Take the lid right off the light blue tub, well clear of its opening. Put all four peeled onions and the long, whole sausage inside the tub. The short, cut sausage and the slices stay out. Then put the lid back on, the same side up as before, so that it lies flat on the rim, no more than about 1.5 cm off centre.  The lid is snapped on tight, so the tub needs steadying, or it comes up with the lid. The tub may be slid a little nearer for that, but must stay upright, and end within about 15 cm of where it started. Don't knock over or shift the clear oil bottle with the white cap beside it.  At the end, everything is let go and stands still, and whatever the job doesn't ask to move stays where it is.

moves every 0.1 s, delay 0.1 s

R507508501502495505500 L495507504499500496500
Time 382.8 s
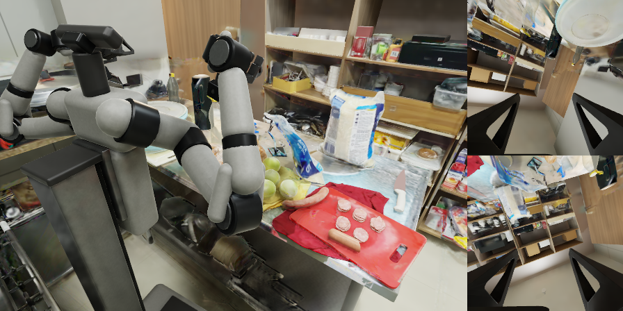C531 R507536437546535582422471556089e498585343 L399538497546537581412532535090e324585438

R515516501505491510500 L489515508498500492500
R526526501508488515500 L484521511496499489492
R529529502510485518500 L484522511496499488492
R532532502510483520500 L482525513495499486490e517536477
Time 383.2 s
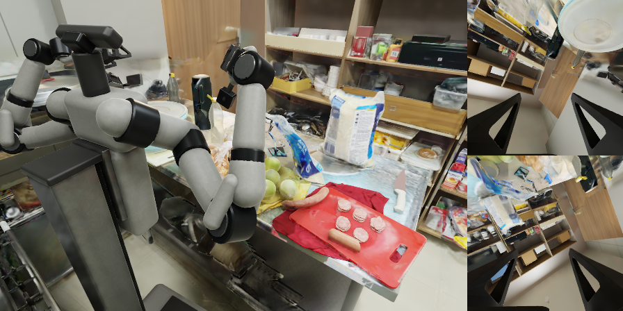C531 R515545440521534592421451537089e496591344 L394544501551532580418546534081e327594432

R531530501510483519500 L479529514495500485494e520537476
R526529504510483519500 L477528514496499483490
R522528508510483519500 L477527514495499483494
R511528517509482519500 L478531515494499483491
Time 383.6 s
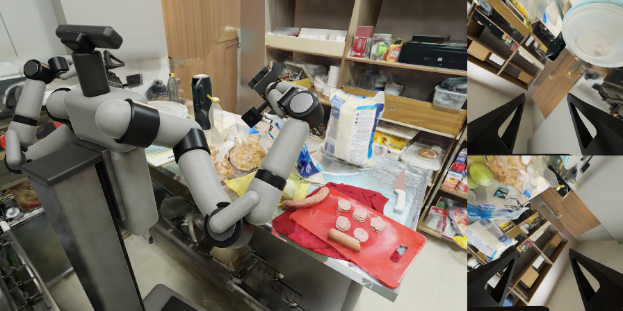C531 R525558442492525596431428513089e496598347 L387554507557526578429564530070e333606424

R502526524508482519500 L477529515495499483494
R483522537505483517500 L474529515495499483490
R472519546502484516500 L474529515495499483493
R459513549500487512500e511499516 L475529516494499483490
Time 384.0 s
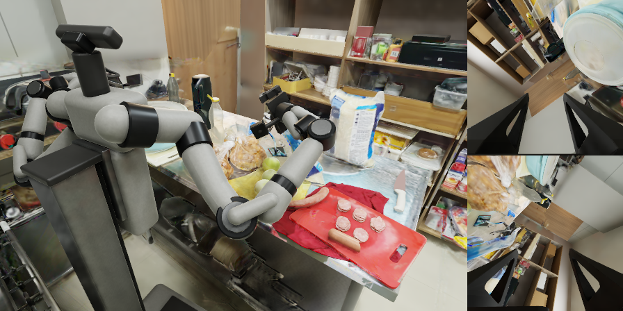C531 R523571454462513592454411493089e500601356 L379566513563518576447581525057e341614418

R456507549499490508500e510498515 L476529515494499483494
R452505547497492506500 L476529515495499483491e518513501
R452505548495493506500 L476529515495499483494e518512504
R451507546491495507500 L475526516495498482490
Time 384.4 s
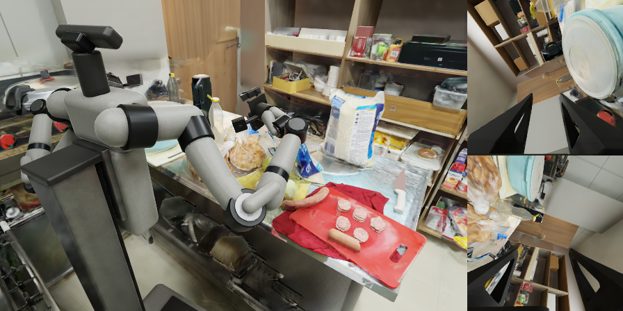C531 R504576475448508585470405491089e504601364 L370579520565509575468593517044e347619416

R451509546488496508500 L477525516496499483493
R451510544485497510500 L477526516496499483490
R452510544483499512500 L477526516496499483494
R455510539481500514500e496508534 L478526515496500483491
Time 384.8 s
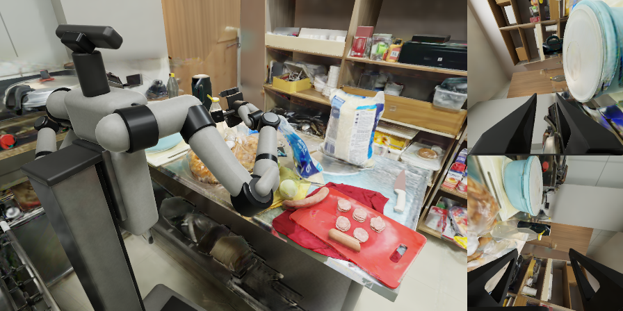C531 R481585496442520579487402515089e508599375 L359591527565496576496600508028e351622419

R455509536479501515500e491512535 L478527516495500483494
R461509532478502516500 L479525516495500484490
R463509528479502516500 L480521515497500485494
R469511525478503515500 L484515513498500488494
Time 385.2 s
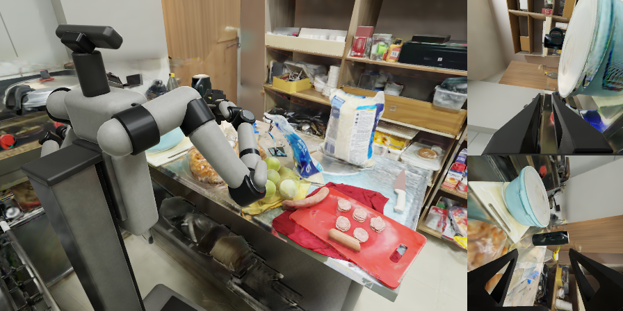C531 R466591507439529573506409542089e506602386 L351602532562488578517599501017e351622423

R468512522477503515500 L487513511498500490500
R470510521477503515495 L489510509499501491495
R470510519477503515495 L489510509498501491500
R470510519477503515495 L494504506499500495500
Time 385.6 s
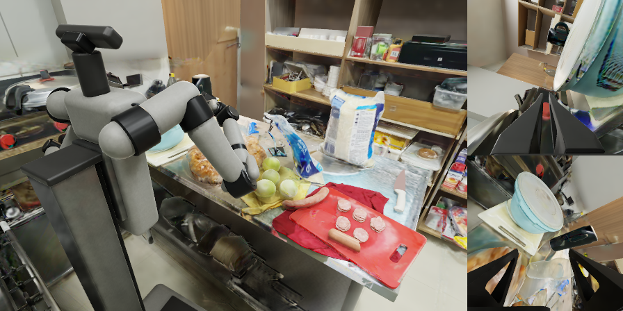C531 R455599516436540566528433568086e501604397 L345609537559482578532595497009e350621427

R469510518478503515500 L498498503
R469509518478503515500 L500496501
R468509518477502516500 L500496500
R468508518477502515500 L500497500
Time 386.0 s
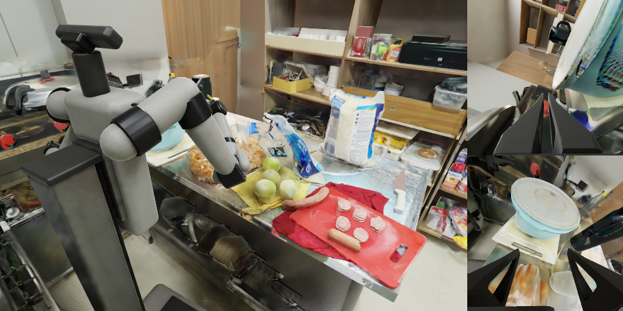C531 R443607525431548554546472584083e494605411 L344610538559481579535594496008e349621428

R468508517478502515500
R473503513484501512500 L500498500
R478501509488500509500 L500498500
R487497504494499505500
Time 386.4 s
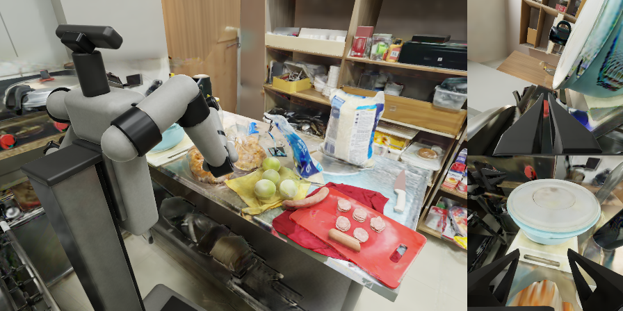C531 R435613530425549545552501585083e487604421 L344610537559481579535594497008e349621428

R492494501499499503500
R495495499
R495495499
R495495500
R496494500
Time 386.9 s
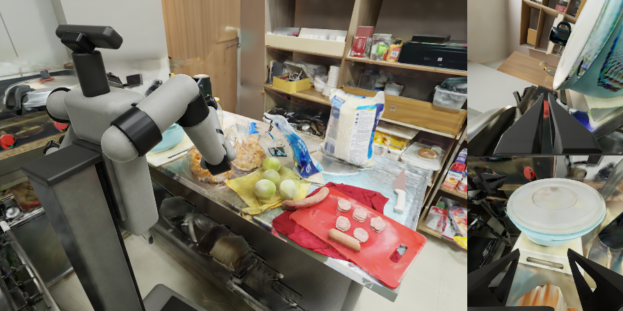C531 R434613531425549544552503585083e485604423 L344610538559481578535594497008e349621428

R497496500
R498498499
R499498499
hold
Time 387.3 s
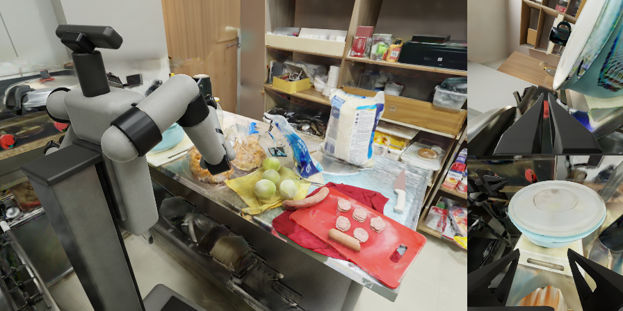C531 R433612531424548544552503585083e485604423 L344610538559481578535594497008e349621429

hold
hold
R499510508 L501510511
R499520517 L501519522
R500533527 L503529534
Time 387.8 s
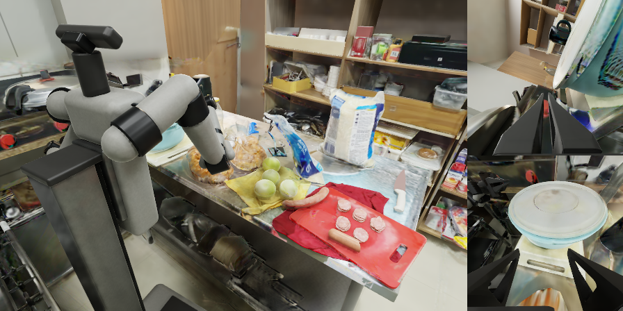C531 R432614532423547543551505586083e484603424 L344612540559481579535594497008e350620432

R501538533 L504530540
R497530529 L511520535
R491519523 L517506526
R485505514 L518500516e501498507
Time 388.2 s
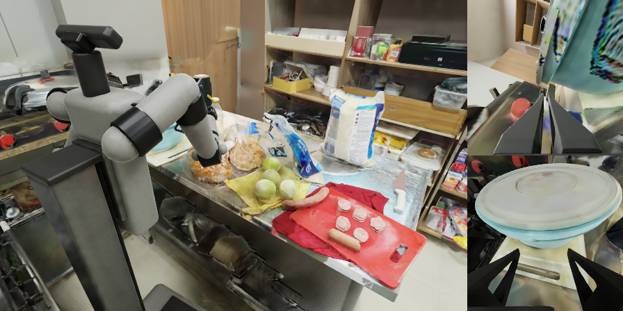C531 R431629542423548542551506586083e477601431 L347624553559481578535594497008e352615449

R484499509 L518503510e502503498
R489499505 L512502501
R492502503 L507503499
R495503502 L507507497
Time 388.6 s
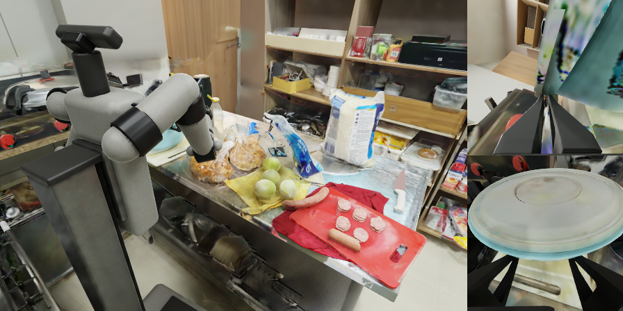C531 R425628545422547543550505586083e474600434 L353622557560480578534594498008e353615451

R493503501 L508506497
R490503500 L510506497
R488503498 L512506497
R488503497 L511505497
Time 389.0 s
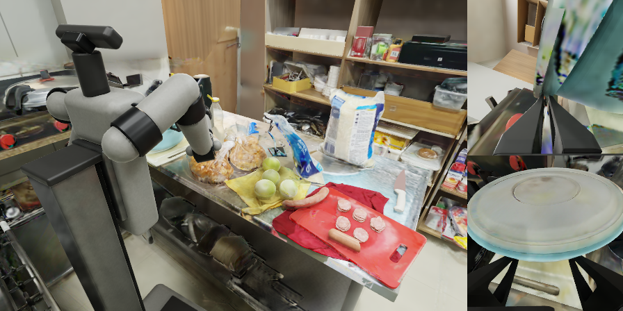C531 R425628546424547544552504585083e473600434 L354622557557479579535594499008e355617449

R489504497 L511505497
R489503497 L511505497499503501500
R489503497 L511505497499503501500
R490504497 L511505497499503501500
R490503497 L511505497499503501500
R489503497 L511505497499503501500
R490504497 L511505497499503501500
R490504497 L511505497499503501500
R490503497 L511505497499503501500
R490503497 L511505497499503501500
R490503497 L511505497499503501500
R489503497 L511505497499503501500
R489504497 L511503497499503501500
R488504497 L511501497499503501500
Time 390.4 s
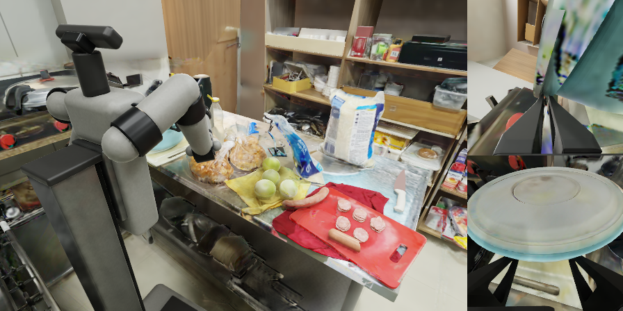C531 R425628546424548545552504585083e473600434 L353622557556479580535594499008e355617449

R488503497 L511499497499503500510
R488503497 L510498496500503500510
R488503497 L511498496503502504516
R488503497 L511497496506502508513
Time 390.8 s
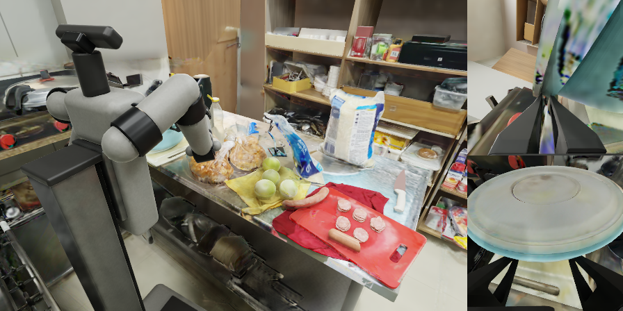C531 R425628546424548545553504585083e473600434 L353621557556481580534594499014e355618448

R488502497 L512496496507501509517
R488503497 L513496496506501509511
R488503497 L513499496504502505515
R488503497 L513502496501503501510
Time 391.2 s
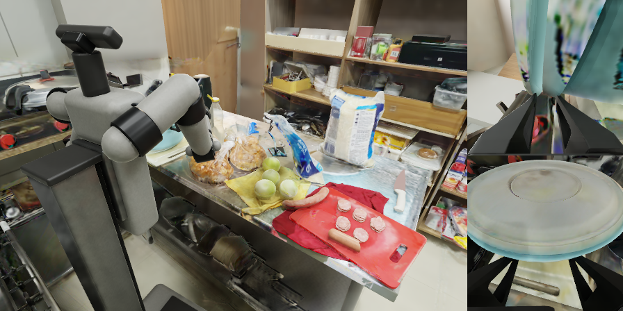C531 R425628546424548545553504585083e473600434 L353619557556481580522597508034e355618447

R488502497 L514504497499504500506
R488502497 L514505497499504501500
R488502497 L514505497499504501500
R488502497 L514505497499504501500
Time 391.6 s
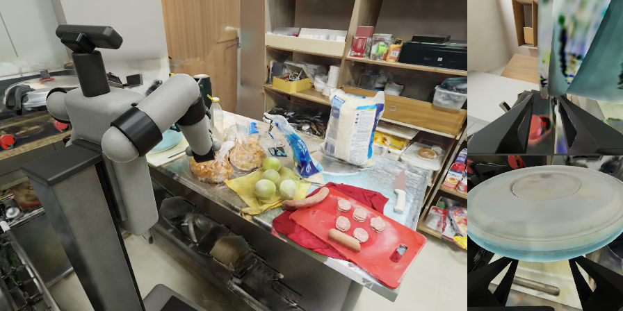C531 R425628546424548545553504585083e473600434 L353618556556479580522597510041e355618447

R488503497 L514505497499504500500
R488503497 L514505497499504500500
R488502497 L514505497499504501500
R488502497 L514505497499504501500
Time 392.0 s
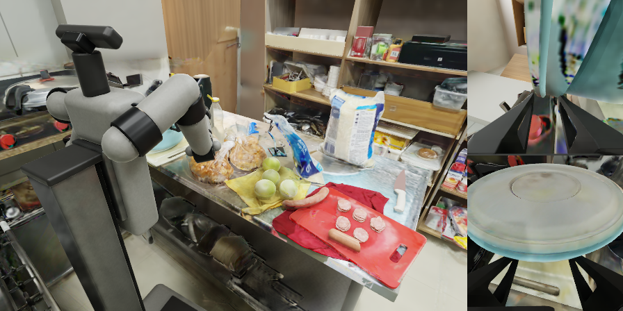C531 R425628546424548545553504585083e473600434 L353618556556479580522597510041e355618447

R488503497 L514505497499504500500
R488503497 L514505497499504500500
R488502497 L514505497499504501500
R488502497 L514505497499504501500
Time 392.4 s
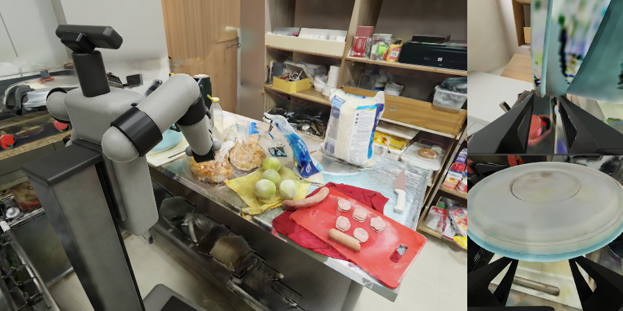C531 R425628546424548545553504585083e473600434 L353618556556479580522597510041e355618447

R488503497 L514505497499504500500
R488503497 L514505497499504500500
R488502497 L514505497499504501500
R488502497 L514505497499504501500
R488503497 L514505497499504500500
R494503498 L504502497499504501509
R499502500 L495499496499504501509
R499503500 L495498493498505502508
R500503499 L495499493498503503500
R500502499 L503499486497506509500
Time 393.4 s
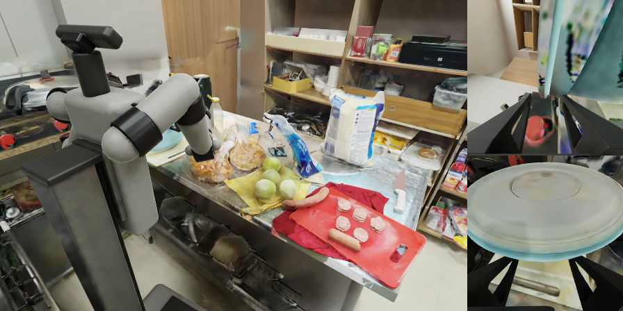C531 R425628547424548544552504585083e473600435 L352616555561480577521597508051e353616448

R500502499 L509500479496509514500
R500502499 L513499478496509515500
R500502499 L513498481496508513500
R500502499 L512502491497505508500e485497487
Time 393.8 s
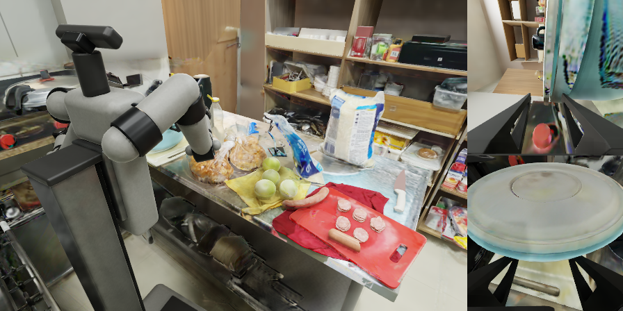C531 R425628547424548544552504585083e473600435 L356615548571494570506600503052e349616444

R500502500 L509504500498502503500e489497492
L506500501499500501489
L502495499499500501489
L501490498500501500482
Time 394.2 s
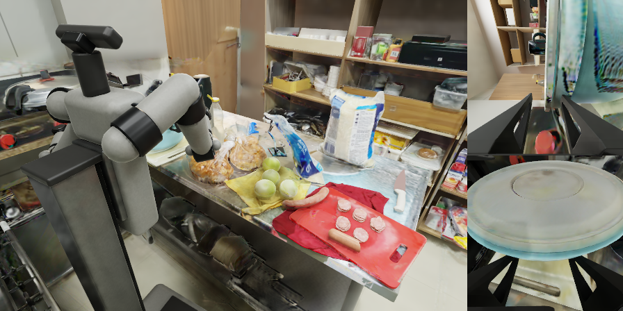C531 R425629546424548543551504586083e473600435 L358614547573499568501600500044e345615441

L500489499500501501489
L504495504499500501495
L509499508
L512501510
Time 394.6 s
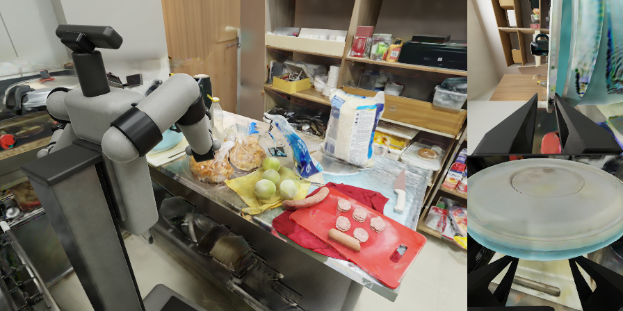C531 R425629546424548543551504586083e473600435 L359611548574499568501600500028e344614441

L514499511
L509499508500499500472
L505502504500499500472
L502504501500500500487
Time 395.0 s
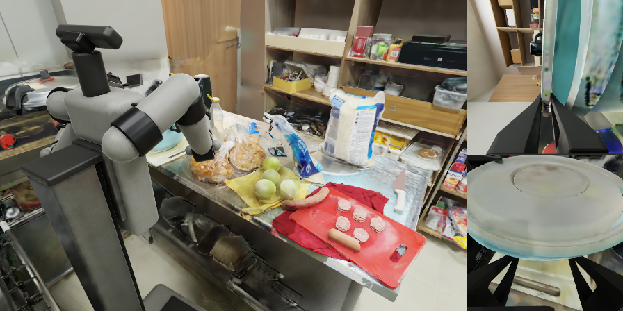C531 R425629546424548543551504586083e473600435 L363611551574500568500600500014e345614443

L502502501500500500489
L502500501500500499489
L501501500500500499489
hold
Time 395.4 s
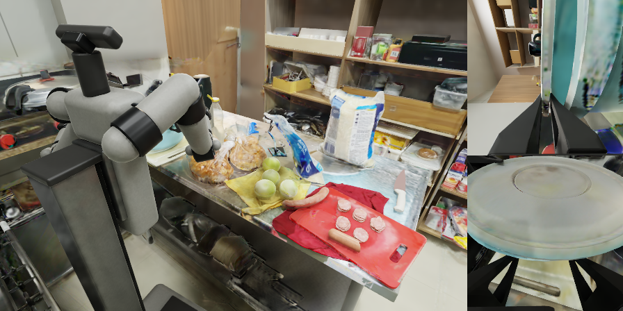C531 R425629546424548543551504586083e473600435 L363611551574500567499600500013e346615443

hold
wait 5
R513491486 L501490499501500499490
R526483472 L503480498502500498490
R525479461500496494500 L505467490506501494490
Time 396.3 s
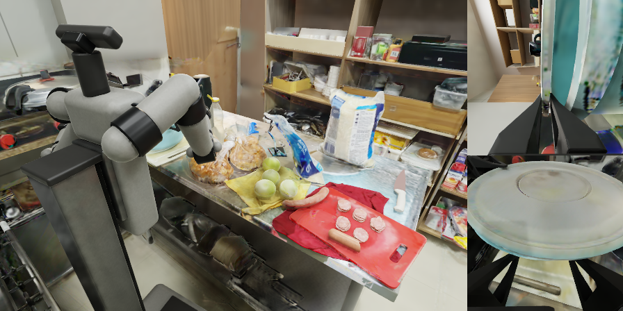C531 R425624544423546544551503586083e475601432 L364610551574499567501600500013e346615443

R520488455498494487500 L503457483509502490490
R501486451499490480500 L496454475512503487490
R491478453502488476500 L492454470514502485490
R489477455502487473500 L481452462517500482490
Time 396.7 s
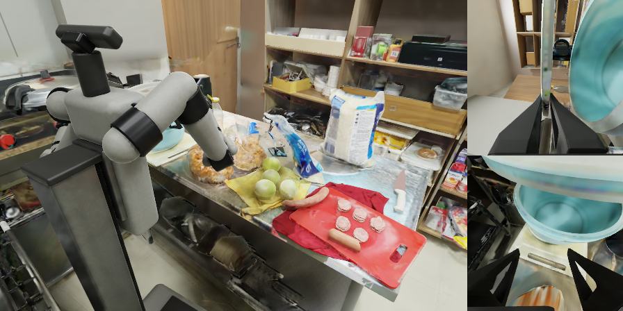C531 R427616525429560535540493592083e488599424 L364593545574479564516598514013e347617439

R490476457502488473500 L474453458518499480490
R491481471503488473493 L469454458518498479490
R488485484503488474493 L470456458518499479490
R486493509503489474486 L473457458518499480490
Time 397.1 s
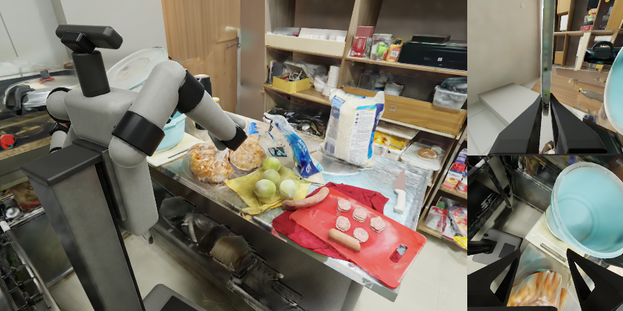C531 R418607509452584524512478597076e493580431 L352572527559440554545580539013e352621434

R480496527503488475490 L475458460519499480490
R478500538503489478485 L480463463519500479490
R476501541503489480490 L482465466519500479490
R480503536502491484489 L487467468519501480490
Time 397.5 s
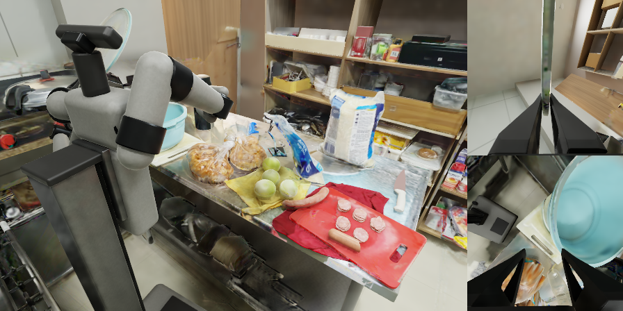C531 R411608520474594522491475596059e483564442 L345559514540416537563555555013e359624433

R483502529502493487494 L489470471518501480490
R491500516501496493500 L493478478514501485490e534503518
R498499504 L495484484510501490490e530500518
R503499500 L499492493505500496490
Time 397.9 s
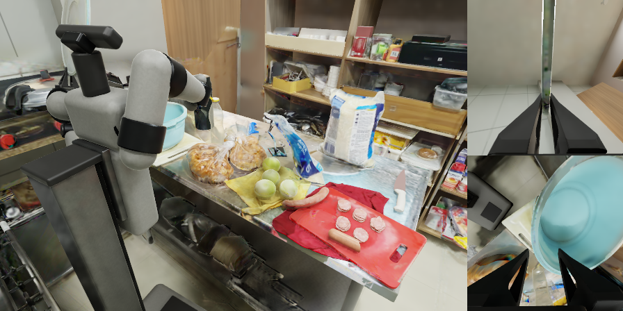C531 R404608530486596522478475594050e468558449 L340548504518403517574524563013e370625438

R506501501 L500496495
R507501501 L502498498
R506501501 L502498498
R506501501 L502498498
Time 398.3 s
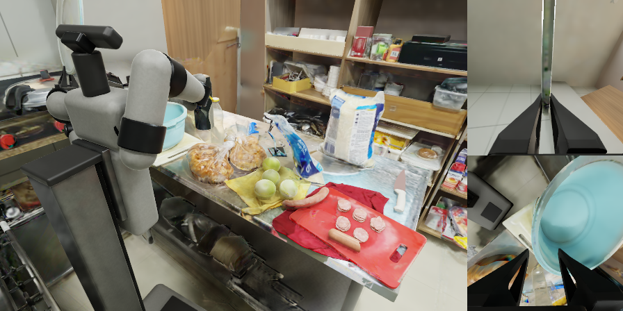C531 R403608529486596522478475594050e468558449 L339547503514402514575520564013e373625440

R504500501 L502498498
R502500501 L502498499
L501499499
hold
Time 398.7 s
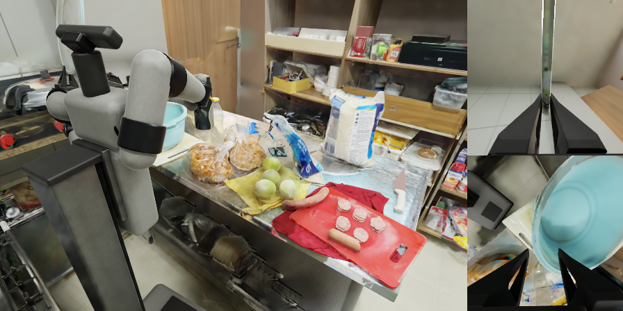C531 R404609529486597522478475594050e468559449 L340547503515402514574520564013e373625440

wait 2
R499514504
R497529507500501500500
R498543505
R493545501
R495529494
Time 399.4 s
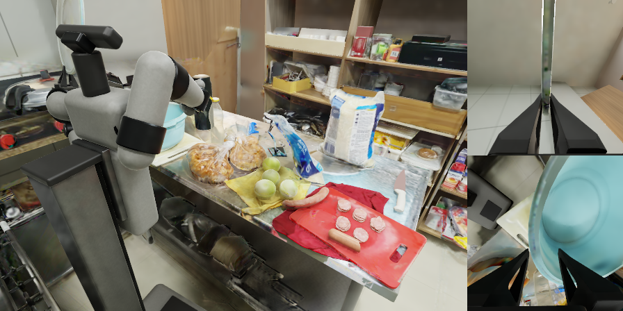C531 R406623531488597521480477595050e467563449 L340547503515402514574521564012e373625440

R500515487
R502503484
R508502483
R512504478
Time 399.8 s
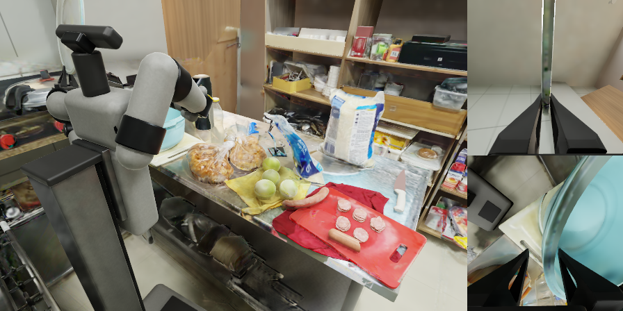C531 R405626526487597522478475594050e470567447 L340547503515402514574521564012e373625440

R512503473
R512504470
R514504469
R514504468
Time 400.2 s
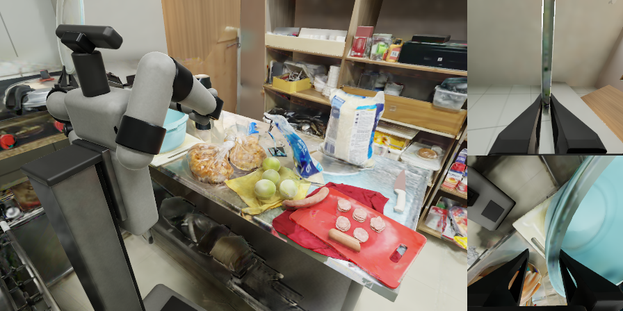C531 R408625516487596523478474594050e479568443 L340547503515402514574521564012e373625440

R514505468
R513505468
R513505468
R513505468
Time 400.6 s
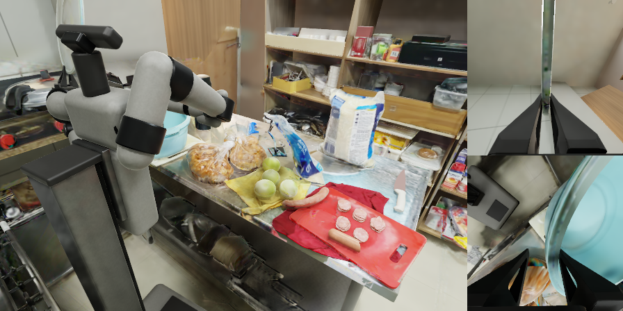C531 R413625504486596524478474594050e487567438 L340547503515402514574520564012e373625440

R513505469
R509500480
R505495491
R500475501
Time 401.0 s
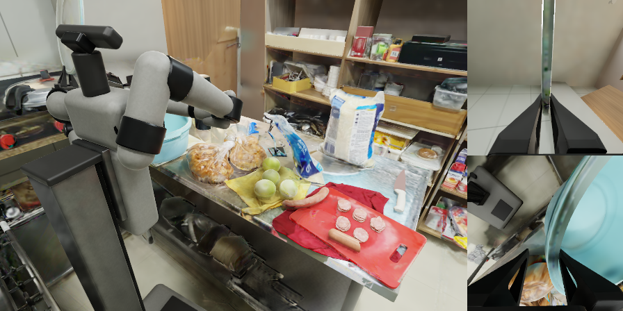C531 R416625494487596523478474594050e493566434 L340547503515402514574520564012e373625440

R498458505
R498450506
R499456501
R499477497
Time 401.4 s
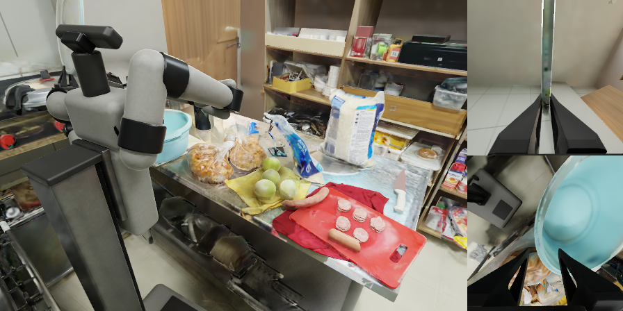C531 R416607496487596523478474594050e493558435 L340547503515402514574520564012e373625440

R501494498
R502502498
R501502498
R500502498
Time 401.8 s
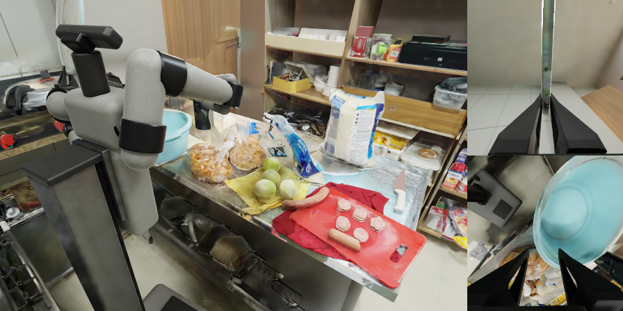C531 R416605496487596524478474594050e493555435 L340547503515402514574520564012e373625440

R500502498
R500501498
hold
hold
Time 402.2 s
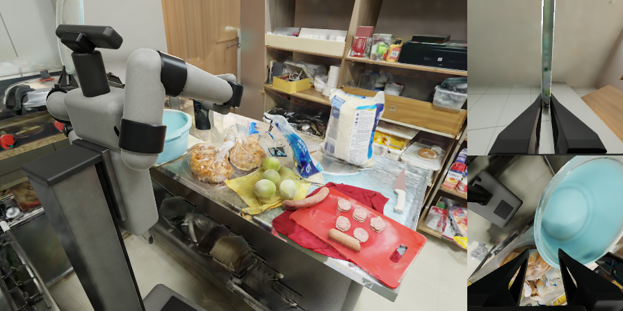C531 R416605496487596523479474594050e494555434 L340547503515402514574520564012e373625440

hold
R516504493499499499500
R532507487498498499500
R549512482497497498506
R557513480497497498506
R562513478497497497509
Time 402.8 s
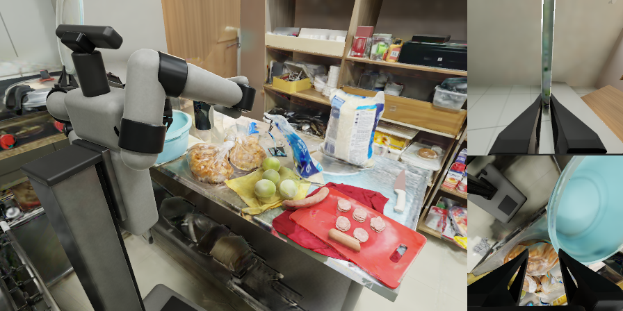C531 R432610488488598518473479594054e505554421 L340547503515402514574520564012e373625440

R565512479498497497506
R565512479498496497508
R565512478498497498506
R565512478498497498508e511479448
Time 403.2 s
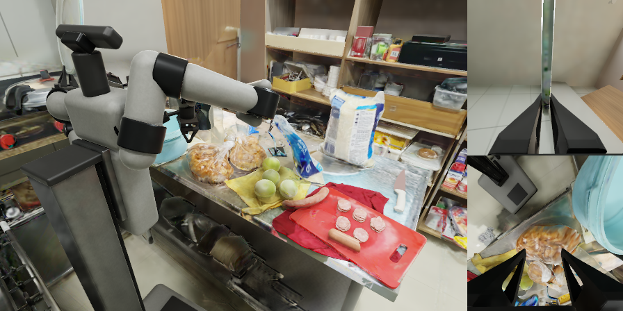C531 R458615478491599512466485593063e515550400 L340547503515402514574520564012e373625440

R565512478498497497506e505478453
R567511480499497497508
R566512479498497497506
R566512478498497497508
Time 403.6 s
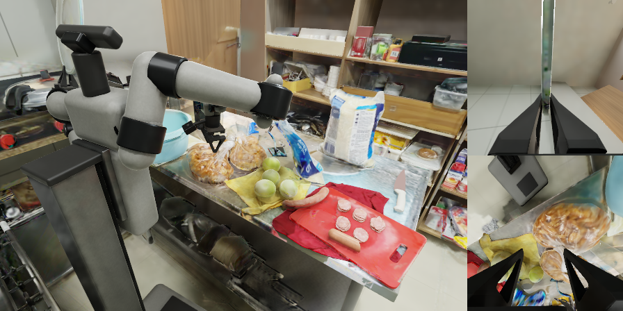C531 R479620469493599508460490591071e517544384 L340547503515402514574520564012e373625440

R564512478498496497506
R565512478498496497508
R565512479499496497506
R559511480499497497508e502506488
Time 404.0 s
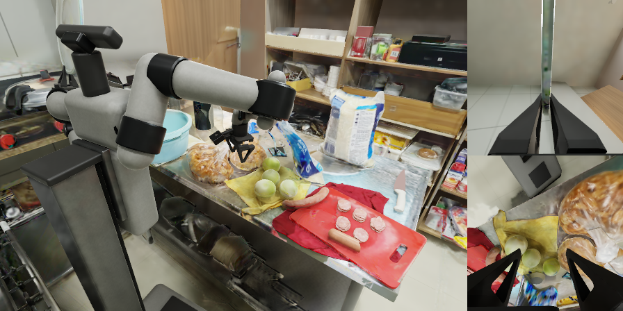C531 R505625459496600503454495589079e517541375 L340547503515402514574520564012e373625440

R554510481498497498505e503509491
R544512481497497499506
R538513481497497498500
R520505493
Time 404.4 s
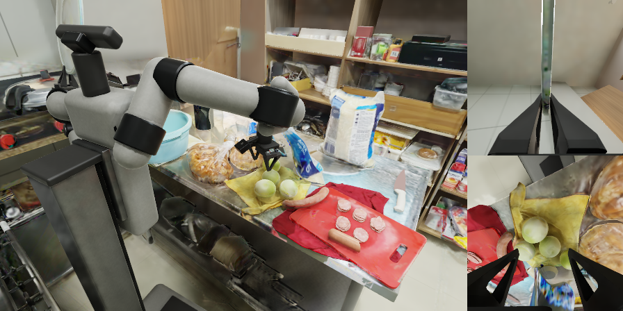C531 R525629452499600499451500587086e517543372 L340547503515402514574520564012e373625440

R508499502
R501498504
R500498504
R500498504
R500498504
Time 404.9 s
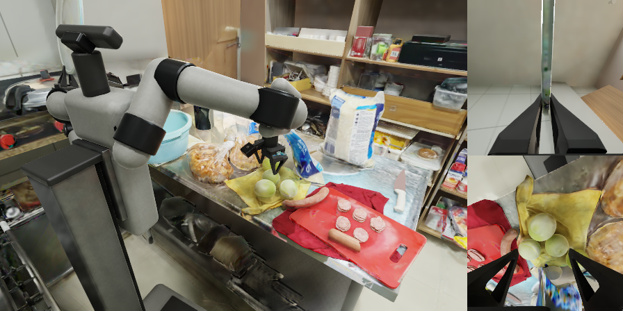C531 R529630450500600498450501587087e518544372 L340547503515402514574520564012e373625440

R501499503
hold
hold
hold
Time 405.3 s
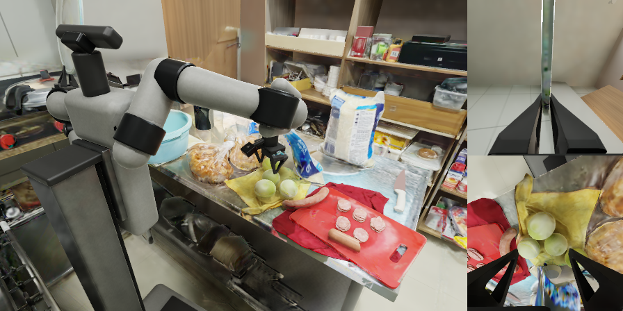C531 R529630450500600499450500586087e518544372 L340547503515402514574520564012e373625440

hold
R498511496
R496523493
R494538491
R493549490
R495545493
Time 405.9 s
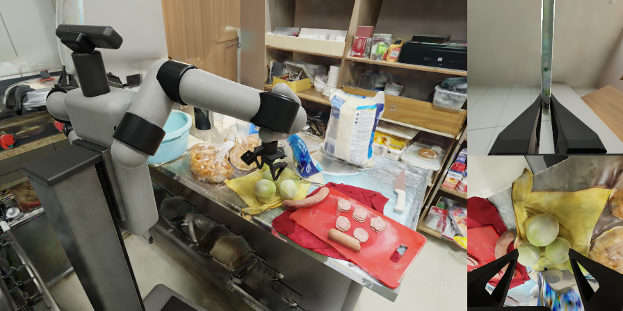C531 R529639449501600501449500586087e518547373 L340547503515402514574520564012e373625440

R495538497
R498529500
R498524500e502520501
R498515500e501514499
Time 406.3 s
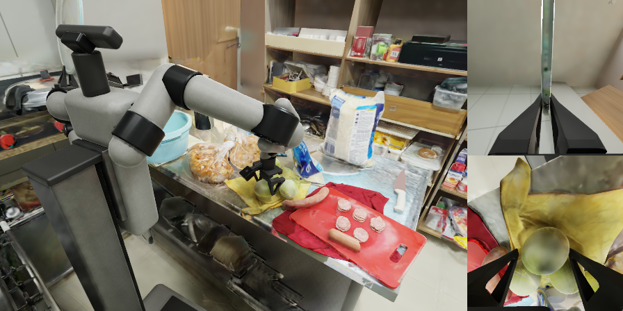C531 R528652447500600500449500586087e519554374 L340547503515402514574520564012e373625440

R497508498
R498503499500501500460
R499502500500501500460
R499502498499500500460
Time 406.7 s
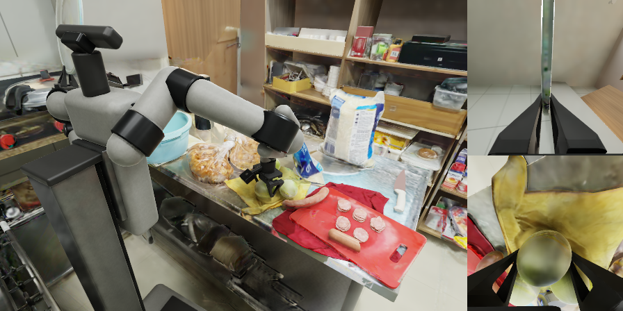C531 R528655448500600501449500586076e519557374 L340547503515402514574520564012e373625440

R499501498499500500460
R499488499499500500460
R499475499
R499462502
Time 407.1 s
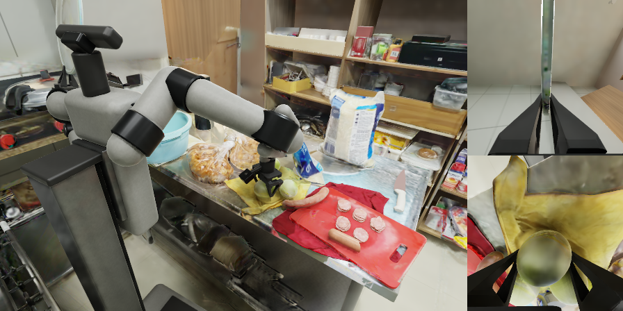C531 R527653447499600500449500586076e519556374 L340547503515402514574520564012e373625440

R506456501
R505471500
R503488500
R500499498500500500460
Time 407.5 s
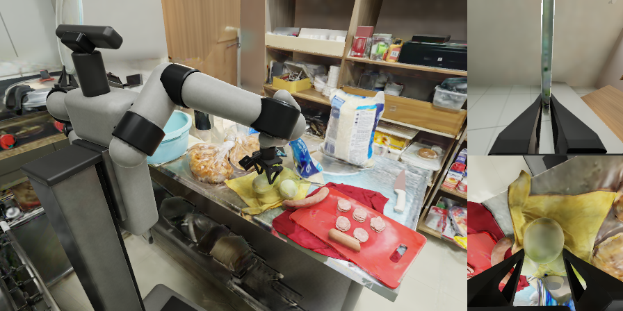C531 R528641449501600501449499586056e518549372 L340547503515402514574520564012e373625440

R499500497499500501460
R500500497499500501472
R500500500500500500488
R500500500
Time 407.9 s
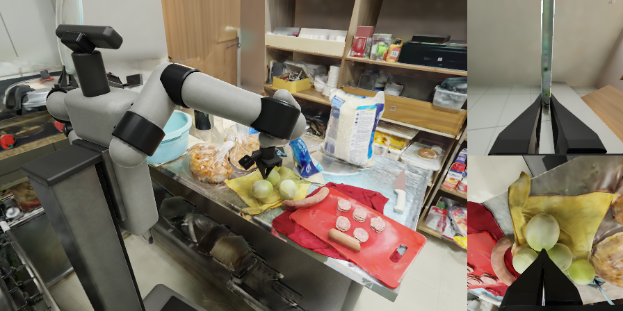C531 R527641449500600501449499586000e518549372 L340547503515402514574520564012e373625440

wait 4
R499500499500503500540
R497499498500505501540
R497498496499506501540
R498498496499507500540
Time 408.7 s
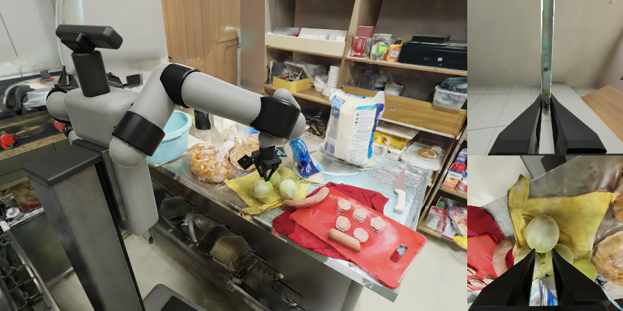C531 R526641448499600501453499588034e518548371 L340547503515402514574520564012e373625440

R497498497500508500540
R497497498500508500533
R498496498500506499517
R499496498500504499506
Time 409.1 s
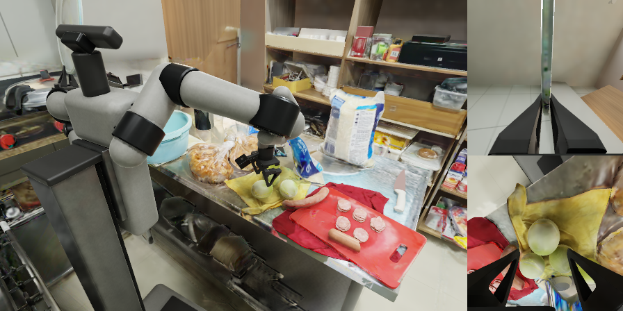C531 R525641447499600500462499593084e518547369 L340547503515402514574520564012e373625440

R500510499
R501524500
R500532499
R496532502
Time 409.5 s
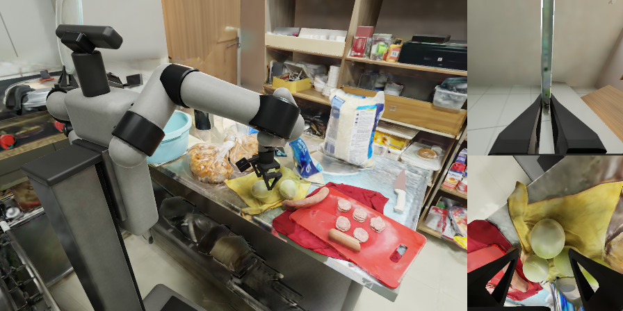C531 R526647445501600499465501594087e518549370 L340547503515402514574520564012e373625440

R497527503
R499523504
R499513503
R500505504e501509499
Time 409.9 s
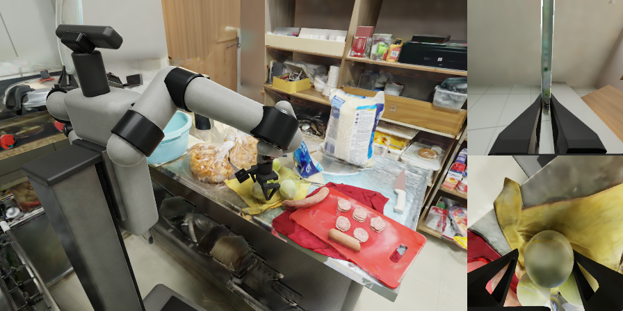C531 R525655444500600499465501594087e519554371 L340547503515402514574520564012e373625440

R501500504501500500460e501506498
R499501502500500500460
R499501499500500500460
R499500500500500500460
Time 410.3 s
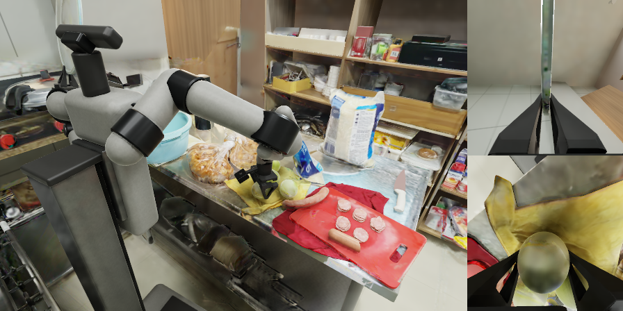C531 R525656446500600500466499594070e519557372 L340547503515402514574520564012e373625440

R499500500500499500460
R499500501500499500460
R500486500
R501473500
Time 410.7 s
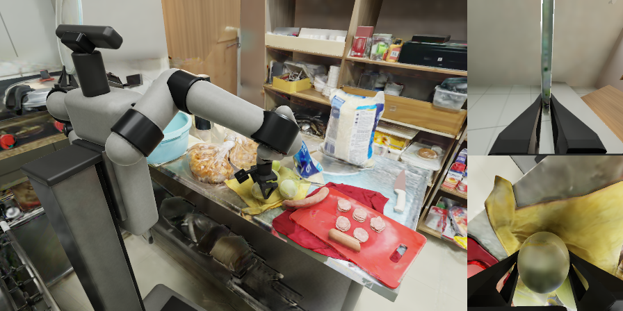C531 R524656446500600500465500594070e519555371 L340547503515402514574520564012e373625440

R503461501
R505456503
R505471503
R505488503
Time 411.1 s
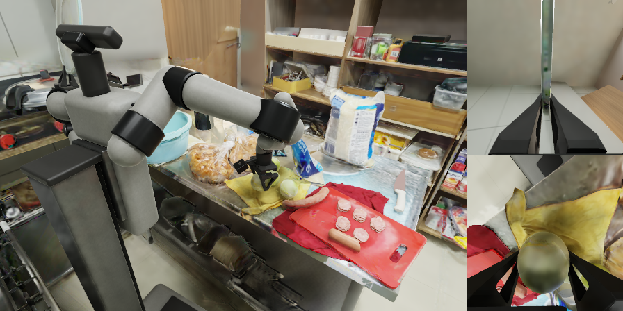C531 R524644446500600500465500594070e518549369 L340547503515402514574520564012e373625440

R502497501
R501498500
R501498500
R501498500
R501498500
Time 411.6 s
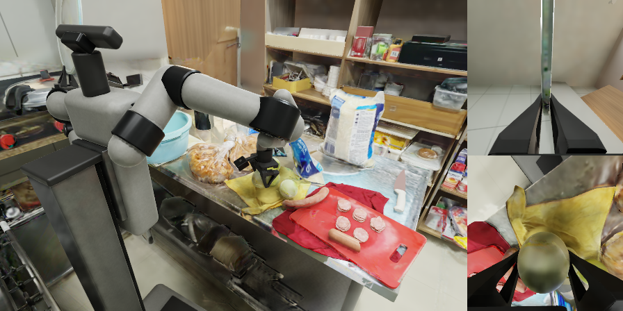C531 R524643446500600500465500594070e518548369 L340547503515402514574520564012e373625440

R501498500
R502498501
R501499501
hold
hold
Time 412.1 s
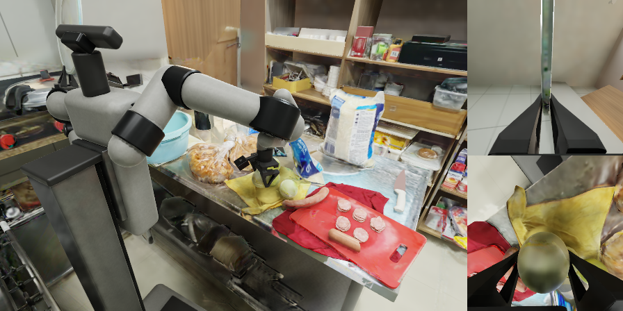C531 R524642446500600500465500594070e518547369 L340547503515402514574520564012e373625440

hold
R492489510503503503490
R484477521505506505490
R476462534508509507490
R471454542510510508490
R467451545511510509490
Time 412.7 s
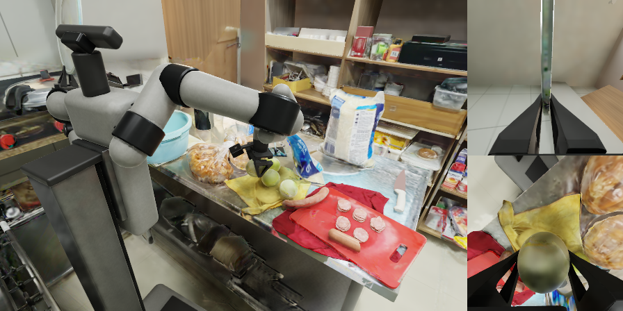C531 R516630456490599509478489597070e517545369 L340547503515402514574520564012e373625440

R465453545510510509490
R459459547510509509490
R455463548510509508490e506516518
R449470548509508508490e508525525
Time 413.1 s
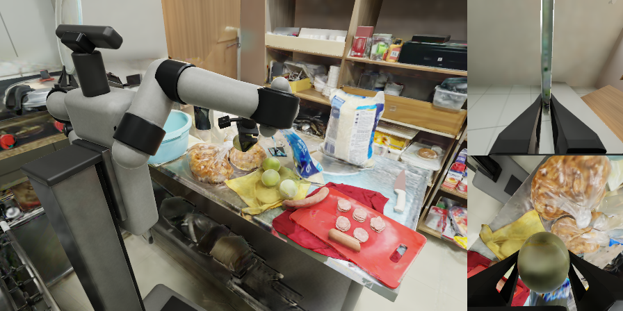C531 R504614473483596523494475597070e518544373 L340547503515402514574520564012e373625440

R445478546508507509490
R441487544506506509490
R438486546507505508490
R436487547508504506490
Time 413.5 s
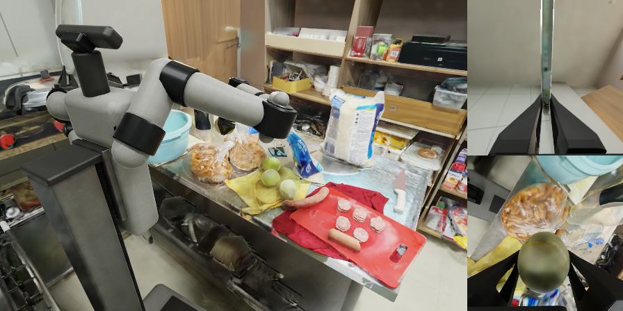C531 R484606491476591534509467594070e519555386 L340547503515402514574520564012e373625440

R438490548508504505490
R439493548507504505490
R439493548507504505490
R437493547508504505490e466526557
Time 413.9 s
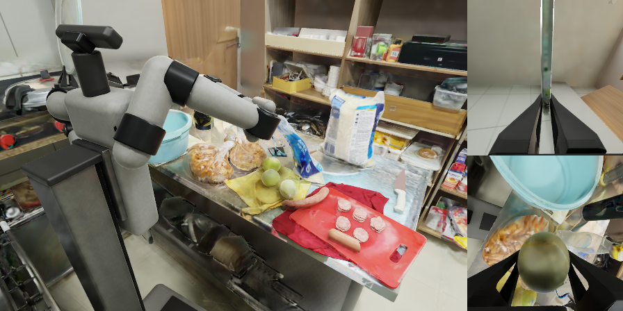C531 R458604511472586543520461590070e512567410 L340547503515402514574520564012e373625440

R436493547508504505490e460525555
R435495545507504505490
R436496544506504505490
R435493544507504505490
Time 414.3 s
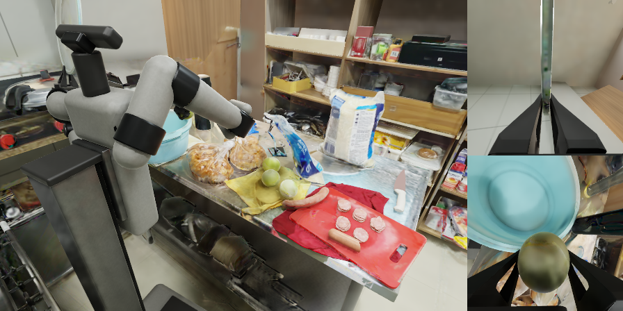C531 R435604529470581551528456585070e495574431 L340547503515402514574520564012e373625440

R435493544507505505490
R436495543507505505490
R436497542507504505490
R444513535506503505490
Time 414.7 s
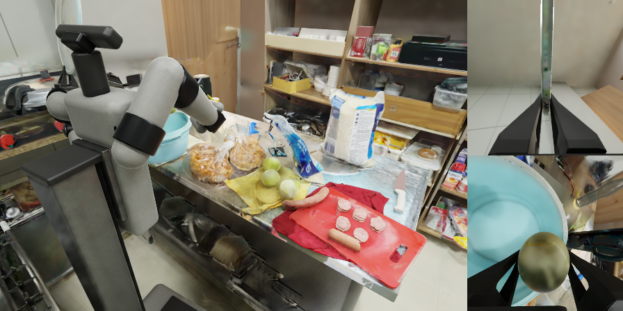C531 R413605547471575559539452579070e474577444 L340547503515402514574520564012e373625440

R451526528505502504490
R470545516503502502490
R483555506
R491559501
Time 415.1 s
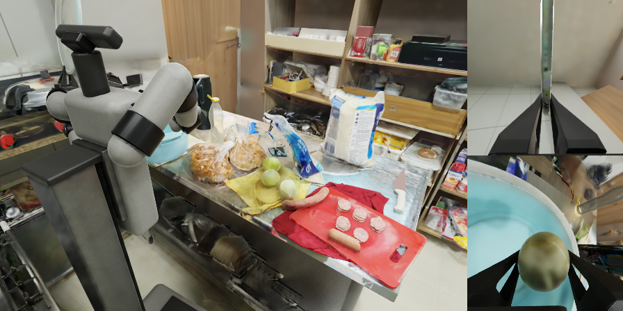C531 R402620554470572562542451577070e458580448 L340547503515402514574520564012e373625440

R495561500
R494546501
R492530501
R492515504504500501490
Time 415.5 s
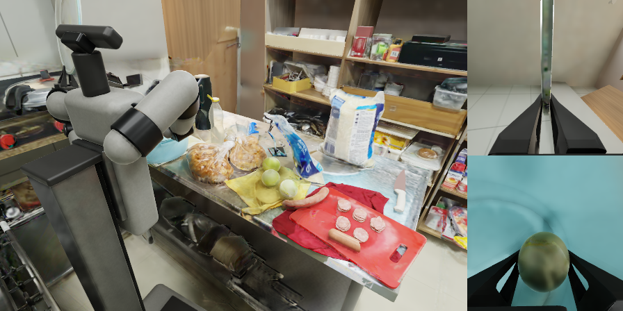C531 R402646553471574561542452577070e452585446 L340547503515402514574520564012e373625440

R490511504504499501490
R493504503503499501514
R495499501501500501514e496503499
R496498501501500500513
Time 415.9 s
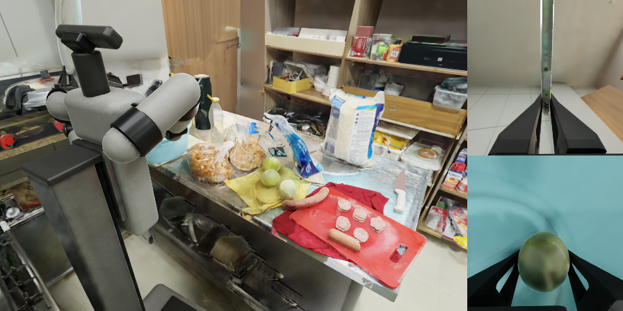C531 R400650554469571563542450576078e448584447 L340547503515402514574520564012e373625440

R498499500
hold
R498499500
R498499500
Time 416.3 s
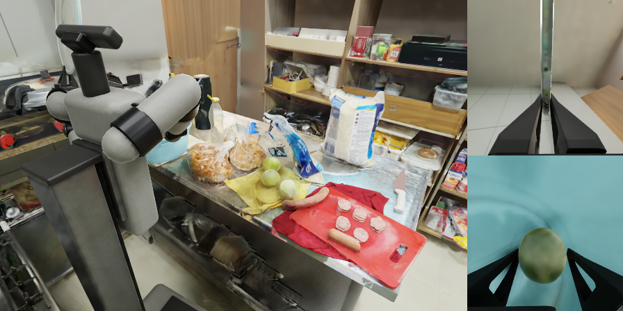C531 R400649555469570564542450575081e448585447 L340547503515402514574520564012e373625440

hold
hold
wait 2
R503487493
R507473487
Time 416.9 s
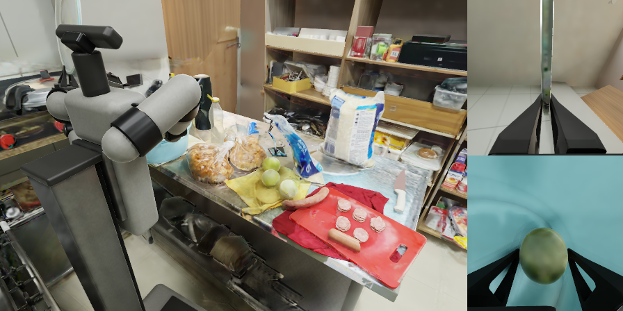C531 R399648554469570564542450575081e449585447 L340547503515402514574520564012e373625440

R508453491
R515447497
R508438499
R503433499
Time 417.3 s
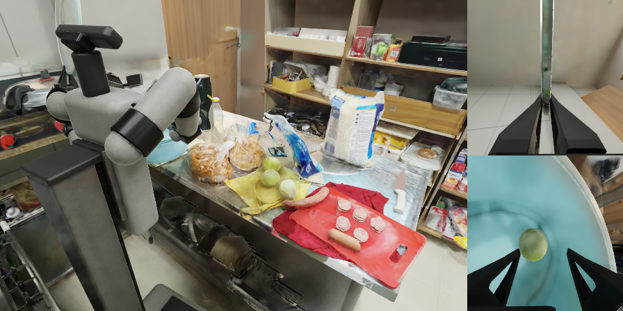C531 R402626551470571564542450575081e461585445 L340547503515402514574520564012e373625440

R512439493500499498500
R522445487499498497500
R544470476497499495500
R556486468496499494500
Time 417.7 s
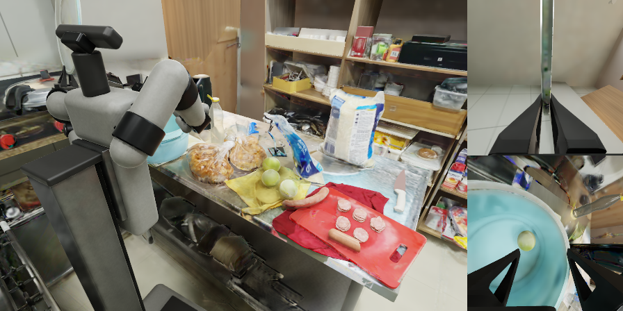C531 R405604546469571563539449577081e469578445 L340547503515402514574520564012e373625440

R562499464495499493500
R563503463495498493500
R562502462495498493500
R561502461495498493500
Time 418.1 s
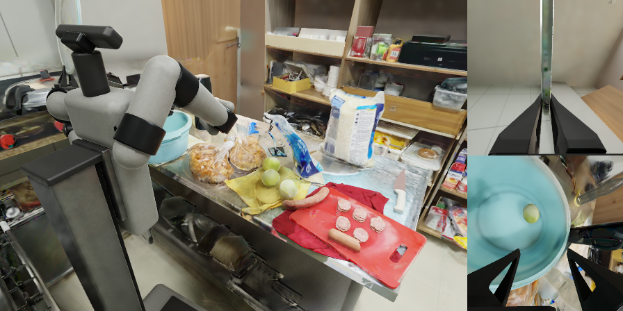C531 R427603531473577557532451581081e490574435 L340547503515402514574520564012e373625440

R561501461495498493500
R560500461496498493500
R561499462496498493505e536485450
R560500461495497493505e531484447
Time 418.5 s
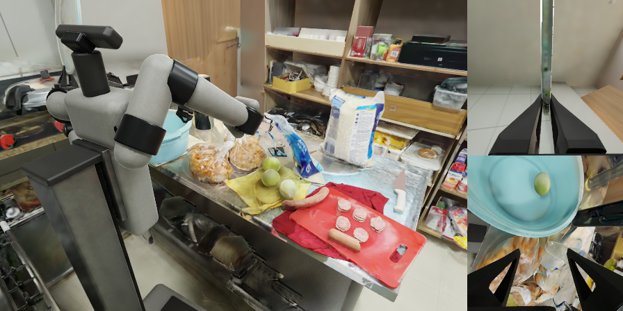C531 R452603513478584550523455586083e509567415 L340547503515402514574520564012e373625440

R560501461496498493500
R560504459495498493500
R559505459494497492500
R560507459494497491500
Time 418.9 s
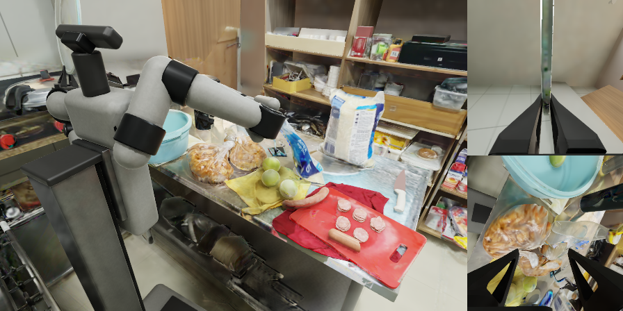C531 R473603499484588545516457589085e517560397 L340547503515402514574520564012e373625440

R558510459493497491500
R558513458492497491500
R557518459492496489500
R557521461491495488500
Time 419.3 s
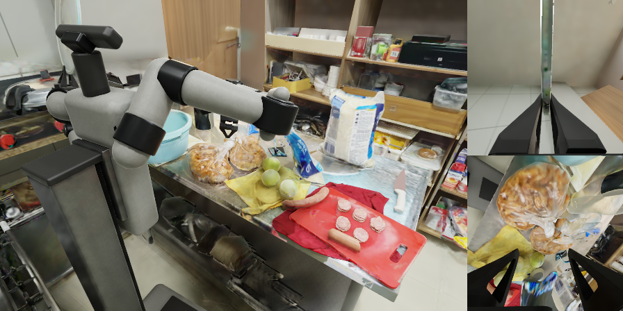C531 R495607484493593537505464593085e519549378 L340547503515402514574520564012e373625440

R556528464490495486500
R554533466489494484500
R547538468489493485500
R545540469488493485500
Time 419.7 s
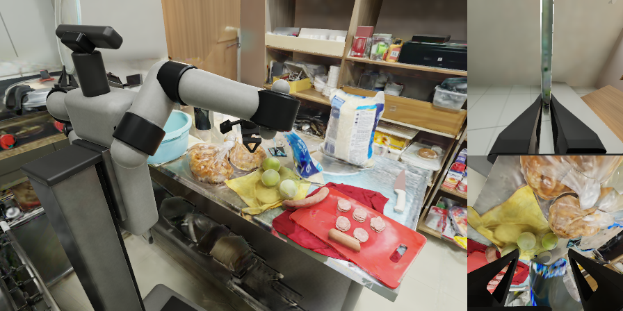C531 R516618470510596525490476597085e518544370 L340547503515402514574520564012e373625440

R535530476491495488500
R524522482493496492500
R512510491497498496500
R505503497
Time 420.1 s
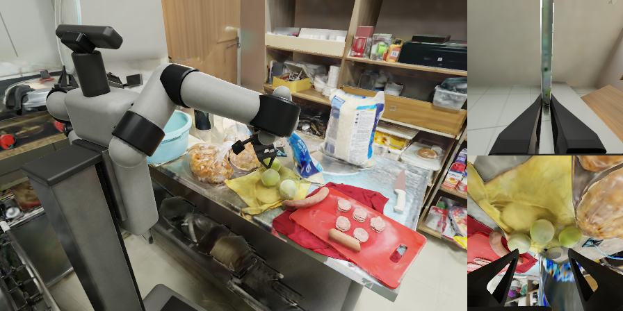C531 R529630462523596515481489598085e518547369 L340547503515402514574520564012e373625440

R502500499
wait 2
R504511501
R507523503
R509539504
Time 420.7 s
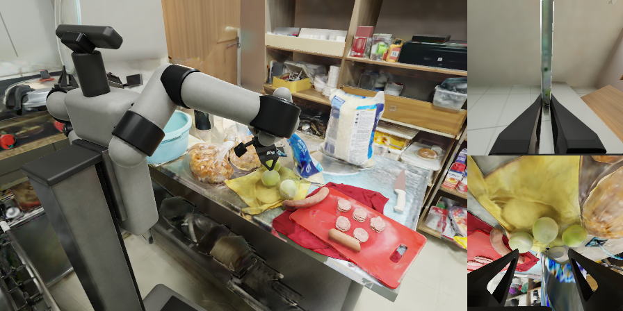C531 R532633461525596514482491598085e518548370 L340547503515402514574520564012e373625440

R505546509
R504542508
R503534508
R502526507e500527506
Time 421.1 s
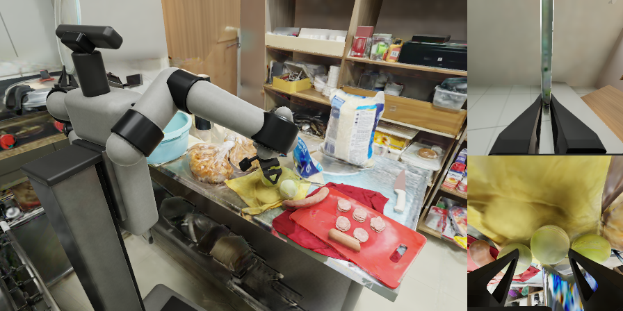C531 R535648463525596514482490598085e519559374 L340547503515402514574520564012e373625440

R503525503e499525504
R499519498
R497508499
R499500502500499500460
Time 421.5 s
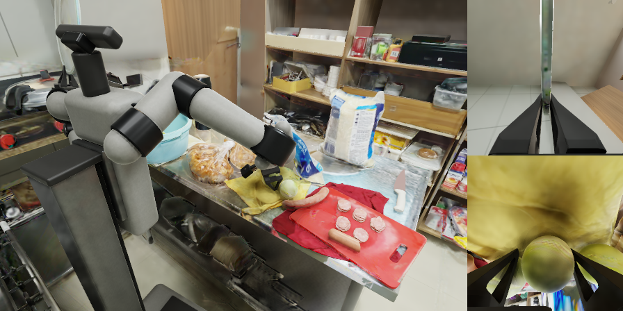C531 R537656463524596514482491598086e519566376 L340547503515402514574520564012e373625440

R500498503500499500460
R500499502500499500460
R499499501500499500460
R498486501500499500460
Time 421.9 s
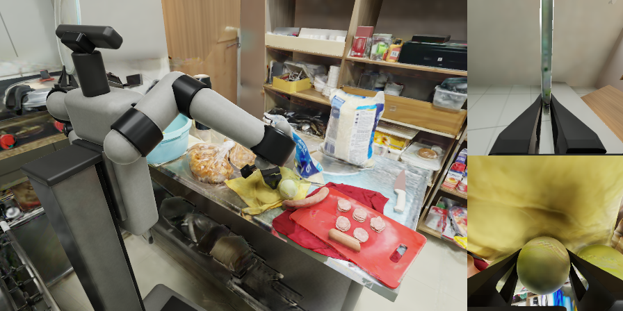C531 R537656464524596514482491598070e519565375 L340547503515402514574520564012e373625440

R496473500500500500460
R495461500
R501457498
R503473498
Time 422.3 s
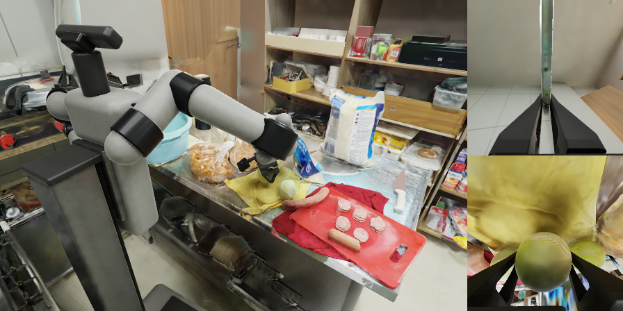C531 R533647464522596514480491598065e519561374 L340547503515402514574520564012e373625440

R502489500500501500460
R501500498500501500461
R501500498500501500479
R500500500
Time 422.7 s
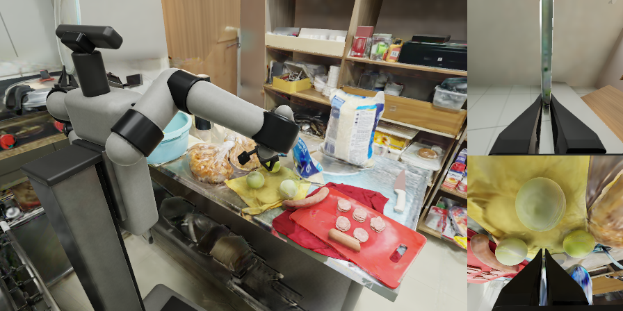C531 R534642464523596515480490597000e519557373 L340547503515402514574520564012e373625440

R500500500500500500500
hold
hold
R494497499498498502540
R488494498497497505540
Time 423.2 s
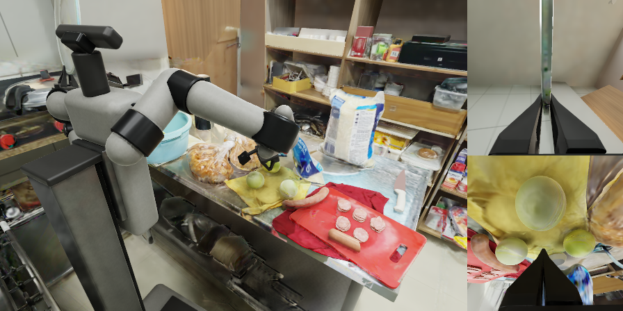C531 R533642464523596514480491597008e519557373 L340547503515402514574520564012e373625440

R482492496495494508540
R479491496493493509540
R479493496493493509540
R480496497494493509533
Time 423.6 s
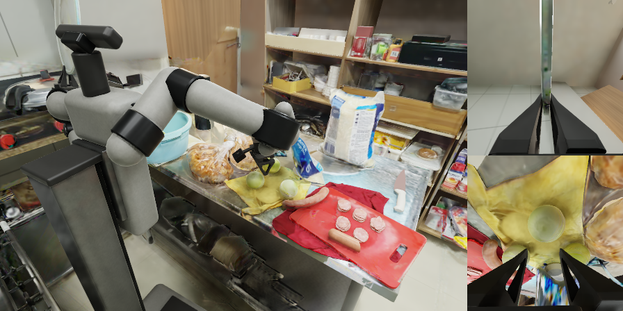C531 R526640461511599507473496596063e519556374 L340547503515402514574520564012e373625440

R480501498495493509517
R484504499496495507506
R493515501498498503500
R496525502
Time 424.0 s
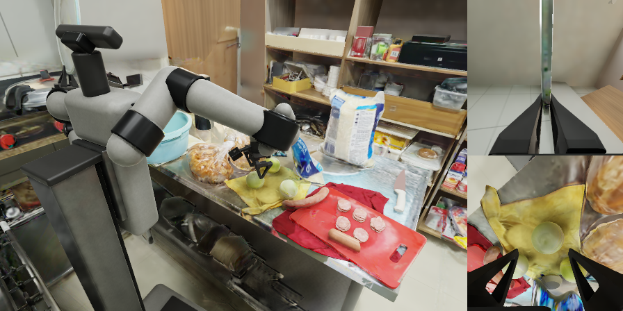C531 R519641460501600500466500594087e520558375 L340547503515402514574520564012e373625440

R498531500
R497529501e499525502
R497525502e498524502
R496524500
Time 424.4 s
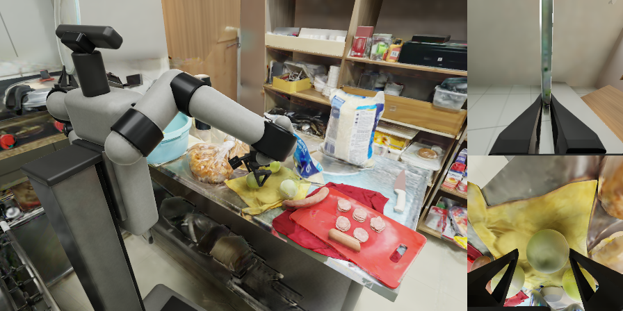C531 R520651460501600500466500594087e520565377 L340547503515402514574520564012e373625440

R497515498
R499506499
hold
hold
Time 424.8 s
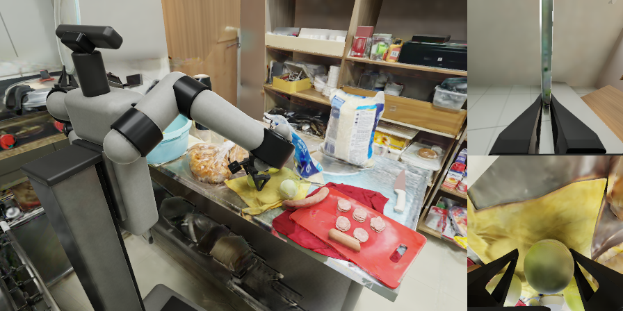C531 R519656460500600500466500594087e519569378 L340547503515402514574520564012e373625440

R502501504
R504501508
R503500507500500500460
R500498505500499500460
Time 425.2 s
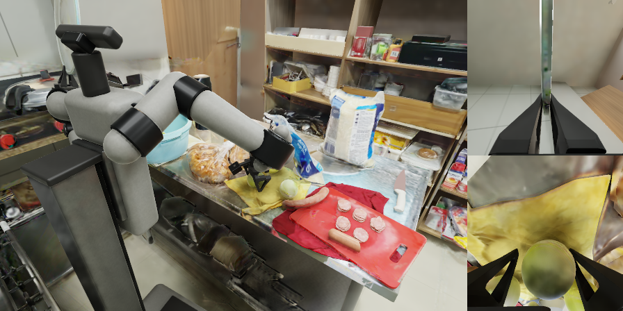C531 R519657461499600500466500594074e519570378 L340547503515402514574520564012e373625440

R501497503500499499460
R502497502500500499460
R502497502500500499460
R502497502500500499460
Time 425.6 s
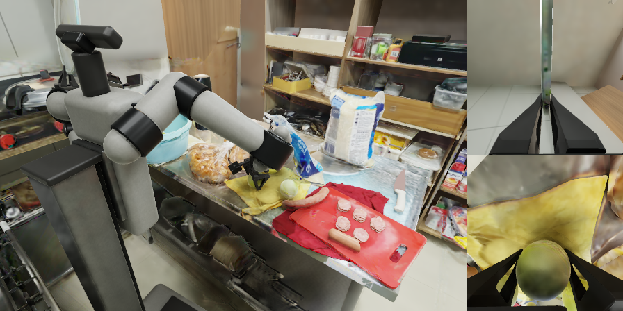C531 R519657461499600500465500594070e519570379 L340547503515402514574520564012e373625440

R501497502
R501498502
R501498502
hold
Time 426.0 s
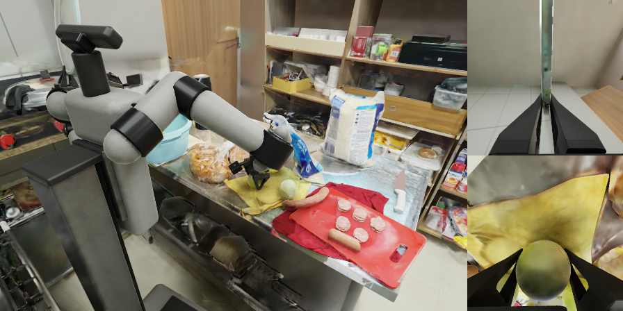C531 R519657461500600499465501594070e519570379 L340547503515402514574520564012e373625440

hold
hold
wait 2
R500484500
R500467500
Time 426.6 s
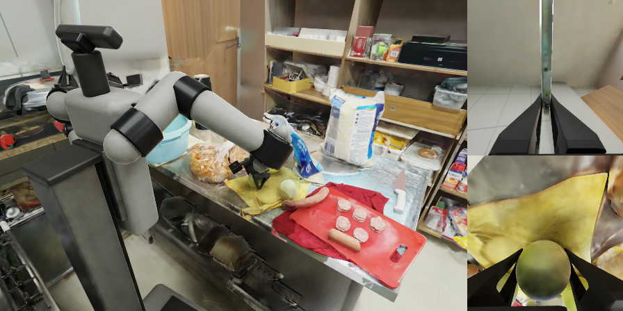C531 R519656462500600499465501594070e519569379 L340547503515402514574520564012e373625440

R494449506503502501490
R496443508505505501490
R484442515508507502490
R476443520511510503490e500480489
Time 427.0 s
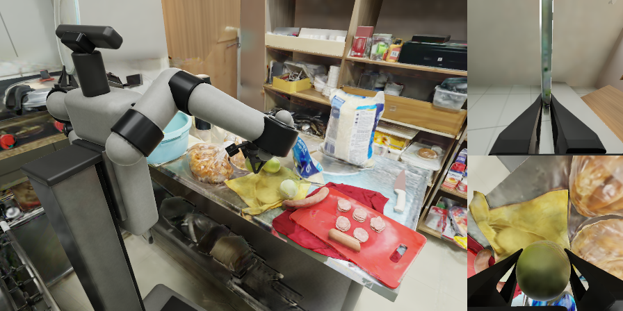C531 R515634467498600507470493595070e520559376 L340547503515402514574520564012e373625440

R468447524512511504490e500488493
R467454524511511504490
R459464528510510505490
R453465537511509504490
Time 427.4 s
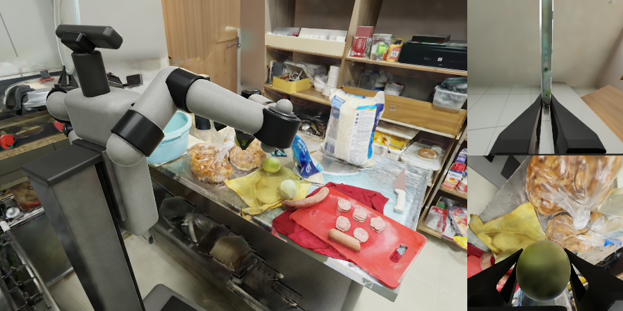C531 R504615476496598522485478596070e520556376 L340547503515402514574520564012e373625440

R444473543511507504490
R442481544510505504490
R442487546509505504490
R442489548508505504490
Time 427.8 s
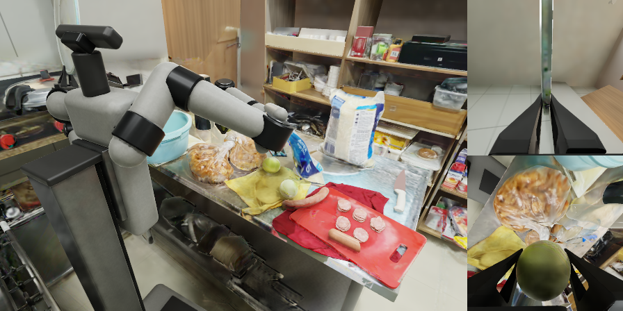C531 R481605495495593537499463593070e518565394 L340547503515402514574520564012e373625440

R443493549507505503490
R442494548507504502490e472509561
R441495548507503502490
R441494549508503502490
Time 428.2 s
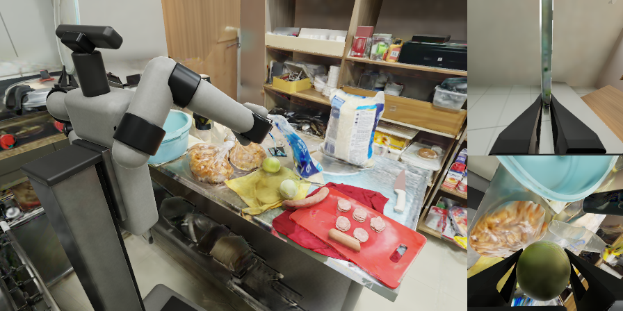C531 R460605514496590543508457590070e507572417 L340547503515402514574520564012e373625440

R441495549509504503490
R440495548509504502490
R441497548508504502490
R440498547507504502490
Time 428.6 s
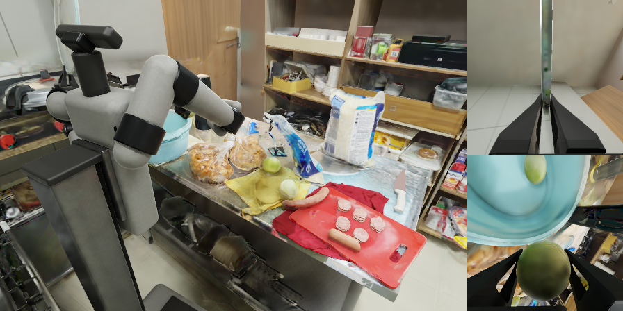C531 R442605531497586551515449585070e491574435 L340547503515402514574520564012e373625440

R446512540507503502490
R452526534506502502490
R469548519503501502490
R482560509
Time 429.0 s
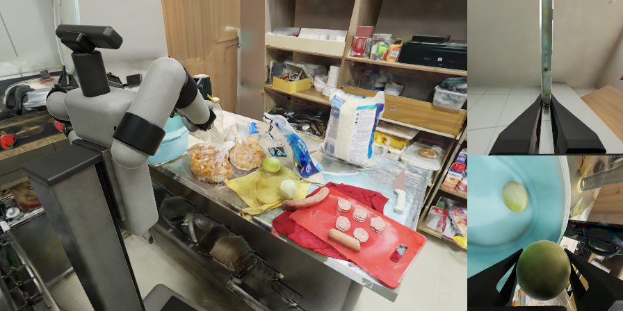C531 R424612547499581558521443580070e470578445 L340547503515402514574520564012e373625440

R490564502
R497567499
R495551499
R493536500
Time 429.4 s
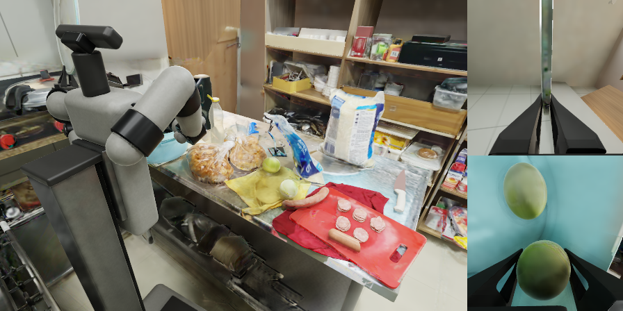C531 R422639548499582557521444580070e462588443 L340547503515402514574520564012e373625440

R493523502503499500490
R495519502
R497510501502500501514
R497502501502500501514
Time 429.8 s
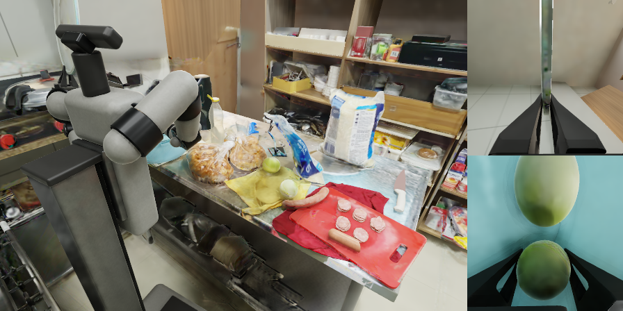C531 R421650547499582558521444580070e458591442 L340547503515402514574520564012e373625440

R497497502502500500513
R498498502
hold
hold
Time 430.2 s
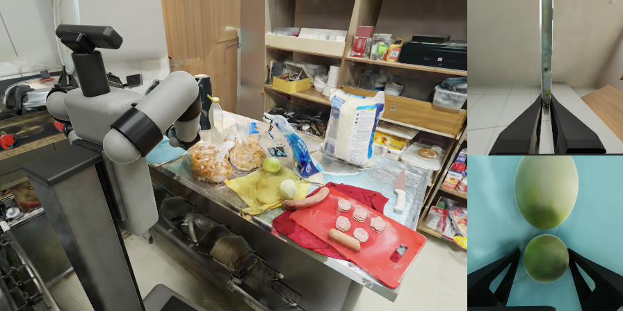C531 R420649548498581559521443579081e458591442 L340547503515402514574520564012e373625440

hold
hold
hold
hold
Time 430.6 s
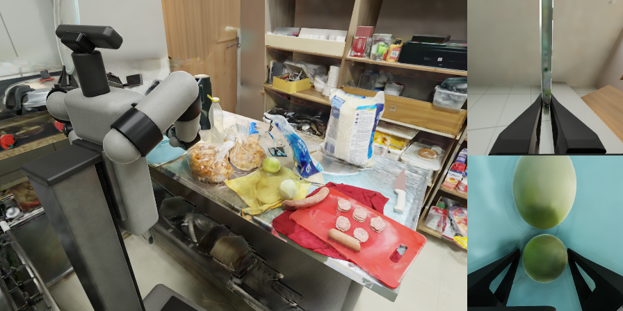C531 R420649548498581559521442579081e458591442 L340547503515402514574520564012e373625440

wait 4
R500484494
R500468488
R500446490
R504438494
R506433496
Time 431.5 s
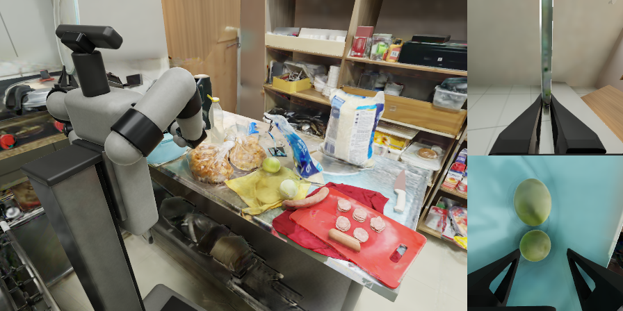C531 R419632546498579561521441578081e464588442 L340547503515402514574520564012e373625440

R505430495
R517443483499498498500
R530454472499497497500
R546480458498497496496
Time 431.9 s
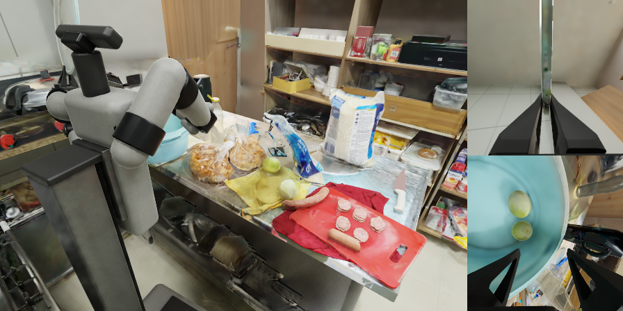C531 R421605541497579562517440578081e474578443 L340547503515402514574520564012e373625440

R554496451499497496500
R558506446498497495494
R557509444497497495500
R555507445497496495495
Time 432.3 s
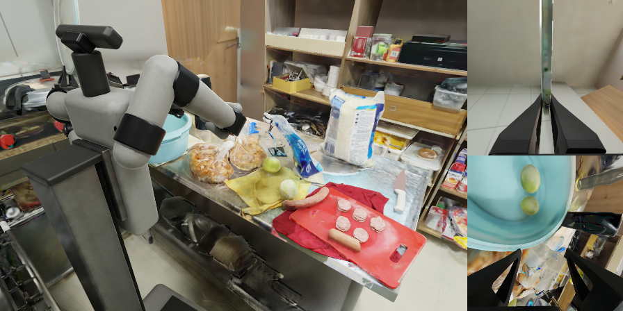C531 R441600523497577563510437577076e497574428 L340547503515402514574520564012e373625440

R554507445497496495500
R556507446498496496495
R556504447499497496500e531481420
R557508446497497496495
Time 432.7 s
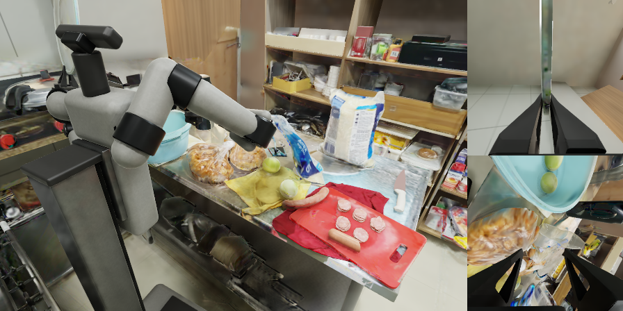C531 R461601502497578562499438578070e514568402 L340547503515402514574520564012e373625440

R556510446496496496500
R565503451496497493500
R566501455496497493500
R562510454493497496500
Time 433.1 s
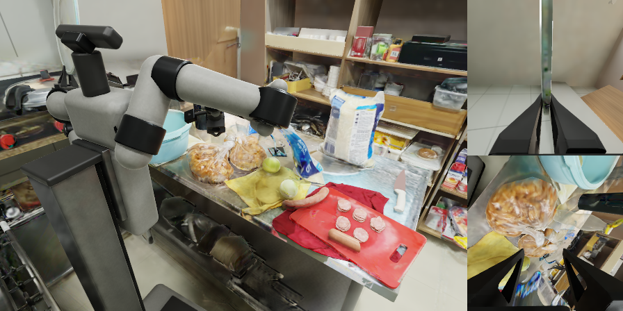C531 R482604482496581558488442580067e516543373 L340547503515402514574520564012e373625440

R563514455491497497500
R565516458490497496495
R563515460489496497495
R561518463488496497500
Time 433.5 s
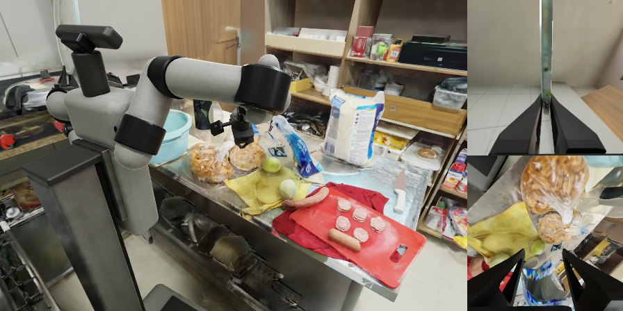C531 R509611463496589546477454586062e510531359 L340547503515402514574520564012e373625440

R562520465487496497500
R560523466485495498500
R562524467484495497500
R558525470485495498500
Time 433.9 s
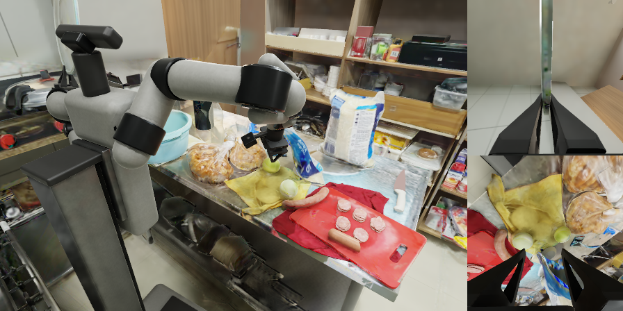C531 R533618450497595531472470591062e511532360 L340547503515402514574520564012e373625440

R555526471485494498500
R555525471485494498500
R552524474485494499500
R539520481489496499500
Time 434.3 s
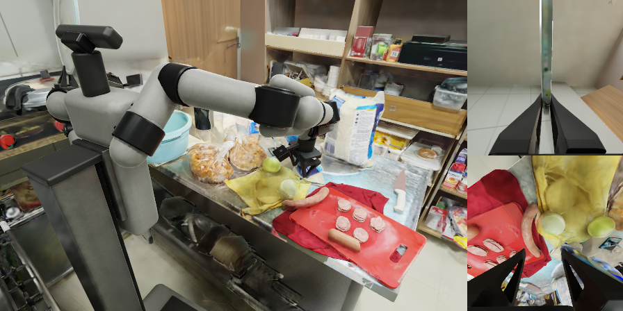C531 R558626437499599510463490592062e517542368 L340547503515402514574520564012e373625440

R527517488492497499500e508533518
R511509496496497500500e505522509
R502507498
R497505497
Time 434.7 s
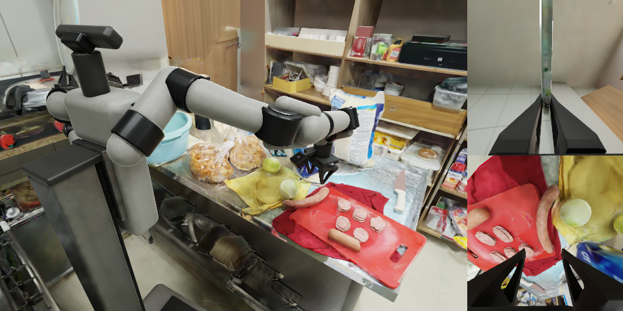C531 R569631433500600502460498592062e520553374 L340547503515402514574520564012e373625440

hold
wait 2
R499513498
R498526498499499500500
R496541499
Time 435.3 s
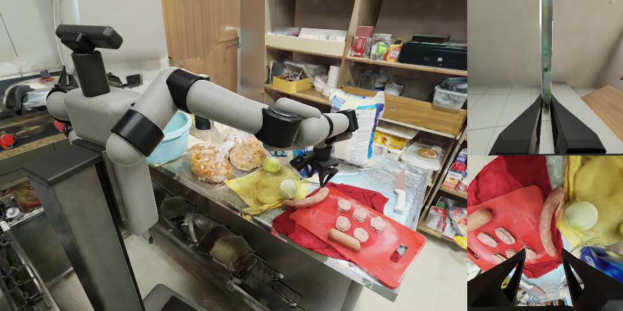C531 R568636430501600498458502591062e521556375 L340547503515402514574520564012e373625440

R496548503501499501500
R498542503
R497533503e498530504
R498524505e498525503
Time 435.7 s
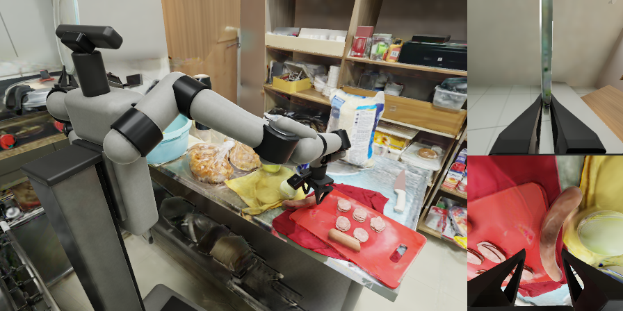C531 R568651430501600498457502590062e520565377 L340547503515402514574520564012e373625440

R498522502
R497514502
R497506503
R500499503502500501460
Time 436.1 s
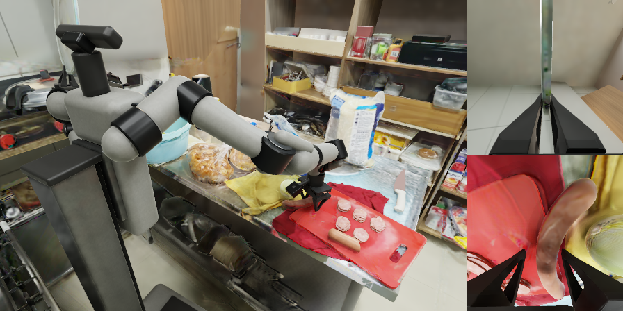C531 R568658430501600498457502590062e520572378 L340547503515402514574520564012e373625440

R500499504502500501460
R499499504502501501460
R500500501501501500471
R500500501501500500474
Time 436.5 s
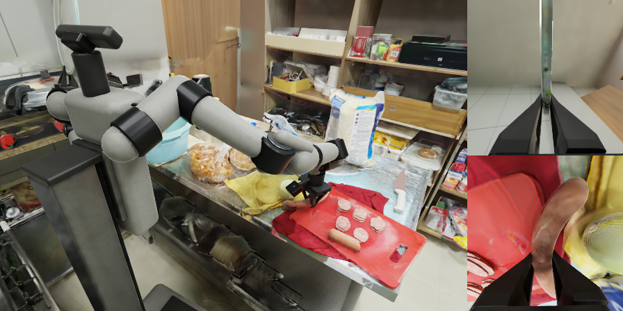C531 R568657431500600499457501590026e520572378 L340547503515402514574520564012e373625440

R500501501501500500475
R498501501501500501475
hold
hold
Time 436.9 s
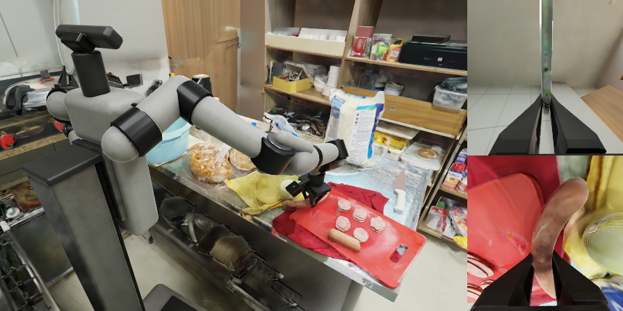C531 R567658431500600500457500590026e520570377 L340547503515402514574520564012e373625440

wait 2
R500483500
R500467500
R492452503500501499490
R489443505501504497490
R470447509504506498490
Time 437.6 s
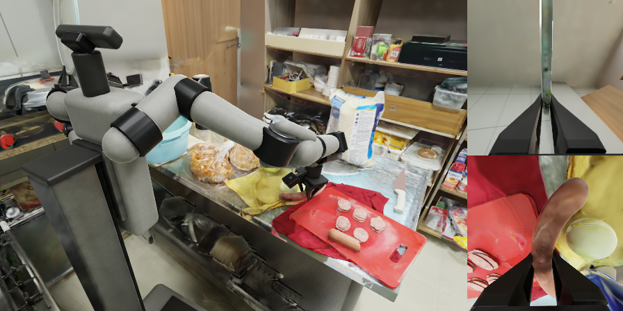C531 R562647433496600502458497591026e520562373 L340547503515402514574520564012e373625440

R456458508504507499490
R444464508504507501490
R445463512505508501490
R447462514506508501490
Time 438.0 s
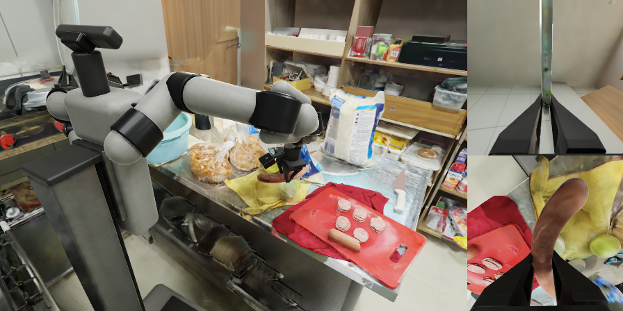C531 R540632438495600508467491594026e516541363 L340547503515402514574520564012e373625440

R446463516507508500490
R444466519507508500490
R442470522506508502490
R443473527506507502490
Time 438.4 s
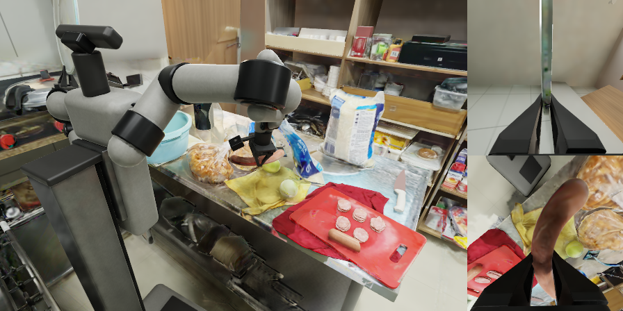C531 R516619445493598518479481596026e510529358 L340547503515402514574520564012e373625440

R443476528505506501490e501504502
R442480531504506501490
R439482538505505502490
R440481546506503501490
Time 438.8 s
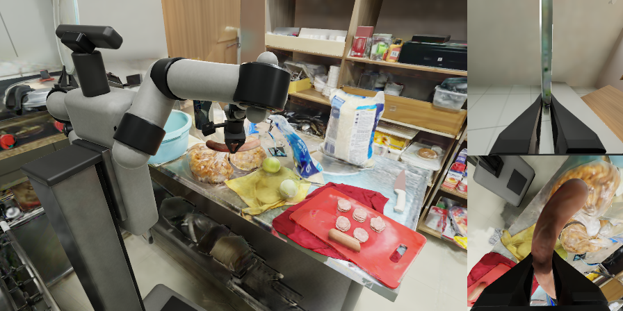C531 R490613457492597524495475597026e511533363 L340547503515402514574520564012e373625440

R443480551507502499490
R442488549505502500490
R440493547504502502490
R442494550504502502490e494523580
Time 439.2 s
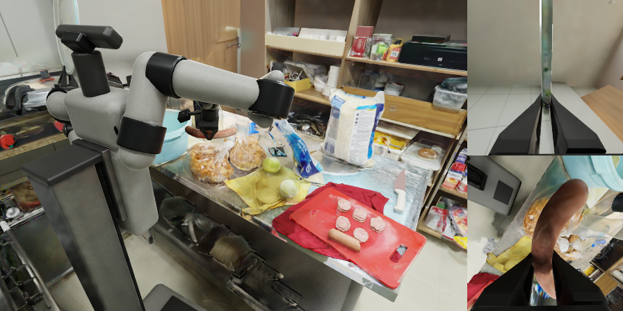C531 R469608477493594533501467594026e515544387 L340547503515402514574520564012e373625440

R444494550504502501490e483517580
R442492551505502501490
R440493551505502502490
R442493551505502502490
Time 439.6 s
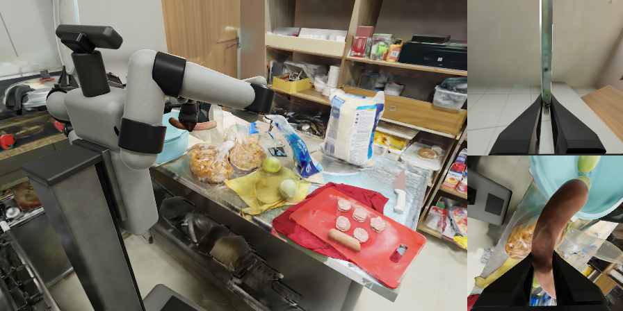C531 R451608494494593536507464593026e510552413 L340547503515402514574520564012e373625440

R443493551505503501490
R442493550505503501490
R441491550505503502490
R441493550505503502490
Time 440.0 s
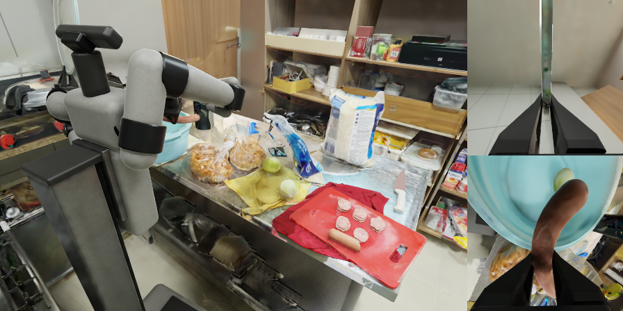C531 R430609515495591541513460591026e491558436 L340547503515402514574520564012e373625440

R442495550506503502490
R449512540505502502490
R456526532504502502490
R472547517
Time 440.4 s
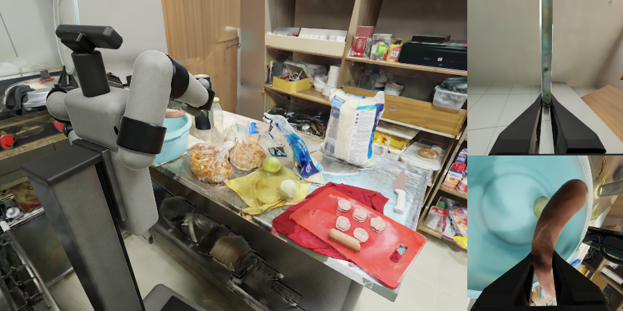C531 R412612534497588547520455587026e469563448 L340547503515402514574520564012e373625440

R483558506
R490562501
R498561501
R495547500
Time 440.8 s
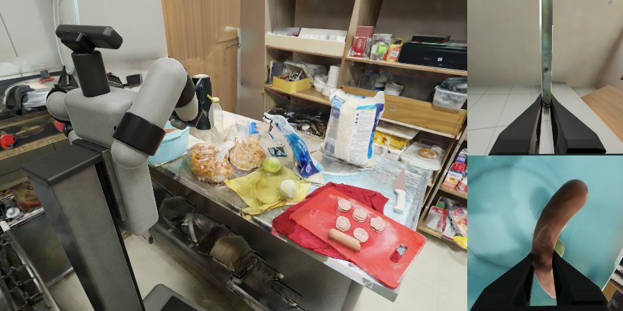C531 R408640536497588547521454586026e459576447 L340547503515402514574520564012e373625440

R493534500
R493522502
R493517502
R495507502501499501514
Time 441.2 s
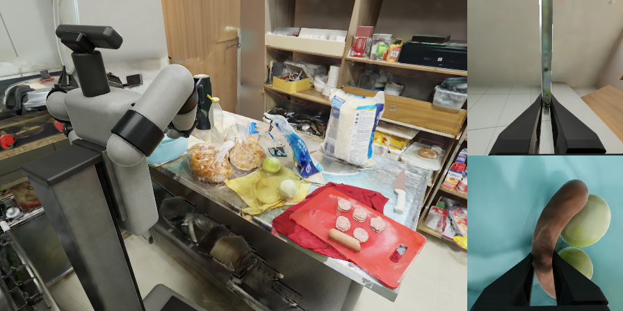C531 R407653536496588547521455587026e455583446 L340547503515402514574520564012e373625440

R497499502501499500514
R498497501501499500512
R498497501
R498497501
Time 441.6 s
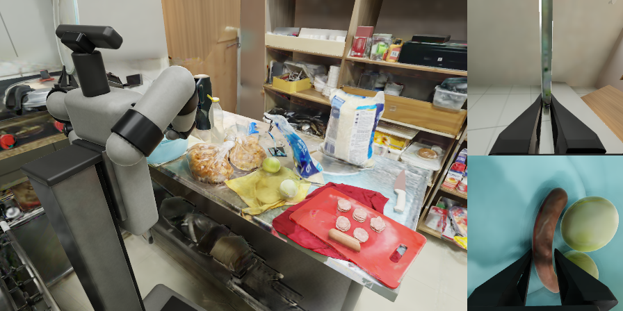C531 R407654536496588547521454586037e454584446 L340547503515402514574520564012e373625440

R499498501
hold
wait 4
R501484495
R501469490
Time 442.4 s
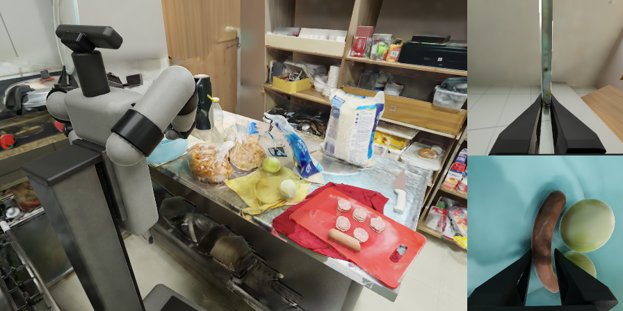C531 R406651536495587549520453586037e456582446 L340547503515402514574520564012e373625440

R501449492
R504440495
R507434498
R507431499
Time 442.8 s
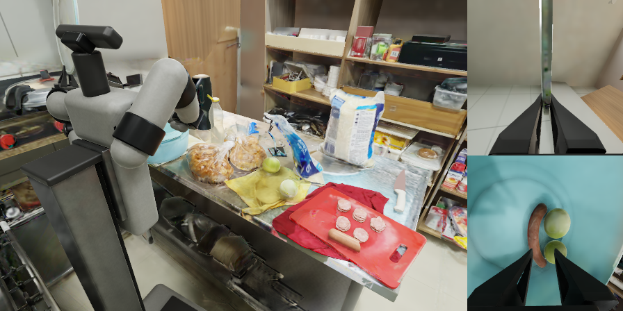C531 R404630534494587549519453586037e462574447 L340547503515402514574520564012e373625440

R515441492498498498500
R525451486498496497500
R546475476496494495507
R560493469495492495507
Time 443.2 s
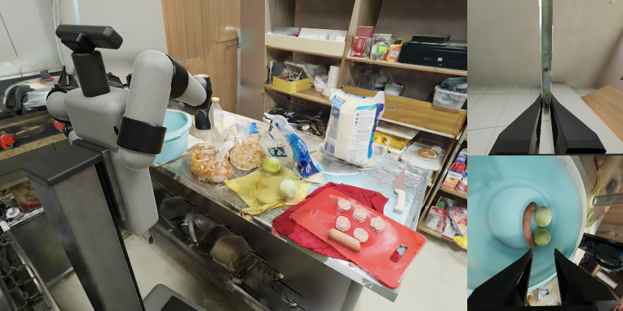C531 R409606530493587548513453587038e472560446 L340547503515402514574520564012e373625440

R569507465494491494509
R570513463494491494506
R567515461494490494508
R567515460494489494506
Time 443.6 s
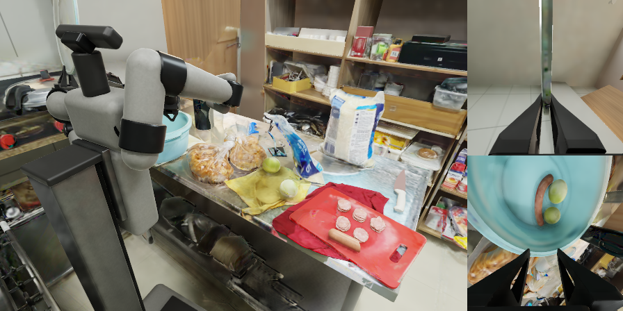C531 R433606517492590542495457590048e495554432 L340547503515402514574520564012e373625440

R568514460494490494508e543491442
R568513459494490494506e536491440
R566514460495490494508
R568512461495491494506
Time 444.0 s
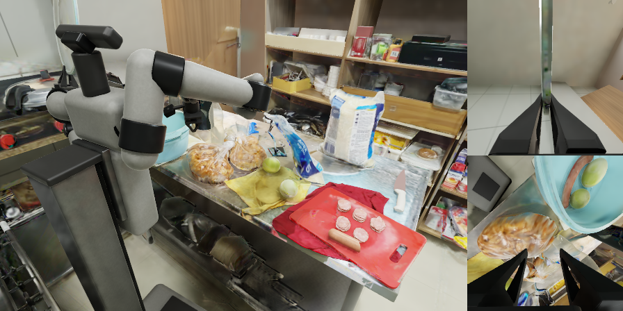C531 R457612500492594534475465590056e511549410 L340547503515402514574520564012e373625440

R566511462495490494508
R565510463496490494506
R565510463497490494508e506493453
R568511463497491494506e504496458
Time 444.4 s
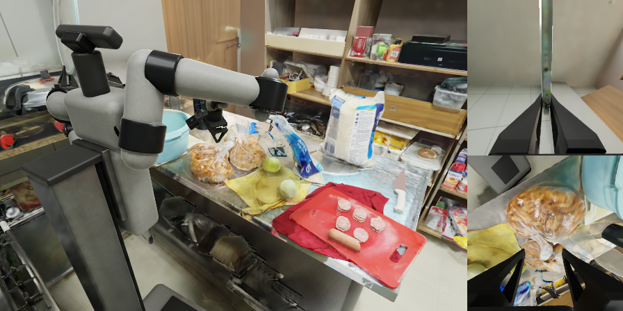C531 R481616485494596527456473586065e516543390 L340547503515402514574520564012e373625440

R566514459495491494508
R563515459494490495506
R563512462496490495508
R563509463497490494506
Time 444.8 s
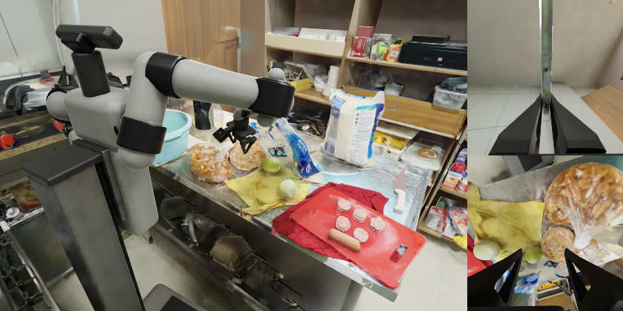C531 R506620470498598521440482578074e517540377 L340547503515402514574520564012e373625440

R562512461496490495508e502505485
R561512461495489495506e504510488
R553515463495491496507
R543516465495493497500
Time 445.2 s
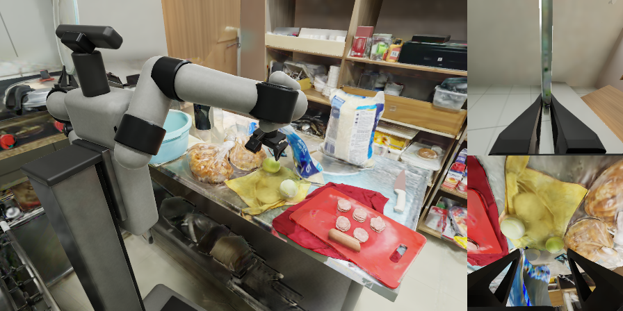C531 R532622456504598517426491567082e517541372 L340547503515402514574520564012e373625440

R536511473497493498505
R535506478498494497500
R521504486498497499500
R505504494
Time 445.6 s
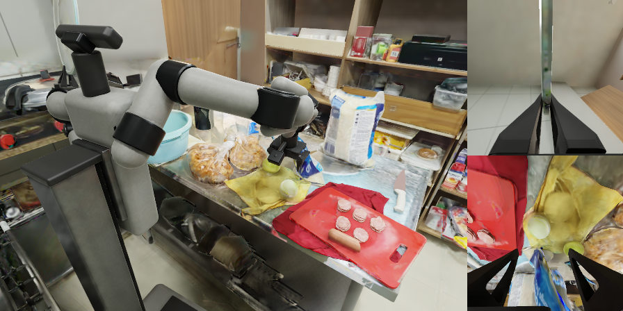C531 R547626446507599513420498559087e518543371 L340547503515402514574520564012e373625440

R498502500
hold
hold
R501514503501496500500
R502528505500492499500
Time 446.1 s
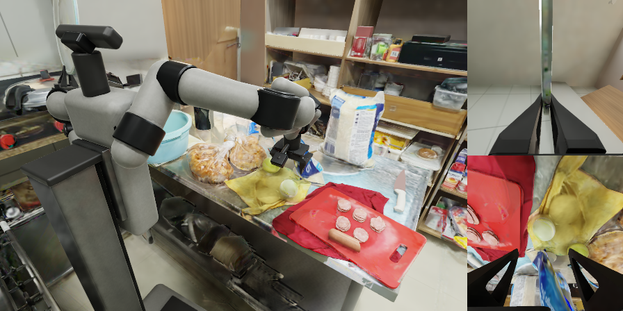C531 R548627444507599512419499559087e518545372 L340547503515402514574520564012e373625440

R500547505499490499500
R498557507499489500500
R498553505499493501500
R498542506e501538509
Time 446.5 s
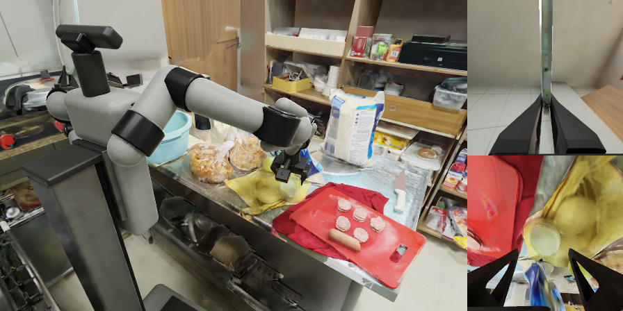C531 R550644445507599511412501547087e520556375 L340547503515402514574520564012e373625440

R500529507e500530506
R499526504
R497517499
R497507501
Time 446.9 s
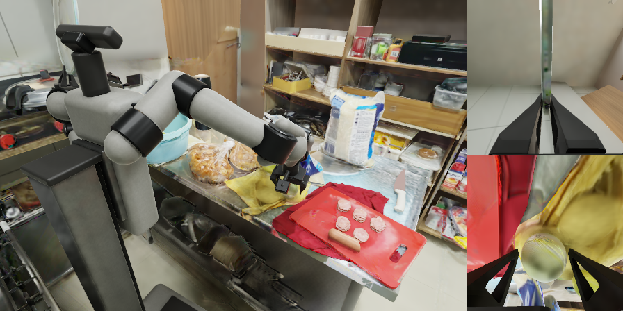C531 R550655447507599512411500546087e520566378 L340547503515402514574520564012e373625440

R500500501
R501499502
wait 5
R501501502499492499500
R503502503499484498500
R501501504500490499460
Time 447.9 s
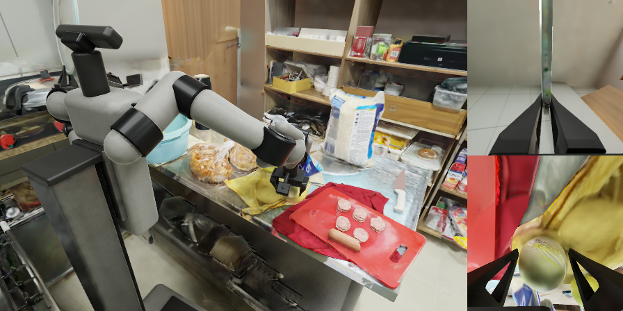C531 R551657448507599512407502535087e520568379 L340547503515402514574521564012e373625440

R498501501500498500460
R498501500499500501460
R499501499499500500460
R498501499500500500460
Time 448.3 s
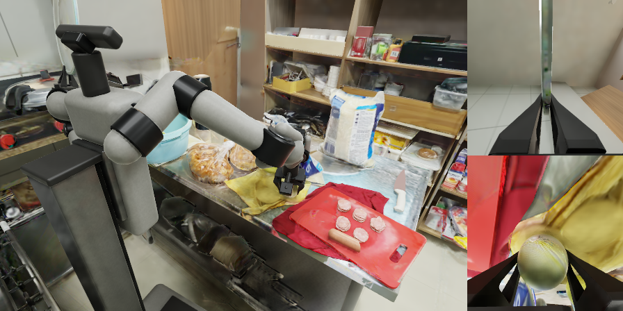C531 R551657449506599512406502534065e520569380 L340547503515402514574521564012e373625440

R499501499500500500460
hold
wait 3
R499485498
R498469496
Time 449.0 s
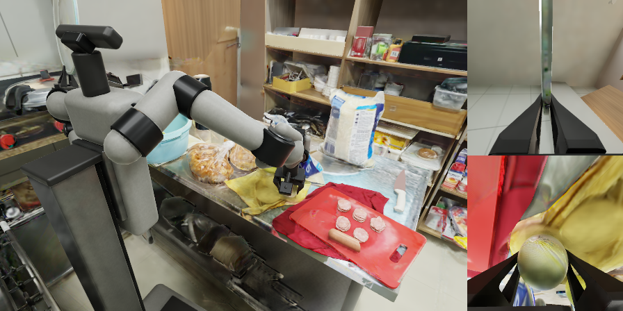C531 R550656449506599512406501533065e520568380 L340547503515402514574521564012e373625440

R498453495
R504442495
R489442500502504501490
R474447503503508504490
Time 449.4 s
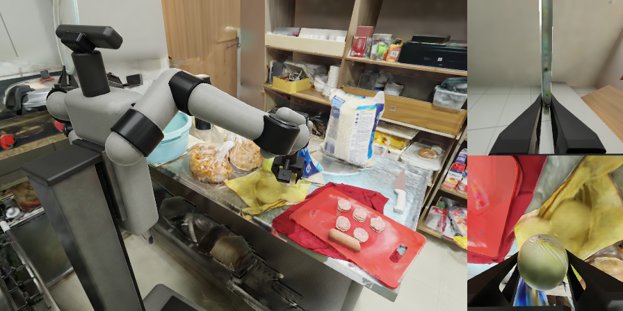C531 R546637448504599514407498536065e520555374 L340547503515402514574521564012e373625440

R456457507505512507490
R449465511507515508490
R445466514507516508490e490472480
R446466514507516508490e490475480
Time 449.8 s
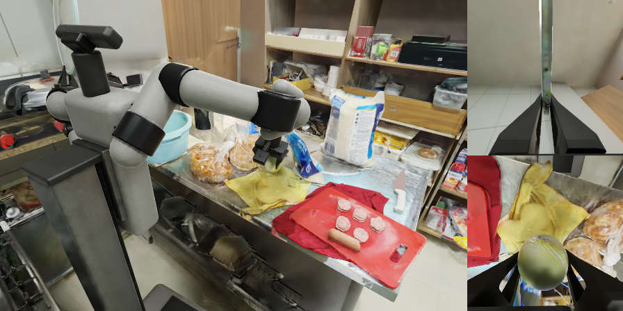C531 R526625451494598520415485550065e517543369 L340547503515402514574521564012e373625440

R445471513506516509490
R445476512504516509490
R443475518504515509490
R442474522504515509490
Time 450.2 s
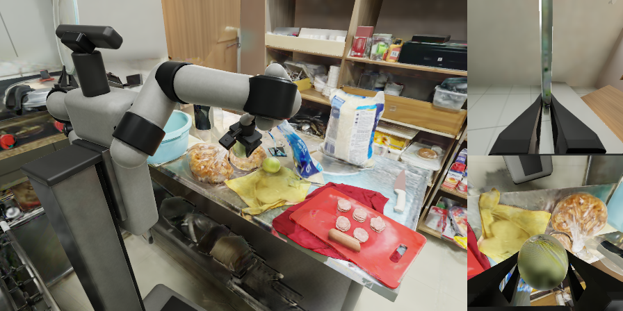C531 R501614457486595529433469567065e514536363 L340547503515402514574521564012e373625440

R442478525503514509490
R440483527501513509490
R437485532500512510490
R435486534499511510490
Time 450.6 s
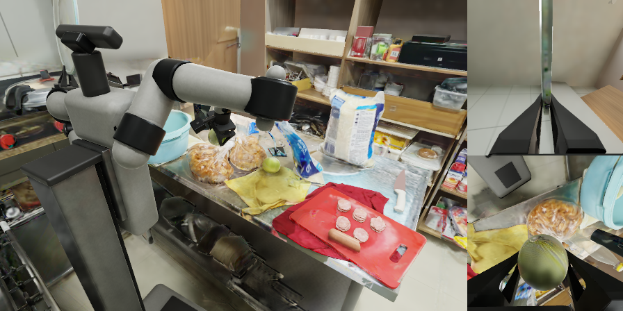C531 R476606469481592534457461581065e516541370 L340547503515402514574521564012e373625440

R436489537498510510490
R435490539497509510490
R436491541497509510490e493529575
R439493543496509509490e483522577
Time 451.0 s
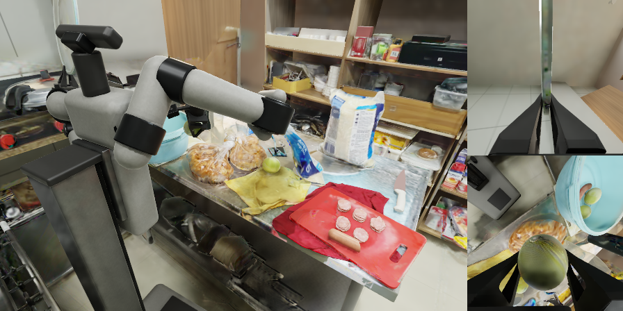C531 R455605481475591532475462589065e518554390 L340547503515402514574521564012e373625440

R438492543496508509490
R438492544496508509490
R437495541495508509490
R436495540494509509490
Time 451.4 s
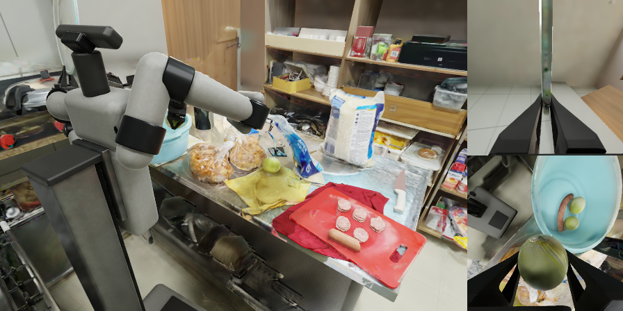C531 R433605499468590529494467594065e507564418 L340547503515402514574521564012e373625440

R436494539494509510490
R435495539495508510490
R438498540495509510490
R440500540496510510490
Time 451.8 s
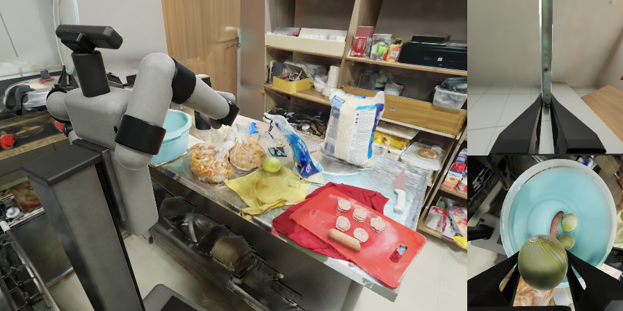C531 R407607517461589524513480597065e484571440 L340547503515402514574521564012e373625440

R450517532497508509490
R461532524498505507490
R478549514500503503490
R491557507
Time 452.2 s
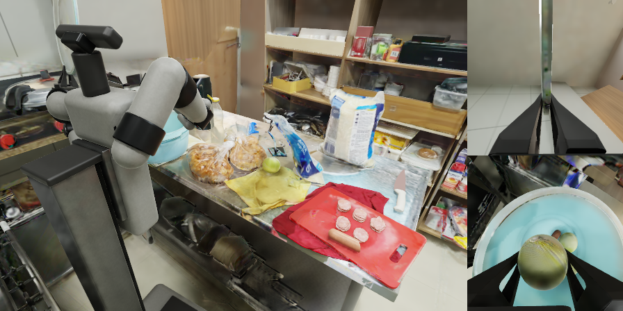C531 R393617526454586523523487596065e468577446 L340547503515402514574521564012e373625440

R496560502
R498557503
R497543503
R496531503
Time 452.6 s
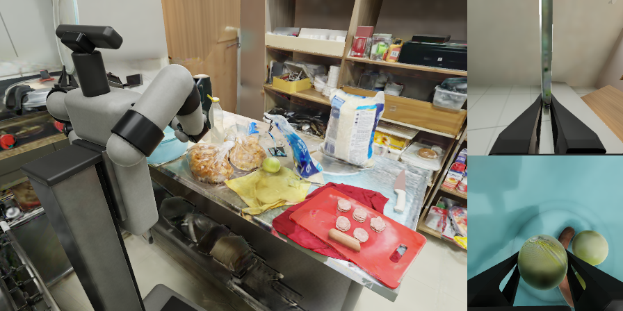C531 R393646525455587522525488596065e463587443 L340547503515402514574521564012e373625440

R496519505
R496515505
R497507504502500500514
R498500504502500500514
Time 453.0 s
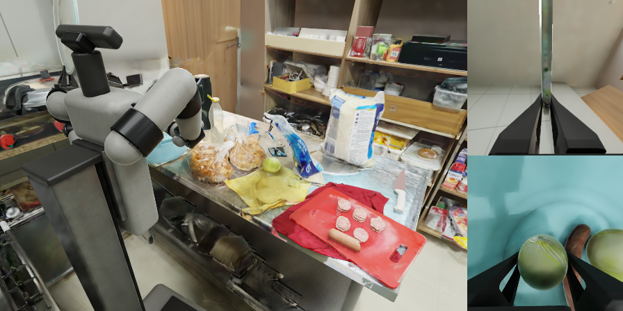C531 R392652526454586523524487596065e461590442 L340547503515402514574521564012e373625440

R501500502501500500513
R501499503
R501499503
R501500502
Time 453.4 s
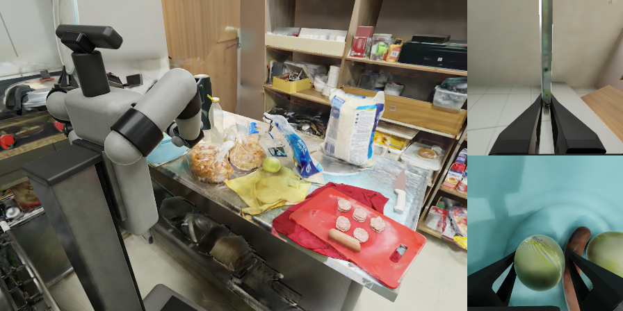C531 R391652526454586523524487596077e461590442 L340547503515402514574521564012e373625440

R501500502
R501499502
R501499502
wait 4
R505485498
R509469495
R507447496
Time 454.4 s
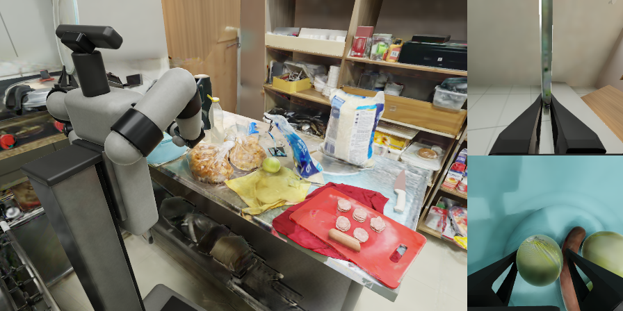C531 R391648527454585525524484596077e462589443 L340547503515402514574521564012e373625440

R506440495
R506434497
R503432496
R514441490500500498500
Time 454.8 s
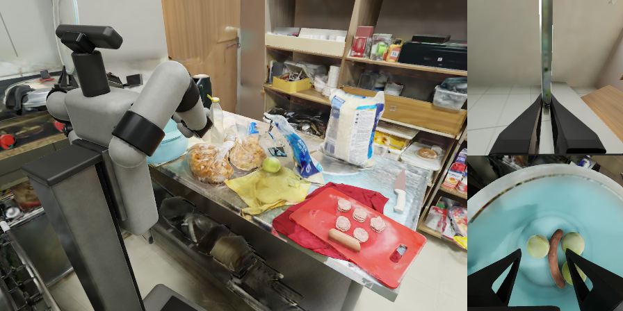C531 R393622526454585526524484596077e469580445 L340547503515402514574521564012e373625440

R525451484500500496500
R544475474500501493500
R558491468502502492500
R566506463501502491500
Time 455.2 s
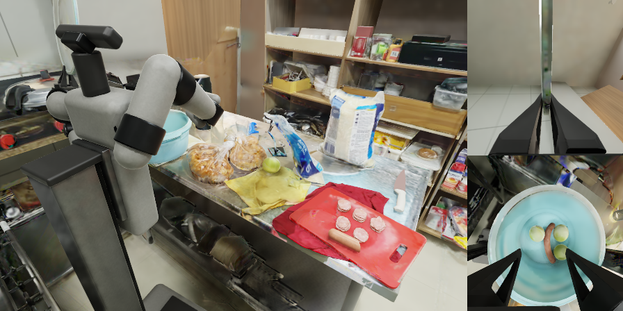C531 R404603520459586531523477595077e480571443 L340547503515402514574521564012e373625440

R568513462500503490500
R567513461500503490500
R566511462502502490500
R566511462502502490505
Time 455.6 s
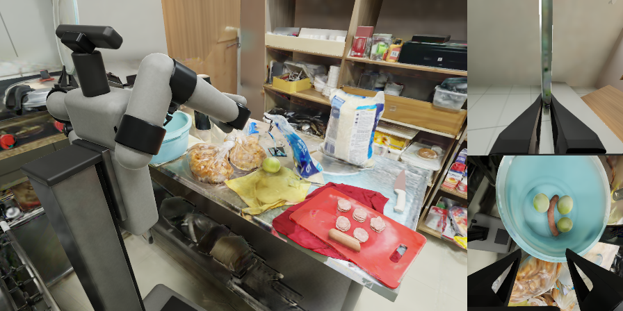C531 R432606504472590535522471593077e502568425 L340547503515402514574521564012e373625440

R567510464503503490505
R567509464503503490500
R566510463503502490500
R566511462502503491500
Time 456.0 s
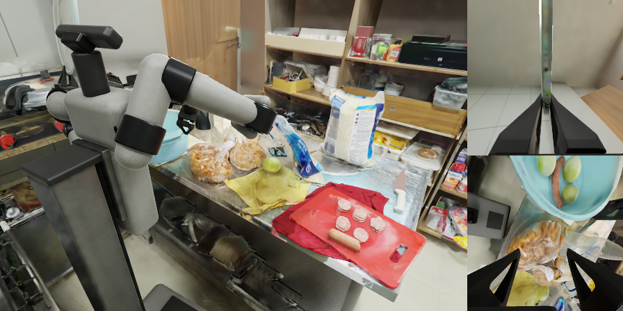C531 R458608491486590542519461590081e515560401 L340547503515402514574521564012e373625440

R566511461502503491500
R568512464502503490500
R569512465501504490500
R567516469500504490500
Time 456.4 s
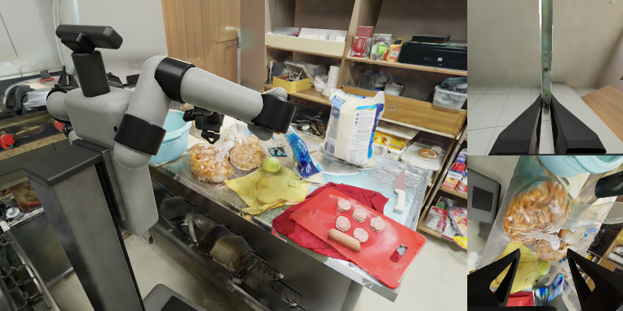C531 R481611480498588547515454587081e518549380 L340547503515402514574521564012e373625440

R567519474499503490500
R567529485497503490505e495489488
R566533494495504489505e500502503
R558534507495503489500
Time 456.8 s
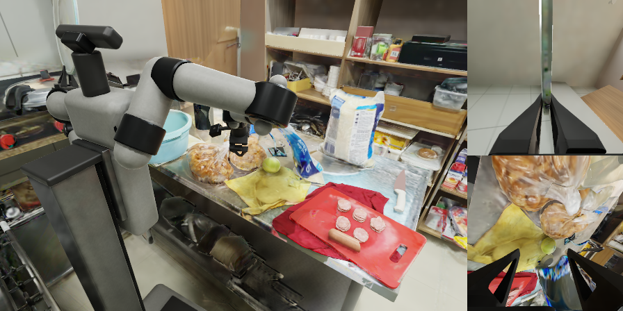C531 R510621471513589545512454588083e516542369 L340547503515402514574521564012e373625440

R546534518494501491500
R532532513493501495500
R521526508495500497500
R508512505
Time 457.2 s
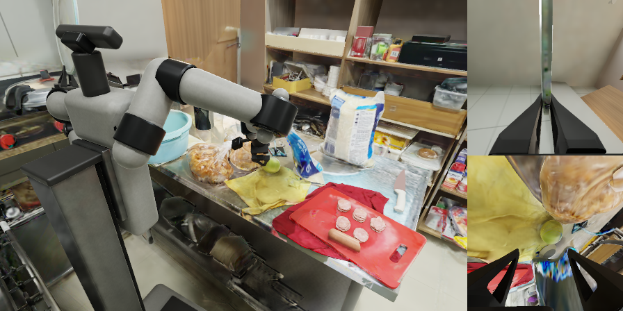C531 R529633476526589539509458590084e518549376 L340547503515402514574521564012e373625440

R501504501
R498502498
R498501498
R498501498
R498502498
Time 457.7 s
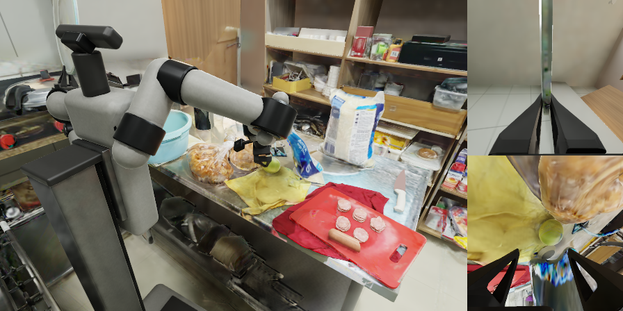C531 R531635477527589538508459591084e518551378 L340547503515402514574521564012e373625440

R499501499
hold
hold
hold
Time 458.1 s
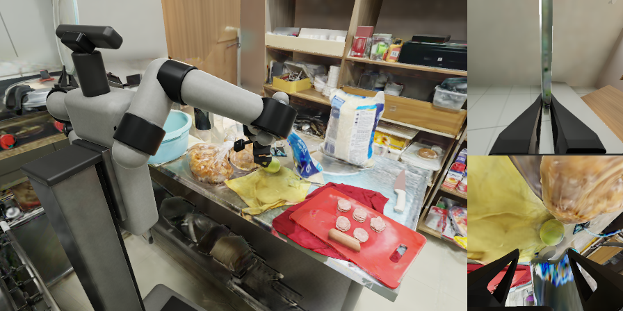C531 R531635477526589537508459591084e518553379 L340547503515402514574521564012e373625440

hold
R506509511
R512517522
R517526526
R515531526
R510532521
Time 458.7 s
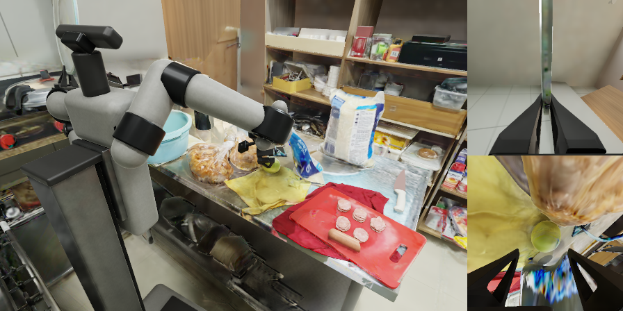C531 R536642485526589538508459591084e519559385 L340547503515402514574521564012e373625440

R506530515
R504525511
R506521509e496522509
R504510507e498515503
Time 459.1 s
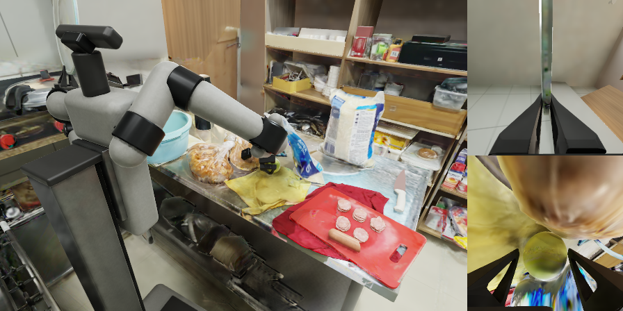C531 R539653491526590536508460592084e518568392 L340547503515402514574521564012e373625440

R501505501
R501502499
hold
R502501499
R501501499
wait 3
R502502498
R503503497
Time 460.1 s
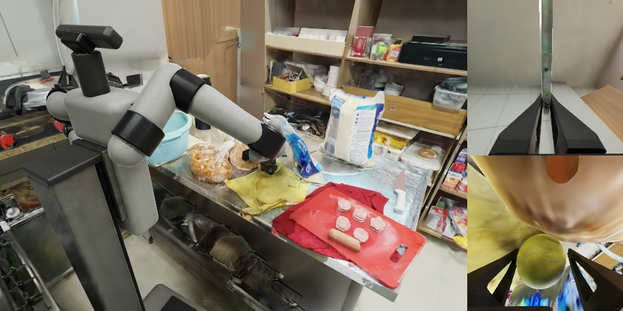C531 R540654492526589538508459591084e517572392 L340547503515402514574521564012e373625440

R503503498500501500460
R501501500500500500460
R501500500500500500460
R500499501500500500460
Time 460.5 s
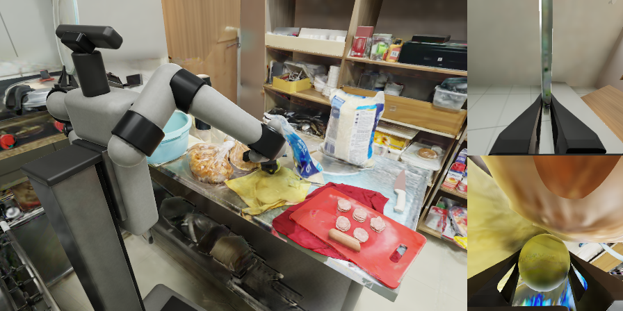C531 R540655491526589537508460591068e517572392 L340547503515402514574521564012e373625440

R500499501500500500460
R500499501501500500460
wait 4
R495487493
R489475485
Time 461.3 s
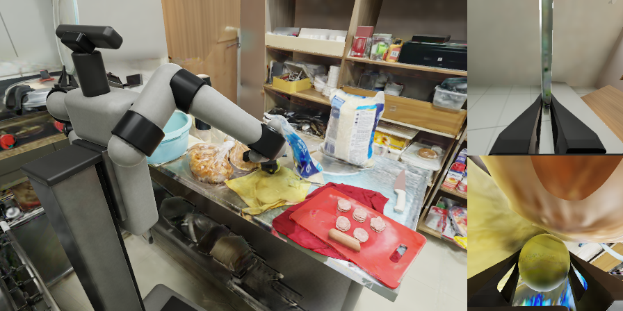C531 R539655491526589537508459591068e517571391 L340547503515402514574521564012e373625440

R482461476
R485453469
R478447468499502500490
R473448467497503501490
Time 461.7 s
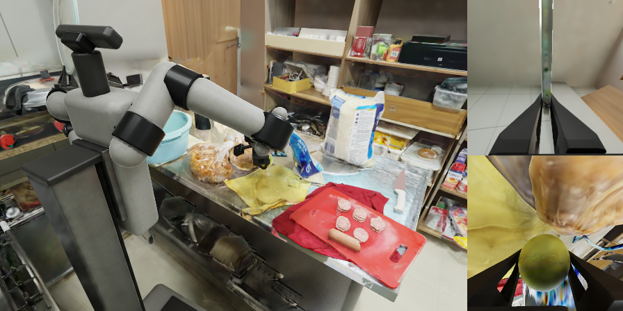C531 R529641482524589539507459591068e519560382 L340547503515402514574521564012e373625440

R466447479494506506490e497469481
R463446491492509511490e498479495
R461449506491510513490
R457454514491509514490
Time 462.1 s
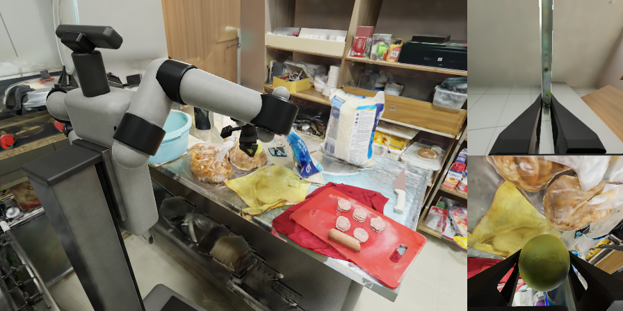C531 R515621474517595527521470593068e518548377 L340547503515402514574521564012e373625440

R446462522492508515490
R440468526492508514490
R435477529493506513490
R434481530494505511490
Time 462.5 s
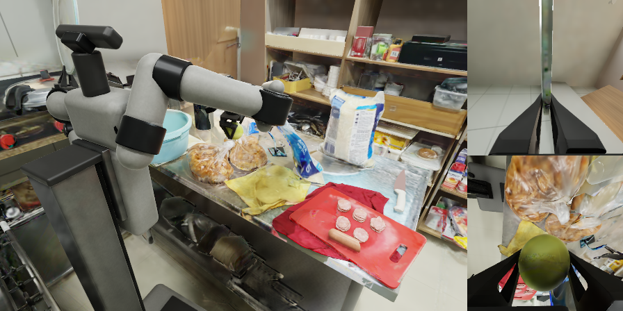C531 R492607484499599513540489591068e517550395 L340547503515402514574521564012e373625440

R431487530494504510490
R430491529494503510490
R430494529495503509490e468497557
R431495529495503508490e463495554
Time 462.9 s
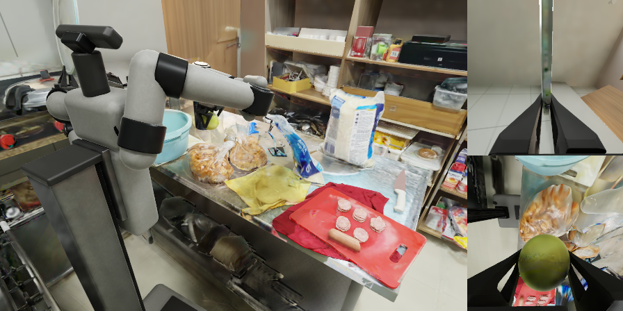C531 R466605495485599505548503588068e507552418 L340547503515402514574521564012e373625440

R432494531496503507490
R432494531496503507490
R431495530496503508490
R430494529496503508490
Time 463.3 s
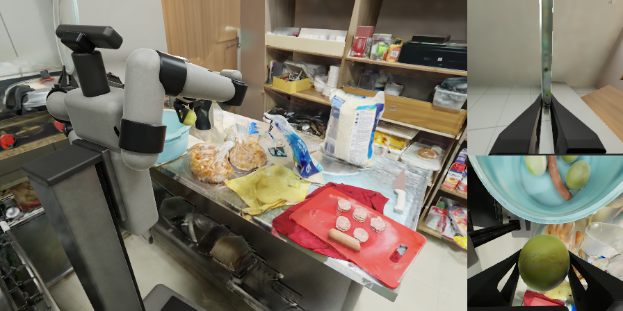C531 R441605508477597500553513584068e490553437 L340547503515402514574521564012e373625440

R430499527496503509490e443498533
R431504525496503508490e440498528
R445521521497502506490
R454534516498500505490
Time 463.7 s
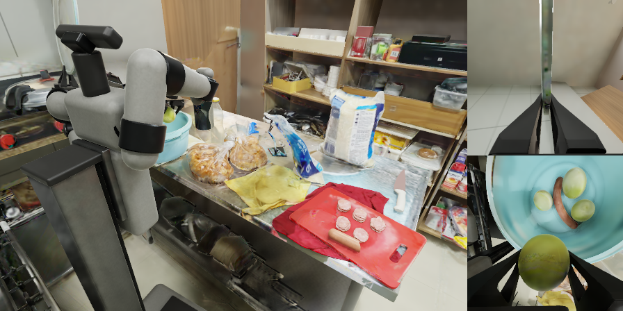C531 R418608519468595497557522579068e471556448 L340547503515402514574521564012e373625440

R474552506498500504490
R488560502
R495563499
R498563498
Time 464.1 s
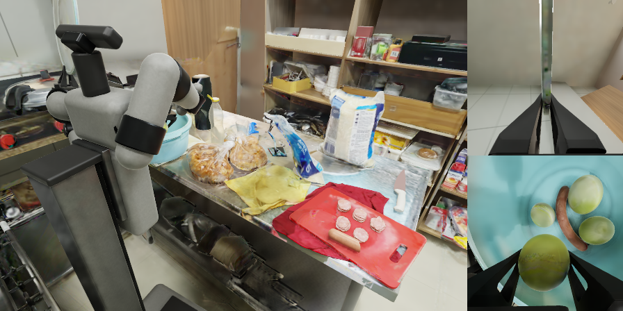C531 R412628521465594495556525579068e462565450 L340547503515402514574521564012e373625440

R494546498
R492531499
R493522501
R494519501
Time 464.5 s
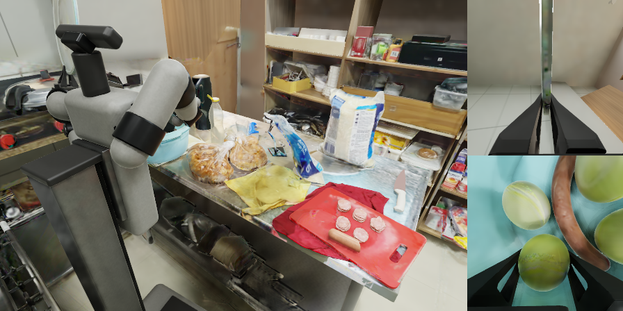C531 R412649520466594494556525579068e458574449 L340547503515402514574521564012e373625440

R496510501500499501514
R496501501500500501514
R497498501500500501513
R499499500500500500505
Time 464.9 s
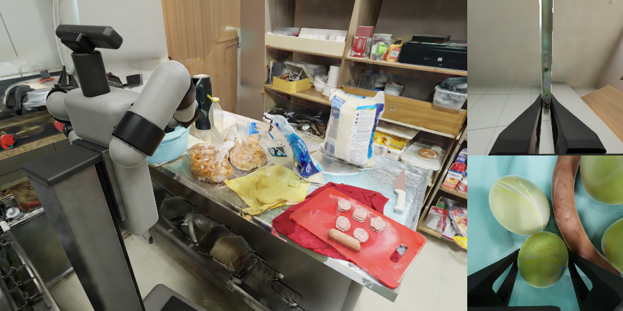C531 R411652520465594494556525579078e457575449 L340547503515402514574521564012e373625440

hold
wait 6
R503484501
R507468501
R506446501
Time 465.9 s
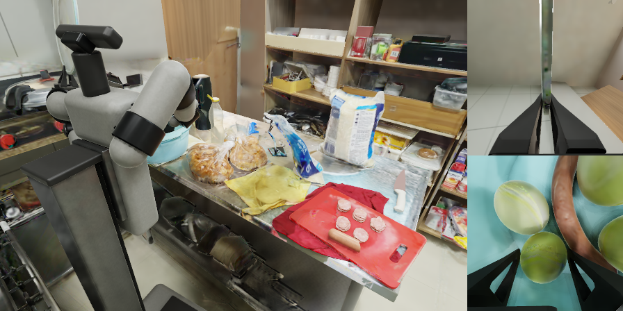C531 R411645522465594496555524580080e458572450 L340547503515402514574521564012e373625440

R506437499
R508433499500500500500 L506507504495500505490
R506430499 L511514508491500510490
R520437493506502504484 L517523513485500517490
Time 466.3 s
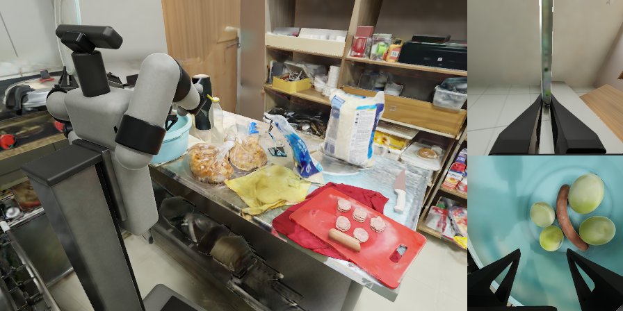C531 R412622521465594496555524580080e465564450 L341548504518403517573525563012e372625438

R531444487511502507484 L520527517482499522490
R556469479516504510464 L522533518480499523490
R570487475519506513474 L520534516481500522490
R573500468520506515460 L521538515481500522490
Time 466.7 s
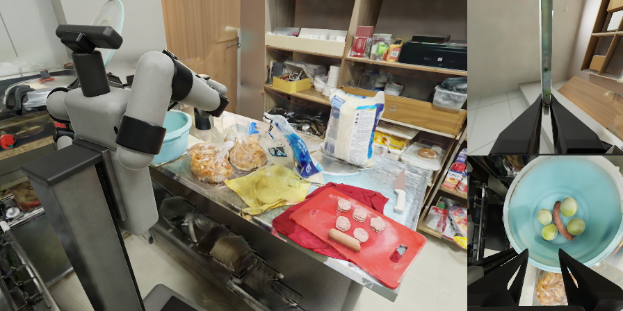C531 R426597515451585519553512584037e487569437 L351562511547423542558563551012e362625428

R570505468519506514475 L522541514481501523490
R551506473514504511475e535539433 L523545513481502523490
R536507479510502508489e522523448 L523548512482502522490
R518505489505501504500 L524551512482502522490
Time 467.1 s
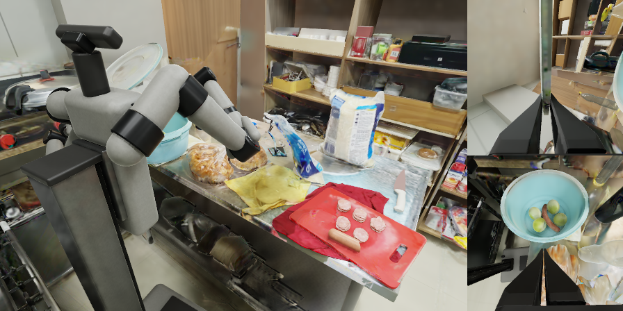C531 R449598505440569541557501582000e505587414 L359581517568456559533590529012e354623420

R505503495 L526552511482503521490
R499501499 L524546507485503518490
L520542504487502515490
L515533501491501511490
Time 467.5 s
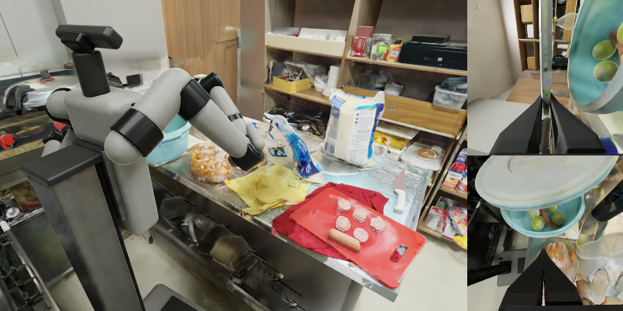C531 R450598504439567542557501582000e507589409 L369601520577490563508600506012e351622417

Re504493500 L511528500494501508490
Re504493500 L506513499497500503490
L502502500
R502502500 L501497499
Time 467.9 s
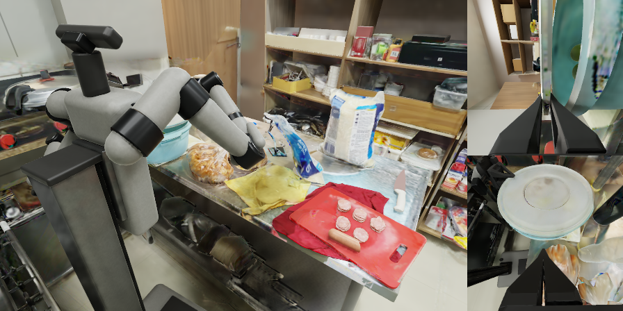C531 R449597504438566542556501583000e508589409 L372609520578501562499600499012e350622415

L500498500
L500498500
L500498500
L500498500
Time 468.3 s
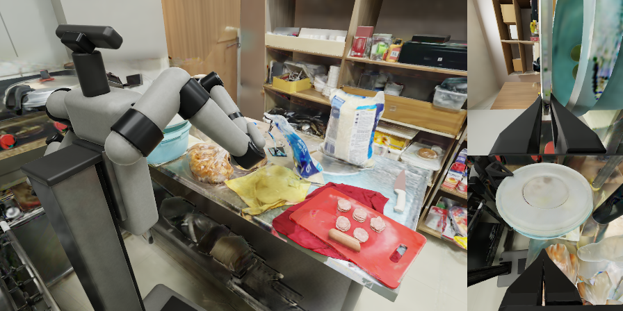C531 R449597504438567542557501582000e508588409 L372609520578501563499600499012e350622415

L500498500
hold
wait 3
L494505500500500501490
L488511500499500503490
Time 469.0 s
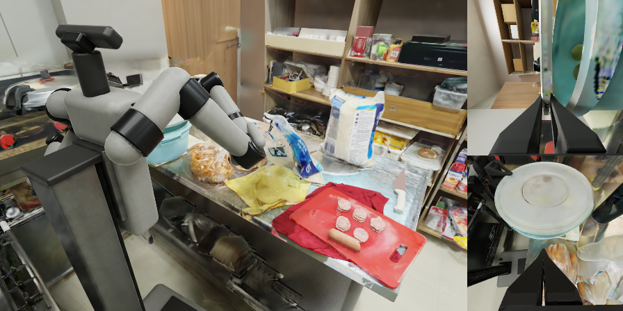C531 R449597504439567542557501582000e508588409 L372609520578500563500600500012e350622415

L489515501498500503490
L493512502
L498509501
L499508502
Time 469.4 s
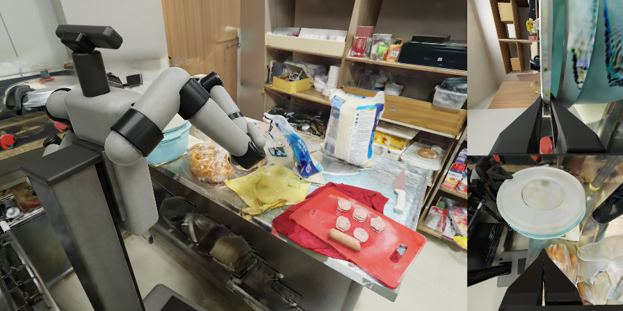C531 R449597504438567542557501582000e508588409 L368614520578503563498600498012e350622415

L500502502500500500514
L500496501500500500514
L493497496500500501512e490494495
L488502491e488493492
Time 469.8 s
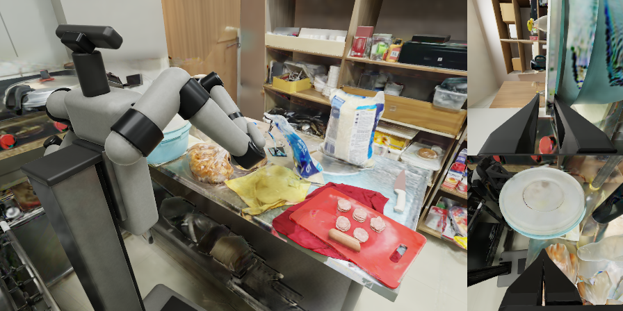C531 R449597504438567542557501582000e508588409 L368613520578501563500600499023e350622416

L481503486
L480504485
L474502481498500502524
L470501477498500502524
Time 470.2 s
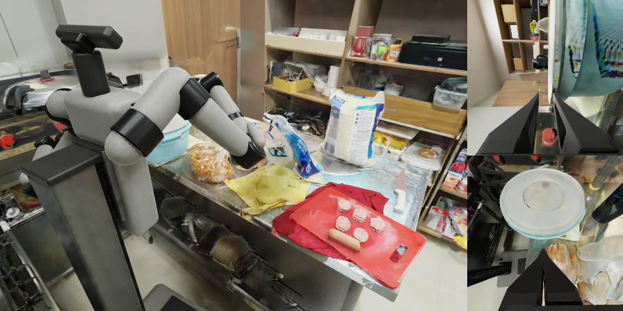C531 R449597504438567542557501582000e508588409 L360611513578500563500600500035e346619411

L473502480498500502525
L479503485498500502514
L490503492498501502507
L495504497
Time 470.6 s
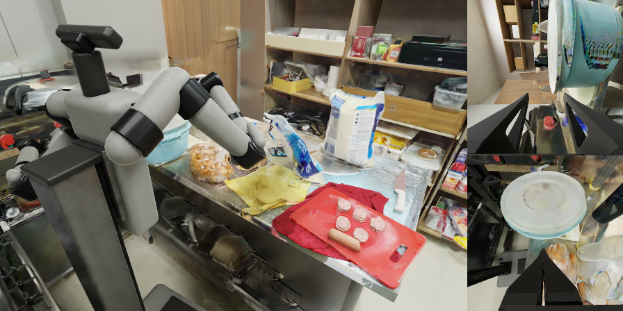C531 R449597504438567542557501582000e508588409 L353610507578500563500600500059e342616408

L498505500
L498505500
L498505500
L498505500
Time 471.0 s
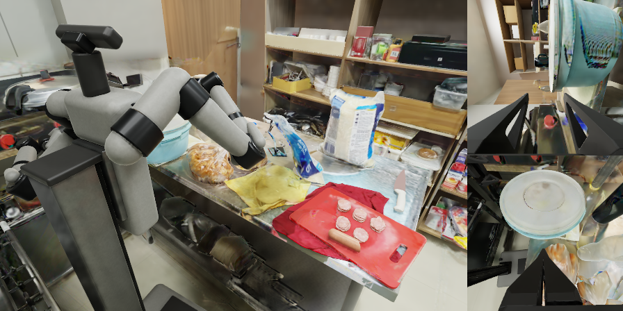C531 R449597504438567542557501582000e508588409 L352610507578501563499600499059e341615407

L499505500
L500503500
L500502500
L500502500
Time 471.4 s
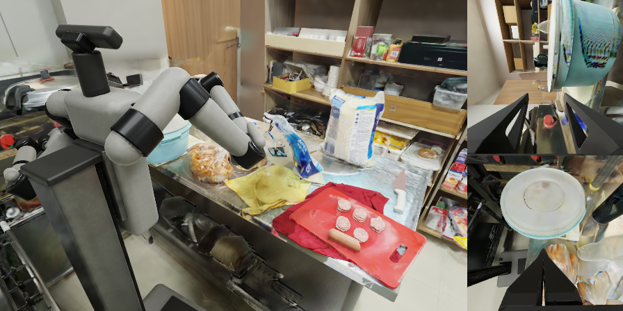C531 R449597504438567542557501582000e508588409 L352610507578501563499600499059e341615407

hold
hold
hold
R489501508502496495500
R478503515505492490500
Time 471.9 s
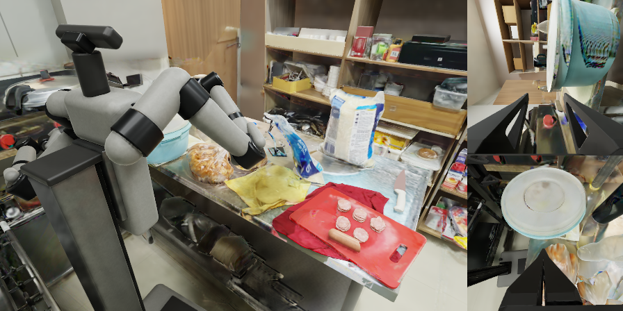C531 R449598504439568541556500583000e507587410 L352610507578502563499600499059e341615407

R466502525510488485500
R457498532513486483500
R452499533513484482500
R451498534514484482500
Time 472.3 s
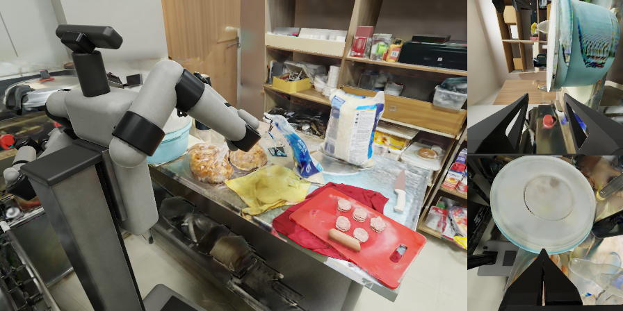C531 R435602513447575539539481590000e503579421 L352610507578502563499600499059e341615407

R450498534514483481500
R448499533513483481500
R448498532513483482500
R447499531513483482500
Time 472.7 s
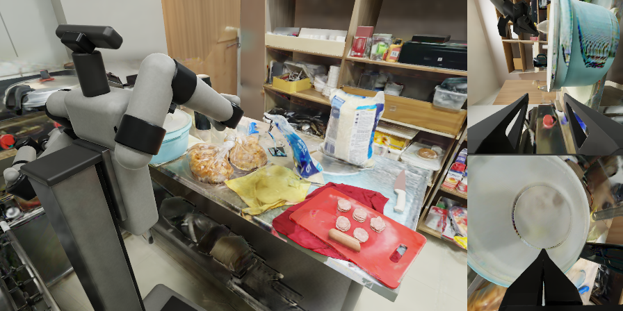C531 R415605529460581544505455589000e489569437 L352610507578502563499600499059e341615407

R456506524510486486500
R464511517507489489500
R480517508503494494500
R492520503
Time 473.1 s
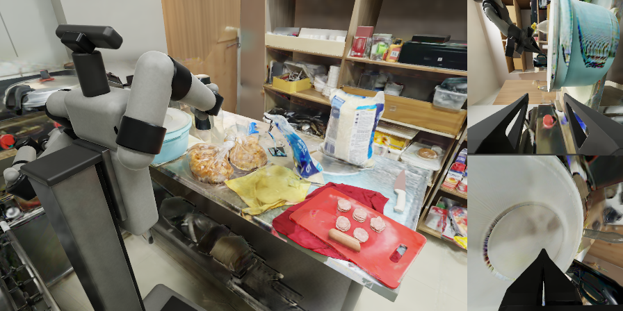C531 R402609536467582546485447584000e477565445 L352610507578502563499600499059e341615407

R495514501
R499514500
R496508500
R496509500
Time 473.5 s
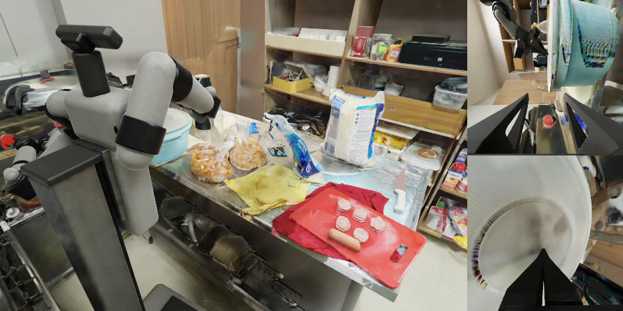C531 R402615537467582546484447583000e475567445 L352610507578502563499600499059e341615407

R497510499e498510499
R498511497e499510499
R499512496
R499513496
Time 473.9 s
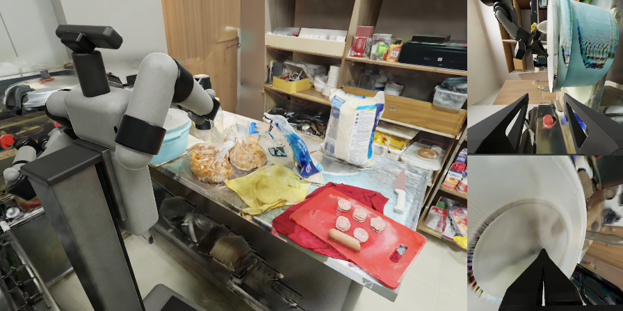C531 R401615538467581549484444581000e475569445 L352610507578502563499600499059e341615407

R499514496
R499515496
R500500500500500500500
R500500500
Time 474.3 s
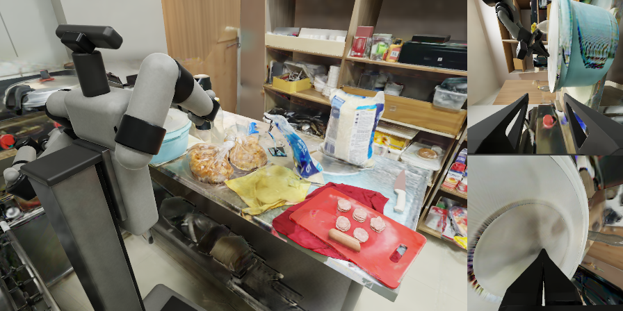C531 R401616538467581549484444582000e474569445 L352610507578502563499600499059e341615407

hold
hold
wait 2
R500485499
R500469499
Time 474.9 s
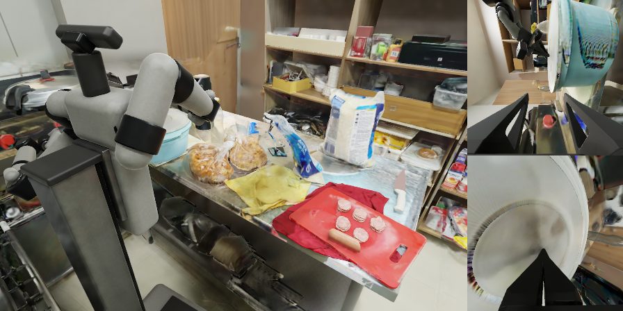C531 R401616538467581548483445582000e476568445 L352610507578502563499600499059e341615407

R510463493497504504514
R521466487495508508509
R538484476491512513523
R549494470488516517516
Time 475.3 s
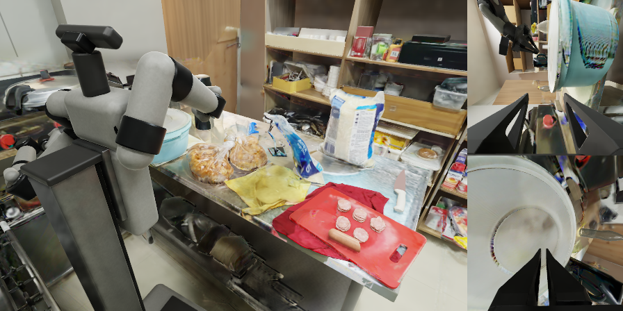C531 R405603534462580547493447585011e481567442 L352610507578502563499600499059e341615407

R555499467486518519526
R554499466486518519518
R553497466486517519527
R552497465486517519519e526533458
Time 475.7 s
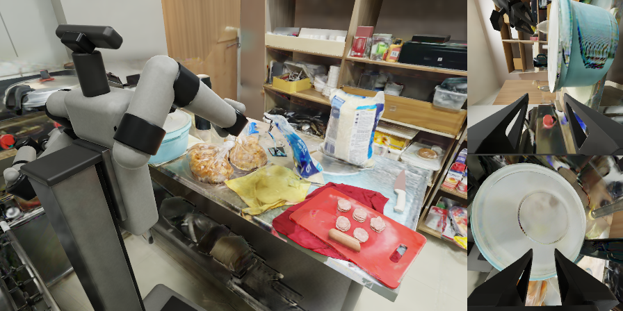C531 R425600521451576542526466591041e497576429 L352610507578502563499600499060e341615407

R551498466487517519526e520533458
R545501463486515519518
R535502471489512514518
R526501479492509510510
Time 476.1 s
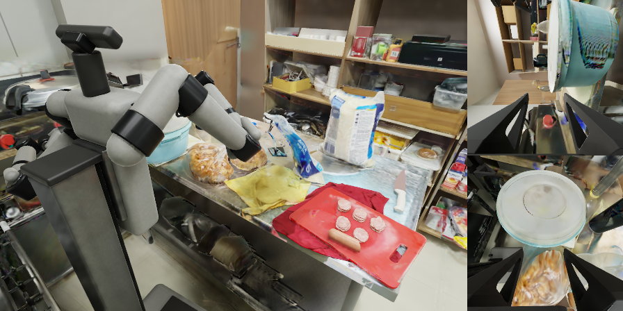C531 R445597509442569543553492585072e505587414 L352610507578502563499600499060e341615407

R510501487495503506505
R502501493498500502500
R500500498
hold
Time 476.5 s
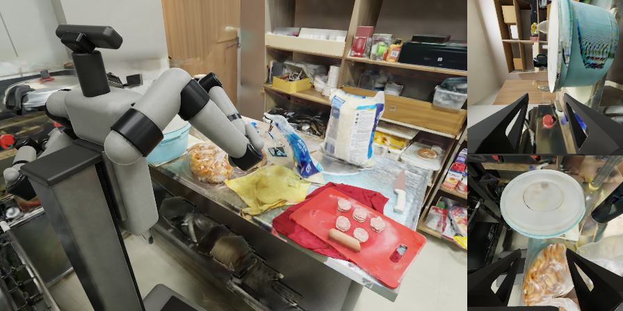C531 R449598505439567542557500582078e506590409 L352610507578502563499600499060e341615407

hold
hold
hold
hold
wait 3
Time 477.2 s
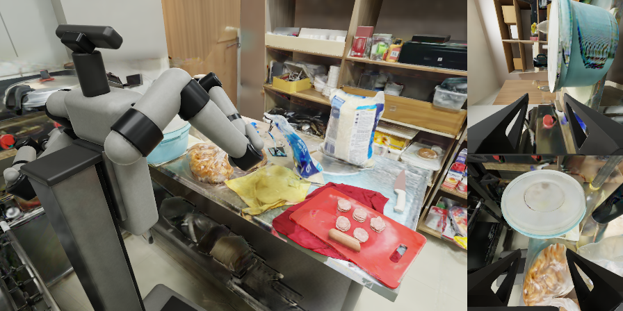C531 R449598504439567542557500582078e507590409 L352610507578502563499600499060e341615407

hold
hold
hold
hold
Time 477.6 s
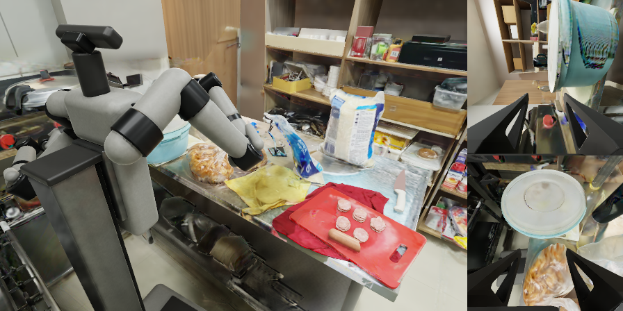C531 R449598504439567542557500582078e507590409 L352610507578502563499600499060e341615407

hold
hold
hold
hold
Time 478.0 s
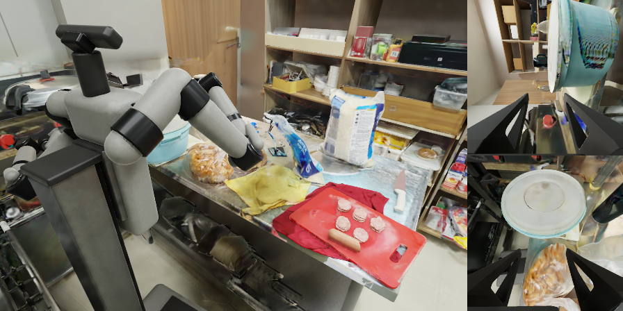C531 R449598504439567542557500582078e507590409 L352610507578502563499600499060e341615407

done
